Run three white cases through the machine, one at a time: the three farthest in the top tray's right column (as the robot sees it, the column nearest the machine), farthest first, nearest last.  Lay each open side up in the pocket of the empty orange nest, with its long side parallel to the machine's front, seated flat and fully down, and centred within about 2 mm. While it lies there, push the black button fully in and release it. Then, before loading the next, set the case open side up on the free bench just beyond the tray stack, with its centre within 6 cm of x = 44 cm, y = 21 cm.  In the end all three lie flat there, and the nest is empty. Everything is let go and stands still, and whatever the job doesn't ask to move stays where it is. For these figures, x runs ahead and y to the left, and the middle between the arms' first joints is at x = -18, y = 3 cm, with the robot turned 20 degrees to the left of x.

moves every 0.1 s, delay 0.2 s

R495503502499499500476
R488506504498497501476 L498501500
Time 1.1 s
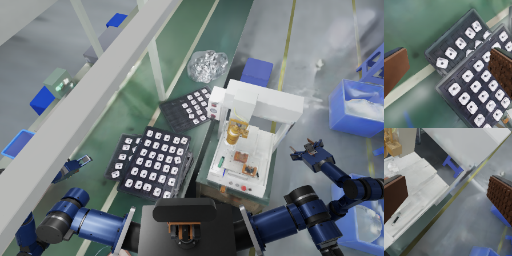C560 R618716356498561579587463532075 L370733340500583555579466551074

R488510503497496500483 L498501500
R489511503497496500500
R488511503497497501500
R488511502497497501500
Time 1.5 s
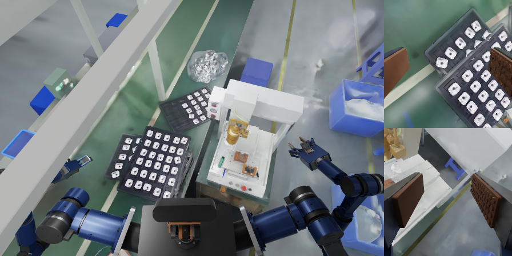C560 R614717359495562579586463535049 L370733340501583555579466551074

R491508501498498500500
R491508501498498501500
R488507503498497501500
R488509502497498500500
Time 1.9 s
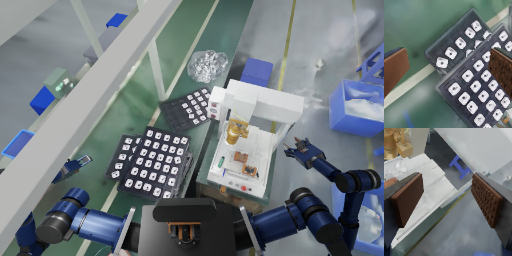C560 R611720360493564577585463538049 L370733340500583555579466551074

R488509502497497500500
R487509502498497501500
R488509502498498501500
R488509502497497501500
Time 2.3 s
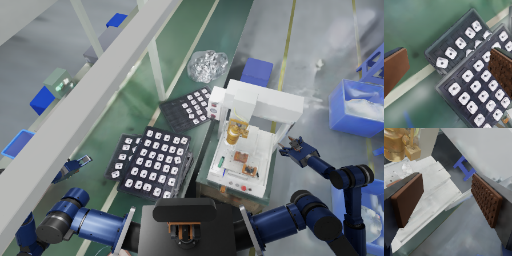C560 R605722362489565575583464543049 L370733340500583555579466551074

R488507502497497501500
R488507501
R487507502499498500500
R487508502498497500500
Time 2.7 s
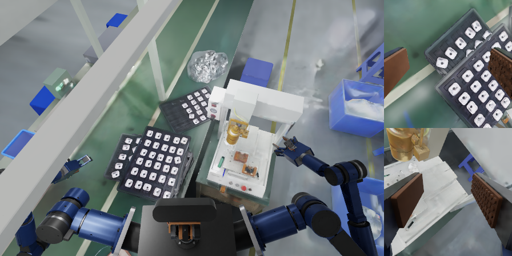C560 R600726364486567573582466547049 L370733340500583555579466551074

R488508501497498501500
R487507502498498501500
R487507502498498500500
R487508501498498500500
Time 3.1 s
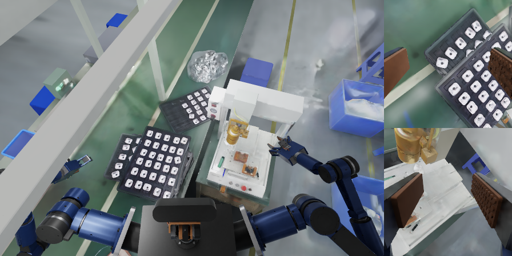C560 R594729365483568571580467550049 L370733340500583555579466551074

R488506502498497501500
R488507501498498501500
R488507502498499500500
R487507502498498500500
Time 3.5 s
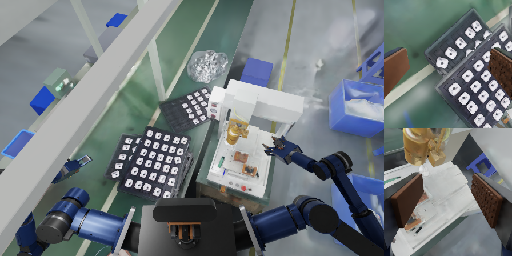C560 R589731366481569570578468553049 L370733340500583555579466551074

R486506501498498500500
R487507501498498501500
R487507502498498501500
R488508501497499500500
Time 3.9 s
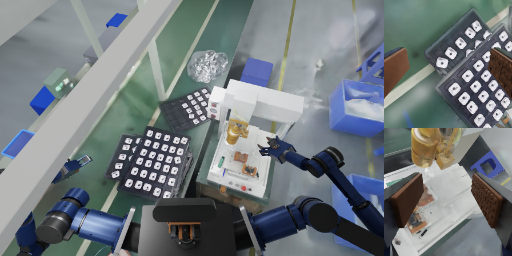C560 R583734367479571568577469556049 L370733340500583555579466551074

R488506501
R488505501499498500500
R488506501498498501500
R487507501498498501500
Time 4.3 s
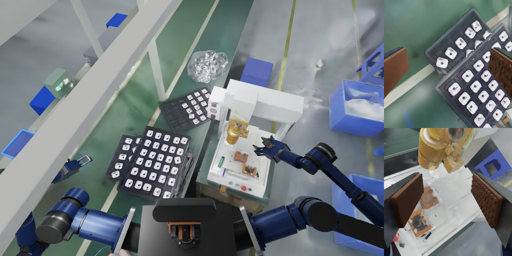C560 R578737368478572566576470558049 L370733340500583555579466551074

R487507501498498500500
R488507501
R487506501498499500500
R487507501497499500500
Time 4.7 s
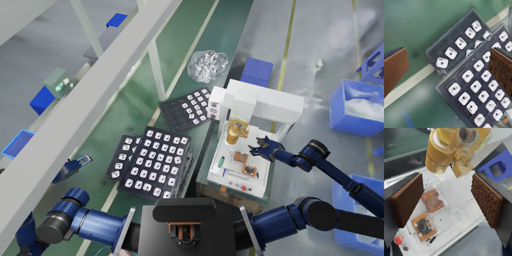C560 R574739369476573564574472560049 L370733340500583555579466551074

R488506501
R488506501498498500500
R488506501
R488507501498499501500
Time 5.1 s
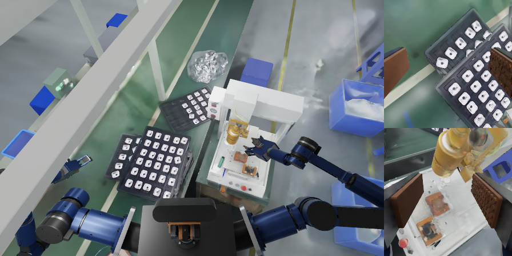C560 R568742370475575562573473562049 L370733340500583555579466551074

R488507501
R488507501498499500500
R488506501
R488506501498499500500
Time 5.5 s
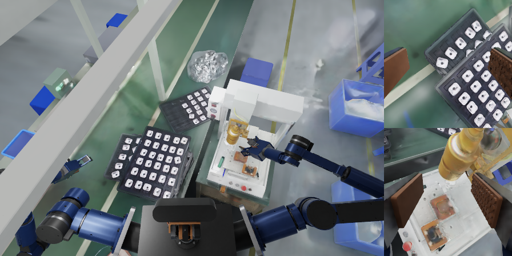C560 R563745370473576560572475564049 L370733340500583555579466551074

R489506501
R489506501498499500500
R488506501
R488506502498499500500
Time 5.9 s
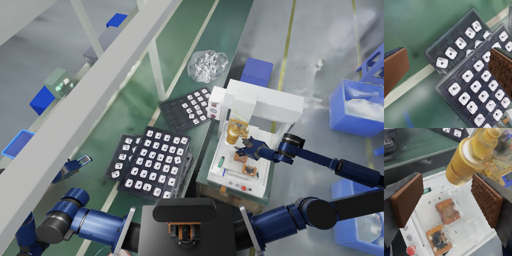C560 R557747371472577558571476566049 L370733340500583555579466551074

R488507501497499500500
R488507501
R488506502498499500500
R488506502
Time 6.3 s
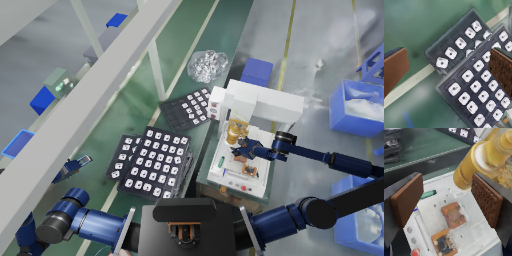C560 R552750372471578555570478568049 L370733340500583555579466551074

R490506501498499500500
R489506500
R489506502498500500500
R488506502
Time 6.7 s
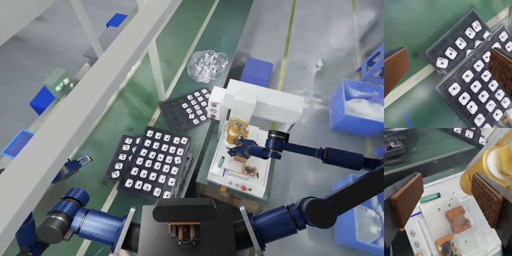C560 R547752373470579553569479570049 L370733340500583555579466551074

R488506502498499500500
R488506501
R489507502498499500500
R488507502
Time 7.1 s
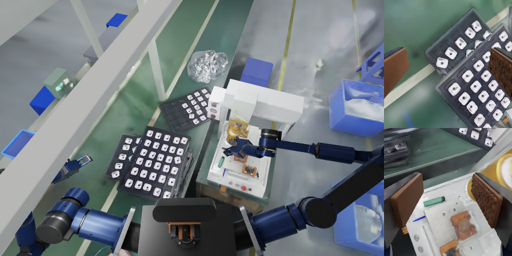C560 R542755374470580552568480571050 L370733340500583555579466551074

R490506502498500500500
R490505501498499500500
R489506502498499500500
R488506503
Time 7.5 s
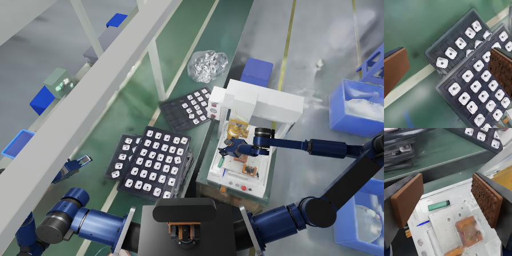C560 R536757375469581549566481573049 L370733340500583555579466551074

R489506502498500500500
R489506502497499500500
R489506503
R488506502498500500500
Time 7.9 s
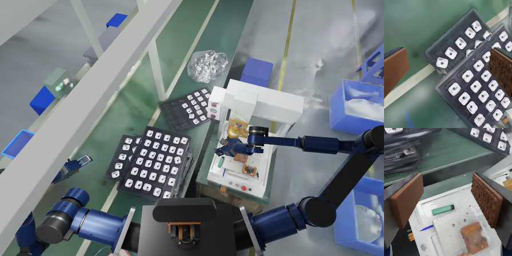C560 R531760376468582547565483574050 L370733340500583555579466551074

R489506502
R490506503498499500500
R490506503
R489506503498499500500
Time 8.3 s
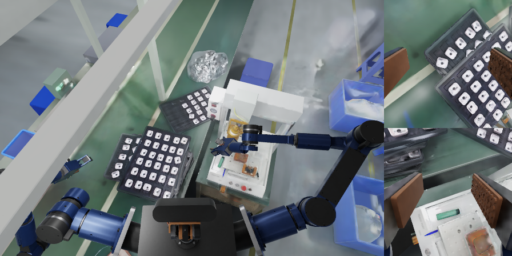C560 R526762377467583545564485575050 L370733340500583555579466551074

R489506503
R489506503498500500500
R489506503498499500500
R489506503498499500500
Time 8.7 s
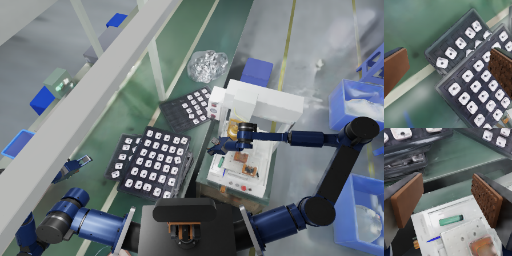C560 R522764378466584543562486577050 L370733340500583555579466551074

R490506503
R490506503498499499500
R490506504497499499500
R489506505
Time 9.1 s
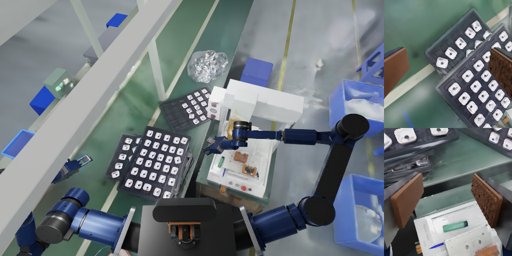C560 R516767380466585540561487578050 L370733340500583555579466551074

R489506505498499500500
R489506504
R490506504498499500500
R489505504
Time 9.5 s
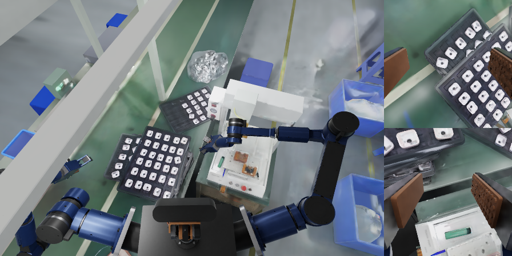C560 R511770382465586538559489580050 L370733340500583555579466551074

R490505505498499500500
R491505505
R491506506498499500500
R490506506497498500500
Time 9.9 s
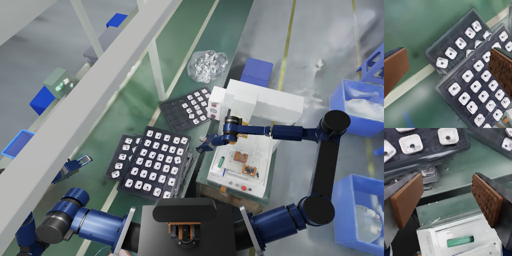C560 R506772384464587535557490581050 L370733340500583555579466551074

R490506506
R490505506498499500500
R490505506
R490506507498499500500
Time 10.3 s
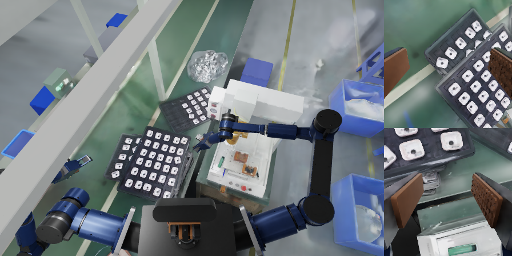C560 R502775387463587532555493583050 L370733340500583555579466551074

R491505505498498500500
R492505506498499500500
R492505508498498500500
R491505508498498500500
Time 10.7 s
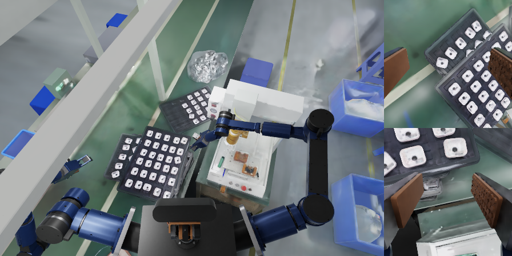C560 R497777389463588529552494585050 L370733340500583555579466551074

R492505508498499500500
R493505507498499500500
R494504507498499500500
R494503506498499500500
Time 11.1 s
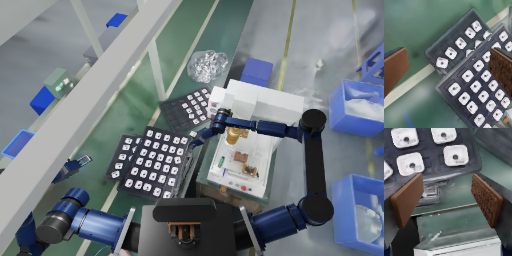C560 R493780393462589526550496587050 L370733340500583555579466551074

R494503505498499500500
R496503504
R496502504499499500500
R498500503
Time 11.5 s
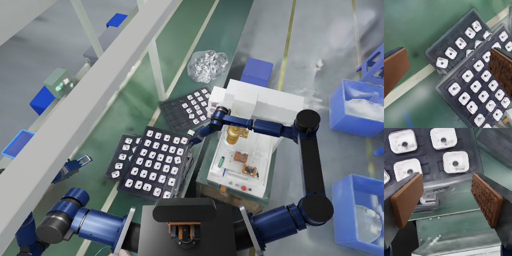C560 R490781395461589524548497588050 L370733340500583555579466551074

R499500503
R498501504499500500500
R498501504
R498501503499499500500
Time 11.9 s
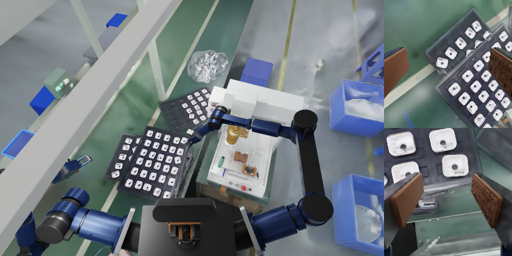C560 R489782397461589523546498589050 L370733340500583555579466551074

R499501503
R499501503
R499500503
R499500502499500500500
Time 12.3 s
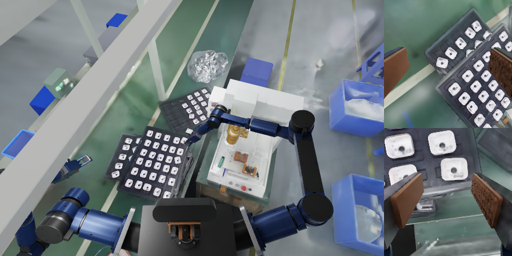C560 R488783398461589522545498589050 L370733340500583555579466551074

R499500502
R499500502499500500500
R500500502
R500500502499500500500
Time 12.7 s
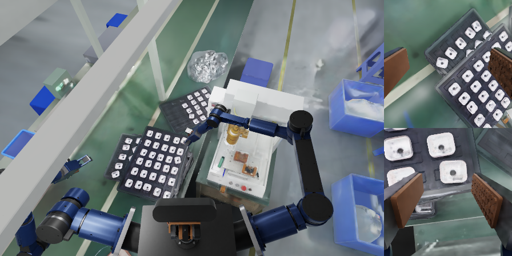C560 R487783399460589521544498590050 L370733340500583555579466551074

R500499502
R499500502
R499500502499499500500
R500500502
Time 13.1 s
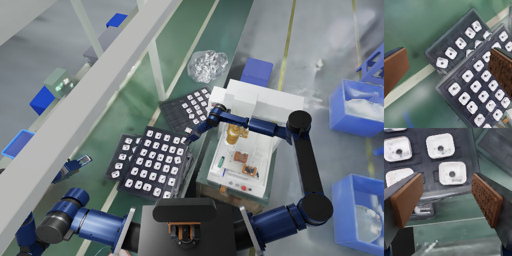C560 R487784399460589521544499590050 L370733340500583555579466551074

R500500502
R499500502
hold
hold
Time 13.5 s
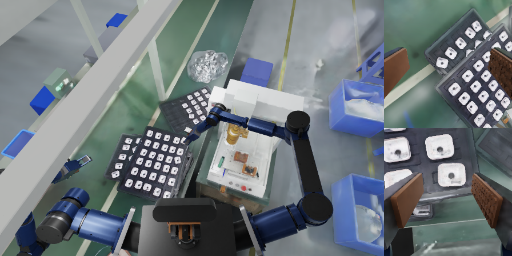C560 R486784400460590520543499590050 L370733340500583555579466551074

hold
hold
hold
hold
R498504503500499500500
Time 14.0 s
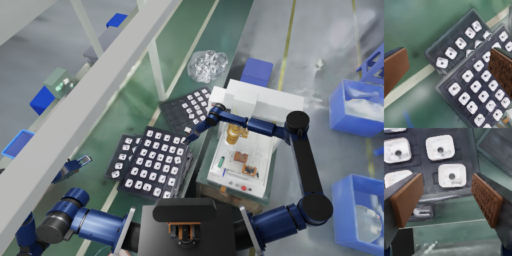C560 R486784400460590519543500590050 L370733340500583555579466551074

R496508505500498500500
R495509504
R496508504499499500500
R496507503499498500500
R496507503
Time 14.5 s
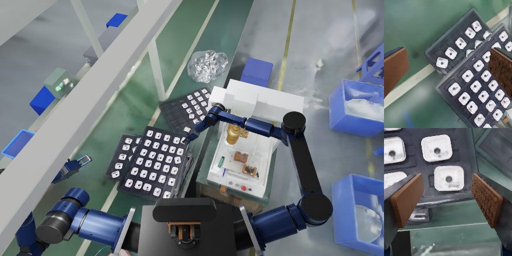C560 R485787402460590519541499591050 L370733340500583555579466551074

R497506502500499500500
R498506501
R498506501
R498505501
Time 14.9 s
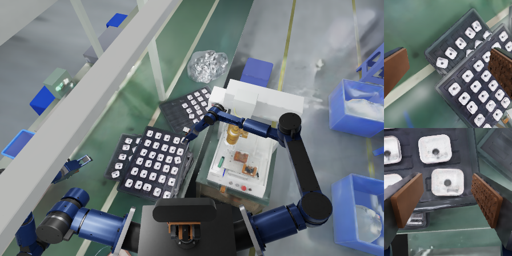C560 R484790403460590517539500592050 L370733340500583555579466551074

R499504501
R499504501500499500500
R499504501
R499504501
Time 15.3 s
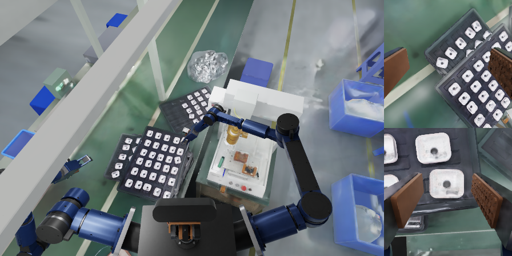C560 R483792404460590517539500592050 L370733340500583555579466551074

R499503500
R499503500
R500502501
R500502501
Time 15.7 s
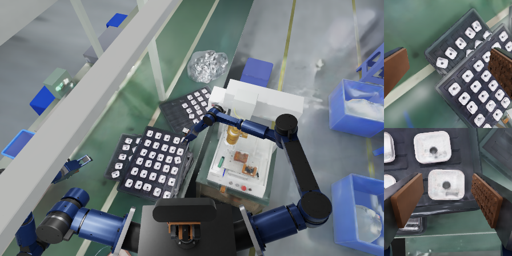C560 R483793404460590517538500592050 L370733340500583555579466551074

R499502500
R499503500
R500503500
R500502500
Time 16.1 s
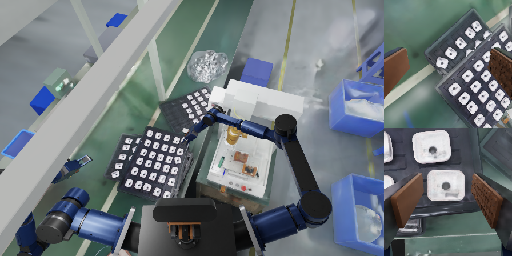C560 R482794404460590517538500592050 L370733340500583555579466551074

R500502500
R500502500
R500503500
R500503500
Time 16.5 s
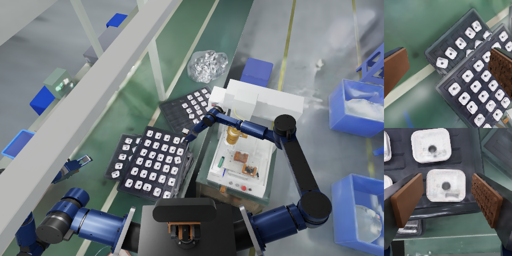C560 R482795404460590517538500592050 L370733340500583555579466551074

hold
hold
hold
hold
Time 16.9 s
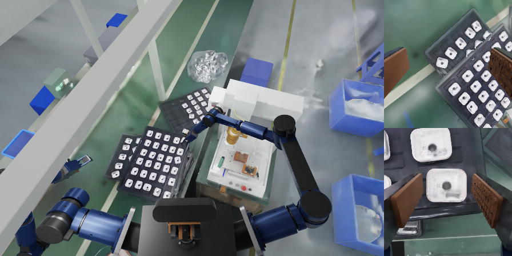C560 R482796404459590517539500592050 L370733340500583555579466551074

hold
R500500500500499500487
R500500500500499500487
R500500500500500500491
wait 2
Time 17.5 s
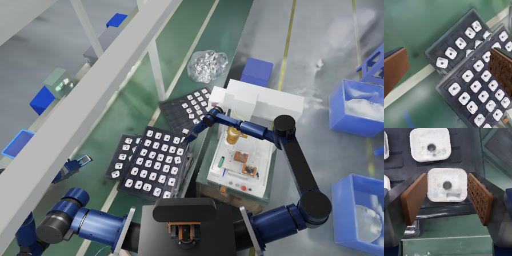C560 R482796405459590517538500593041 L370733340500583555579466551074

hold
R504488495500504500506
R508475491500508500500
R510480492501508500500
R509490492501508500500
R509494491500507500500
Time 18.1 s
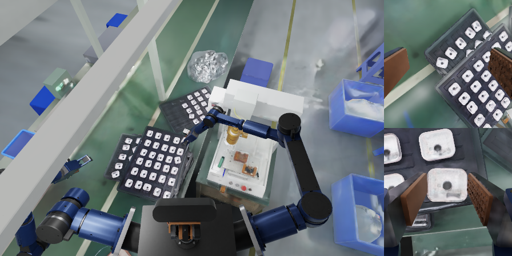C560 R484790402461590519545501589041 L370733340500583555579466551074

R509495490500507500500
R508496493500506500500
R508497493500506500500
R509498492500507500500
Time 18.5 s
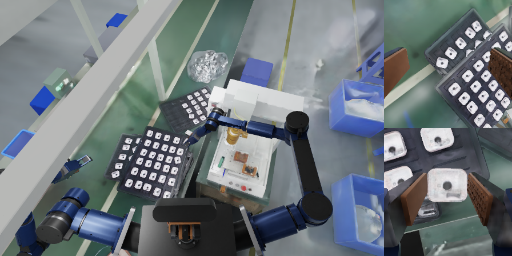C560 R488788397463590523555501583041 L370733340500583555579466551074

R510498490501507499500
R510498490500508499500
R507498493500505500500
R508499494501505500500
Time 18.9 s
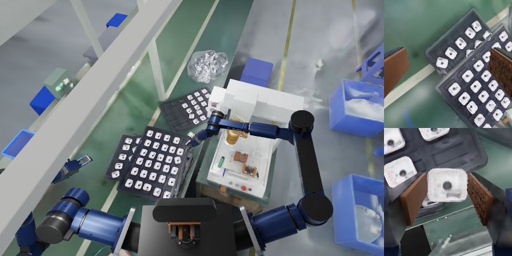C560 R492787394466590527564501576041 L370733340500583555579466551074

R510500492500507500500
R511499491500507500500
R511499491500507500500
R510499492500506500500
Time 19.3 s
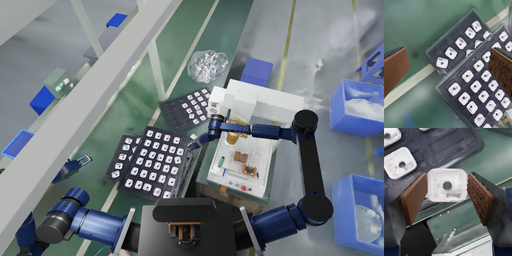C560 R496787391469590531572501570041 L370733340500583555579466551074

R510500492500506500500
R511500492500506500500
R512500492500506500500
R512499493501506500500
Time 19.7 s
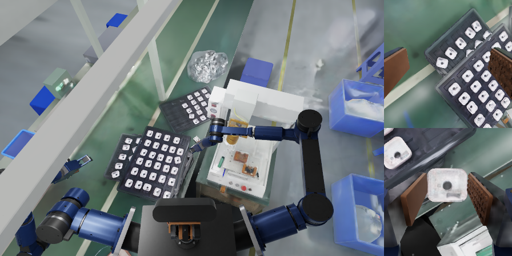C560 R500787387472590533578501562041 L370733340500583555579466551074

R512499493501506500500
R509500494500505500500
R509500495500504500500
R512500494500505499500
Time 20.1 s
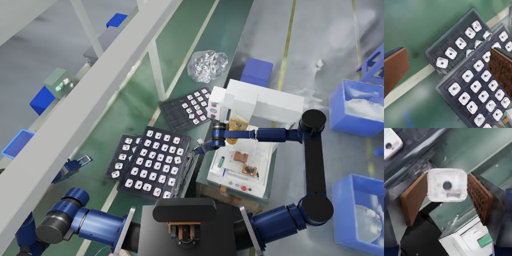C560 R505787384475590536583501555041 L370733340500583555579466551074

R513500494500506499500
R512500494500506500500
R512500494500505500500
R513500494500505500500
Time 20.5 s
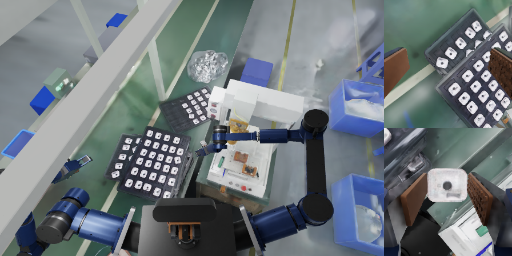C560 R510787381479590538588501547041 L370733340500583555579466551074

R508500496500504500500
R508501497500503500500
R512501496500505500500
R514501495500506500500
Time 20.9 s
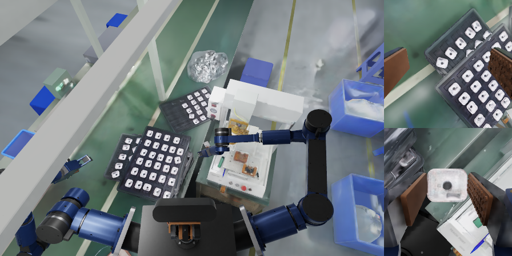C560 R514787380482590539591501541041 L370733340500583555579466551074

R513500495500505500500
R513500496500505500500
R513501496500505500500
R511501496500504500500
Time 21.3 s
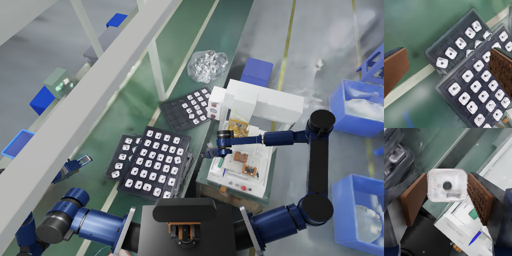C560 R520787378485590541594501534041 L370733340500583555579466551074

R511501497500504500500
R513500498500505500500
R514500497500505500500
R514501497500505500500
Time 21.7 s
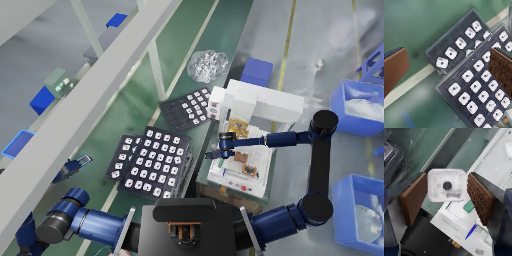C560 R524787377487590542596501528041 L370733340500583555579466551074

R514501498500506500500
R514501498500506500500
R511501498500504500500
R512501498500504500500
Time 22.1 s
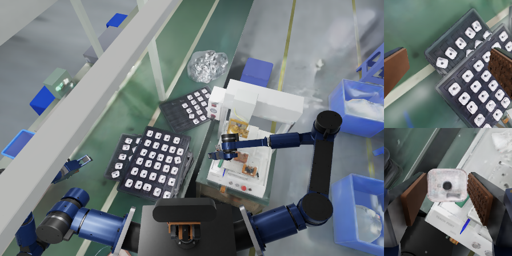C560 R530787376491590543598501520041 L370733340500583555579466551074

R514501499500505500500
R514501499500506500500
R514501500500506500500
R514501500500505500500
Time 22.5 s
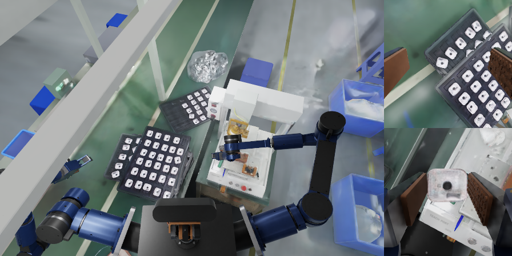C560 R536788375494590543599501511041 L370733340500583555579466551074

R515501499500505500500
R511501499500504499500
R511501500500504499500
R513501500500505500500
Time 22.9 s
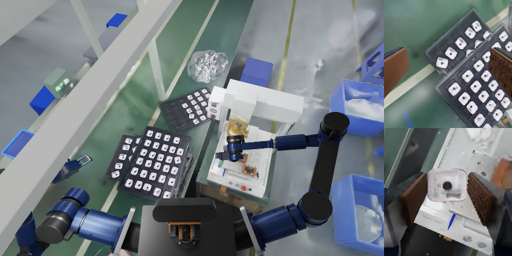C560 R542788375498590544600501504041 L370733340500583555579466551074

R514501501500506500500
R514502501500506500500
R514502501500505500500
R515501501500505500500
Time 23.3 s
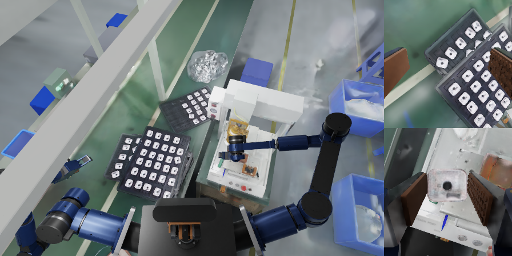C560 R548789375501590544600501496041 L370733340500583555579466551074

R512501501500504500500
R512502501500504500500
R513503501500505500500
R514503502500505500500
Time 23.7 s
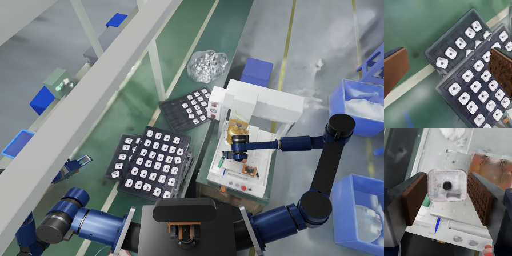C560 R553789376504590543599501489041 L370733340500583555579466551074

R514502502500505500500
R515502502500505500500
R514503502500505500500
R514503502500505500500
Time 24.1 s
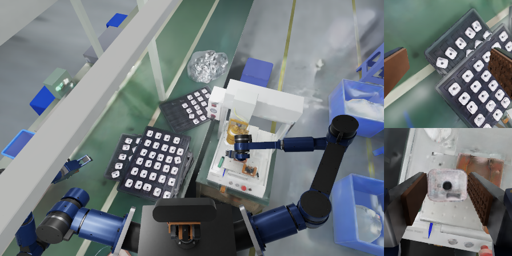C560 R558790376507590543598501482041 L370733340500583555579466551074

R510502501500503500500
R509504502500503500500
R510507502
R510507502500502500500
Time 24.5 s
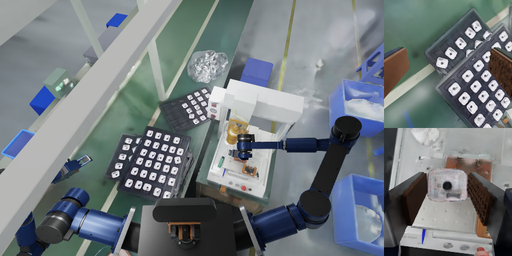C560 R564791377510590543597501476041 L370733340500583555579466551074

R510506502500503500500
R508506502
R507506502499502500500
R507505502
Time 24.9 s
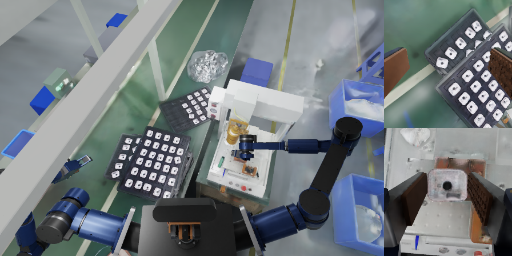C560 R568794378511590542596501473041 L370733340500583555579466551074

R507504501500502500500
R506504501
R505504501
R503502501
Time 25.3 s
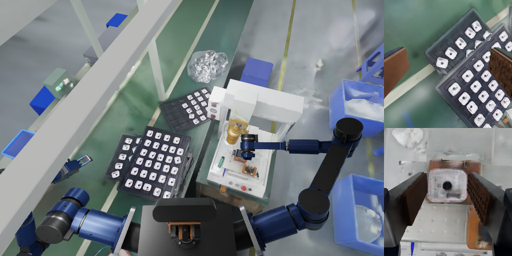C560 R570796378512590541595501470041 L370733340500583555579466551074

R502503500
R501504500
R501504500
R501504500
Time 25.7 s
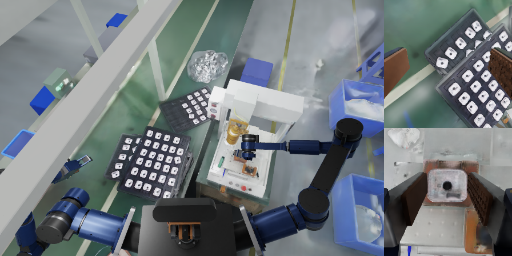C560 R572797379512590541595501469041 L370733340500583555579466551074

R501504500
R500503500
R500503500
R501502500500501500500
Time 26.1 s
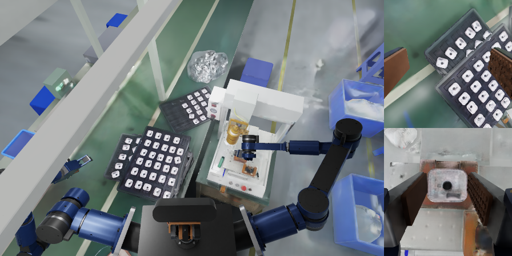C560 R573799379513590541595501469041 L370733340500583555579466551074

R501502500
R500502500
R500503500
R500503500
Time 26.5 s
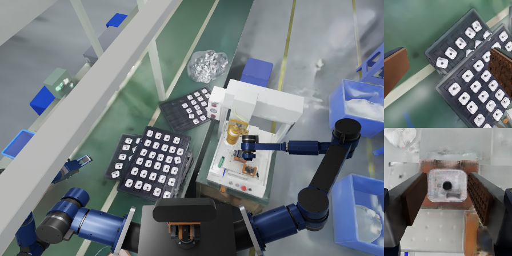C560 R573800379513590541595501469041 L370733340500583555579466551074

R501502500
R501502500
R501503500
R500503500
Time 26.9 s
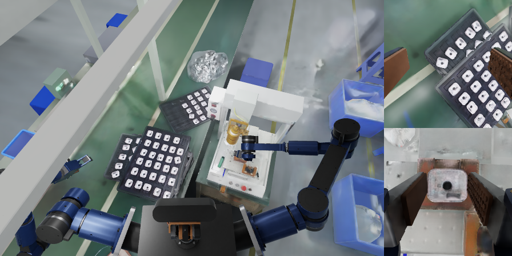C560 R573801379513590541595501469041 L370733340500583555579466551074

R500502500
hold
hold
hold
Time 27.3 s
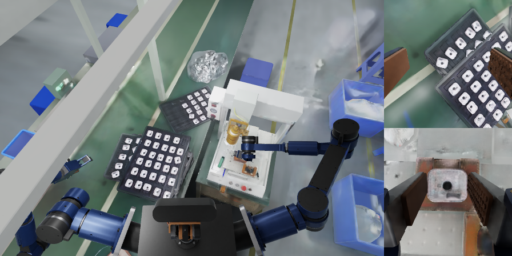C560 R573802379513590541595501469041 L370733340500583555579466551074

hold
R500501501
R500502501
R500502501
R500502502
R500502502
R500502501
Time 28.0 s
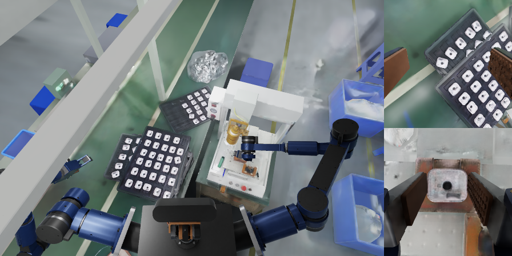C560 R573802380513590541595501468041 L370733340500583555579466551074

R500502501
R500502501
R500503500
R500503500
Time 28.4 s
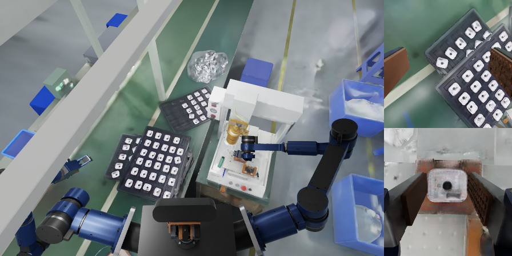C560 R573803380513590541595501468042 L370733340500583555579466551074

R500503500
R500502500
R500502500
R500503500
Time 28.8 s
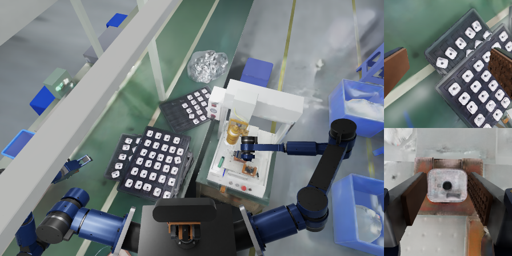C560 R573804380513590541595501469041 L370733340500583555579466551074

R500502500
R500502500
R500502500
hold
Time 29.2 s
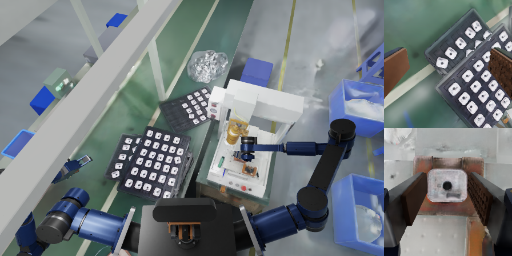C560 R573805380513590541595501469042 L370733340500583555579466551074

R500501500
R500501501
R500502500
R500502500
hold
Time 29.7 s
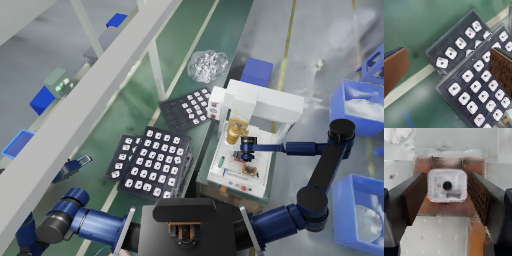C560 R573806380513590541595501468042 L370733340500583555579466551074

R500501500
R500502500
R500500500
R500500500
hold
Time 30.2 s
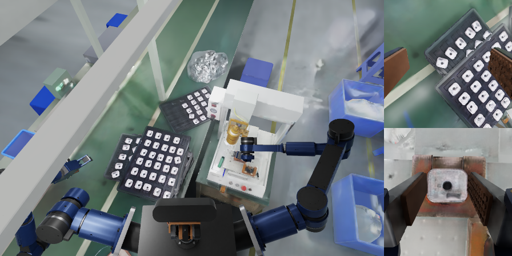C560 R573806380513590541595501469042 L370733340500583555579466551074

hold
R500500500500500500514
R500500500500500500511
R500500500500500500508
hold
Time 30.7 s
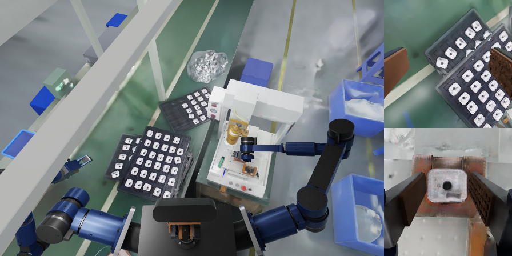C560 R573806380513590541595501469048 L370733340500583555579466551074

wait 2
R500495499
R500491498
R502484492
R504479486501501499500
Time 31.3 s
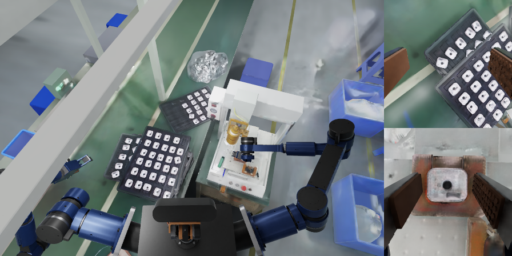C560 R573806380513590541595501469051 L370733340500583555579466551074

R504485486
R503493487501500499500
R504496488
R503496487500501499500
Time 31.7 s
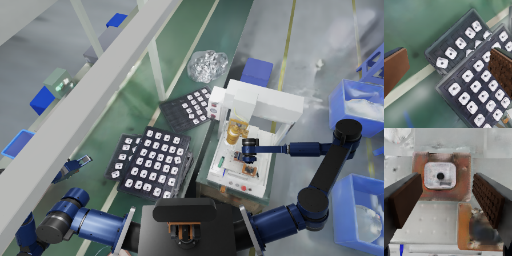C560 R574799375514590542595500468051 L370733340500583555579466551074

R503496487
R503496487501500499500
R504496487
R502497490
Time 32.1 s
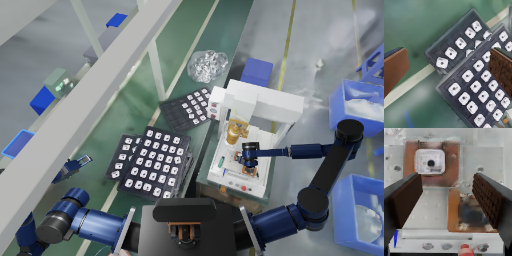C560 R576798369516590542594499467051 L370733340500583555579466551074

R503499490500501499500
R504500488
R503500487500500499500
R503500486501500498500
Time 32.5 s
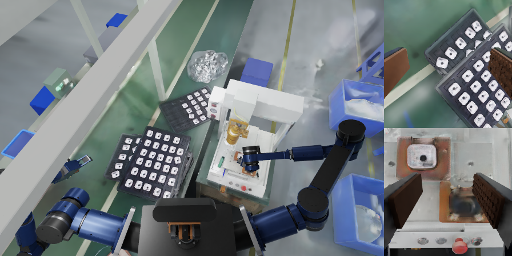C560 R577796365517589543594498465051 L370733340500583555579466551074

R503501486
R503501486
R504500486500501499500
R503500488
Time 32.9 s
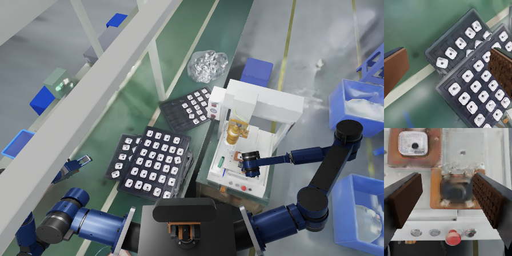C560 R579796360519588544594497465051 L370733340500583555579466551074

R502502488
R504502488500501499500
R504502487
R502503486500500499500
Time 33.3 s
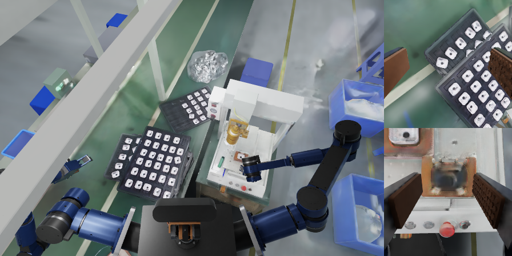C560 R581797354521588544593496464051 L370733340500583555579466551074

R503503486
R503503486501500499500
R504503486
R502503487
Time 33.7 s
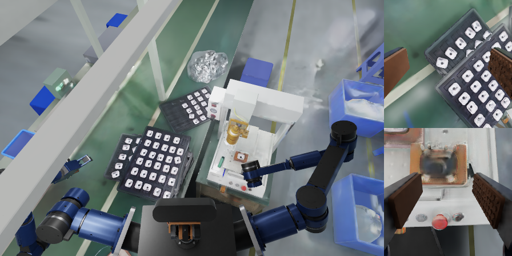C560 R582798348523587544593495463051 L370733340500583555579466551074

R502503488500500499500
R503505488
R502506486500501499500
R503506486
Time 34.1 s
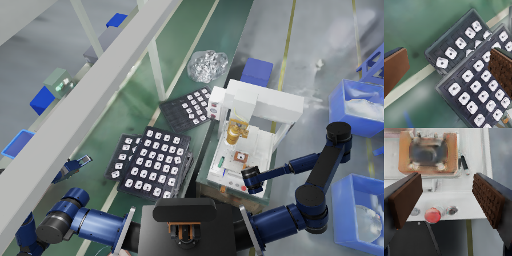C560 R584799343524586545593494463051 L370733340500583555579466551074

R502506486
R503506487500500499500
R503506487
R502505488
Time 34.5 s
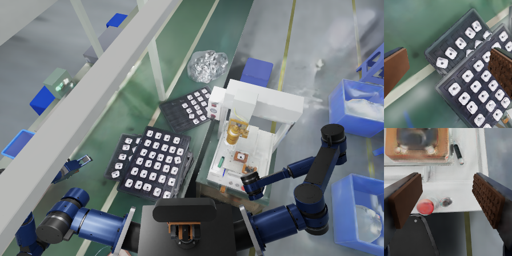C560 R585801338525586545592493462051 L370733340500583555579466551074

R503507490499500499500
R503510491
R502512491
R503512491500501499500
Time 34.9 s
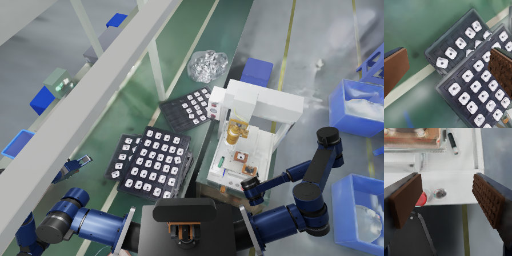C560 R586804333526586544592492462051 L370733340500583555579466551074

R503511490
R502511490
R502511491
R502509493
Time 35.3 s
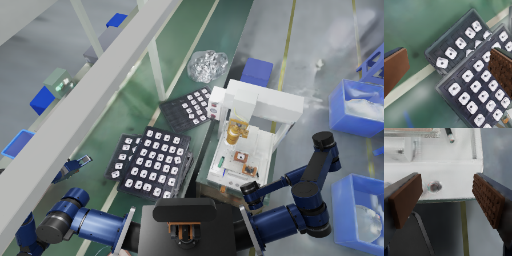C560 R587809330527585544592491461051 L370733340500583555579466551074

R502509496
R502510499
R502511500500500499500
R502510500
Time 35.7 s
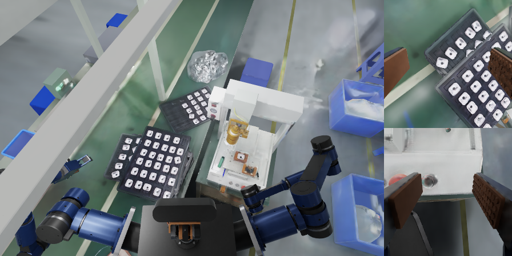C560 R588813328527585544592491461051 L370733340500583555579466551074

R501508499
R501507500
R501507500
R501506500
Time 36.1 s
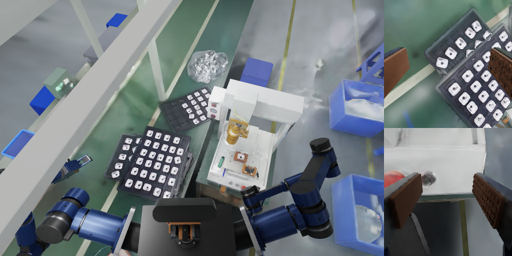C560 R589816328528585545591491461051 L370733340500583555579466551074

R501505500
R501505500
R501504500
R501503499
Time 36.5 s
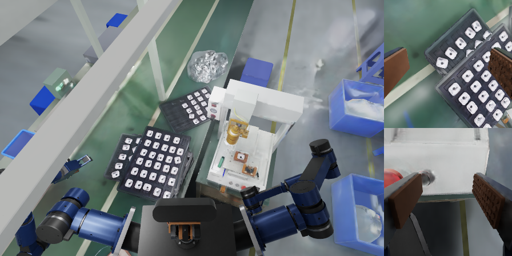C560 R589819328528585544591491461051 L370733340500583555579466551074

R501502500
R500503501
R501503502
R501502501
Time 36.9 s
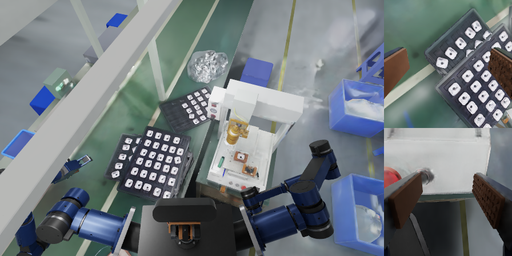C560 R589820328528585544591491461051 L370733340500583555579466551074

R501502501
R500502501
R500502501
R500502501
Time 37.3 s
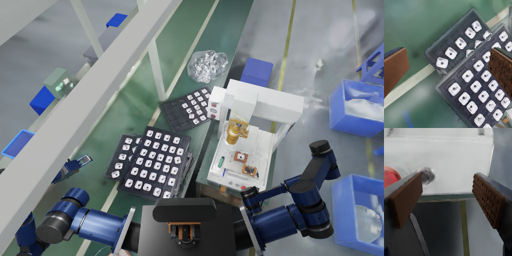C560 R589821328528585544592491461051 L370733340500583555579466551074

R501502501
R501502501
R501502501
R500502501
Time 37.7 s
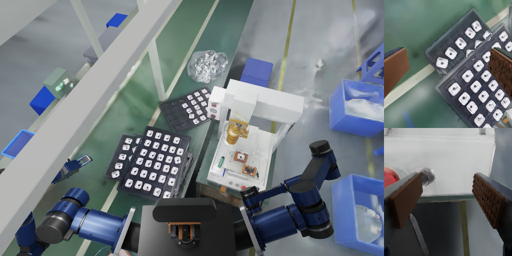C560 R589822329528585544591491461051 L370733340500583555579466551074

R500502501
R500502501
hold
hold
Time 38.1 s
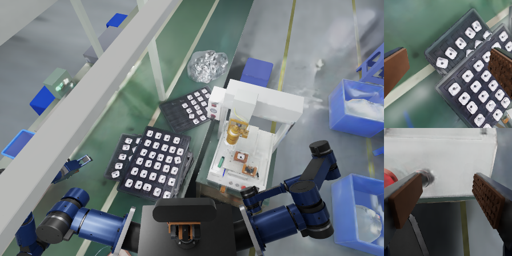C560 R590823329528585544591491461051 L370733340500583555579466551074

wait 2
R501501501
R501502501
R501502501
hold
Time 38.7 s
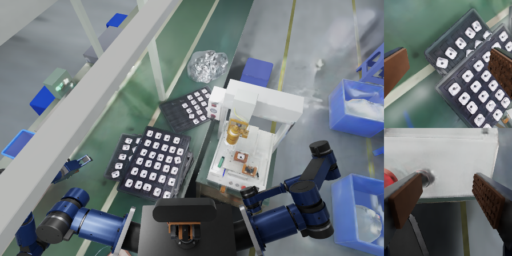C560 R590823329528585544592491461051 L370733340500583555579466551074

R501501501
hold
R501502501
R501502501
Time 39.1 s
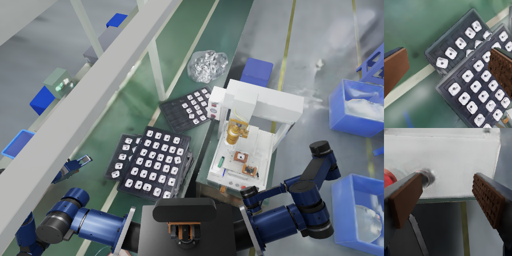C560 R590824329528585544592491461052 L370733340500583555579466551074

R500501501
R500501501
R500502501
R501502501
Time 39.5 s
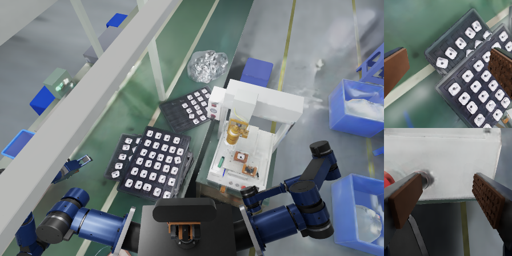C560 R590825330528585544592491461051 L370733340500583555579466551074

hold
R500501501
R500502501
R500500500
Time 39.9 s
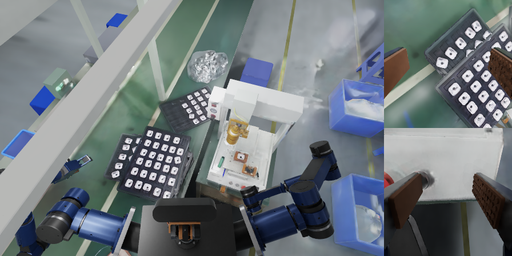C560 R590825330528585544592491461052 L370733340500583555579466551074

R500500500
R500500500
R500499500
R500498499
R500498499
hold
R497481496501500500500
R493463491502500500500
R488455503506499501500
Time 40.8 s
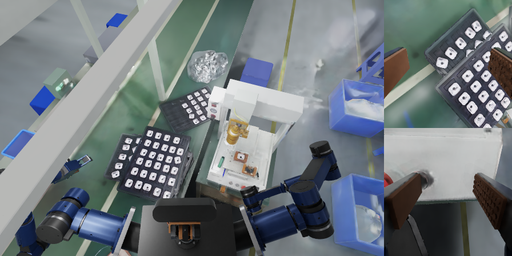C560 R590824330528585545592490461053 L370733340500583555579466551074

R485452515508498501500
R481458527509497500500
R478465537510497500500
R484479529507498500500
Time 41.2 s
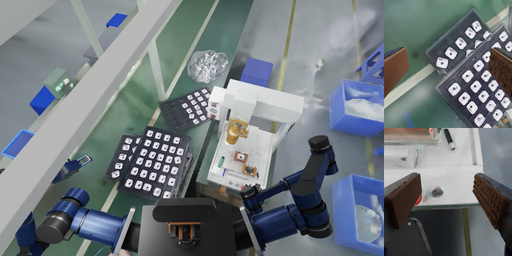C560 R586805333527581552592494462053 L370733340500583555579466551074

R491491518504498500500
R494496513503499500500
R494496513
R494496513502500500500
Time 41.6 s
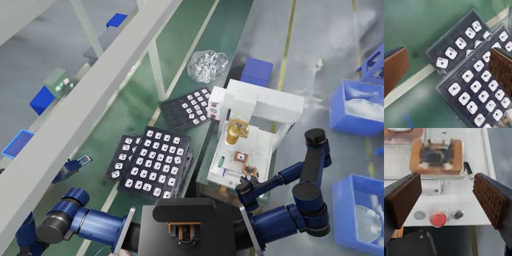C560 R580797342526576559593497464053 L370733340500583555579466551074

R494495513503499500500
R494496512503499500500
R495496511
R495498511502500500500
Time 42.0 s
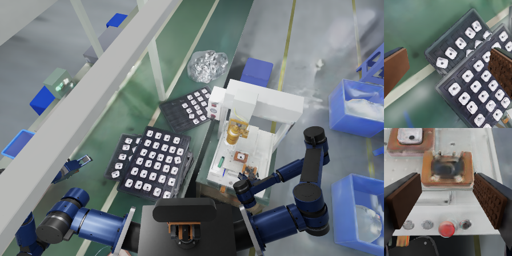C560 R578796348525574563593498464053 L370733340500583555579466551074

R495499513
R495500513501499500500
R495499514502499500500
R495500513
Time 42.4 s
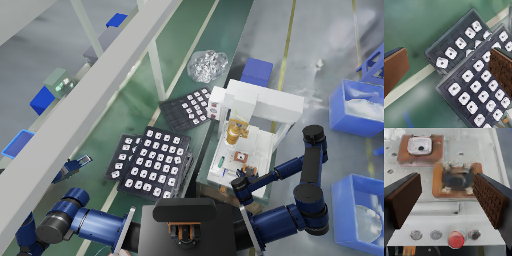C560 R575795353525572565594499465053 L370733340500583555579466551074

R495500512502500500500
R495499511
R496500510501499500500
R497500509
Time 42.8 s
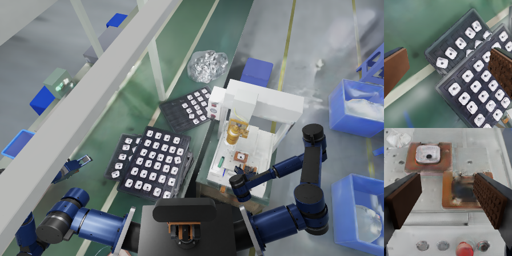C560 R574795357525571566594500465053 L370733340500583555579466551074

R497501507
R497501507501500499500
R498501506
R498501505
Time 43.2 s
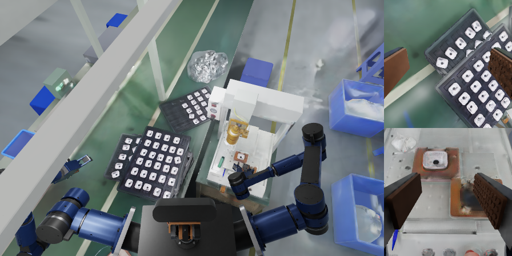C560 R572795362524570568594500466053 L370733340500583555579466551074

R498500506501500500500
R498500505
R498501504
R499501504
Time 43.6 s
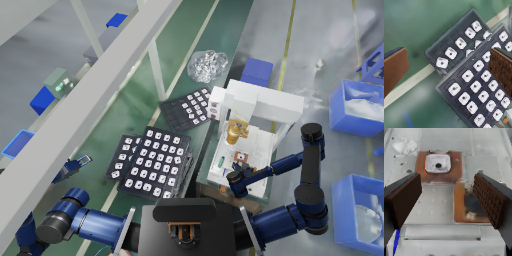C560 R571795364525569568594500466053 L370733340500583555579466551074

R499501504
R499500503
R499500503
R499501503
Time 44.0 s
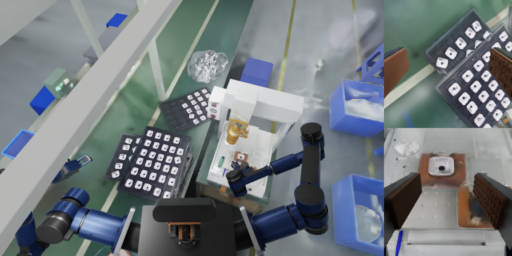C560 R570796366524568569594500466053 L370733340500583555579466551074

R499501502501500500500
R499500502
R498500502
R499500502
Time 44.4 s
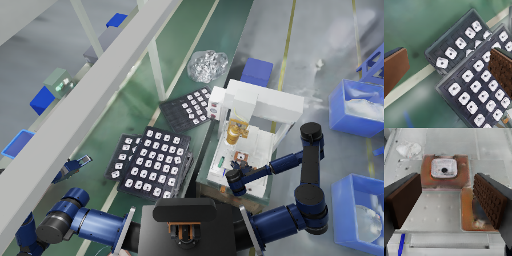C560 R570796367524568569594501466053 L370733340500583555579466551074

R499500502
R500500502
R500501502
R499501503
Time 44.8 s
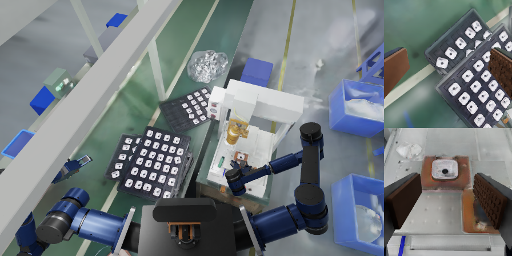C560 R569796368524568569594501466053 L370733340500583555579466551074

R499500502
R499500502
hold
hold
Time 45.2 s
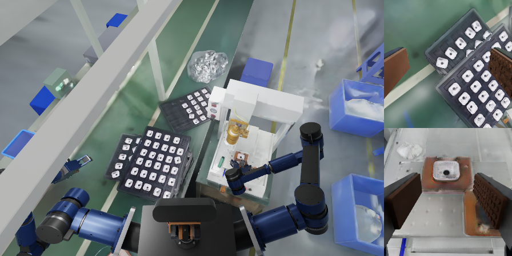C560 R569796369524568569594501466053 L370733340500583555579466551074

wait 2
R502502505501499500500
R504504510
R506505511
R505504512
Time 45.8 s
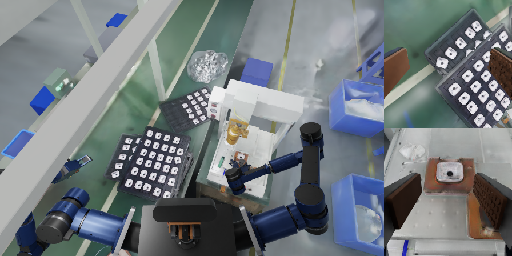C560 R569797370523568570595501468053 L370733340500583555579466551074

R505504511
R504504509
R504503508
R503504507
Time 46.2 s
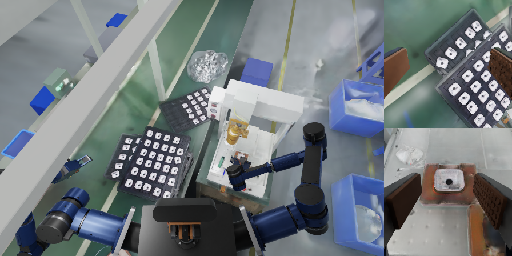C560 R570798375523568570595501467053 L370733340500583555579466551074

R503505506
R502505505500499500500
R502504504
R502503503
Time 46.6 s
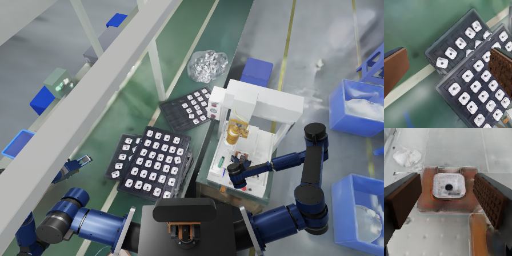C560 R571800377523567570595501468053 L370733340500583555579466551074

R502503503
R502503503
R501503503
R501503503
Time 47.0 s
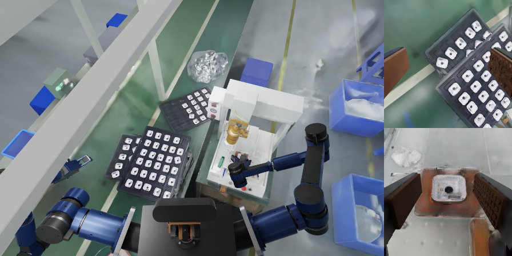C560 R572802379523567570595501468053 L370733340500583555579466551074

R501503502
R501502502
R500501502
R500502501
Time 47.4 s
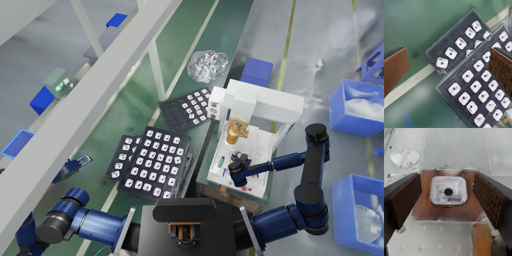C560 R572803380523567570595501468053 L370733340500583555579466551074

R500502501
R501502501
R501503500
R500503500
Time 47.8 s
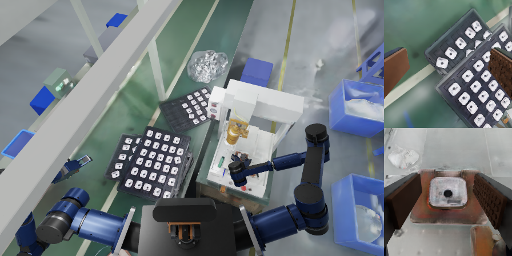C560 R573803381523567570595501468053 L370733340500583555579466551074

R500502500
R500502501
R500503501
R500503500
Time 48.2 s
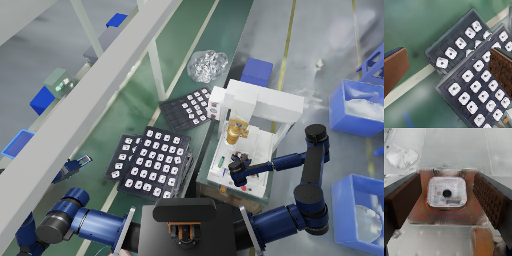C560 R573804381523567570595501468053 L370733340500583555579466551074

hold
hold
hold
hold
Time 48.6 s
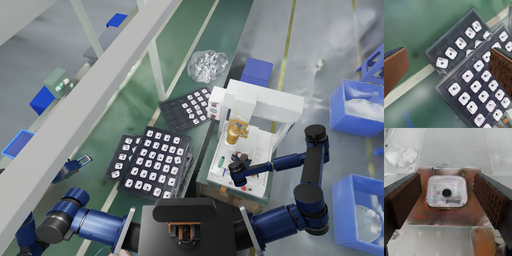C560 R573805381523567570595501468053 L370733340500583555579466551074

hold
R500500501501500500484
R500500501501500500484
R500501500500500500490
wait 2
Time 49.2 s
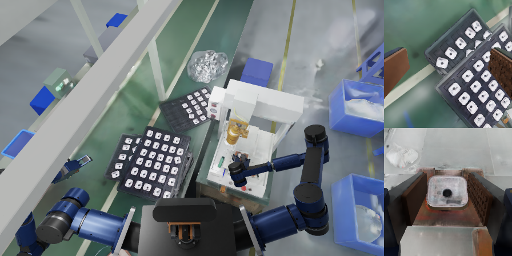C560 R573805381523567571595501468041 L370733340500583555579466551074

hold
R490489497500499500506
R481478495500497500500
R479484497500497500500
R484494499500498500500
R485498498500497500500
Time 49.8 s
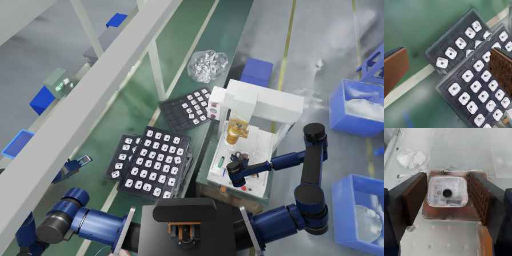C560 R570801380522567571595501470041 L370733340500583555579466551074

R485498499
R485498499500498500500
R485498499500497500500
R486498498
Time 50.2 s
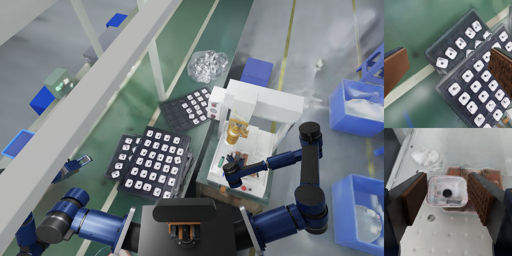C560 R562799379519567572596501473041 L370733340500583555579466551074

R489498499500498500500
R488500501
R487501502500497500500
R485501502500496500500
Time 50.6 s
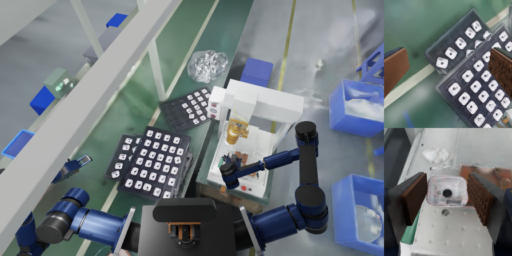C560 R557799379517567572597501476041 L370733340500583555579466551074

R486501502500497500500
R486501502500497500500
R485501502500497500500
R485501503500497500500
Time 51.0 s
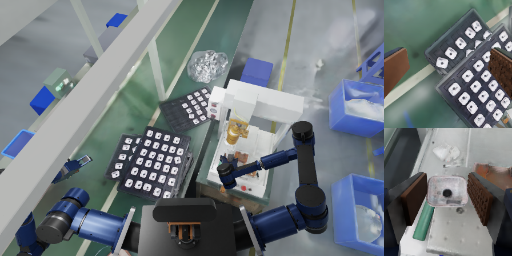C560 R552799379514567573598500481041 L370733340500583555579466551074

R488501502
R490501504500497500500
R489502507500496500500
R490503509500496500500
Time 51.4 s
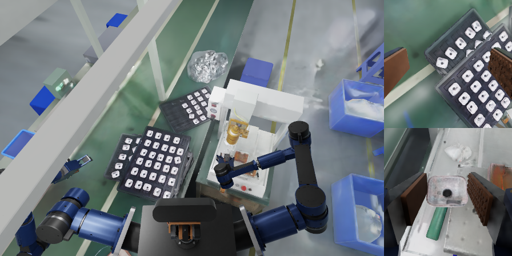C560 R546800380511567573599500485041 L370733340500583555579466551074

R490503509500496500500
R490503509501496500500
R489503509501496500500
R489503508500496500500
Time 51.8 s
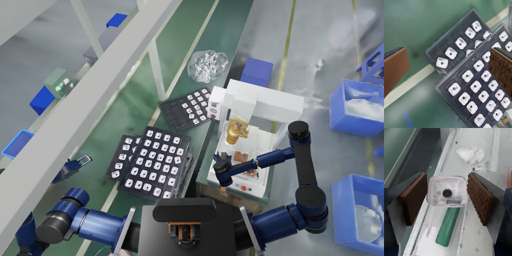C560 R541801384507567574600500491041 L370733340500583555579466551074

R492502507
R494502508500497500500
R493503511500496500500
R494503512500496500500
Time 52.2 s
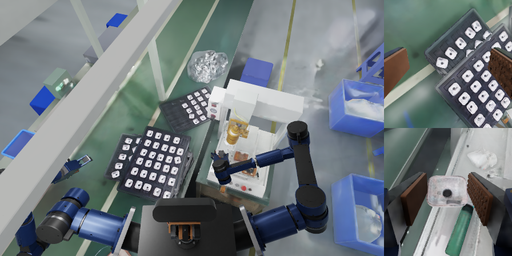C560 R537802387502567574600501496041 L370733340500583555579466551074

R494503512500496500500
R494503512500496500500
R494503512500496500500
R494503513500496500500
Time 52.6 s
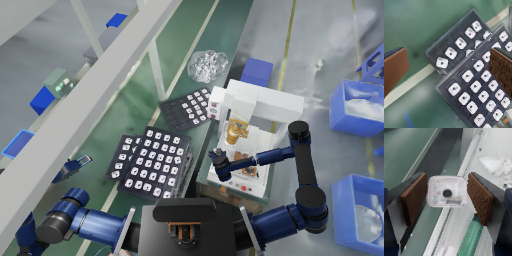C560 R533804391497567574600501503041 L370733340500583555579466551074

R495502510500497500500
R496502510500497500500
R495503512500496500500
R495503513501496499500
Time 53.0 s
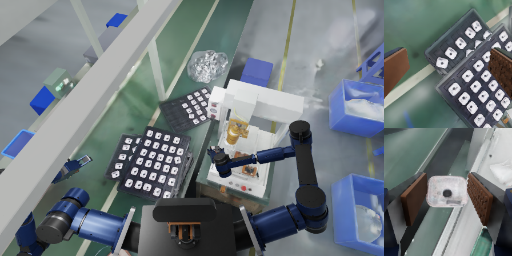C560 R531805396493567574600501509041 L370733340500583555579466551074

R495503513501496499500
R494504512500496500500
R494504512500496500500
R495503513500496500500
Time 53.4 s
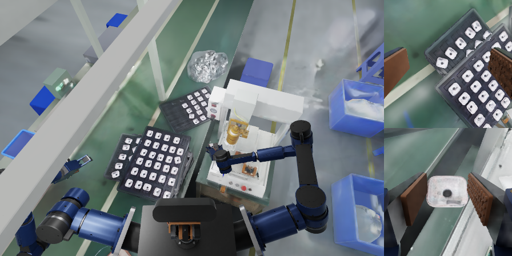C560 R529806401489567574599500514041 L370733340500583555579466551074

R496502510
R496503510500498500500
R493503511500496500500
R493503512500496500500
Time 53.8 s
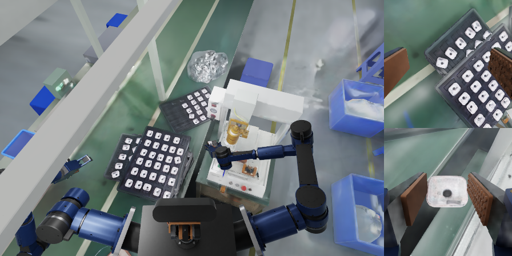C560 R526807407485567573598500520041 L370733340500583555579466551074

R494503512500496500500
R493503512500496500500
R493503512500496500500
R493503512500496500500
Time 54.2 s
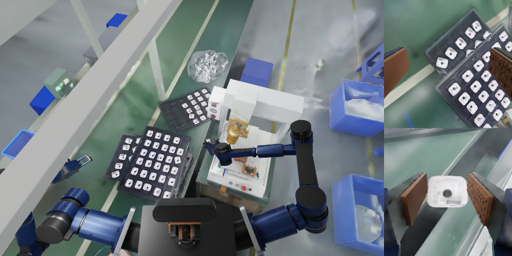C560 R523809411480567572597500526041 L370733340500583555579466551074

R495502509500497500500
R494502509500497500500
R492503510500496500500
R491504510500496500500
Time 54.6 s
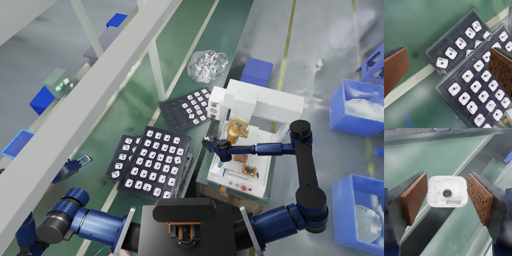C560 R520810415477567571595500531041 L370733340500583555579466551074

R491504510500496500500
R491503510500496500500
R492503511500496500500
R491503510500496500500
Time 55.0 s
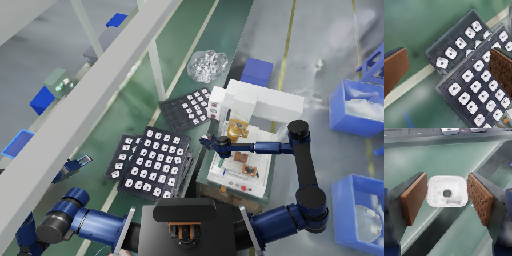C560 R516811420472567569593500537041 L370733340500583555579466551074

R493502508
R492503508500498500500
R490504508500496500500
R490504508500496500500
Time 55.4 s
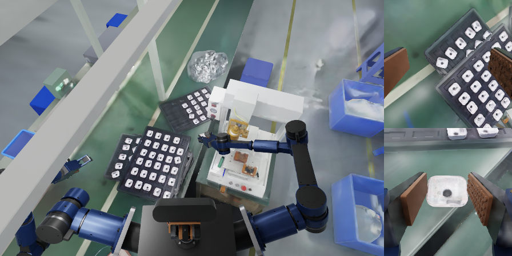C560 R513812424469567567591500542041 L370733340500583555579466551074

R490504509500497500500
R489504509500497500500
R489504508500497500500
R490504508500497500500
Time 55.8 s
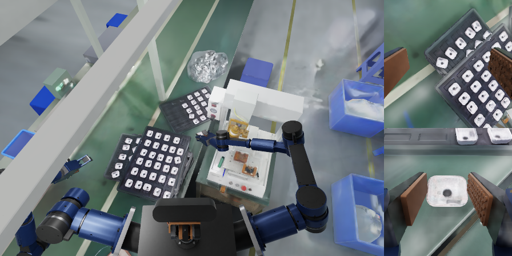C560 R508814428465567566588500547041 L370733340500583555579466551074

R491503507500497500500
R492504505
R493504505500498500500
R492504504
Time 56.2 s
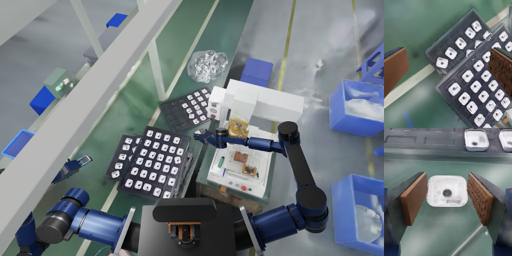C560 R504816431463567564586500550041 L370733340500583555579466551074

R494503504
R493503503500499500500
R494503503
R495503502500499500500
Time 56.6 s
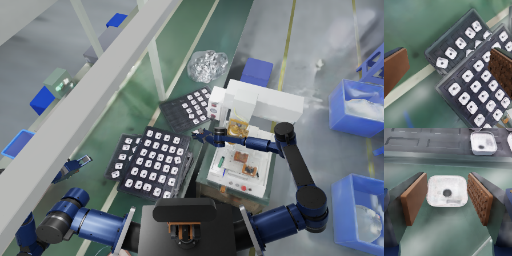C560 R501817433461567563585500552041 L370733340500583555579466551074

R496502502
R497502503500499500500
R496502502
R497502502
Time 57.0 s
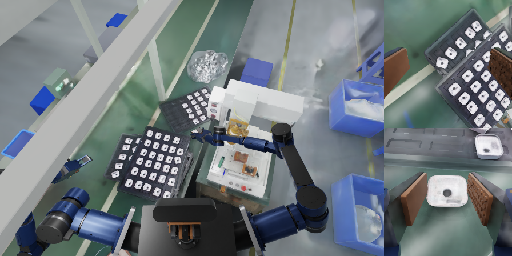C560 R499818434460567563585500553041 L370733340500583555579466551074

R497501501500499500500
R498501501
R498502501
R498502501
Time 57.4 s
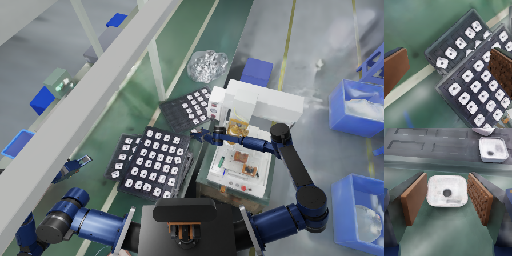C560 R498818435460567563584500554041 L370733340500583555579466551074

R498502501
R498501501
R498501500
R498502500
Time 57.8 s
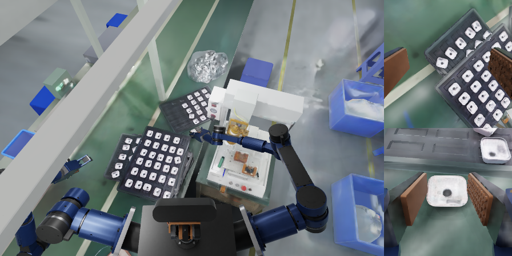C560 R497818435459567563584500554041 L370733340500583555579466551074

R498502501
R498501501
R498501501
R498502501
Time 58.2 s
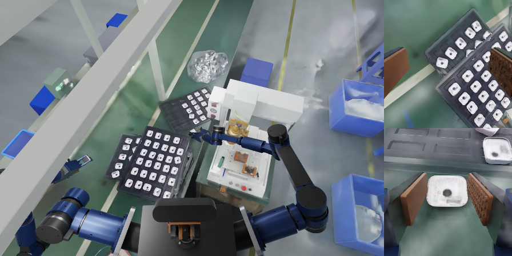C560 R496819436459567563584500554041 L370733340500583555579466551074

R498502500
R499501500
hold
hold
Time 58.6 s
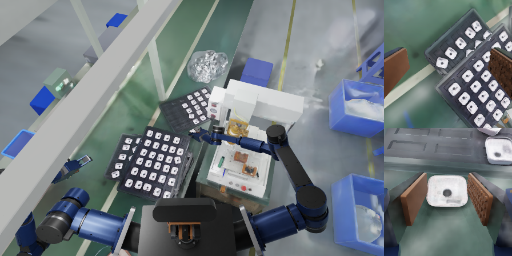C560 R495820436459567563584500554041 L370733340500583555579466551074

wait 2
R500501500
R500502501
R500503500
R500502500
R500502500
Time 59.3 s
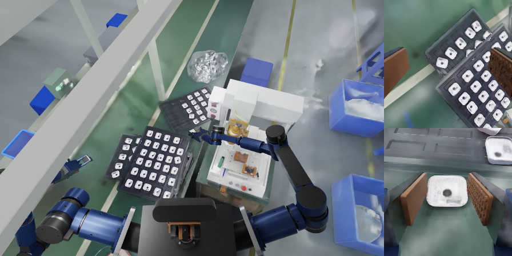C560 R495820436459567563584500554041 L370733340500583555579466551074

hold
R500502500
hold
R500502500
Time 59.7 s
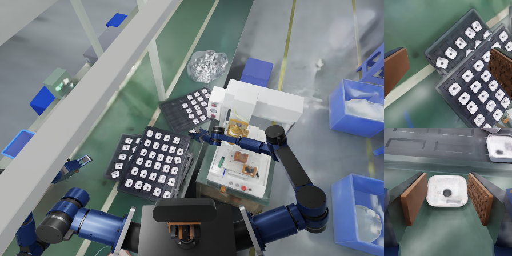C560 R495821436459567563584500554041 L370733340500583555579466551074

hold
R500500500
hold
hold
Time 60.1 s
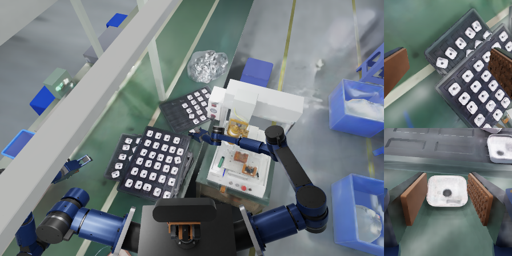C560 R495821436459566563584500555041 L370733340500583555579466551074

hold
R500500500500500500514
R500500500500500500511
R500500500500500500508
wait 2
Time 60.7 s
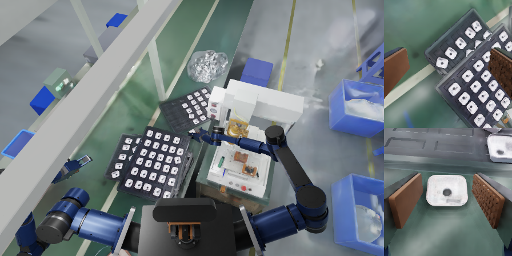C560 R495821436459566563584500555051 L370733340500583555579466551074

hold
R501497500
R503494501
R507489499
R511484498
R513487498500501500500
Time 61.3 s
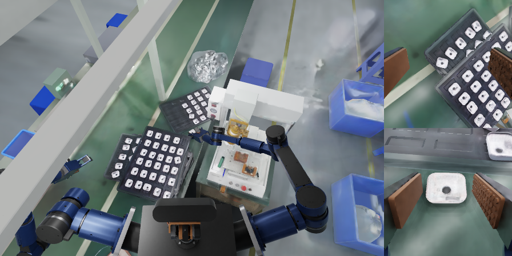C560 R496820435459567562584501554051 L370733340500583555579466551074

R513491497
R512493496
R512493497500501500500
R512493497
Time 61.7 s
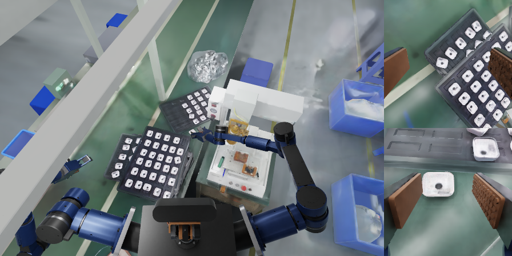C560 R501816434460567562584501554051 L370733340500583555579466551074

R512493496500501500500
R512493497
R511493495500501499500
R510493493
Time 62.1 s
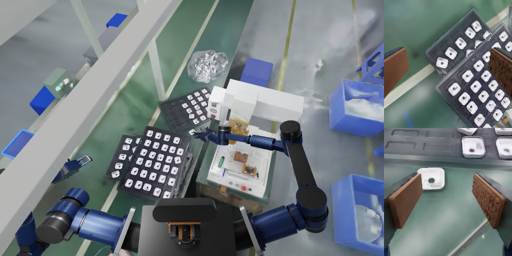C560 R506813432460567563585501553051 L370733340500583555579466551074

R509493492
R510494492500501500500
R510494492
R509493491499501500500
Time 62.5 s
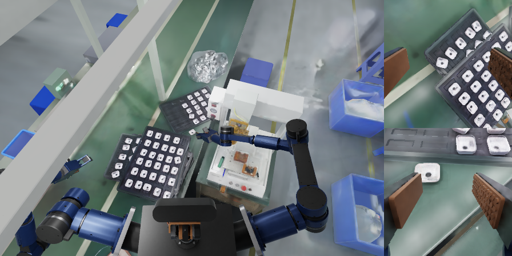C560 R510810429462568563586500552051 L370733340500583555579466551074

R510493492
R508494493
R505495491499500499500
R503494489
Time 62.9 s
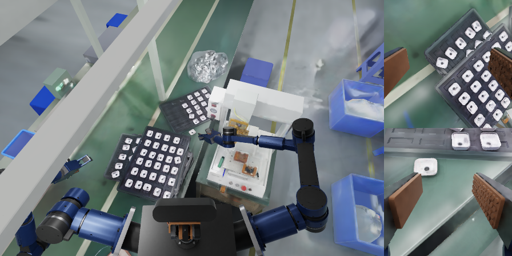C560 R513808426463568563586501551051 L370733340500583555579466551074

R501493488
R502493488499500499500
R502493488
R501492489499499500500
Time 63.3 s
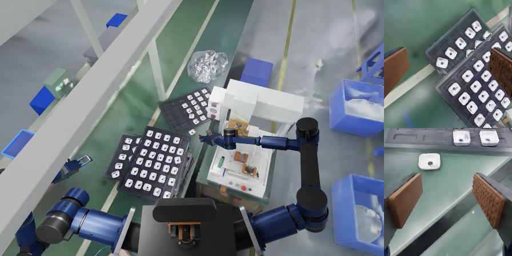C560 R515805421463569562586500551051 L370733340500583555579466551074

R501493488
R502494490499500499500
R500494489
R498493489499499499500
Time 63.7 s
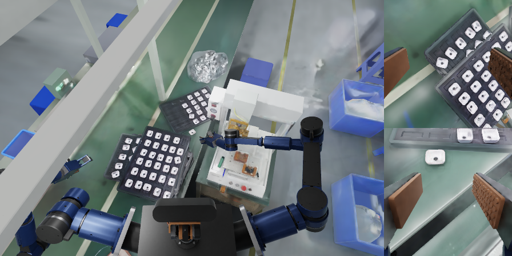C560 R515802415463571561586501551051 L370733340500583555579466551074

R496493488
R496493489499499500500
R496493488499498500500
R497493489499498499500
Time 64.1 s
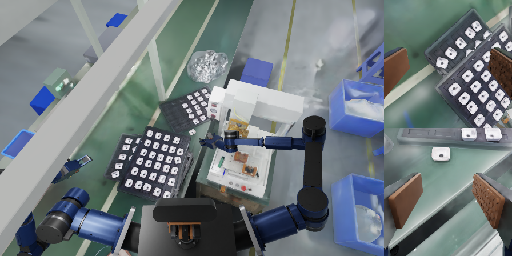C560 R515799411464572559585500552051 L370733340500583555579466551074

R497493489
R497494489499499500500
R495494489499498500500
R494494490499497499500
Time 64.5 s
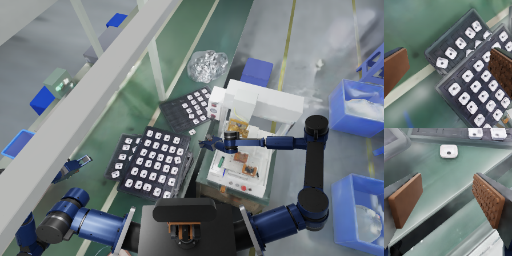C560 R513797406463573557584500554051 L370733340500583555579466551074

R493493490499497499500
R493493490
R493493490500498500500
R493494489499497500500
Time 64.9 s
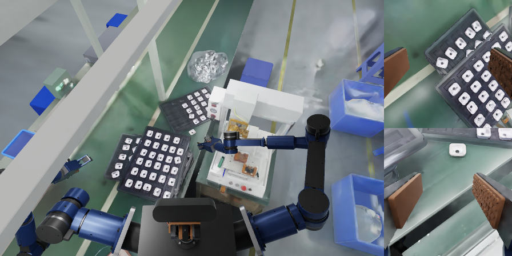C560 R511794401462574555582500557051 L370733340500583555579466551074

R493494489499497499500
R493494490499497499500
R492494492500497500500
R491494493500496500500
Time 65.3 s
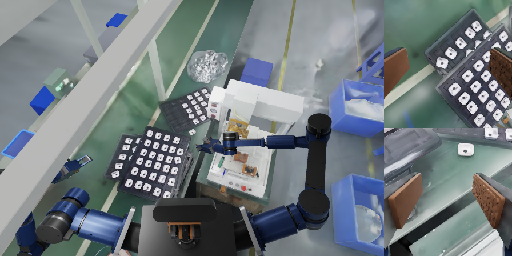C560 R508792397460575553580500560051 L370733340500583555579466551074

R489495492499495500500
R489495492499496500500
R490494492500496499500
R489494492500496499500
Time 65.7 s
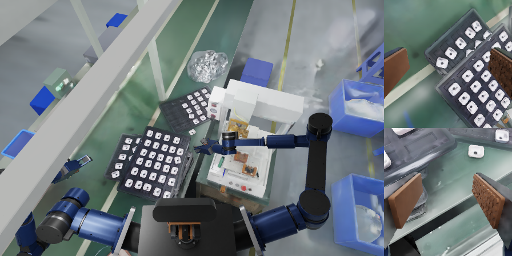C560 R504789393457576549576501565051 L370733340500583555579466551074

R489494492500496500500
R491495493500496500500
R490497494499495500500
R487498495499494500500
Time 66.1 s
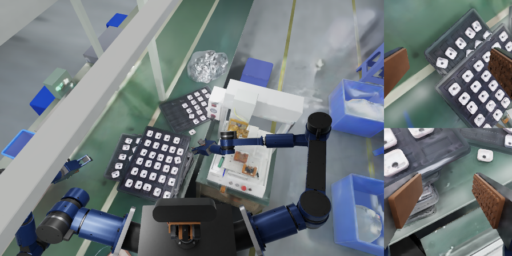C560 R500787390455576547572500569051 L370733340500583555579466551074

R487498496500495500500
R487497495500494500500
R487497495500493499500
R487498496499494499500
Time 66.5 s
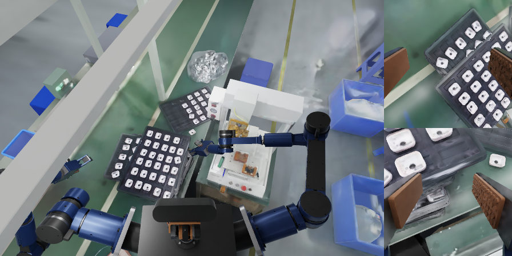C560 R495786387451577542566500575051 L370733340500583555579466551074

R492499497499497500500
R492500498500497500500
R488501498500494500500
R486502498500492500500
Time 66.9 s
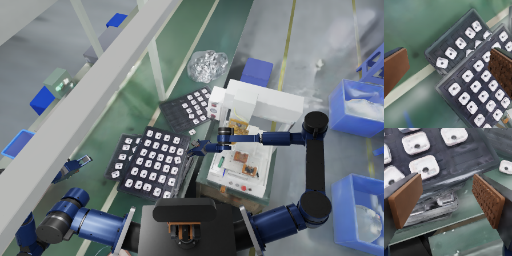C560 R490785385449577538560500580051 L370733340500583555579466551074

R487502499500493500500
R488502499499494500500
R492502499499496499500
R493503500500497499500
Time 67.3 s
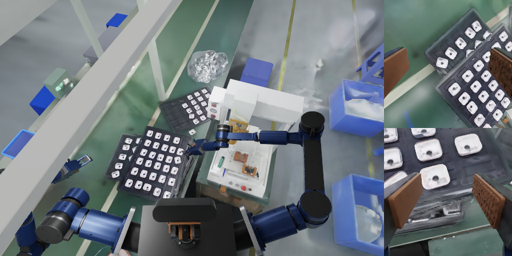C560 R485785385445577533551500586051 L370733340500583555579466551074

R492503500500495500500
R492503500499495500500
R494503501499497500500
R494503501500497500500
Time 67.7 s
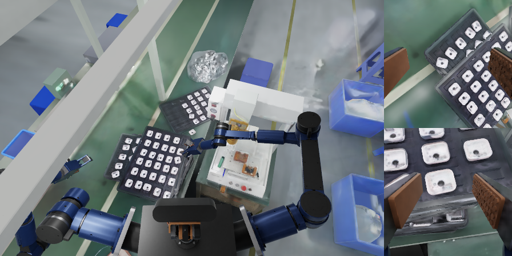C560 R481786385444578528545500589051 L370733340500583555579466551074

R494503501500497500500
R495503500500497500500
R496502500500497500500
R496502500499498499500
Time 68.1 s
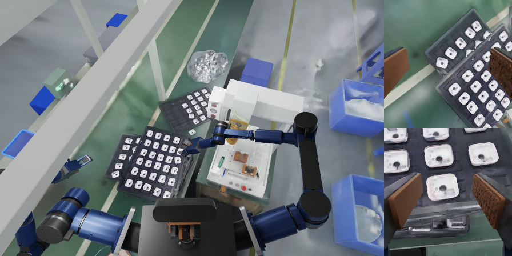C560 R479788385443578526540500591051 L370733340500583555579466551074

R496502500499498499500
R497501500
R498501501500499500500
R498501500
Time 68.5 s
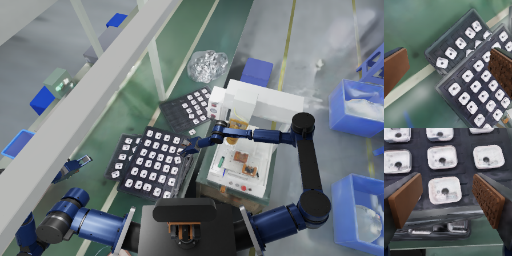C560 R477789385443579523537500593051 L370733340500583555579466551074

R498502500500498500500
R498502501
R498501501
R498501500500499500500
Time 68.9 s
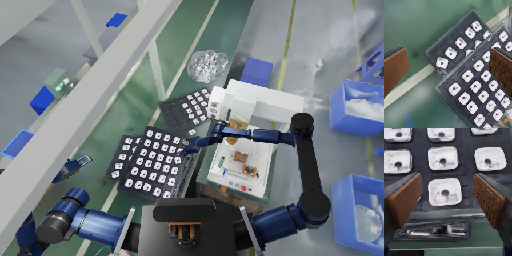C560 R476789385442579522535500594051 L370733340500583555579466551074

R498501500
R498502501500498500500
R498502501
R498501500
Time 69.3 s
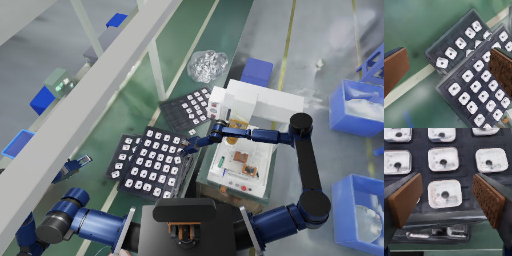C560 R476789386442579521534500594051 L370733340500583555579466551074

R498501500500499500500
R498501500
R498502500500499500500
hold
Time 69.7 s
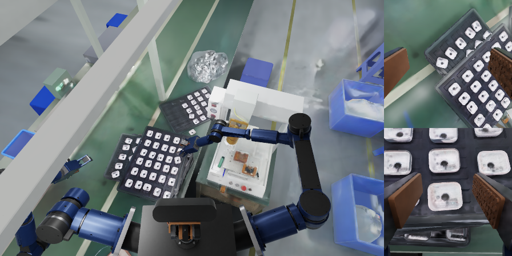C560 R475790386442579520532500595051 L370733340500583555579466551074

hold
hold
hold
R499500501
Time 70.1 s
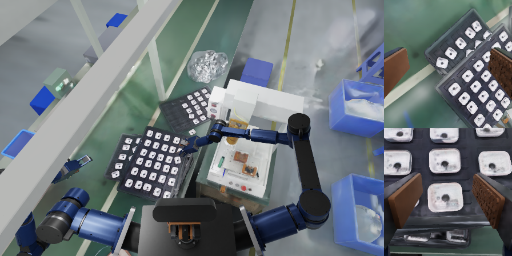C560 R474791386442579520531500595051 L370733340500583555579466551074

R499501500
R499502500
R499502500499499500500
R498502500
R498503501
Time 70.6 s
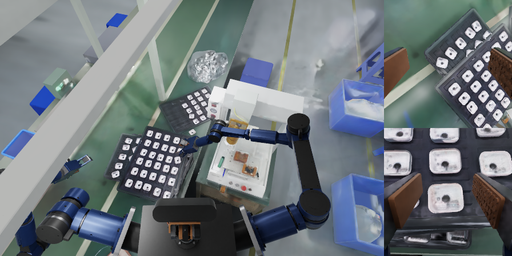C560 R474791386441579519531500595051 L370733340500583555579466551074

R498502500
R499502500
R499502500
R499503500
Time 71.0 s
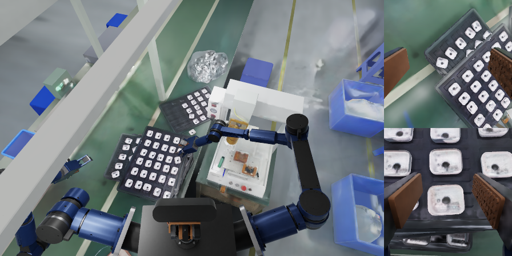C560 R473792386441579518530500595051 L370733340500583555579466551074

R499503501
R499502500
R499501500
R500502500
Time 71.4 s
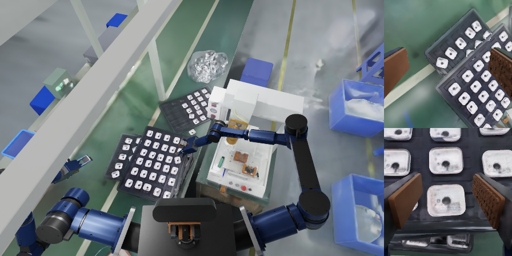C560 R473793386441579518530501595051 L370733340500583555579466551074

R500503500
R500502500
R500502501
R500502501
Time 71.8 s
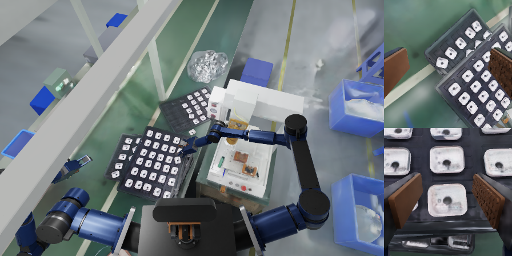C560 R473793386441579518530501595051 L370733340500583555579466551074

hold
R500501501
R501502501
hold
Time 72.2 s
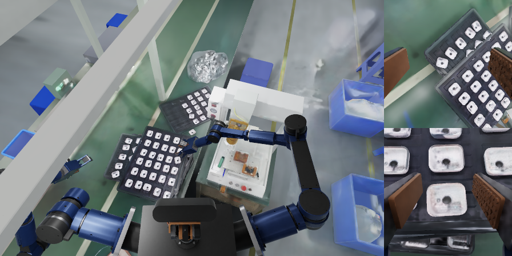C560 R473794386441579518530501595051 L370733340500583555579466551074

R501502501
R501502502
hold
R501501501
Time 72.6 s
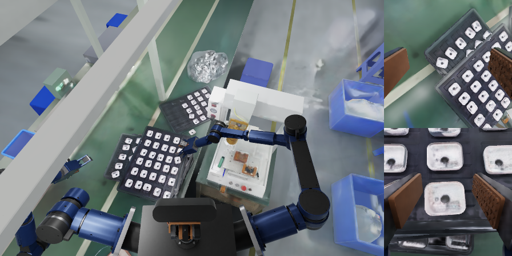C560 R473795386441579518530500595051 L370733340500583555579466551074

hold
hold
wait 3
R500500500500500500485
R500500500500500500485
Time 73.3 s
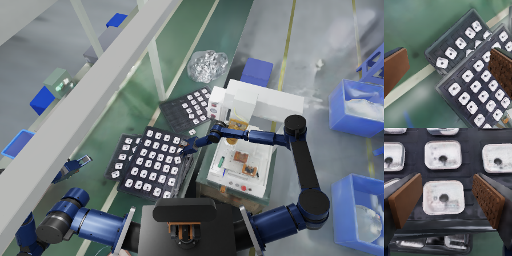C560 R474795387441579518530500595051 L370733340500583555579466551074

R500501500500500500490
hold
hold
hold
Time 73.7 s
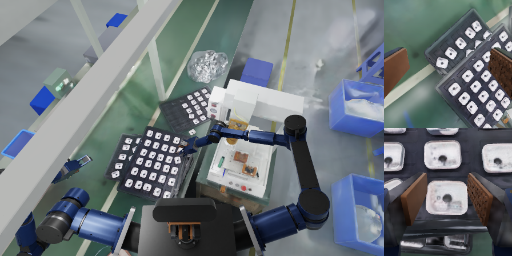C560 R474795387441579518530500595041 L370733340500583555579466551074

R506488498500504500506
R511475497500507500500
R512480498501508500500
R512490497501508500500
R512494496501508499500
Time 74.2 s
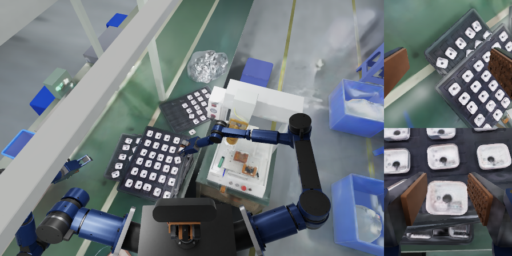C560 R476791385442579521536502593041 L370733340500583555579466551074

R512494497500508499500
R506495498500504500500
R508498498501505500500
R512499495501508500500
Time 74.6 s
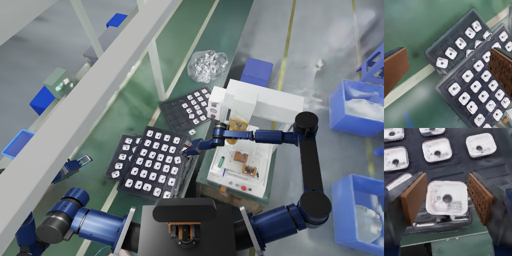C560 R481788384446579528548501588041 L370733340500583555579466551074

R513498495501508500500
R512497495500508500500
R508498497500504500500
R508499497500504500500
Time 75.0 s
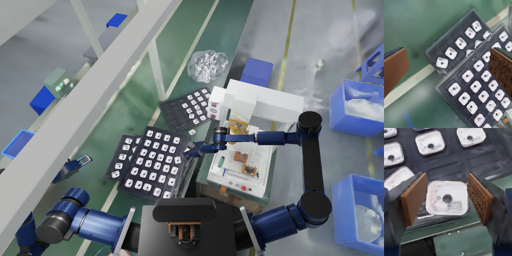C560 R486787382450579535558501581041 L370733340500583555579466551074

R512500496500507500500
R512500494501507500500
R512499494500507500500
R511499495500506500500
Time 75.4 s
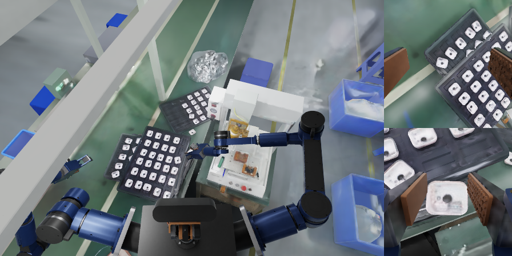C560 R491787381453579539565501576041 L370733340500583555579466551074

R512500496500506500500
R513500494500506500500
R513500494500506500500
R512500495500505500500
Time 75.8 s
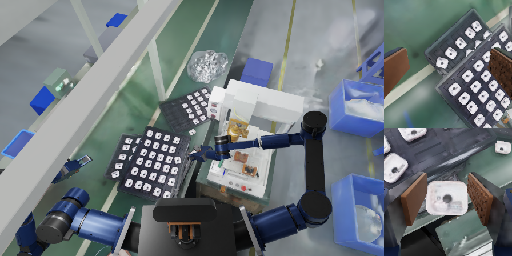C560 R496786379457579544572501569041 L370733340500583555579466551074

R512500495500505500500
R512500495500506500500
R512500495501505500500
R512501494501505500500
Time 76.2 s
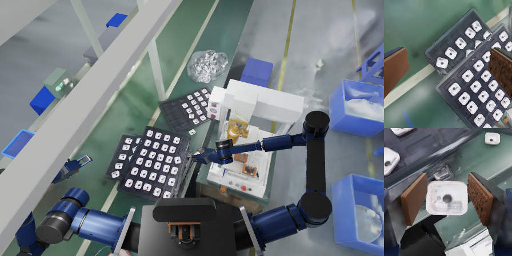C560 R501786377461579547578501562041 L370733340500583555579466551074

R513501494500505500500
R512500494499505500500
R513500496500506500500
R513501495500505500500
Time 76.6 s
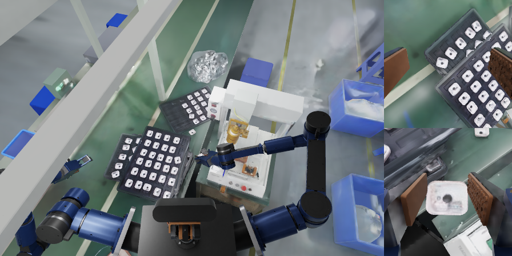C560 R507786374465579551583501556041 L370733340500583555579466551074

R510501495500504500500
R510500497500504500500
R512501496500505500500
R514501496500505500500
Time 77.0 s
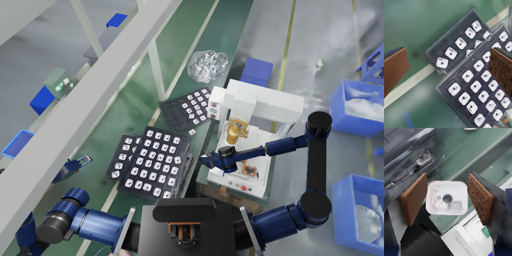C560 R512786373469579553587501550041 L370733340500583555579466551074

R513501496500505500500
R514501496500506500500
R513501495500505500500
R511500497500504500500
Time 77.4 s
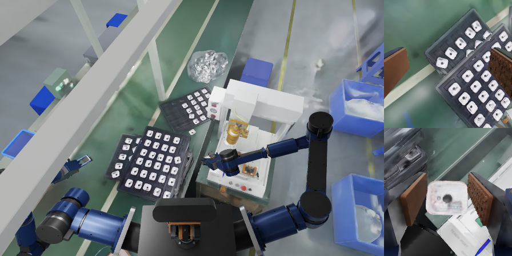C560 R518787371474579555591500542041 L370733340500583555579466551074

R512500498500505500500
R513501498500505500500
R513501498500505500500
R514501498500506500500
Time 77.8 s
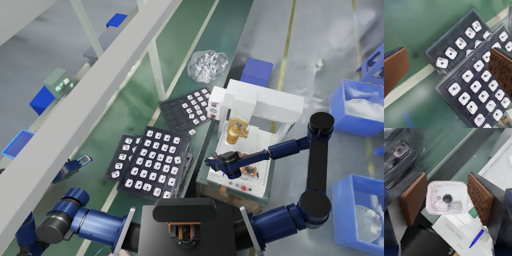C560 R523787370478579557593500536041 L370733340500583555579466551074

R514501498500506500500
R514501498500505500500
R510501499500504500500
R510501500500504500500
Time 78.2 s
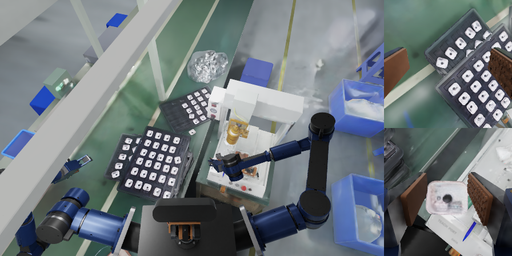C560 R529787369483579559596500528041 L370733340500583555579466551074

R512501501500505500500
R514501501500506500500
R514501501500506500500
R514501501500506500500
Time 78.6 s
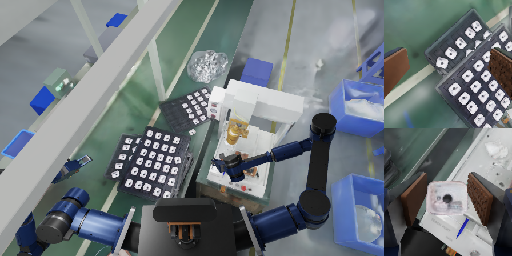C560 R533788370486579560598500522041 L370733340500583555579466551074

R513502501500506500500
R513502502500506500500
R514501503499506500500
R514501503500506500500
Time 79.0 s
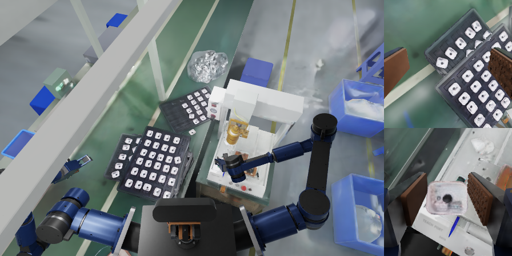C560 R540788370493579561599500512041 L370733340500583555579466551074

R514501504500507500500
R514502503500506500500
R512501502500505500500
R512502503500506500500
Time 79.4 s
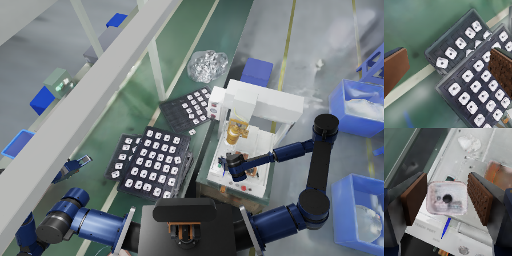C560 R546789371498579561600500503041 L370733340500583555579466551074

R512502505500506500500
R513502505500506500500
R514501505500506500500
R514502505500506500500
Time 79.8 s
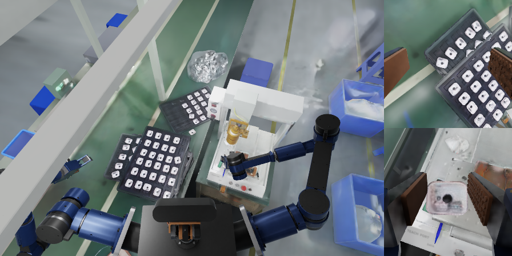C560 R551789373503579562600500494041 L370733340500583555579466551074

R512502505500506500500
R512502505500506500500
R513502505500506500500
R513503505500505500500
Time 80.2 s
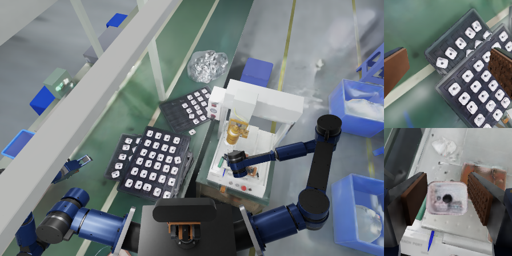C560 R556790376509579561599500486041 L370733340500583555579466551074

R513503506500505500500
R513503506500506500500
R513503506500506500500
R510502504500504500500
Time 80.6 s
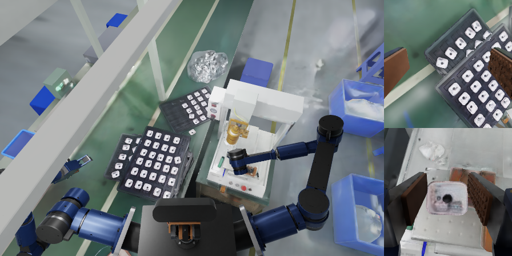C560 R562791378514579560597500478041 L370733340500583555579466551074

R509504504500503500500
R510507504500503500500
R510508504500503500500
R509507504500503501500
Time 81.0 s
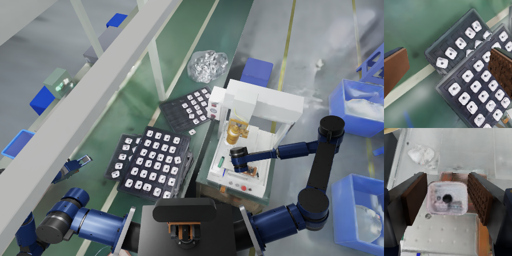C560 R567793380518579559596500472041 L370733340500583555579466551074

R508506503500503501500
R507505503
R506504503500502500500
R506504502
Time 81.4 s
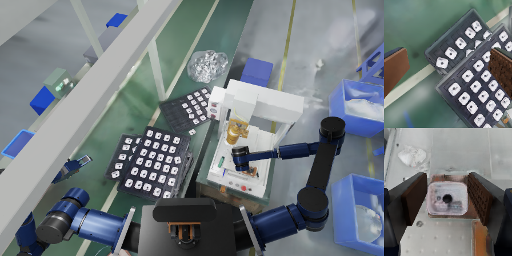C560 R570795381519579558595501468041 L370733340500583555579466551074

R505504502500502500500
R505504502
R503502501
R501503500
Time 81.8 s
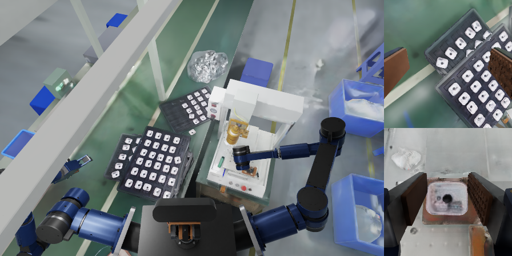C560 R572797382521579558594501465041 L370733340500583555579466551074

R501504501
R501504500
R501504500
R500504500
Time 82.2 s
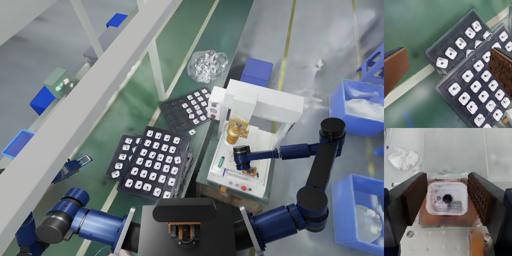C560 R574798383521579558594501465041 L370733340500583555579466551074

R500503500
R500503500
R501503500
R501503500
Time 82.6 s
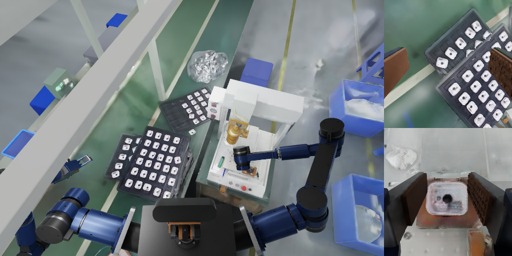C560 R574800383521579558594500465041 L370733340500583555579466551074

R500502500
R500502500500501500500
R500503500
R500503500
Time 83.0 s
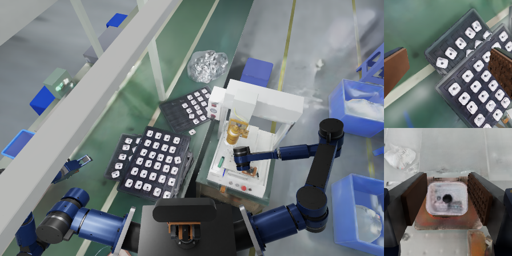C560 R574801383521579557593501465041 L370733340500583555579466551074

R501502500
R501502500
R500502500
R500502500
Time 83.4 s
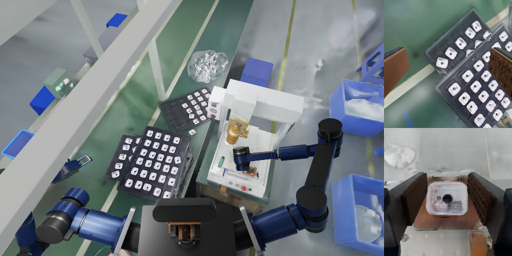C560 R574801383522579557593500464041 L370733340500583555579466551074

hold
hold
hold
hold
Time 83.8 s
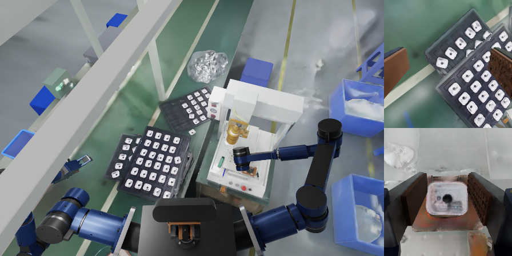C560 R574802383522579557593500464041 L370733340500583555579466551074

R499501500500498500500
R499502500500497500500
R500503500500497500500
R500503500
R500502500
R500502500
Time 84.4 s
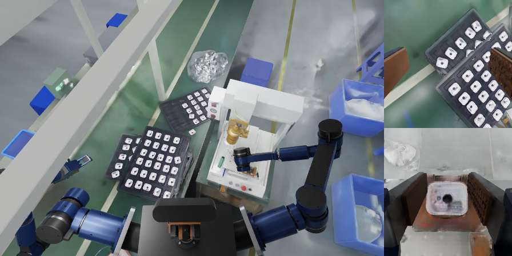C560 R574803383520579558594501467041 L370733340500583555579466551074

R500503500
R499503500
R499502500
R500502500
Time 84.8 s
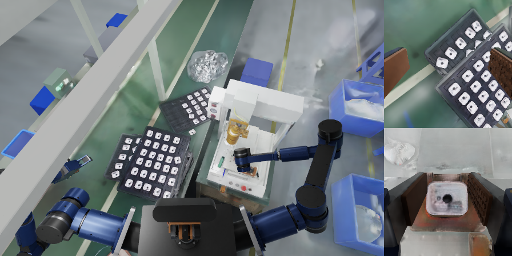C560 R574804383520579558594501467041 L370733340500583555579466551074

R500502500
R499503500
R499502500
R500502499
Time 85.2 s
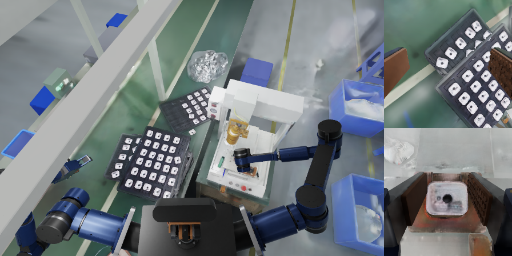C560 R574805383520579558594501467041 L370733340500583555579466551074

hold
R499501500
R499501500
R499502500
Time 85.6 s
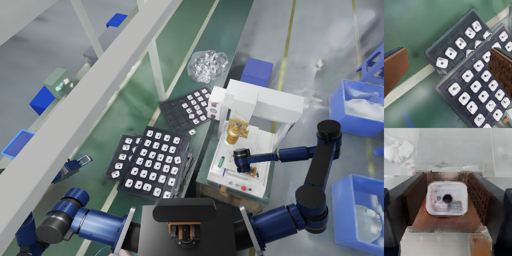C560 R574805383520579558594500467041 L370733340500583555579466551074

R500502500
R500500500
hold
R500500500
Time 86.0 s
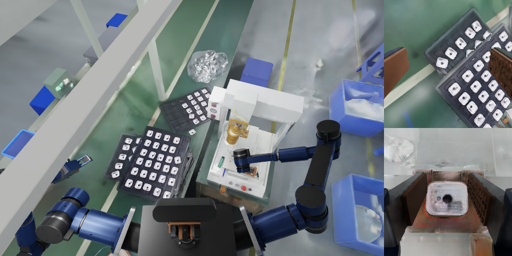C560 R574806383520579558594501467041 L370733340500583555579466551074

R500499499
R500498499
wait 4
R500500500500500500514
R500500500500500500511
R500500499500500500508
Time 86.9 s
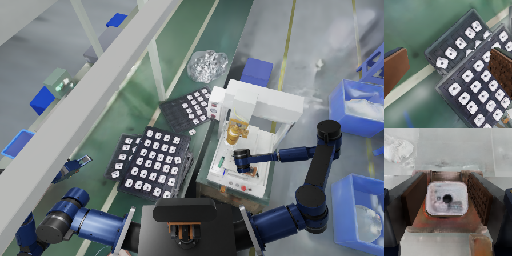C560 R574806383520579558594501467043 L370733340500583555579466551074

hold
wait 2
R500495499
R500490498
R502484491499501500500
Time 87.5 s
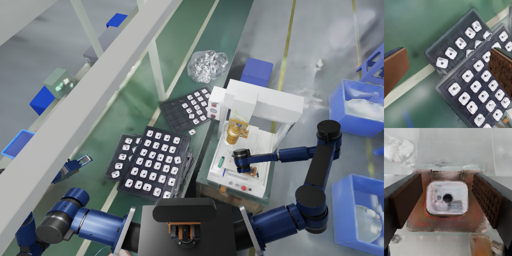C560 R574805383519579558595501467051 L370733340500583555579466551074

R503479483497501500500
R503485484
R503493488499500500500
R503497487498501500500
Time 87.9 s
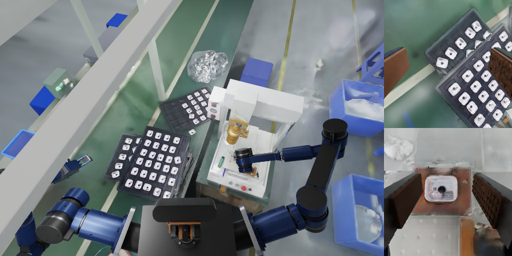C560 R575799378520581556594500467051 L370733340500583555579466551074

R503497487
R503496487498500500500
R503496487497500500500
R503496487
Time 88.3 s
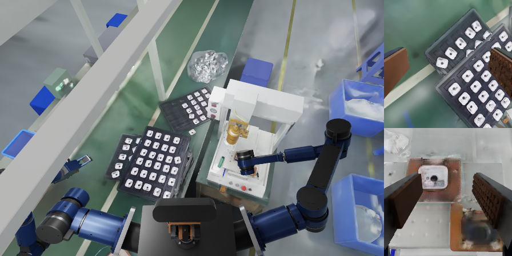C560 R576797372520582554594499466051 L370733340500583555579466551074

R502497489499501500500
R503499489
R503500487498500500500
R503501486
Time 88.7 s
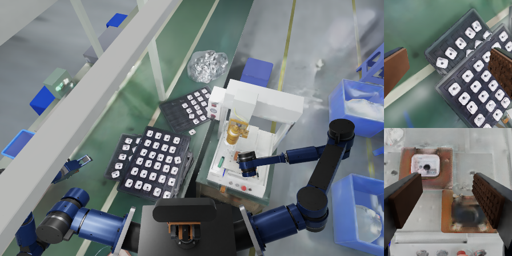C560 R577796368521583551594498466051 L370733340500583555579466551074

R503500487499501500500
R503500486
R503501486498500500500
R504501486
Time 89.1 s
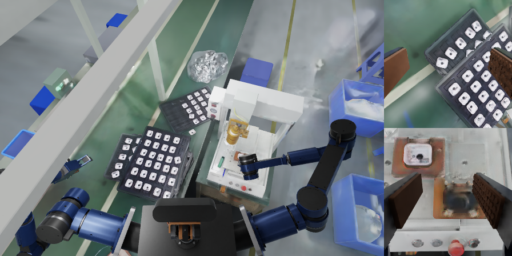C560 R579796362521584550594497465051 L370733340500583555579466551074

R503500487499501500500
R503501487
R503502487499500499500
R503503486498501499500
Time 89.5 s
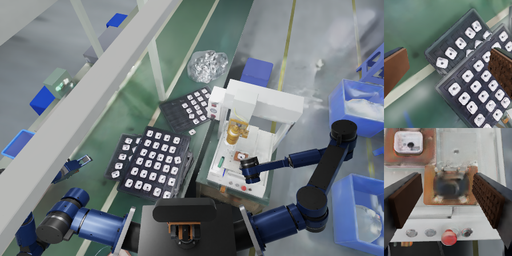C560 R580796356522585548593497464051 L370733340500583555579466551074

R503503486
R503502486
R503502486
R503503486499500499500
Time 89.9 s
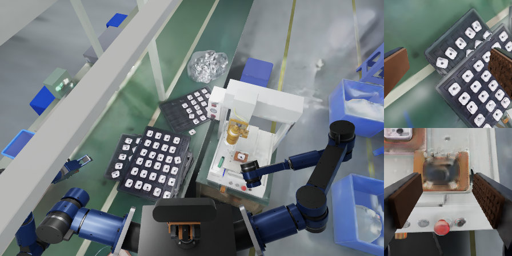C560 R582797350523586546593495463051 L370733340500583555579466551074

R503502487
R502503488
R503505488499501500500
R503506486
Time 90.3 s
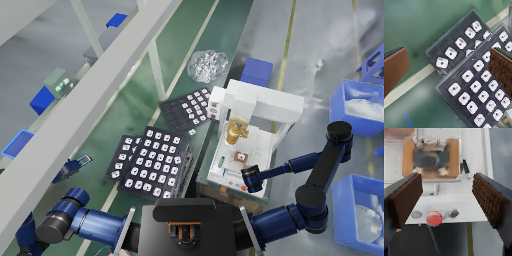C560 R583798345524586545593494463051 L370733340500583555579466551074

R503505487500501499500
R503506486
R502506486
R503505486
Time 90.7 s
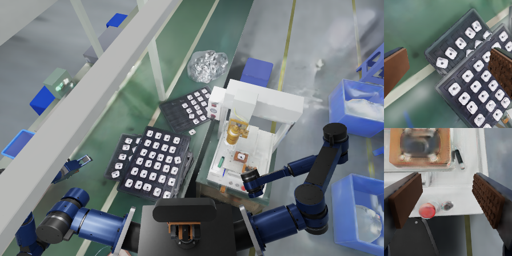C560 R585800340525586545592493462051 L370733340500583555579466551074

R503505488500500499500
R503508489
R501510490
R502511490499501499500
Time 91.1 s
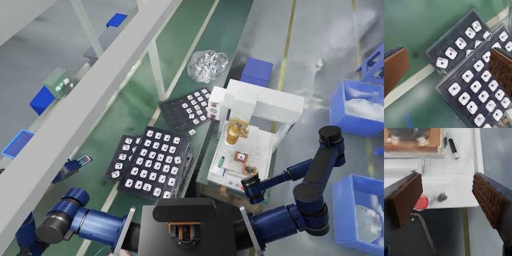C560 R586802335526586545592492462051 L370733340500583555579466551074

R503511490
R502511490
R503511490
R503511490
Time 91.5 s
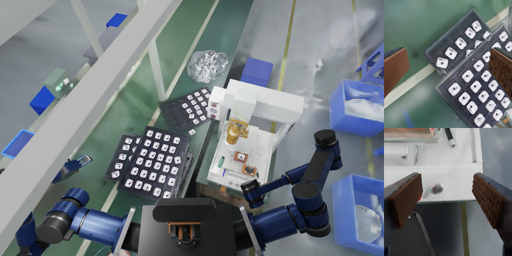C560 R587807331527586544592491461051 L370733340500583555579466551074

R502509491500500499500
R502510495
R501512498
R502511500
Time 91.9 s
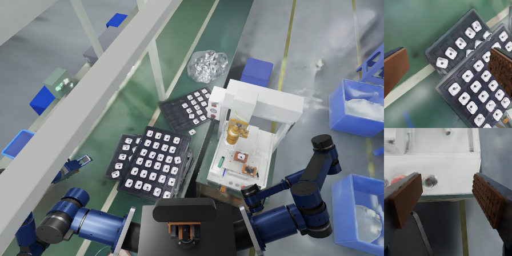C560 R588810327527585544592491461051 L370733340500583555579466551074

R502509500
R502508500
R501508499
R501507499
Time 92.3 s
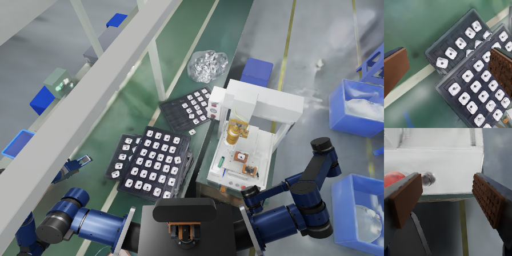C560 R589815327528585544592491461051 L370733340500583555579466551074

R501506500
R501505500
R501505500
R501505500
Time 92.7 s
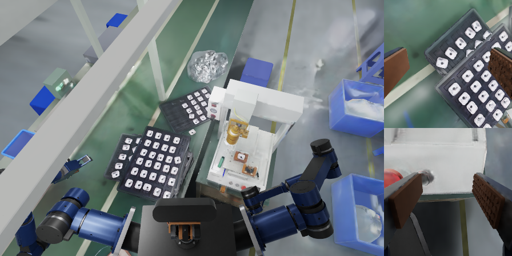C560 R589818327528585544592491461051 L370733340500583555579466551074

R501503500
R500502500
R500503501
R501503501
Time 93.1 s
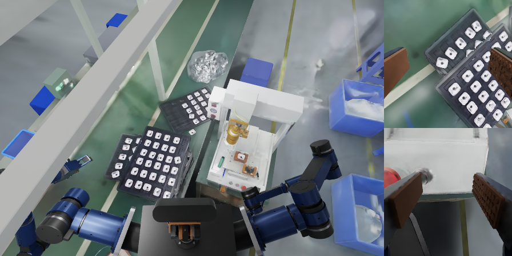C560 R590819327528585544592491461051 L370733340500583555579466551074

R501503501
R500502501
R500502501
R500502501
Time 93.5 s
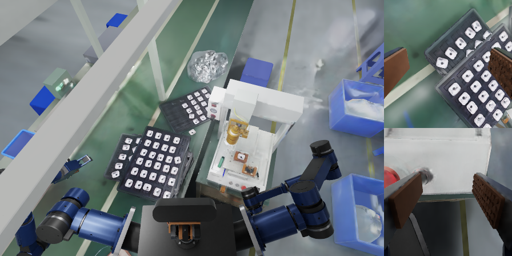C560 R590821328528585544592491461051 L370733340500583555579466551074

R501502501
R501502501
R501502501
R500502501
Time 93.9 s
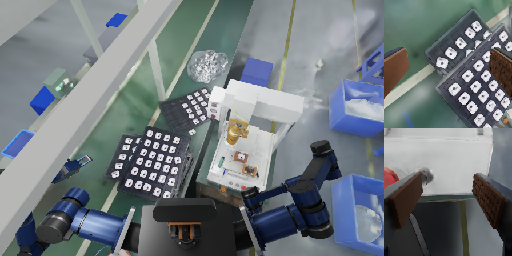C560 R590822328527585544592491461051 L370733340500583555579466551074

R500502501
R500502501
R500502501
hold
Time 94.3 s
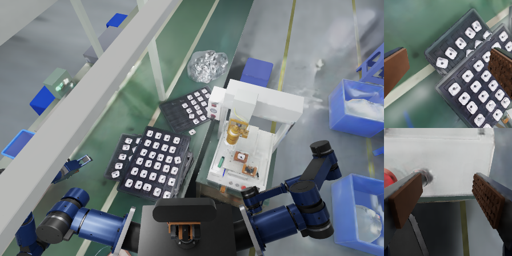C560 R590822329528585544592491461051 L370733340500583555579466551074

hold
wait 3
R501501501
R501502501
R500502501501501499500
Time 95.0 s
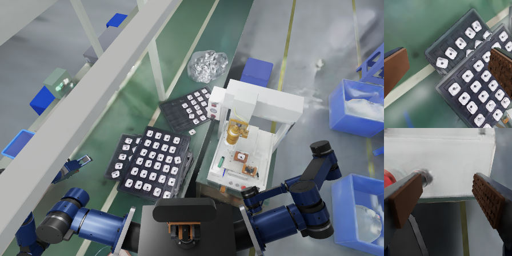C560 R590823329528585544592491461051 L370733340500583555579466551074

R500502501
R499502500
R501502501
hold
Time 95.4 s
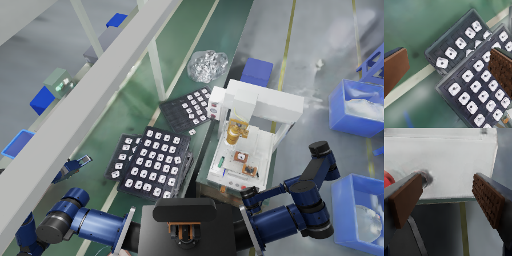C560 R590824329529585545591490460051 L370733340500583555579466551074

R500501501
R500501501
R500502501
hold
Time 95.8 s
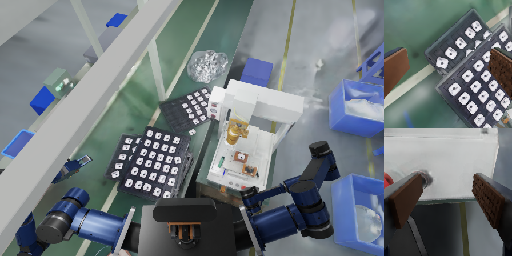C560 R590824330529585545591490460051 L370733340500583555579466551074

R501501500
R501501500
R500501501
R500501501
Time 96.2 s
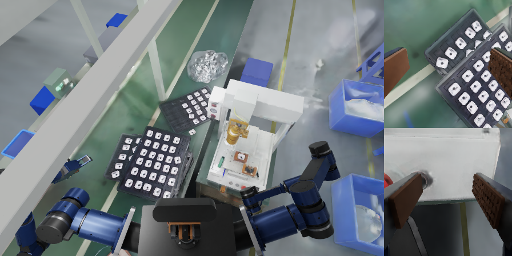C560 R590825330529585545591490460051 L370733340500583555579466551074

R500501501
R500500500
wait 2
R500499500
R500498499
hold
R496481495501500500500
R493462491502500500500
R488455503505498500500
R485453515508497500500
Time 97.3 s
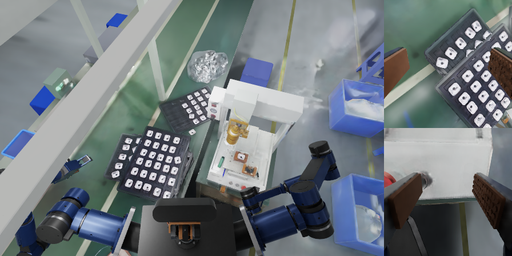C560 R590820329529584546591490460052 L370733340500583555579466551074

R481458527510497501500
R479464537510497501500
R485479529507498500500
R491491518504499500500
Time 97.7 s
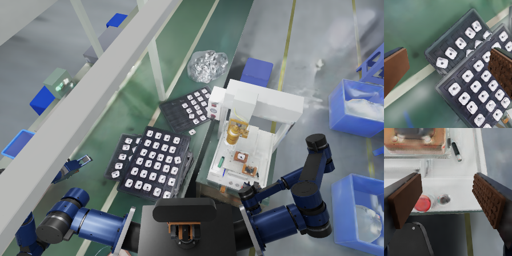C560 R584801336527578556593495463052 L370733340500583555579466551074

R494496512502500500500
R494495513503500500500
R494495513
R494496512502499500500
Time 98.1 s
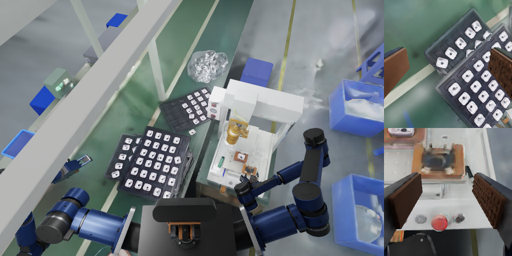C560 R580797344527575561593497463052 L370733340500583555579466551074

R494496513503499500500
R495497511
R495498511502499500500
R494499513
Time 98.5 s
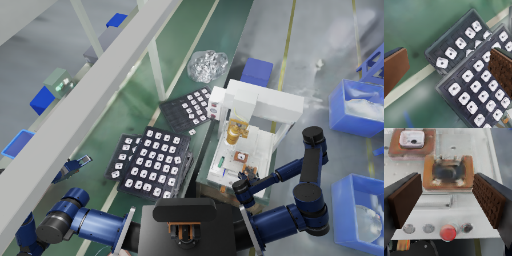C560 R578795348526573563593498464052 L370733340500583555579466551074

R495500513502500500500
R495499513
R494499512501499500500
R495499512502499500500
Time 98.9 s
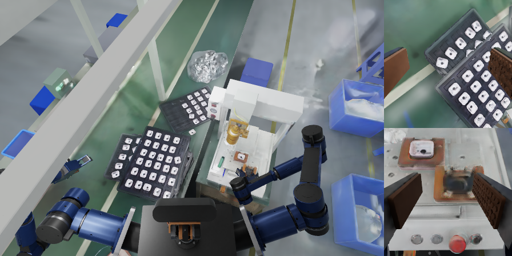C560 R576795354526571566593499464052 L370733340500583555579466551074

R496500511
R496500509
R497499509501500500500
R497500508
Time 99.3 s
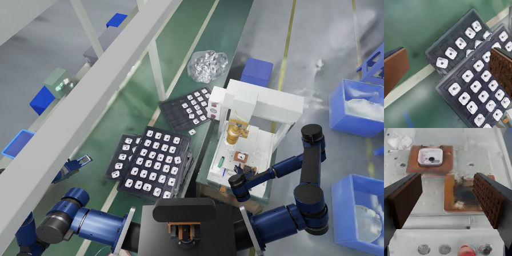C560 R573795359525570567594500465052 L370733340500583555579466551074

R497501507501500500500
R497501506
R498501505
R498500505501499500500
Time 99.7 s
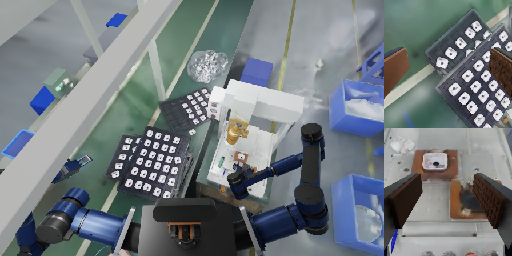C560 R572795362525569568594500465052 L370733340500583555579466551074

R498500505
R499501504
R499501504
R499500503
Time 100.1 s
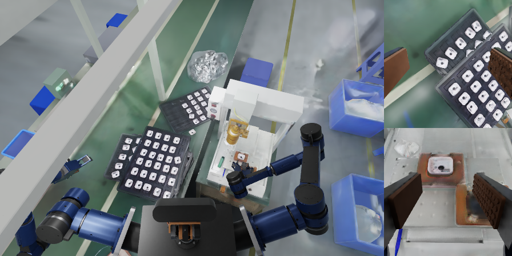C560 R571795365524568569594501466052 L370733340500583555579466551074

R499500503
R499500503
R499500502501500499500
R499500502
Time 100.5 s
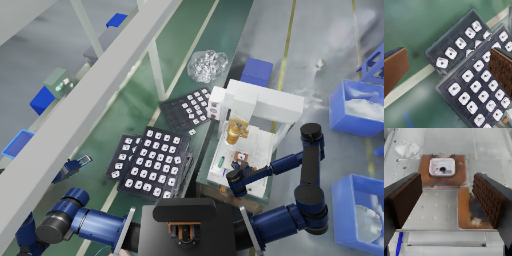C560 R570795366524568569594501466052 L370733340500583555579466551074

R498501502
R499501502
R500500502
R500500502
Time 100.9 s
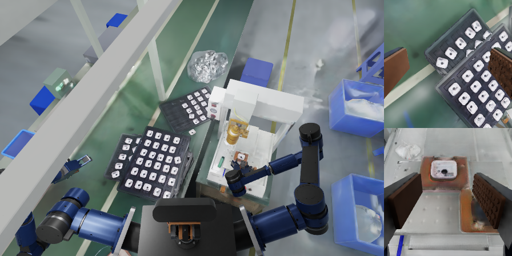C560 R570795367525567570594500466052 L370733340500583555579466551074

R499500502
R499500502
R499500502
R499501502
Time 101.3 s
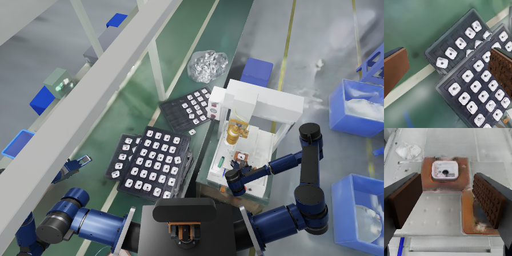C560 R570796368525567570594500466052 L370733340500583555579466551074

hold
hold
hold
hold
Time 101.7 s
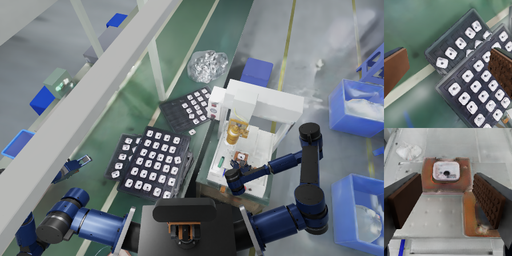C560 R569796369525567570594500466052 L370733340500583555579466551074

hold
R502502506
R504503511
R505503513501500500500
R505504512
R504503508
R503503507
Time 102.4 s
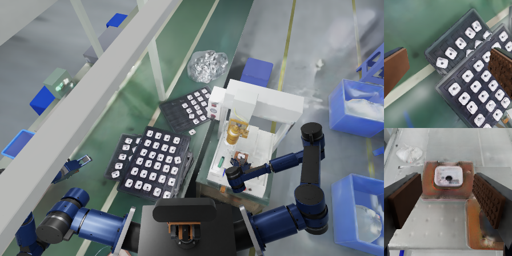C560 R570797372524567570594500467052 L370733340500583555579466551074

R503504508
R504505508
R503505506500500501500
R503504506
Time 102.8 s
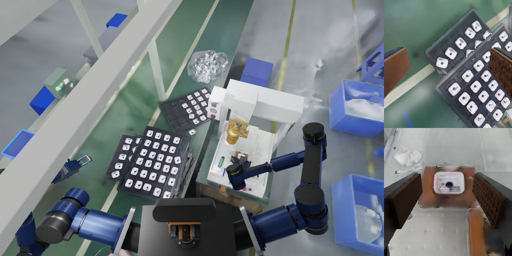C560 R571799376524567570594501467052 L370733340500583555579466551074

R503503506
R502503505
R502503504
R502503503
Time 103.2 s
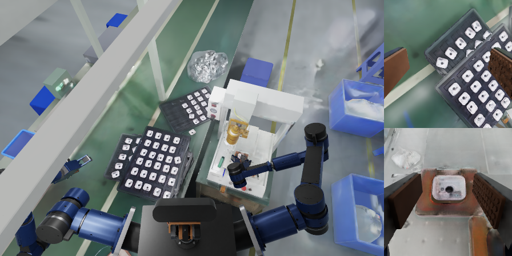C560 R572801378524567570594501467052 L370733340500583555579466551074

R501503503
R501503502
R501503502
R500503502
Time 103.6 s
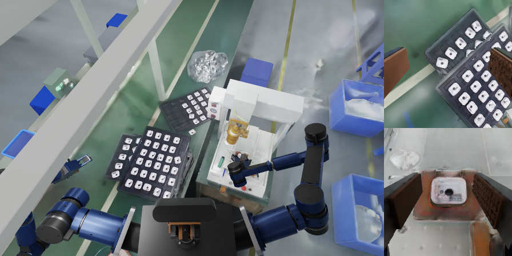C560 R573802380524567570594501467052 L370733340500583555579466551074

R500503502
R501502501
R501502501
R500502501
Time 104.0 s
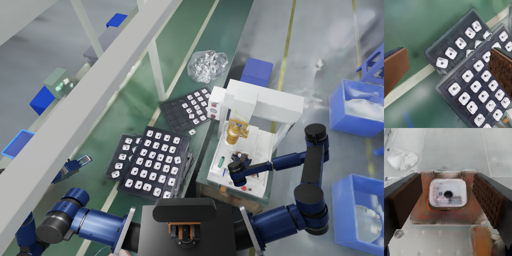C560 R573803381524567570594501466052 L370733340500583555579466551074

R500502501
R501502501
R500502501
R500502501
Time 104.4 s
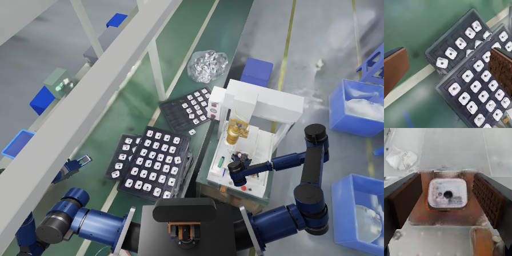C560 R573804381524567570594501466052 L370733340500583555579466551074

R500502500
R500502500
R500503500
R501502500
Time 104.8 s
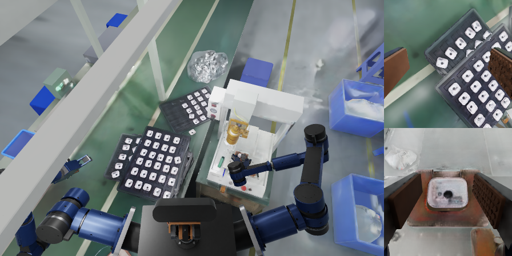C560 R574805381524567570594501466052 L370733340500583555579466551074

R500501500
hold
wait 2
R500500500500499500485
R500500500500499500485
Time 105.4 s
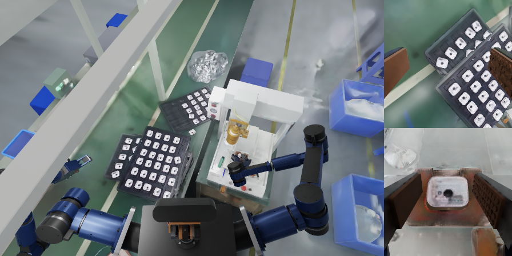C560 R574805381524567570594501467052 L370733340500583555579466551074

R501500501500500500490
hold
hold
hold
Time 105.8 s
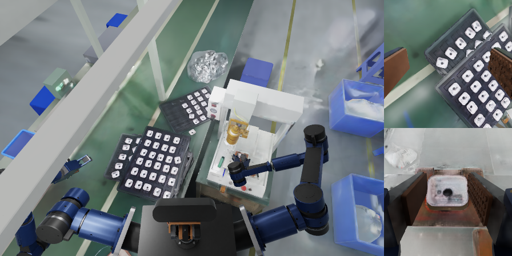C560 R573805381524567570594501467041 L370733340500583555579466551074

R491488499500497500506
R482476499500495500500
R482483501500496500500
R484494502500496500500
R485498502500496500500
R486499502500496500500
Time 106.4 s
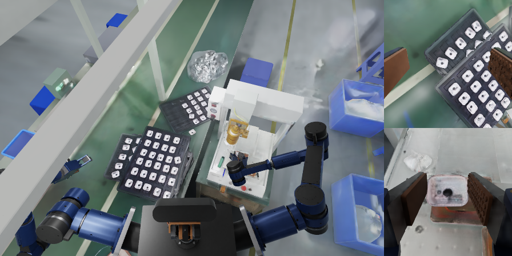C560 R567799381519567572596501473041 L370733340500583555579466551074

R485499502500496500500
R486499502500496500500
R486498502500496500500
R489499501500497500500
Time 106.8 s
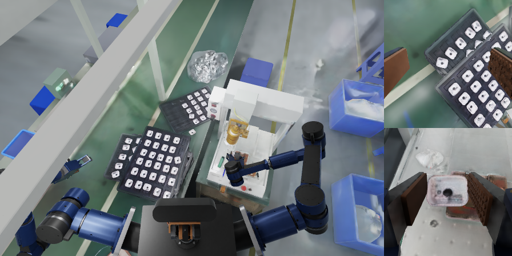C560 R562799382516567572597501477041 L370733340500583555579466551074

R488500503500497500500
R487502504500496500500
R487502505500496500500
R487502505500496500500
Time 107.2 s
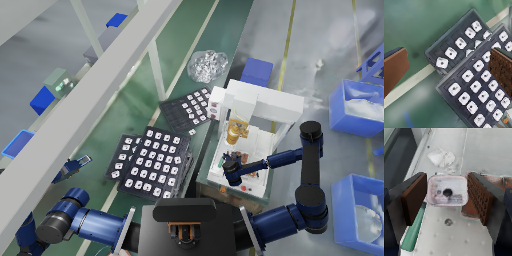C560 R556799383512567573599501483041 L370733340500583555579466551074

R487502505500496500500
R487502504500497500500
R487502504500497500500
R488502504500497500500
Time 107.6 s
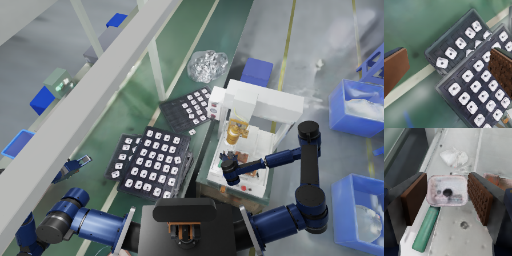C560 R551800384508567573599501489041 L370733340500583555579466551074

R490502506500497500500
R489503507500497500500
R489503508500497500500
R488503508500497500500
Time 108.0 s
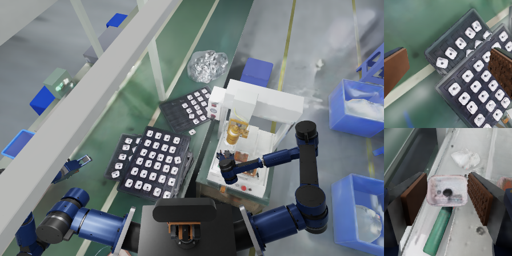C560 R546801386504568574600501493041 L370733340500583555579466551074

R489503508500497500500
R489503508500497500500
R489503508500497500500
R491503506
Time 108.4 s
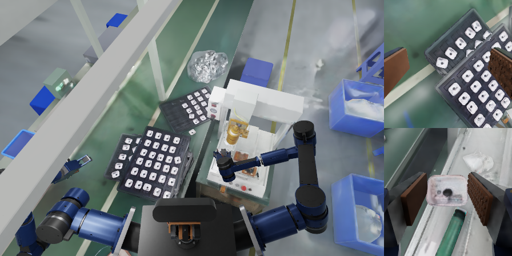C560 R541802389501568574600501497041 L370733340500583555579466551074

R492503507500497500500
R491503510500497500500
R491503511501498500500
R490503510500497500500
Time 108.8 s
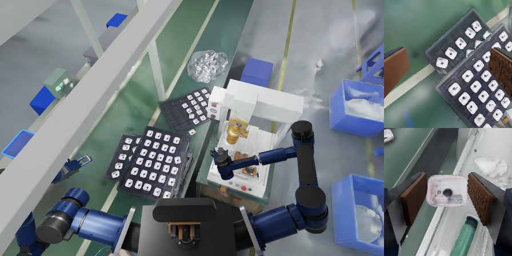C560 R537804393498568574600501502041 L370733340500583555579466551074

R491503510500497500500
R492503510500498500500
R490504509500497500500
R492503509
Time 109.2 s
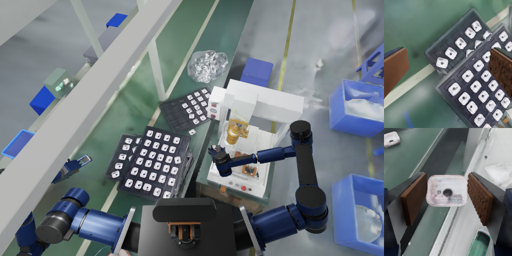C560 R533805397495567574600501506041 L370733340500583555579466551074

R494503509500498500500
R493503510
R493503512500498500500
R492503512500497500500
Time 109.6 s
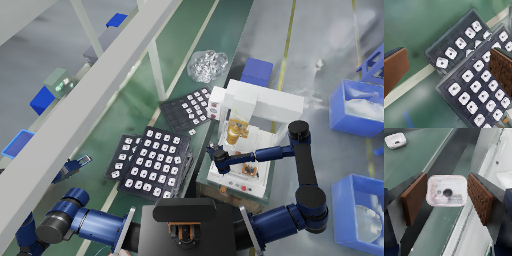C560 R529806401492567574600501510041 L370733340500583555579466551074

R493503512500497500500
R493503511
R493503511500498500500
R493503509
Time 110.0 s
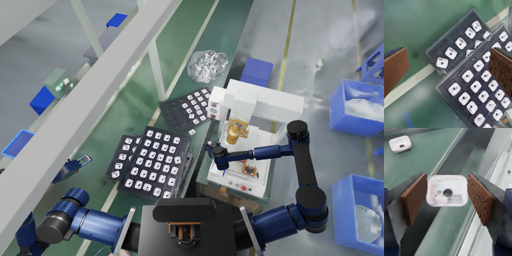C560 R526808406489567573599501514041 L370733340500583555579466551074

R495503510500498500500
R494503512
R495502513500498500500
R494502512500497500500
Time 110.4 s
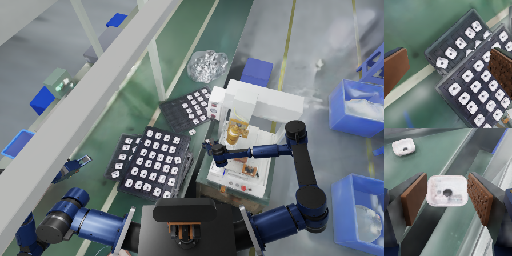C560 R523809411487567573599501516041 L370733340500583555579466551074

R495503513
R494503513500498500500
R493503512500497500500
R496503510
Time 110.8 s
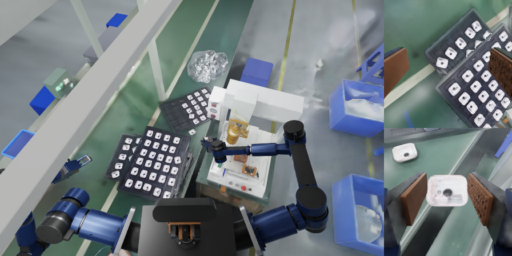C560 R521810415485567573598501519041 L370733340500583555579466551074

R496503511500498500500
R495503512
R496503513500498500500
R495503512
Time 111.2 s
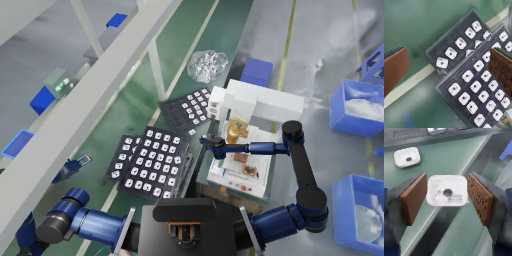C560 R518812421482567572597501523041 L370733340500583555579466551074

R496503513501499500500
R495503513501498500500
R495504512500497499500
R496503511
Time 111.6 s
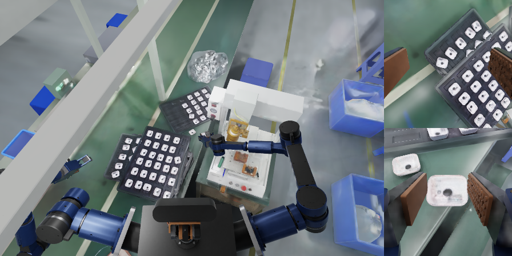C560 R516813426480567572597501526041 L370733340500583555579466551074

R496503510
R496504511500498500500
R496504512
R497504511
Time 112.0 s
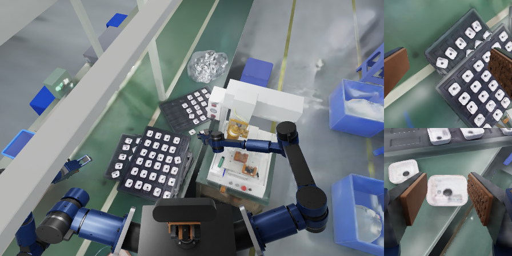C560 R514815431479567571596500528041 L370733340500583555579466551074

R496504509500499501500
R497504508
R499503508500499500500
R498503507
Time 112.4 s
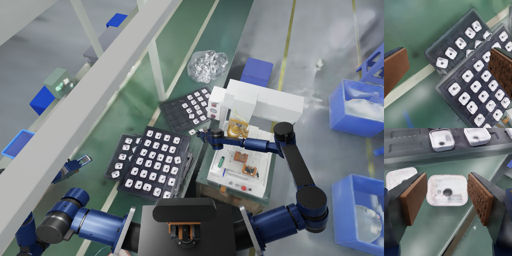C560 R512816435477567571595500530041 L370733340500583555579466551074

R498502506500499500500
R498503505
R499503505
R499503504
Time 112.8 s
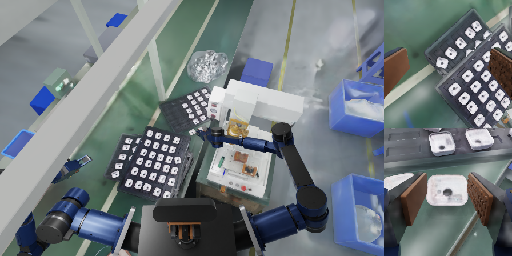C560 R511817438476567571595500532041 L370733340500583555579466551074

R499503503
R499503503500499500500
R499502503
R500502503
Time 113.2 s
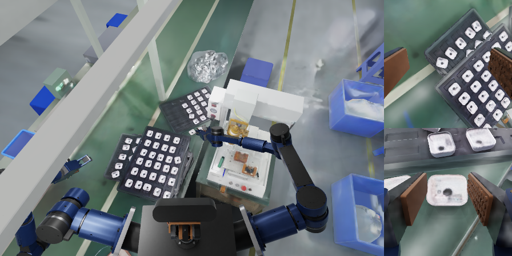C560 R511818440476566571595500532041 L370733340500583555579466551074

R499502502
R499502502
R499501502
R500501502
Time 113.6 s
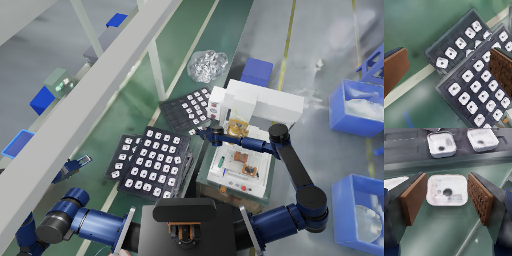C560 R511819441476566571595500532041 L370733340500583555579466551074

hold
R500501501
R499502501
R499502501
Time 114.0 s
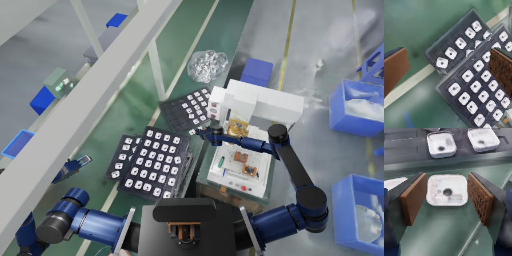C560 R510819442476566571595500532041 L370733340500583555579466551074

R500502501
R500502502
R500502502
R499502501
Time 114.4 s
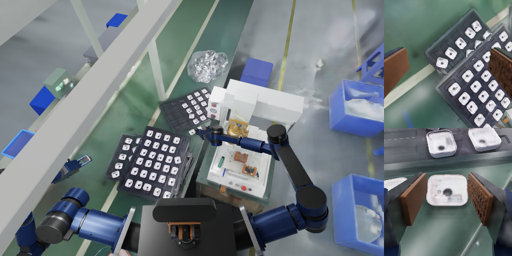C560 R510820442476566571595500532041 L370733340500583555579466551074

hold
hold
hold
hold
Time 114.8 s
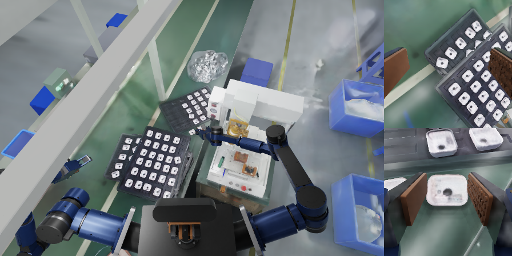C560 R510821443476567571595500532041 L370733340500583555579466551074

hold
R500500501500499500514
R500500501500499500511
R501500500500500500508
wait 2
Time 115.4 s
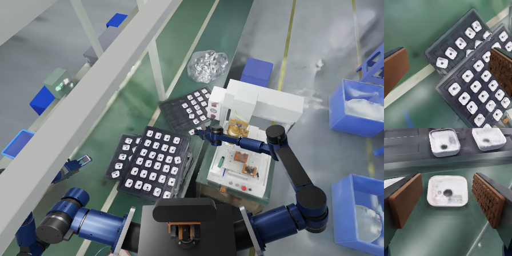C560 R509821443475567570594501533051 L370733340500583555579466551074

hold
R501497500
R503494500
R505489495
R506484491
R506486491
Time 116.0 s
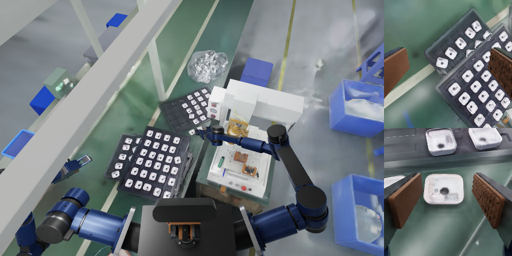C560 R511820442475567570594501533051 L370733340500583555579466551074

R506490491
R505493489
R505493489
R505493489
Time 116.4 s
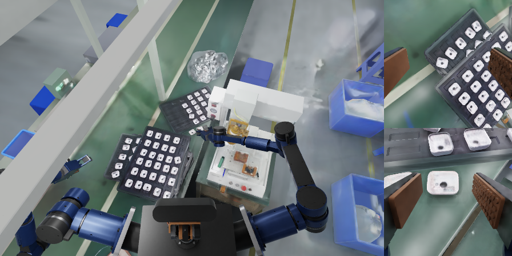C560 R513816438475567570594501533051 L370733340500583555579466551074

R505493490
R506493490
R504496494
R502496493
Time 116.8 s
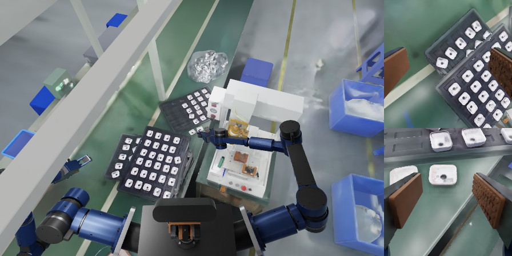C560 R515812432475567570594501533051 L370733340500583555579466551074

R502495489499499500500
R503494488
R504493489500499499500
R504494488
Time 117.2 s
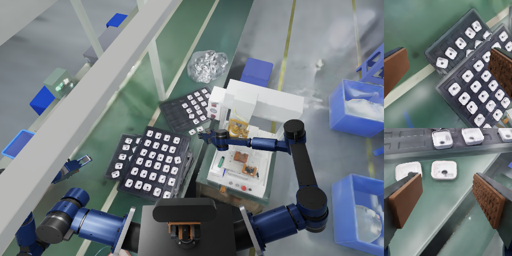C560 R516810429474567569594501534051 L370733340500583555579466551074

R504494488499499500500
R503494488
R503494489499499500500
R501494488499498499500
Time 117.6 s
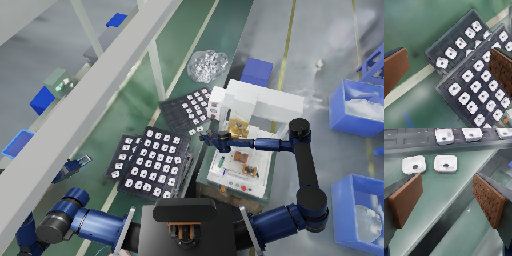C560 R517808423474568568594501535051 L370733340500583555579466551074

R501493488499497499500
R500493488499497500500
R501493489499497500500
R500492488499497499500
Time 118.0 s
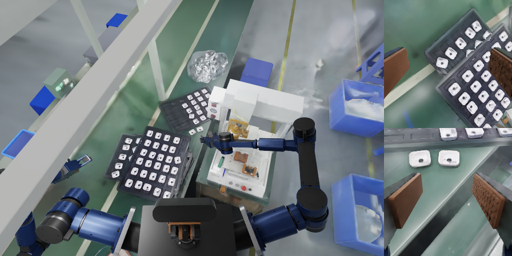C560 R518805418472569567592500538051 L370733340500583555579466551074

R500492488499498499500
R500493488499497500500
R500493489499497500500
R499493490498497499500
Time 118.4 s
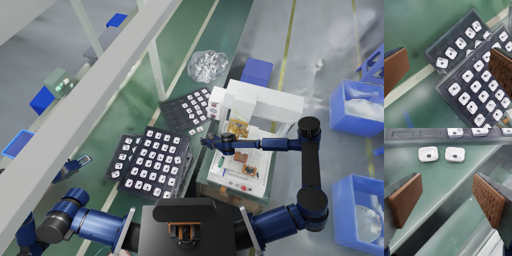C560 R518802413470571564591500542051 L370733340500583555579466551074

R496493489498496499500
R496493489499495499500
R496493489499495499500
R496493489498495499500
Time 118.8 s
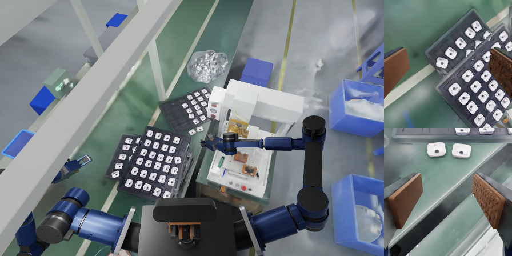C560 R517799408468573561588500547051 L370733340500583555579466551074

R496493489498495499500
R497492489499496499500
R498495493
R496495493499496500500
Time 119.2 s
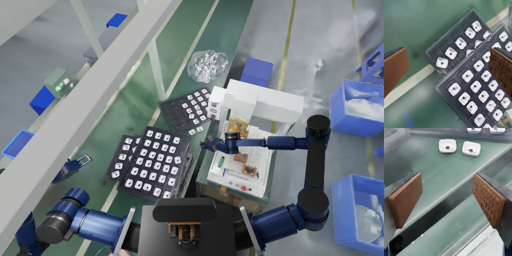C560 R515796403464575556584500553051 L370733340500583555579466551074

R494494490498494499500
R494494490498494499500
R493494490498494499500
R493494490498494499500
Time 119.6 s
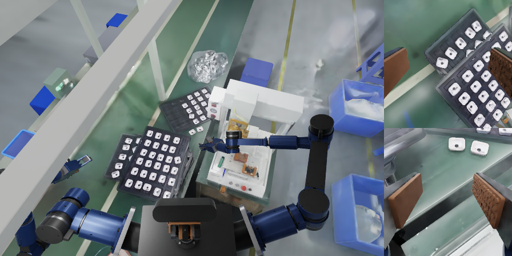C560 R513794399462576552581500559051 L370733340500583555579466551074

R494494493499495499500
R494495493499494499500
R492495491499493499500
R492495491498493498500
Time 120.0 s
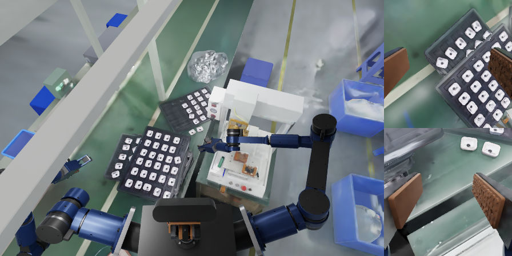C560 R510792395458578547575500566051 L370733340500583555579466551074

R491494490498493498500
R491494492499494499500
R491495492499493499500
R490496491499492499500
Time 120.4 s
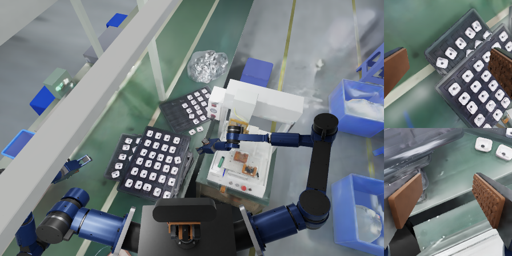C560 R507790391456580540567500574051 L370733340500583555579466551074

R490496491498492498500
R490496491498492498500
R492496494499494499500
R492497494499494499500
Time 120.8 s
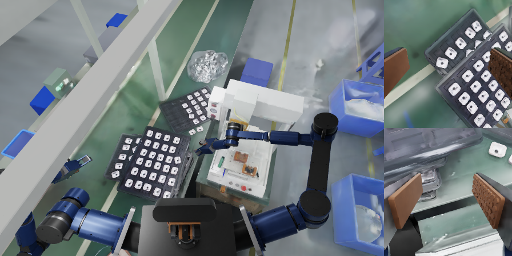C560 R503788387454582534559500581051 L370733340500583555579466551074

R490497492499492499500
R489497491499492498500
R489497491499492498500
R492498494499494499500
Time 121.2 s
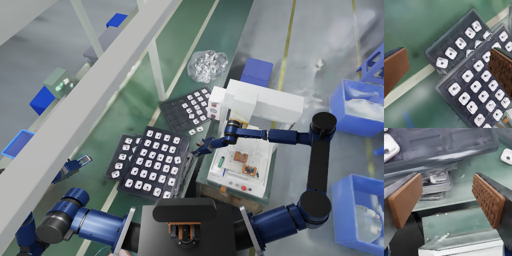C560 R499787384452583527550500587051 L370733340500583555579466551074

R492499495499494499500
R489499493499492498500
R488499492499491498500
R488498492499491499500
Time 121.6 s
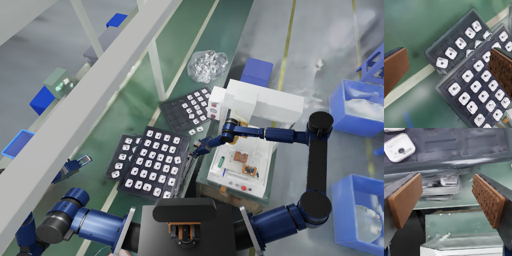C560 R495786381451585520539500592051 L370733340500583555579466551074

R493499496500495499500
R492500496500495499500
R489500493499492499500
R487500493499491498500
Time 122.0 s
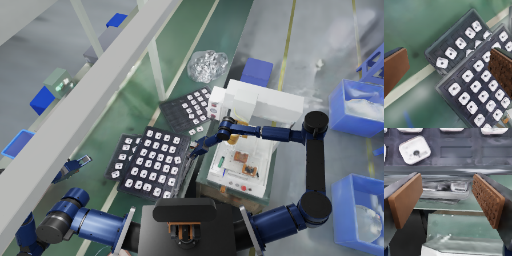C560 R491786378451586515529500596051 L370733340500583555579466551074

R487501493500491498500
R487501493500491498500
R488502494500491498500
R488503494499492499500
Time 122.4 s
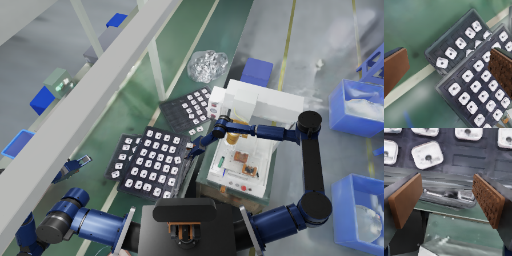C560 R487786376452587508517500599051 L370733340500583555579466551074

R489503494499493499500
R491502496500494499500
R492502497500495499500
R492503497500495499500
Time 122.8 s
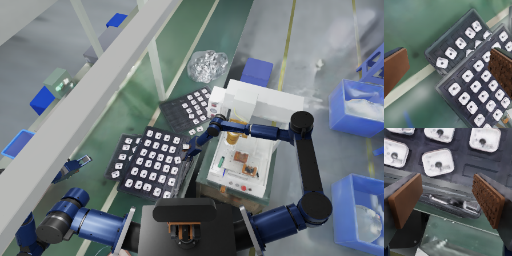C560 R482787373454589502505500600051 L370733340500583555579466551074

R492503497500495500500
R493503497500496500500
R495503498500496499500
R495502498500496499500
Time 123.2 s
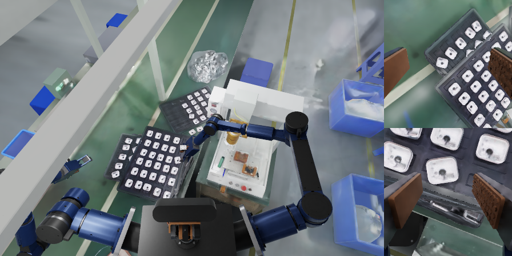C560 R478788372455589499496500600051 L370733340500583555579466551074

R495502498
R496502498500497500500
R497502499500497500500
R497501499500498499500
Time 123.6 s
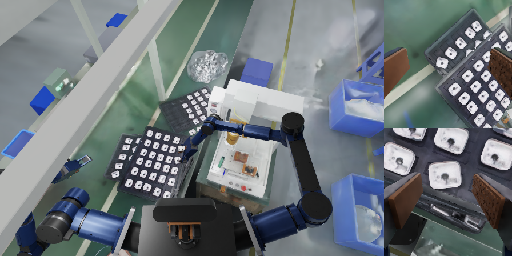C560 R476789371456590496491500600051 L370733340500583555579466551074

R497501499
R497502499500498500500
R497502499
R498501499500499500500
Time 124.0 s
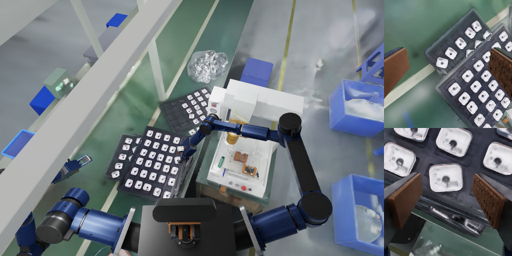C560 R475790371456590495488500599051 L370733340500583555579466551074

R498501499500498500500
R498502500
R498502499500499500500
R498501499
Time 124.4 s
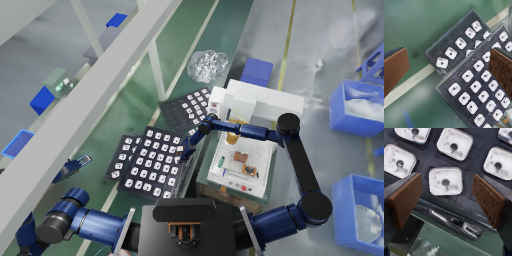C560 R474790371456590494486499599051 L370733340500583555579466551074

R498501499500498500500
R498501500
R498501500500499499500
R498501499
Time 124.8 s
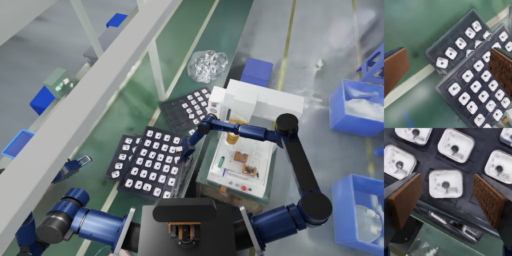C560 R473790371457590494484499599051 L370733340500583555579466551074

R498501499500498500500
hold
hold
hold
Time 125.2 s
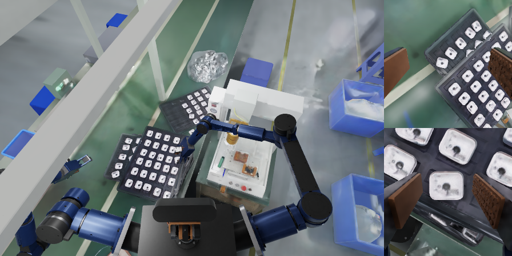C560 R473791371457590493482500598051 L370733340500583555579466551074

hold
R500502500
R499504499
R499504499
R500504500
R500503500
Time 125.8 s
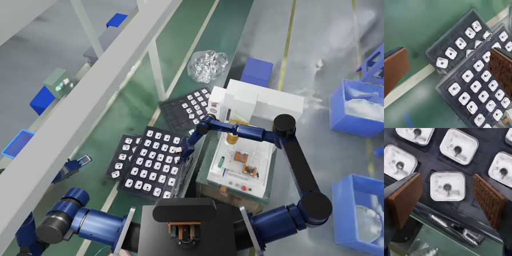C560 R472792370457590492482500598051 L370733340500583555579466551074

R500503499
R499503500
R499503500500499500500
R500502500
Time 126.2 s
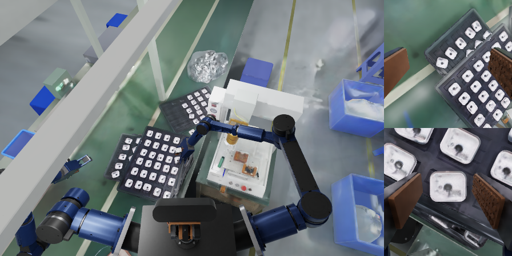C560 R472793370457590492482500598051 L370733340500583555579466551074

hold
R500501500
R500502499
R500503500
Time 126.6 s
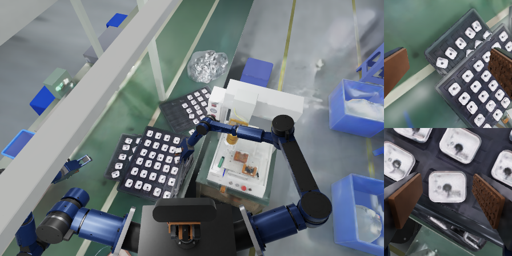C560 R472794370457590492481500598051 L370733340500583555579466551074

R500503500
R500503500
R499502500
R499502500
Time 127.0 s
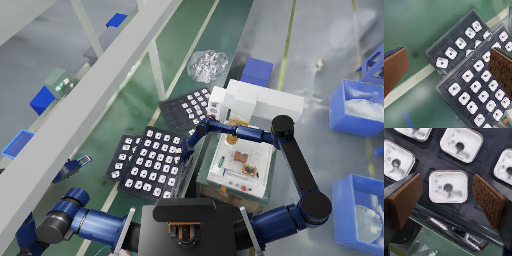C560 R472795370457590492481500598051 L370733340500583555579466551074

hold
hold
hold
hold
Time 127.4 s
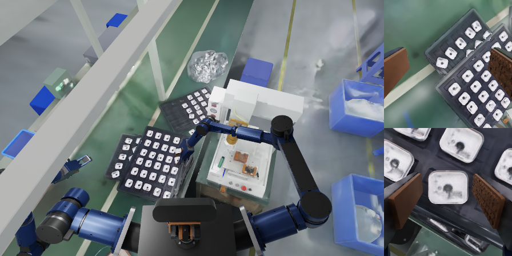C560 R472795370457590492481500598051 L370733340500583555579466551074

R500500500500500500485
R501500500500500500485
R500500499500500500490
R500500500
hold
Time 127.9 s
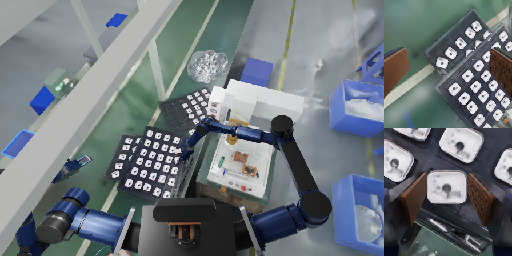C560 R472795370457590492481500598041 L370733340500583555579466551074

hold
R505488499500504500506
R511476497500508500500
R513480499501509500500
R513490499501509500500
R513494498500509500500
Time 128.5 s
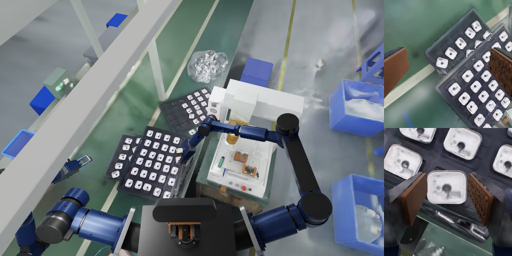C560 R475790369457590495489501599041 L370733340500583555579466551074

R512495499500508500500
R512496498500508500500
R513497498500509500500
R514498499501510500500
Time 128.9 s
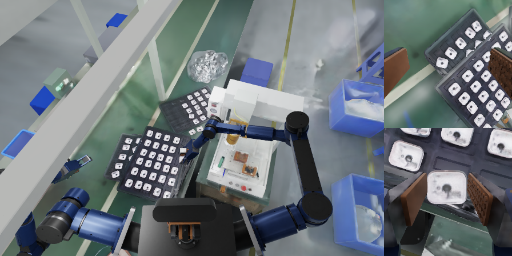C560 R480788368457590500503501600041 L370733340500583555579466551074

R512498499501508500500
R512498498500507500500
R514499499500509500500
R514499499500510500500
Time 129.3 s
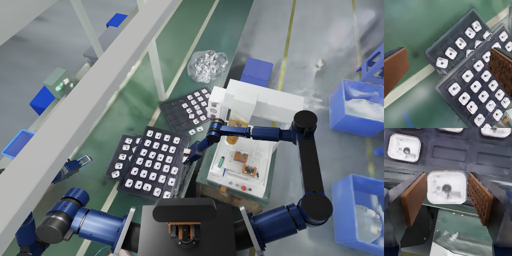C560 R485787367457590506516501599041 L370733340500583555579466551074

R512499499500508500500
R513500499501508500500
R514500500500509500500
R514500500500509500500
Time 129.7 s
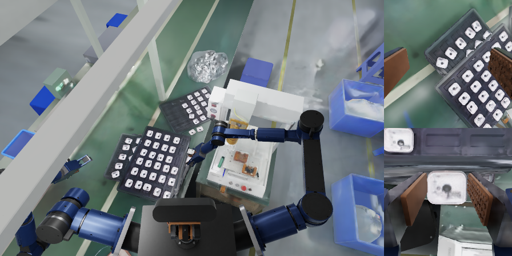C560 R491787367459590512530501595041 L370733340500583555579466551074

R514500500500509500500
R514500499500508500500
R514500500501508500500
R514500500501508500500
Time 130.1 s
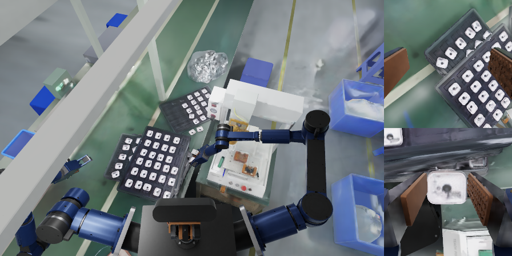C560 R496787366460590517541501591041 L370733340500583555579466551074

R515500500500508500500
R509500500500505500500
R509500501500505500500
R513500501500508500500
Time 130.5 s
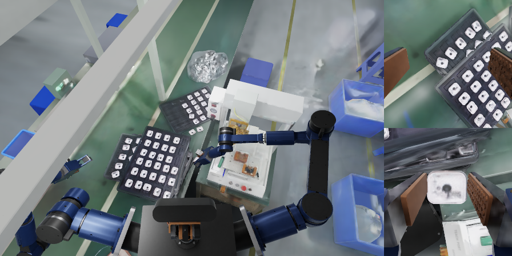C560 R502787367463590523553500585041 L370733340500583555579466551074

R514500501500509500500
R514500500500508500500
R510500500500505500500
R510500501500505500500
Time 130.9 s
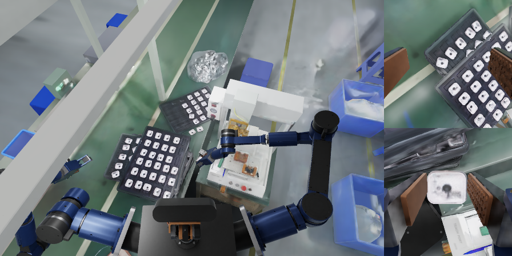C560 R507787367465590527562501578041 L370733340500583555579466551074

R513501501500508500500
R514501501500508500500
R514500501500508500500
R511500501500506500500
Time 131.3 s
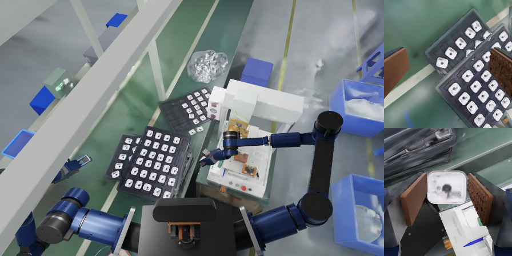C560 R512787367468590530570501572041 L370733340500583555579466551074

R510500501501506500500
R513501502500508500500
R514501501500507500500
R514501501500508500500
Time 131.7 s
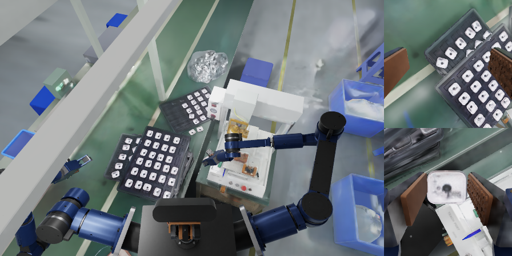C560 R517787368471590533576501565041 L370733340500583555579466551074

R511501501500506500500
R511500502500506500500
R513500502500508500500
R514501502500508500500
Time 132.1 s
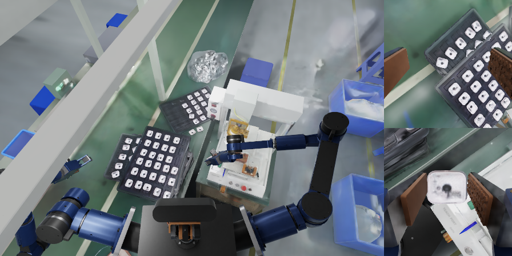C560 R523788369475590536583501555041 L370733340500583555579466551074

R514501502500507500500
R511501501500506500500
R511501501500506500500
R513501502500507500500
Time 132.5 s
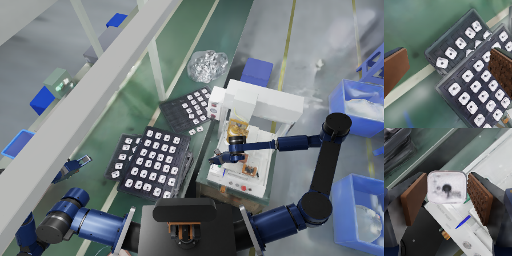C560 R528788370479590539589501545041 L370733340500583555579466551074

R514501503500508500500
R514501502500508500500
R511500502500506500500
R511500502500506500500
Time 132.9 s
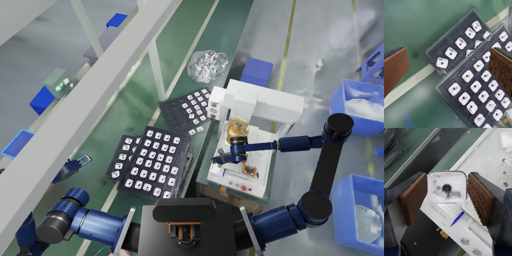C560 R534788371484590541594501535041 L370733340500583555579466551074

R513501502500508500500
R514501503500508500500
R514501503500508500500
R511501502500506500500
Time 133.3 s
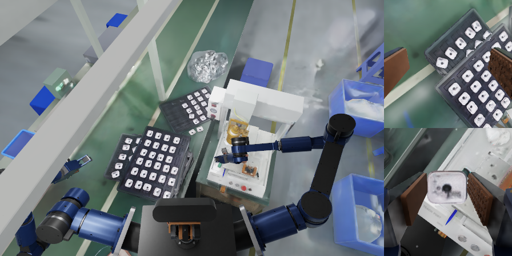C560 R538789371488590542596501526041 L370733340500583555579466551074

R511501502500506500500
R513501503500508500500
R514501503500508500500
R513502503500507500500
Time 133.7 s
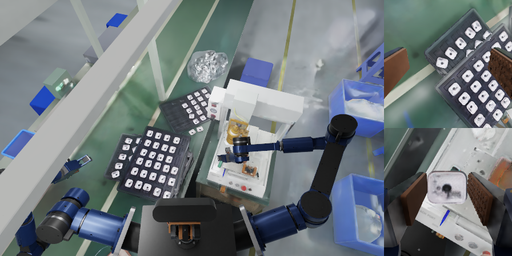C560 R545789373493590543599501514041 L370733340500583555579466551074

R511501503500506500500
R511501503500507500500
R513502503500508500500
R514502503500507500500
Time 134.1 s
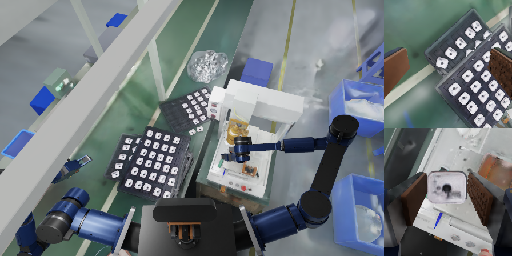C560 R550790374497590543600501504041 L370733340500583555579466551074

R514502503500507500500
R513502503500507500500
R512502503500507500500
R513502504500507500500
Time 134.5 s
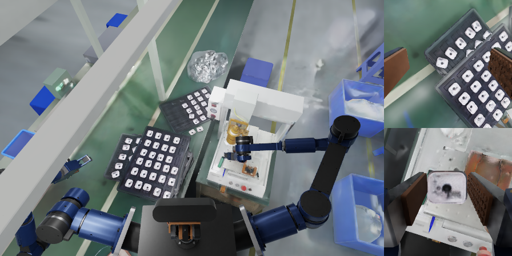C560 R555791375502590543600501493041 L370733340500583555579466551074

R514503504500507500500
R514503504500507500500
R513503504500506500500
R509502502500504500500
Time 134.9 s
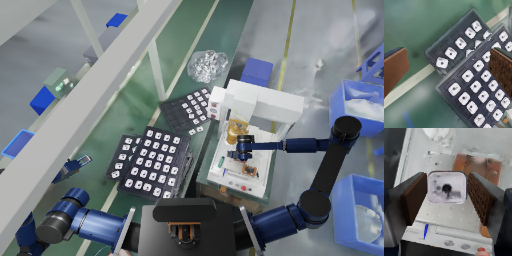C560 R560792376506590543599501484041 L370733340500583555579466551074

R509504502500504500500
R510507503500504500500
R510507503500504500500
R509506503500504500500
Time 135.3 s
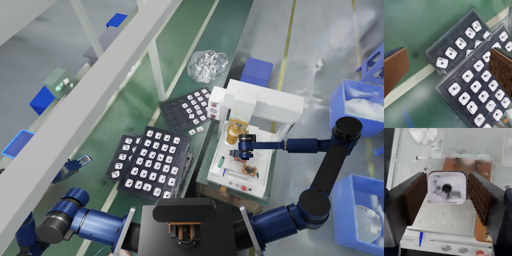C560 R565793378509590542597501476041 L370733340500583555579466551074

R508506502
R507505502500502500500
R507505502500503500500
R506504502
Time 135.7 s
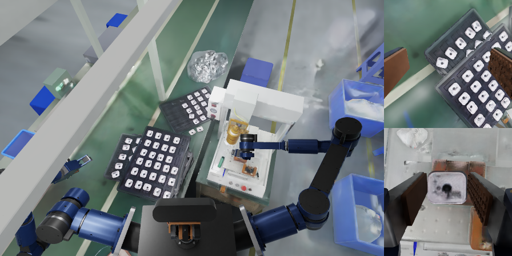C560 R569796379512590542596501471041 L370733340500583555579466551074

R505504502500502500500
R505503502
R503502500
R501503500
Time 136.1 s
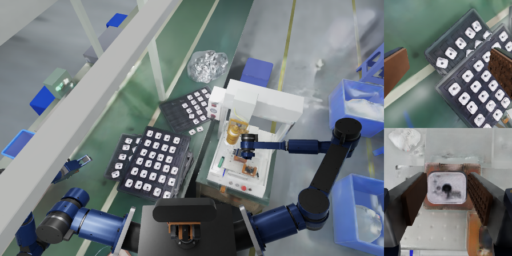C560 R571797380513590542595501468041 L370733340500583555579466551074

R501504500
R501504500
R501504500
R501503500
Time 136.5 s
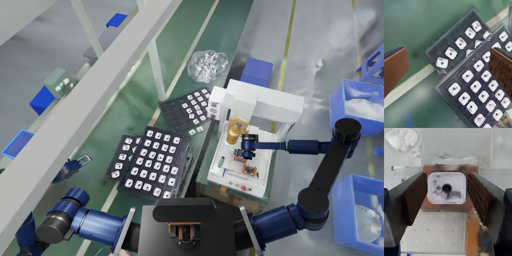C560 R572799380513590542595501468041 L370733340500583555579466551074

R500503500
R500503500500501500500
R500503500
R500502500
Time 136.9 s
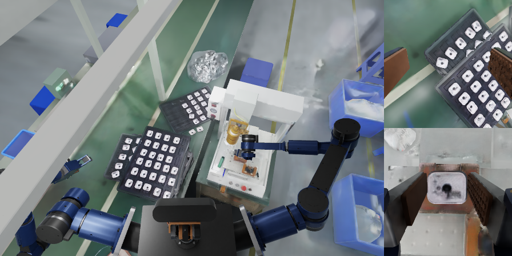C560 R573800380513590542595501468041 L370733340500583555579466551074

R501502500
R501503500
R500503500
R500502500
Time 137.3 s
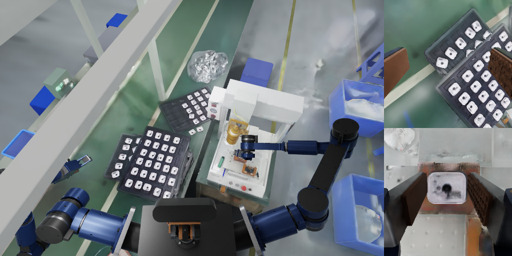C560 R573801381514590542594501467041 L370733340500583555579466551074

R501502500
R501502500
R500502500
R500502500
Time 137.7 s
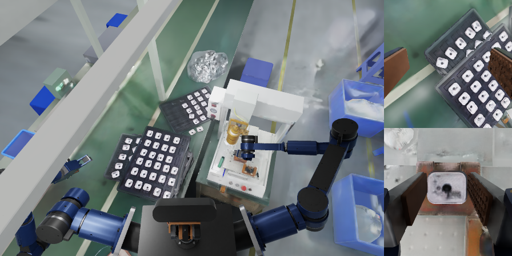C560 R573802381514590542594501467041 L370733340500583555579466551074

hold
hold
hold
hold
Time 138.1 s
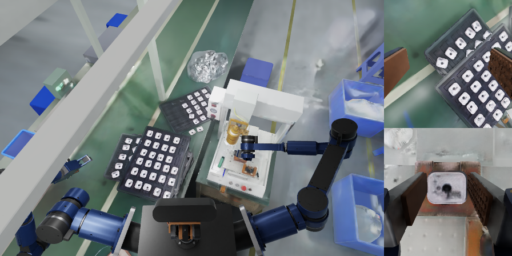C560 R573803381514590542594501467041 L370733340500583555579466551074

R500501500
R500502500
R500503500
R500503500
R500503500
R500502500
R500502500
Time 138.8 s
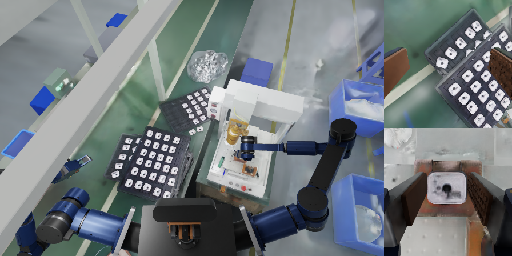C560 R573804381514590542594501467041 L370733340500583555579466551074

R500503501
R500502500
R500502500
R500502500
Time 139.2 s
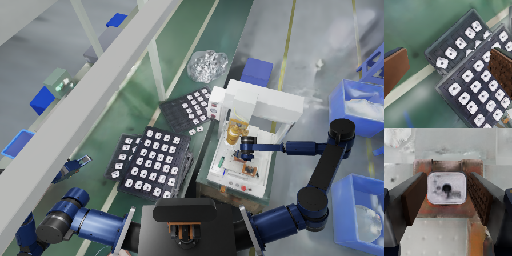C560 R573805381514590542594501467041 L370733340500583555579466551074

hold
R500501500
R500502500
hold
R500502500
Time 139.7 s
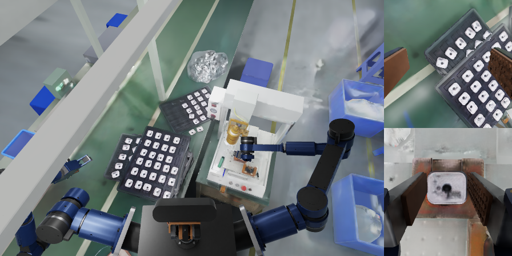C560 R573806381514590542594501467041 L370733340500583555579466551074

hold
hold
hold
R500499500
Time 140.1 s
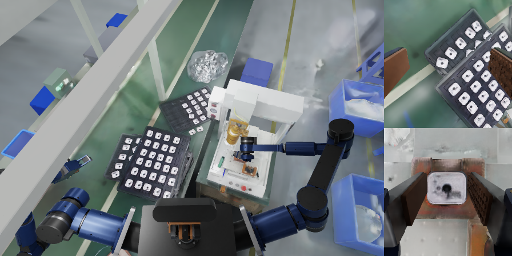C560 R573806381514590542594501467041 L370733340500583555579466551074

R500498499
hold
R500500500500500500514
R500500501500500500511
R500500500500500500508
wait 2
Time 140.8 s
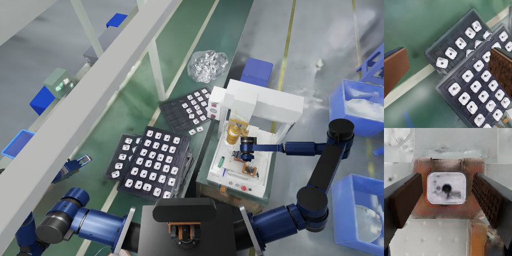C560 R573806381514590542594501467051 L370733340500583555579466551074

hold
R500495500
R501490499
R502484492
R504479485501500499500
R504485485
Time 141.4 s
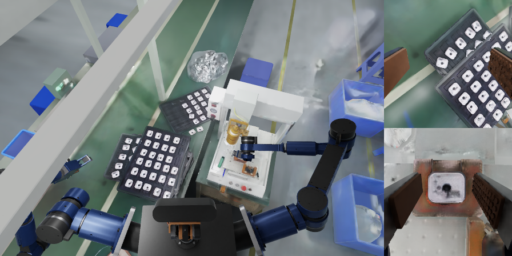C560 R573803380514590542594501467051 L370733340500583555579466551074

R503493487500501499500
R503496487
R503496487501500499500
R504496487
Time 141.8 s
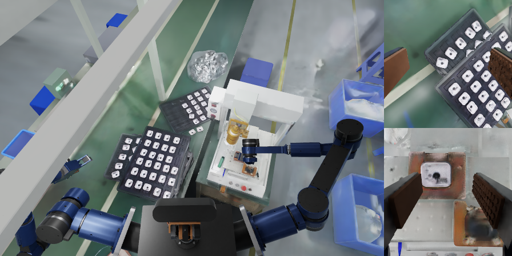C560 R575798374515590542594500466051 L370733340500583555579466551074

R503497487500500499500
R503497488
R502497490
R503498490501501499500
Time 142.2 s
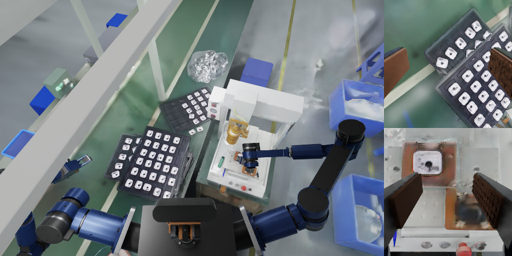C560 R576796368517589542594499466051 L370733340500583555579466551074

R504500488
R503501486
R503500486500500499500
R503500486
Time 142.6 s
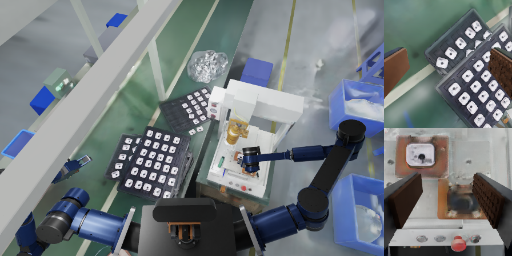C560 R578796363518589543594498465051 L370733340500583555579466551074

R503501486500500499500
R504501486500501498500
R502501488
R501501488
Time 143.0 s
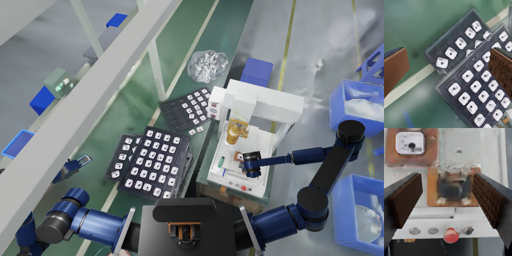C560 R580796358520588543593496464051 L370733340500583555579466551074

R503502487501500499500
R504503486
R503503485
R503503486500500499500
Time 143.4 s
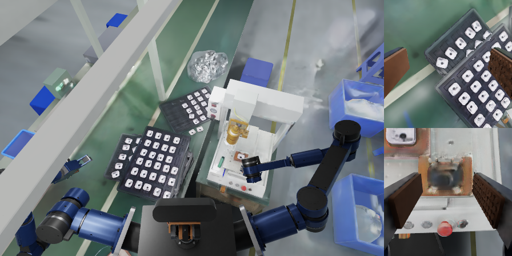C560 R581796353522587544593496463051 L370733340500583555579466551074

R503503486
R503503486500500499500
R503502488
R502504488
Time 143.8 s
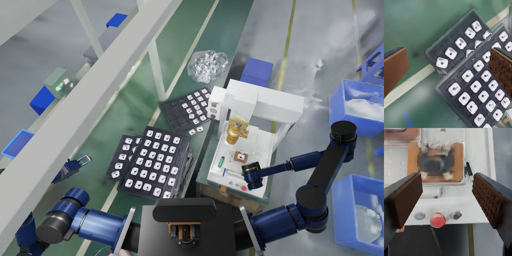C560 R583797347523587544593494463051 L370733340500583555579466551074

R503505488500501499500
R503506486
R502506486
R503506486500500499500
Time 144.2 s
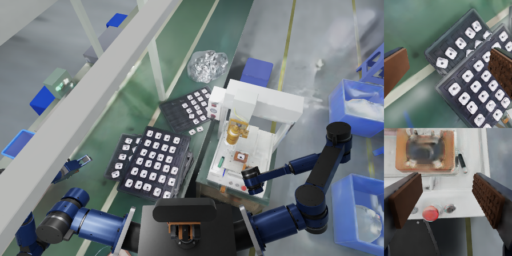C560 R584799342524586544592493462051 L370733340500583555579466551074

R503506487
R502506486
R502505488500501499500
R502507490
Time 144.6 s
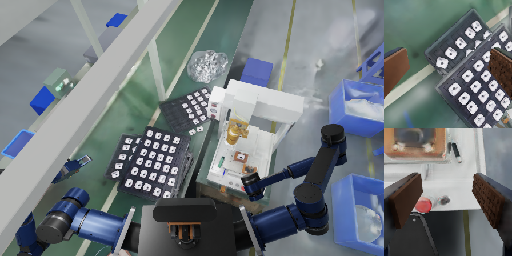C560 R585801337525586544592493462051 L370733340500583555579466551074

R501510490
R503512491
R503512490
R503511490500500499500
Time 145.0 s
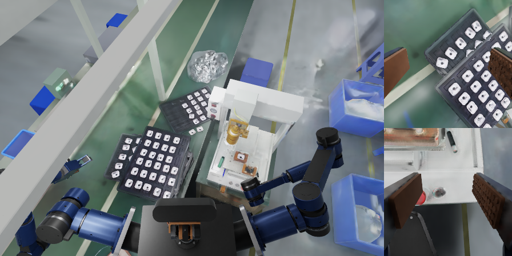C560 R586804332526586544592492462051 L370733340500583555579466551074

R503511490
R502512490
R502509492500501499500
R502509496
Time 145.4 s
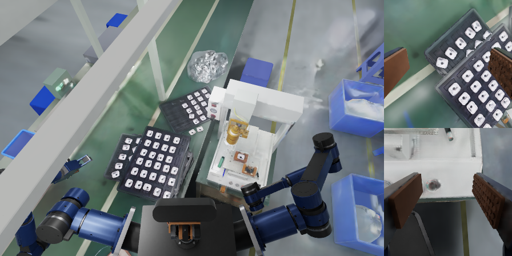C560 R587809329527585545592492461051 L370733340500583555579466551074

R501511499
R502510500
R502509500
R501508500
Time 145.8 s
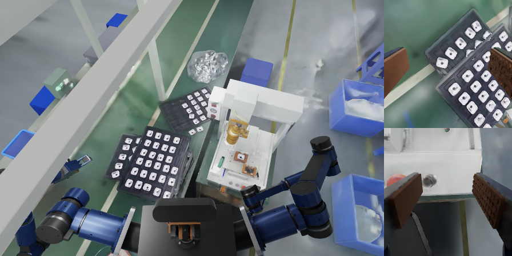C560 R588813328528585545591491460051 L370733340500583555579466551074

R501508500
R501507500
R501506500
R501505499
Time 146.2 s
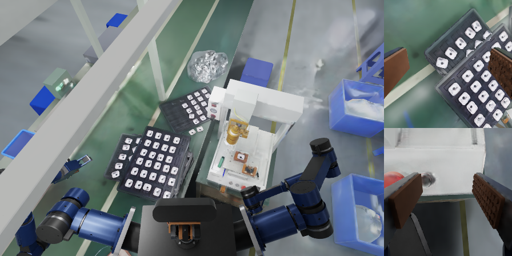C560 R589816328528585545591491460051 L370733340500583555579466551074

R501505499
R501505500
R500503500
R500502501
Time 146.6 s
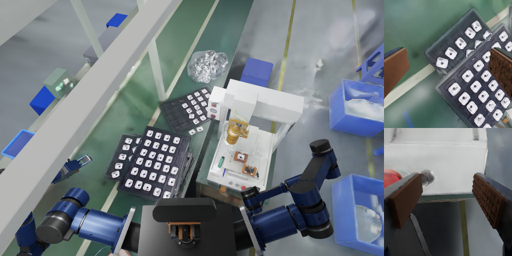C560 R589819328528585545591491460051 L370733340500583555579466551074

R501503501
R501503501
R501503501
R500502501
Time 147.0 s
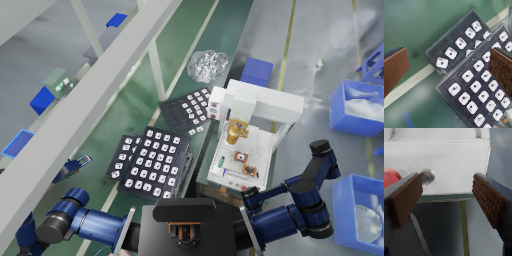C560 R589820328528585545591491460051 L370733340500583555579466551074

R500502501
R500502501
R500502501
R501502501
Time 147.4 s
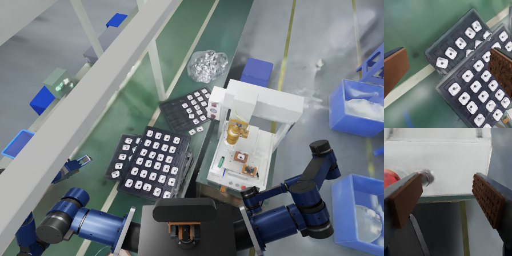C560 R589821328528585545591491460051 L370733340500583555579466551074

R501502501
R501502501
R501502501
R500502501
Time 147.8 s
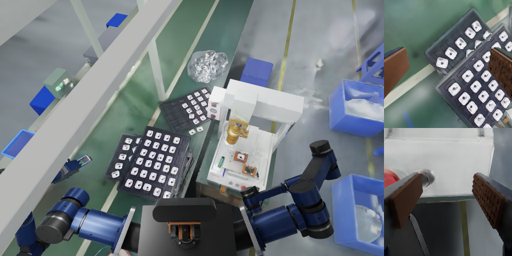C560 R589822329528585545591491460051 L370733340500583555579466551074

R500502501
hold
hold
hold
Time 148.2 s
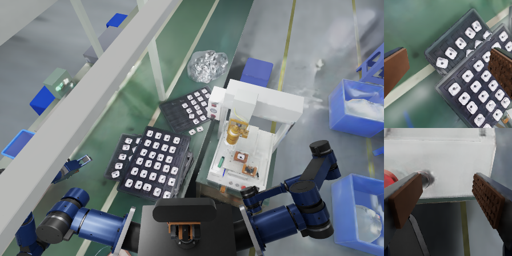C560 R590822329528585545591491460051 L370733340500583555579466551074

hold
R501501500
R501502500
R502502500
R502502500
R501502500
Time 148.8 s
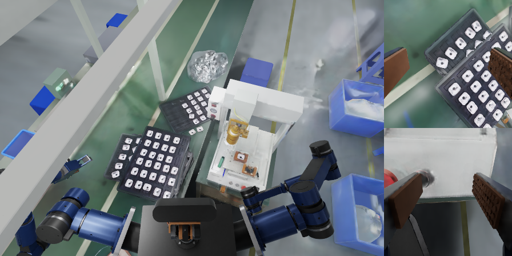C560 R590823329528585545591491461051 L370733340500583555579466551074

R501502500
R501502501
hold
hold
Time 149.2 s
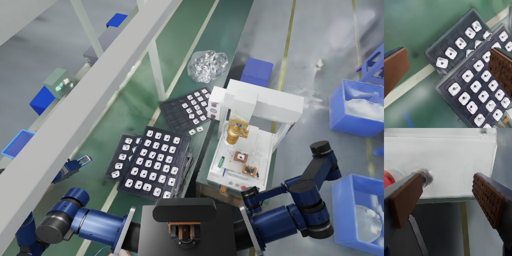C560 R590824329528585545591491461051 L370733340500583555579466551074

R500501501
R501502501
R501502501
hold
R500501501
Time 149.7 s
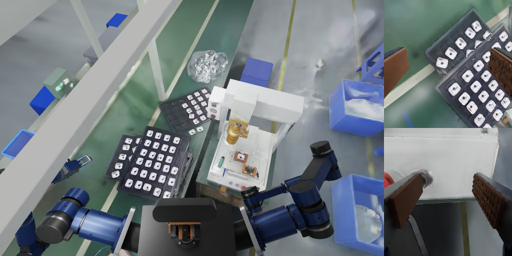C560 R590824330528585545591491461051 L370733340500583555579466551074

R500502501
hold
R500501501
R500501501
R500501501
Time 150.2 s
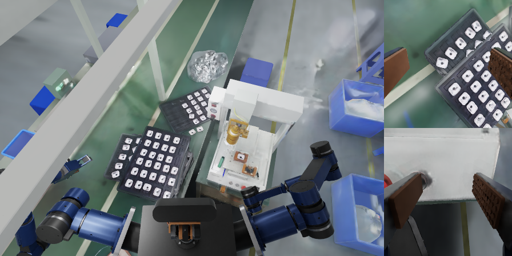C560 R591825330528585545591491460051 L370733340500583555579466551074

R501502500
R501502501
R500500500
R500500500
R500500500
R500499500
R500498500
hold
R496481495501500500500
R492463491503500500500
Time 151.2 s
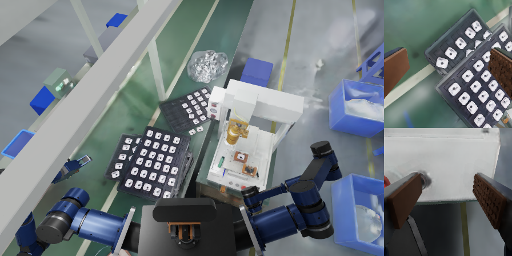C560 R591825330528585545591491461053 L370733340500583555579466551074

R487456503506499501500
R484454515508498501500
R481459528509497500500
R478465537510497500500
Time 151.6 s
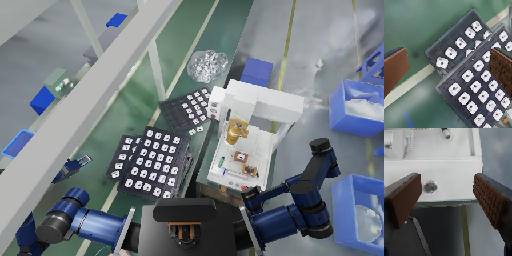C560 R588810330528582550592493460053 L370733340500583555579466551074

R484479529507498500500
R490492518503499501500
R493496513502499500500
R494495513503499500500
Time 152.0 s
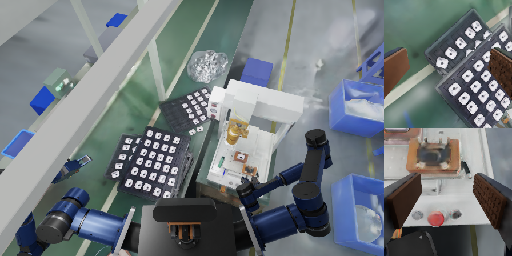C560 R581798342526576560593497463053 L370733340500583555579466551074

R494496513
R494496513502500500500
R494496513503499500500
R494497511
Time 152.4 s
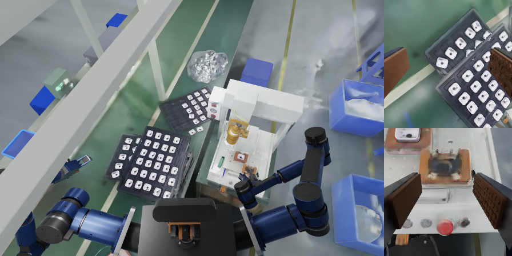C560 R579796347525574562593499464053 L370733340500583555579466551074

R495498512502500500500
R495499514
R494500513502499500500
R495500513
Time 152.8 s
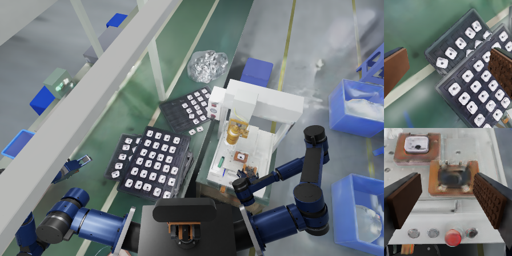C560 R577795351525573564593499464053 L370733340500583555579466551074

R495500512502500499500
R495499513
R494501511501499500500
R496500510
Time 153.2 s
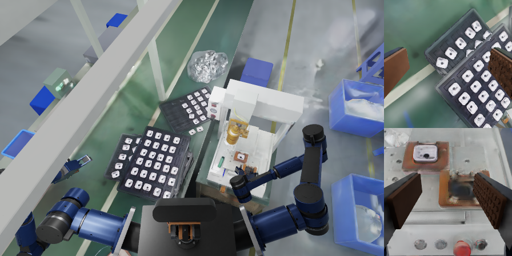C560 R574795357525570567594500465053 L370733340500583555579466551074

R497500508
R497500508501500500500
R497501507
R497502506
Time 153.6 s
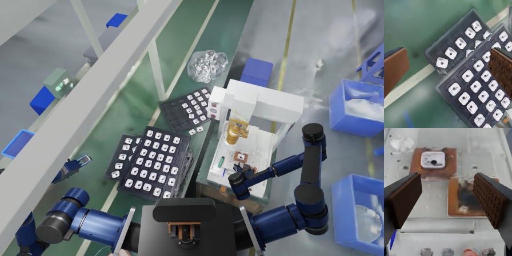C560 R573795361525570567594500466053 L370733340500583555579466551074

R498501506501500500500
R498501506
R498501505
R498501504
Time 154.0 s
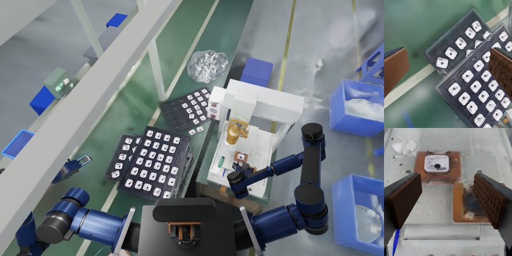C560 R572795364525569568594501466053 L370733340500583555579466551074

R498501504
R499501504501500500500
R499500504
R499501503
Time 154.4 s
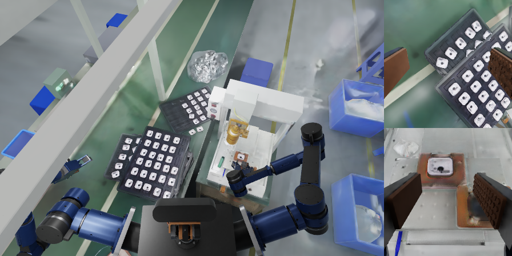C560 R571796366524568569594501466053 L370733340500583555579466551074

R499501502
R499501502
R499500502
R499500502
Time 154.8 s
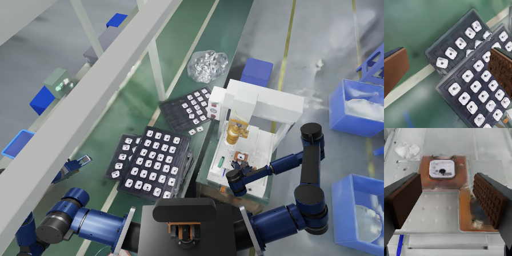C560 R570796367525568569594501466053 L370733340500583555579466551074

R499501503
R499501503
R499500502501499500500
R499500502
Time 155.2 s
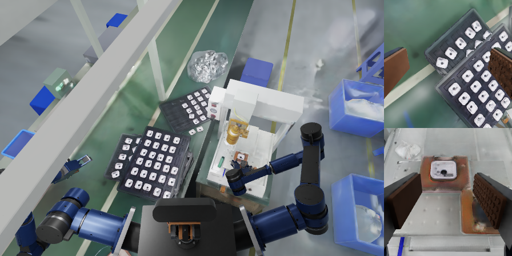C560 R570796368525568569594501466053 L370733340500583555579466551074

R499501502
R499501502
R499501502
hold
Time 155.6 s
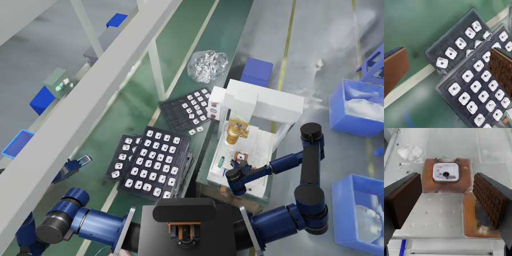C560 R570796369524567570594501466053 L370733340500583555579466551074

hold
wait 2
R502502506
R504504511
R505504512
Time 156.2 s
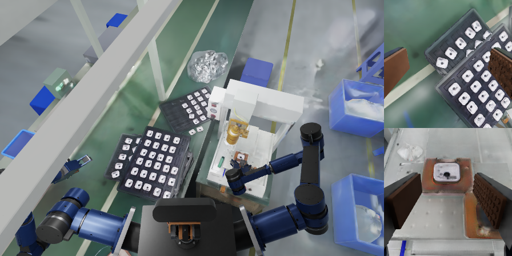C560 R569796369524567570594501467053 L370733340500583555579466551074

R505504511
R505504510
R504504509
R503503508
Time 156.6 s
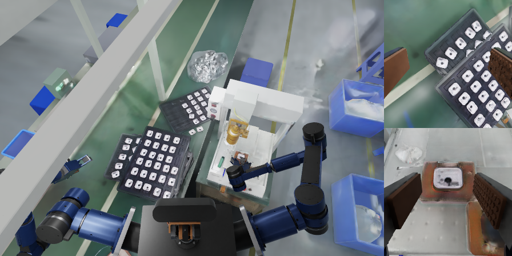C560 R570798373524568570594501467053 L370733340500583555579466551074

R502503506
R502504505
R502505505
R502504504
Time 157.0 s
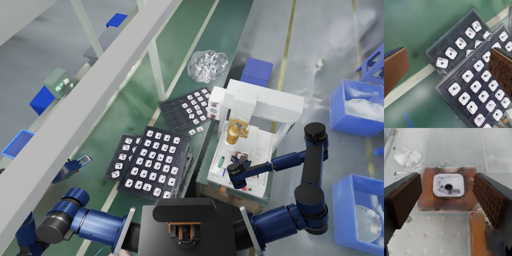C560 R571800377524568570594501467053 L370733340500583555579466551074

R502504503
R502504503
R502503503
R501502503
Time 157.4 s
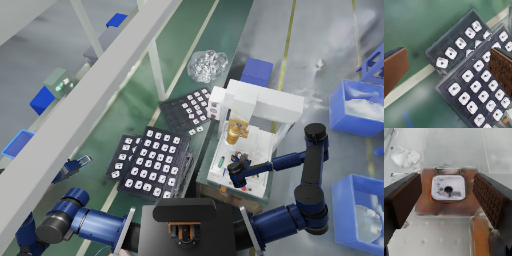C560 R572801378524567570594501467053 L370733340500583555579466551074

R501502503
R501502503
R501502502
R501502502
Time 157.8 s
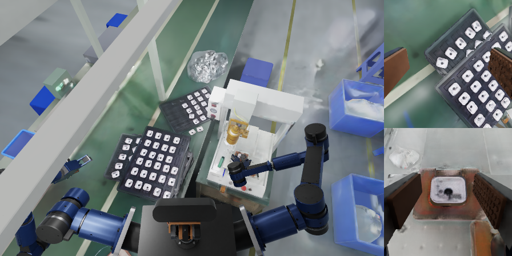C560 R572802380524568570594501467053 L370733340500583555579466551074

R500502501
R500502500
R500502500
R500503501
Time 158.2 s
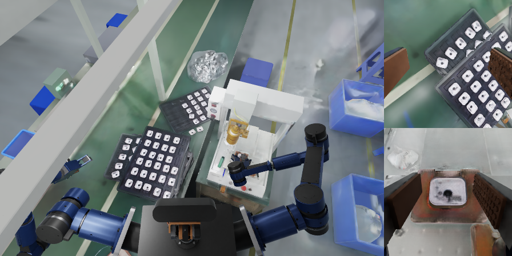C560 R573803380524567570594501467053 L370733340500583555579466551074

R500503501
R501502501
R501502501
R500502501
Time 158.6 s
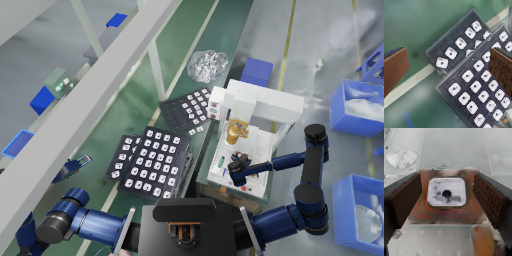C560 R573804381524567570594501466053 L370733340500583555579466551074

R500502500
R500502500
hold
hold
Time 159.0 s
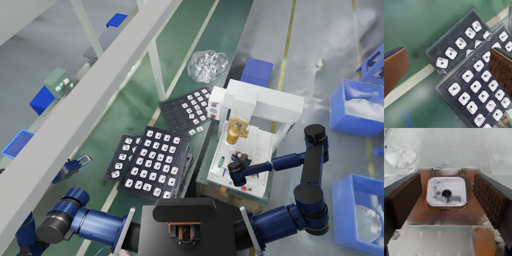C560 R573805381524567570594501466053 L370733340500583555579466551074

hold
hold
R500500500500499499485
R500500500500499499485
R500500500500500500490
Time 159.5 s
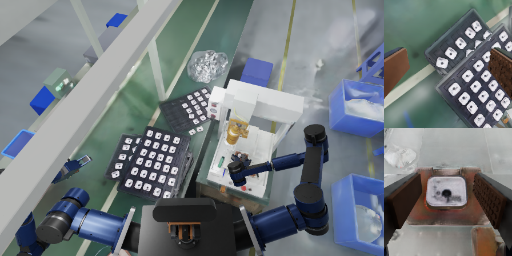C560 R573805381524567570594501466053 L370733340500583555579466551074

hold
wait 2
R490488498500498500506
R480477496500496500500
R479483498500496500500
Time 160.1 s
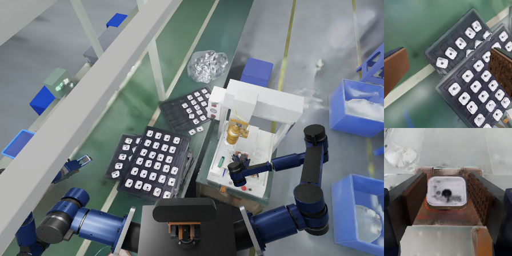C560 R573804381524567570595501467041 L370733340500583555579466551074

R483494500500496500500
R485498500500496500500
R486499500500496500500
R485499501500496500500
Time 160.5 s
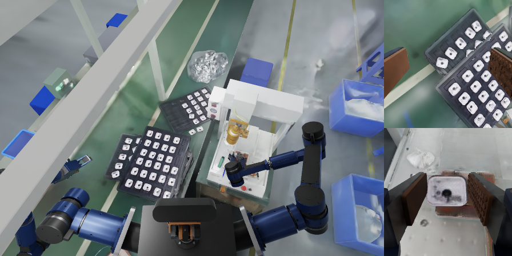C560 R565799380520567571596500473041 L370733340500583555579466551074

R485499500500497500500
R485498500500497500500
R487499500500497500500
R488500502500496500500
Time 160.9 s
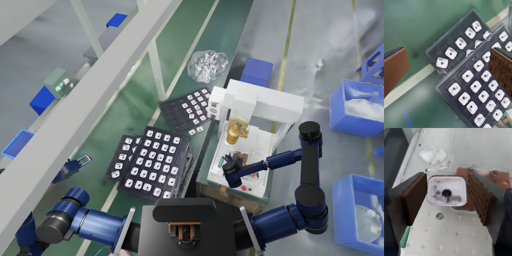C560 R559799380516567572598500478041 L370733340500583555579466551074

R486502504500496500500
R487502505500496500500
R486502504500496500500
R487502505500496500500
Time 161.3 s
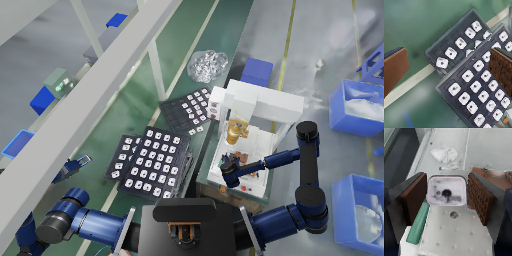C560 R554799381512568573599500483041 L370733340500583555579466551074

R486502505500496500500
R487501504500496500500
R488502504500496500500
R489502506500497500500
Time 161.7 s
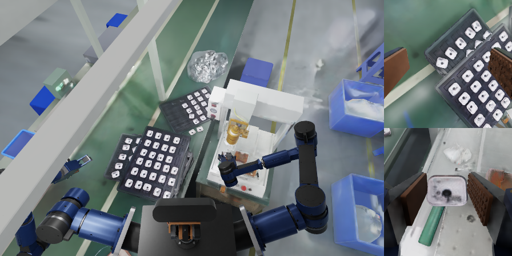C560 R548800382508568573599500489041 L370733340500583555579466551074

R489503508500496500500
R489503509500496500500
R490503509500497500500
R489503509500496500500
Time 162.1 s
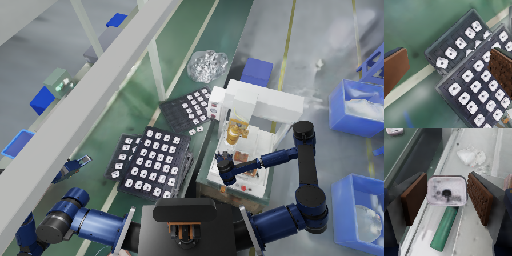C560 R543801385504568574600500494041 L370733340500583555579466551074

R490503509500496500500
R490503509500496500500
R490503508500496500500
R492503509500497500500
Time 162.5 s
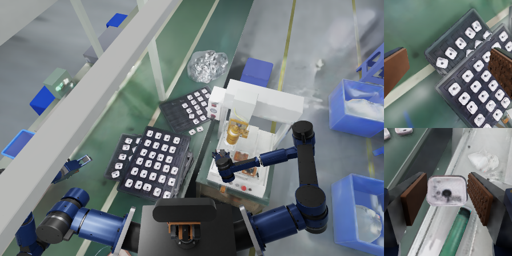C560 R539803389499568573600501501041 L370733340500583555579466551074

R492503510500497500500
R492503511500496500500
R492503511501496500500
R492503511501497499500
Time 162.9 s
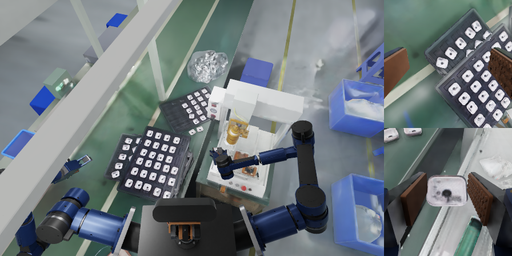C560 R534804393495568573600501506041 L370733340500583555579466551074

R491504510500496499500
R491504510500496500500
R493503510500497500500
R493503510500497500500
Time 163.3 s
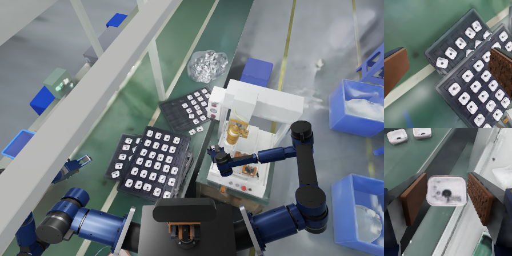C560 R530806398491567574599500512041 L370733340500583555579466551074

R493503511500497500500
R493504511500496500500
R492504512500496500500
R493503512500497500500
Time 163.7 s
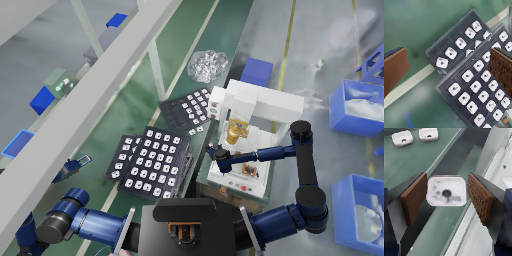C560 R527807402487567573598500517041 L370733340500583555579466551074

R493503511500497500500
R493504511500497500500
R493504510500497500500
R493504510500496500500
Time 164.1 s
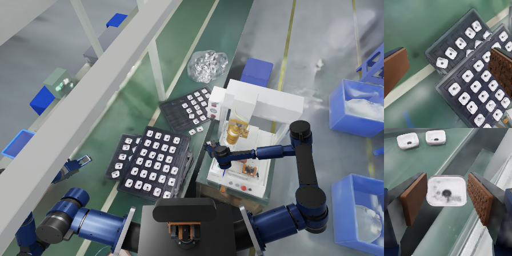C560 R524809407483567572597500522041 L370733340500583555579466551074

R493504511500496500500
R493504512500497500500
R493504511500497500500
R493504511500497500500
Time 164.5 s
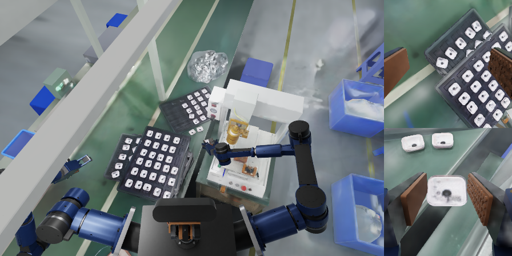C560 R521810411479567571596500528041 L370733340500583555579466551074

R493504511500497500500
R492503511500496500500
R493503510500497500500
R494505511500498500500
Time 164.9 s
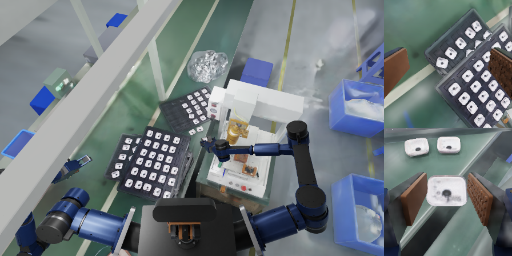C560 R517812416475567570594500533041 L370733340500583555579466551074

R492506510500497500500
R493506510500497499500
R494505509500497500500
R494504508500497500500
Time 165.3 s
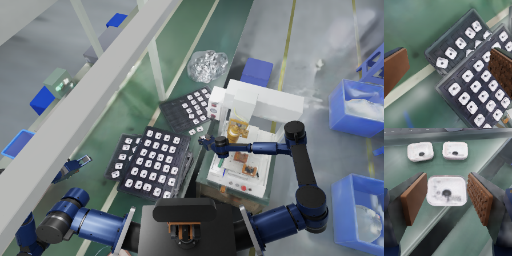C560 R514814421473567569593500537041 L370733340500583555579466551074

R495504508
R494504507500498500500
R495504506
R497503506500499500500
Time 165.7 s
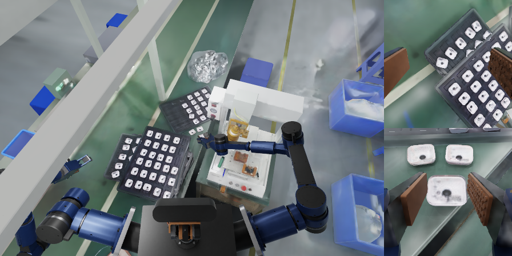C560 R512816424470567568592500540041 L370733340500583555579466551074

R498502503
R499503503
R498503503500499500500
R497503503
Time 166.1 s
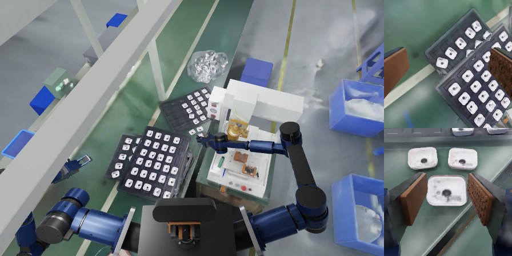C560 R510817426469567567591500542041 L370733340500583555579466551074

R498504503
R498504502
R498503502500499500500
R498502502
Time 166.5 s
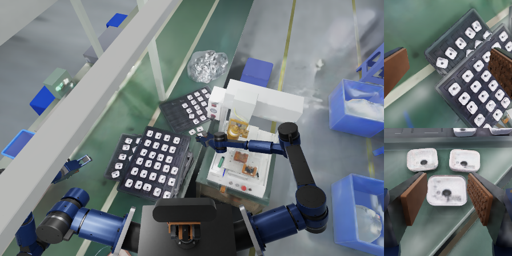C560 R509818428468567567591500542041 L370733340500583555579466551074

R499502502
R499502502
R499502502
R499502501
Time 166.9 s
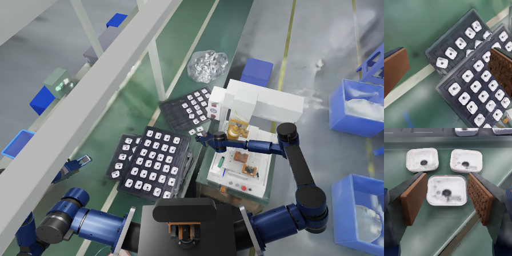C560 R509819429468567567590500543041 L370733340500583555579466551074

R499502501500499500500
hold
R500502501
R499502501
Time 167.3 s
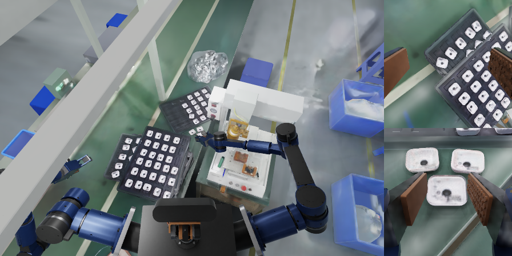C560 R508820429467567567590500544041 L370733340500583555579466551074

R499502501
R499502501
R500502501
R500502501
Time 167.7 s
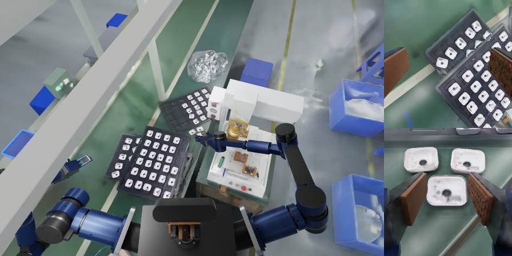C560 R508821430467567567590500544041 L370733340500583555579466551074

R499502501
hold
hold
hold
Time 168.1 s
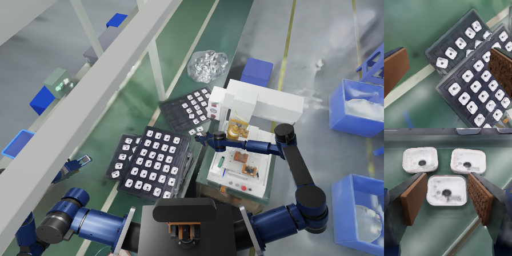C560 R508821430467567567590500544041 L370733340500583555579466551074

hold
R500500499500500500514
R500501499500500500511
R500501500500500500508
hold
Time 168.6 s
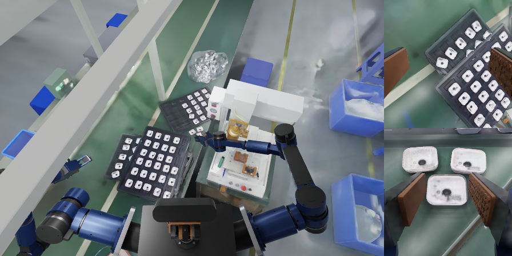C560 R508821430467567567590500544047 L370733340500583555579466551074

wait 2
R501497500
R503495499
R505490496
R507487493
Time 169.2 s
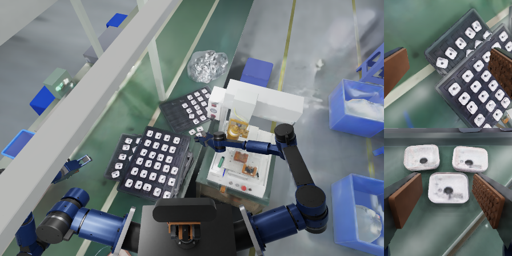C560 R508821430467567566590500544051 L370733340500583555579466551074

R512480484
R517475475
R515481481
R510489489
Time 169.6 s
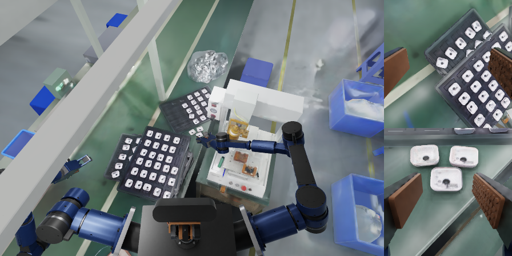C560 R512815423467568566590501544051 L370733340500583555579466551074

R506493489
R506493490
R506494492
R506494493
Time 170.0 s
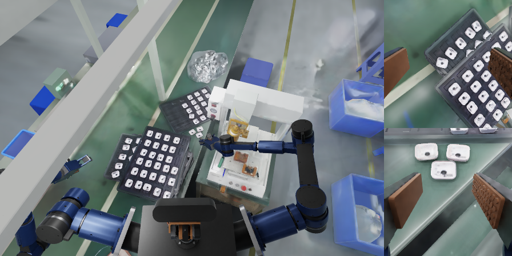C560 R516810418467568566590501544051 L370733340500583555579466551074

R505495493
R504495493
R504496494
R503497497
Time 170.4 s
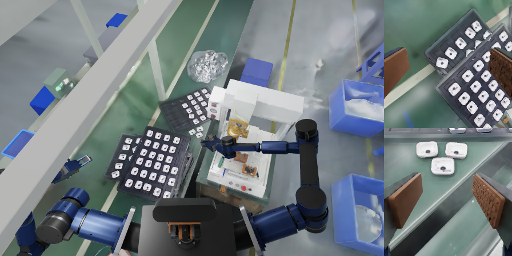C560 R518808415467568566590501544051 L370733340500583555579466551074

R503498497
R503497496
R503497496
R503497496
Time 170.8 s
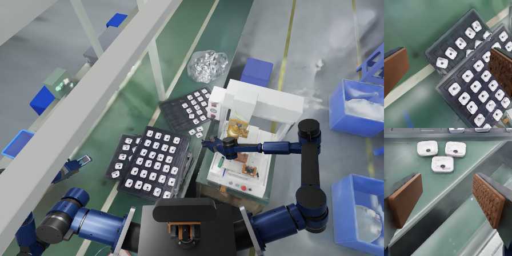C560 R519807412467568566590501544051 L370733340500583555579466551074

R502498496
R502498497
R502498498
R502499498
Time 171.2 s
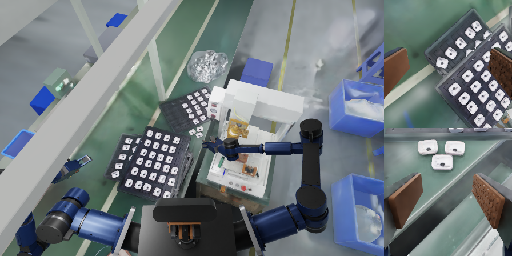C560 R520806411467568566590501544051 L370733340500583555579466551074

R502499498
R502498498
R501499498
R501499498
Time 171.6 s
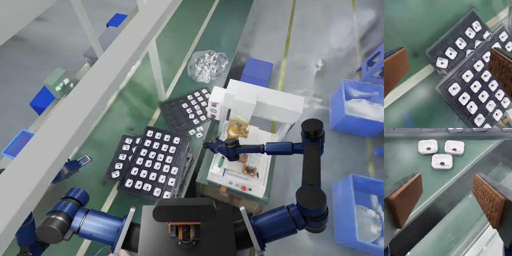C560 R521805410467568566590501544051 L370733340500583555579466551074

R501499498
R501499499
R501499499
R502499498
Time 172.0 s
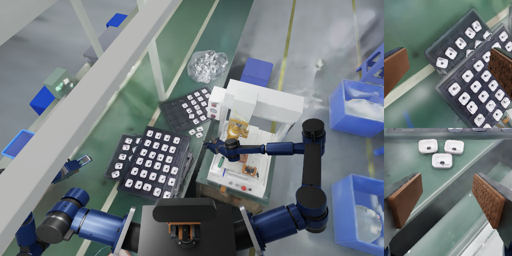C560 R521804409467568566590501544051 L370733340500583555579466551074

R501499498
R501499498
R501499499
R501499499
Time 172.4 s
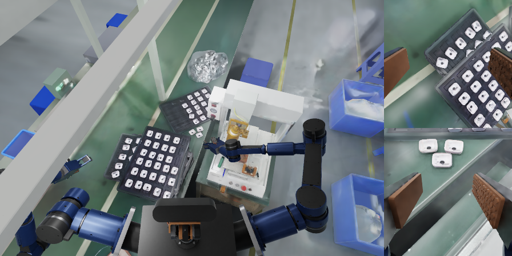C560 R522804408467568566590501544051 L370733340500583555579466551074

hold
hold
hold
hold
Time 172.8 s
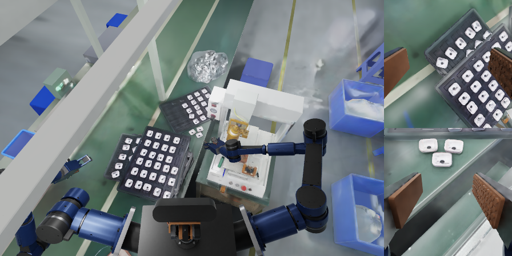C560 R522804408467568566590501544051 L370733340500583555579466551074

hold
hold
hold
hold
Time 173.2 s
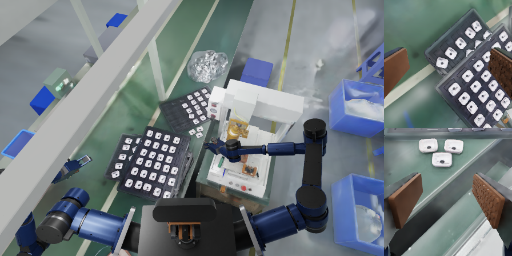C560 R522804408467568566590501544051 L370733340500583555579466551074

hold
hold
hold
hold
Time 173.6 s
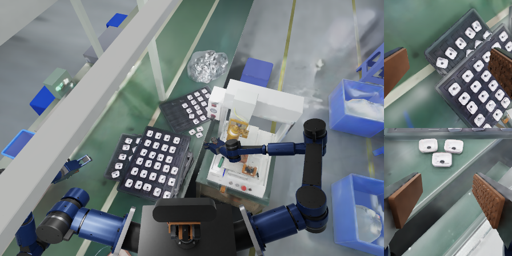C560 R522804408467568566590501544051 L370733340500583555579466551074

hold
hold
hold
hold
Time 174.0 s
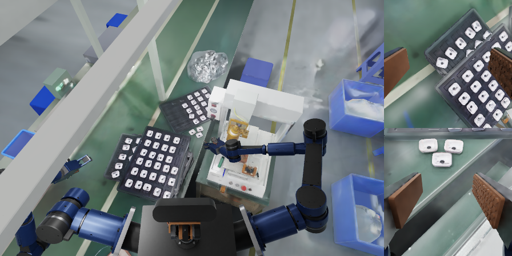C560 R522804408467568566590501544051 L370733340500583555579466551074

done
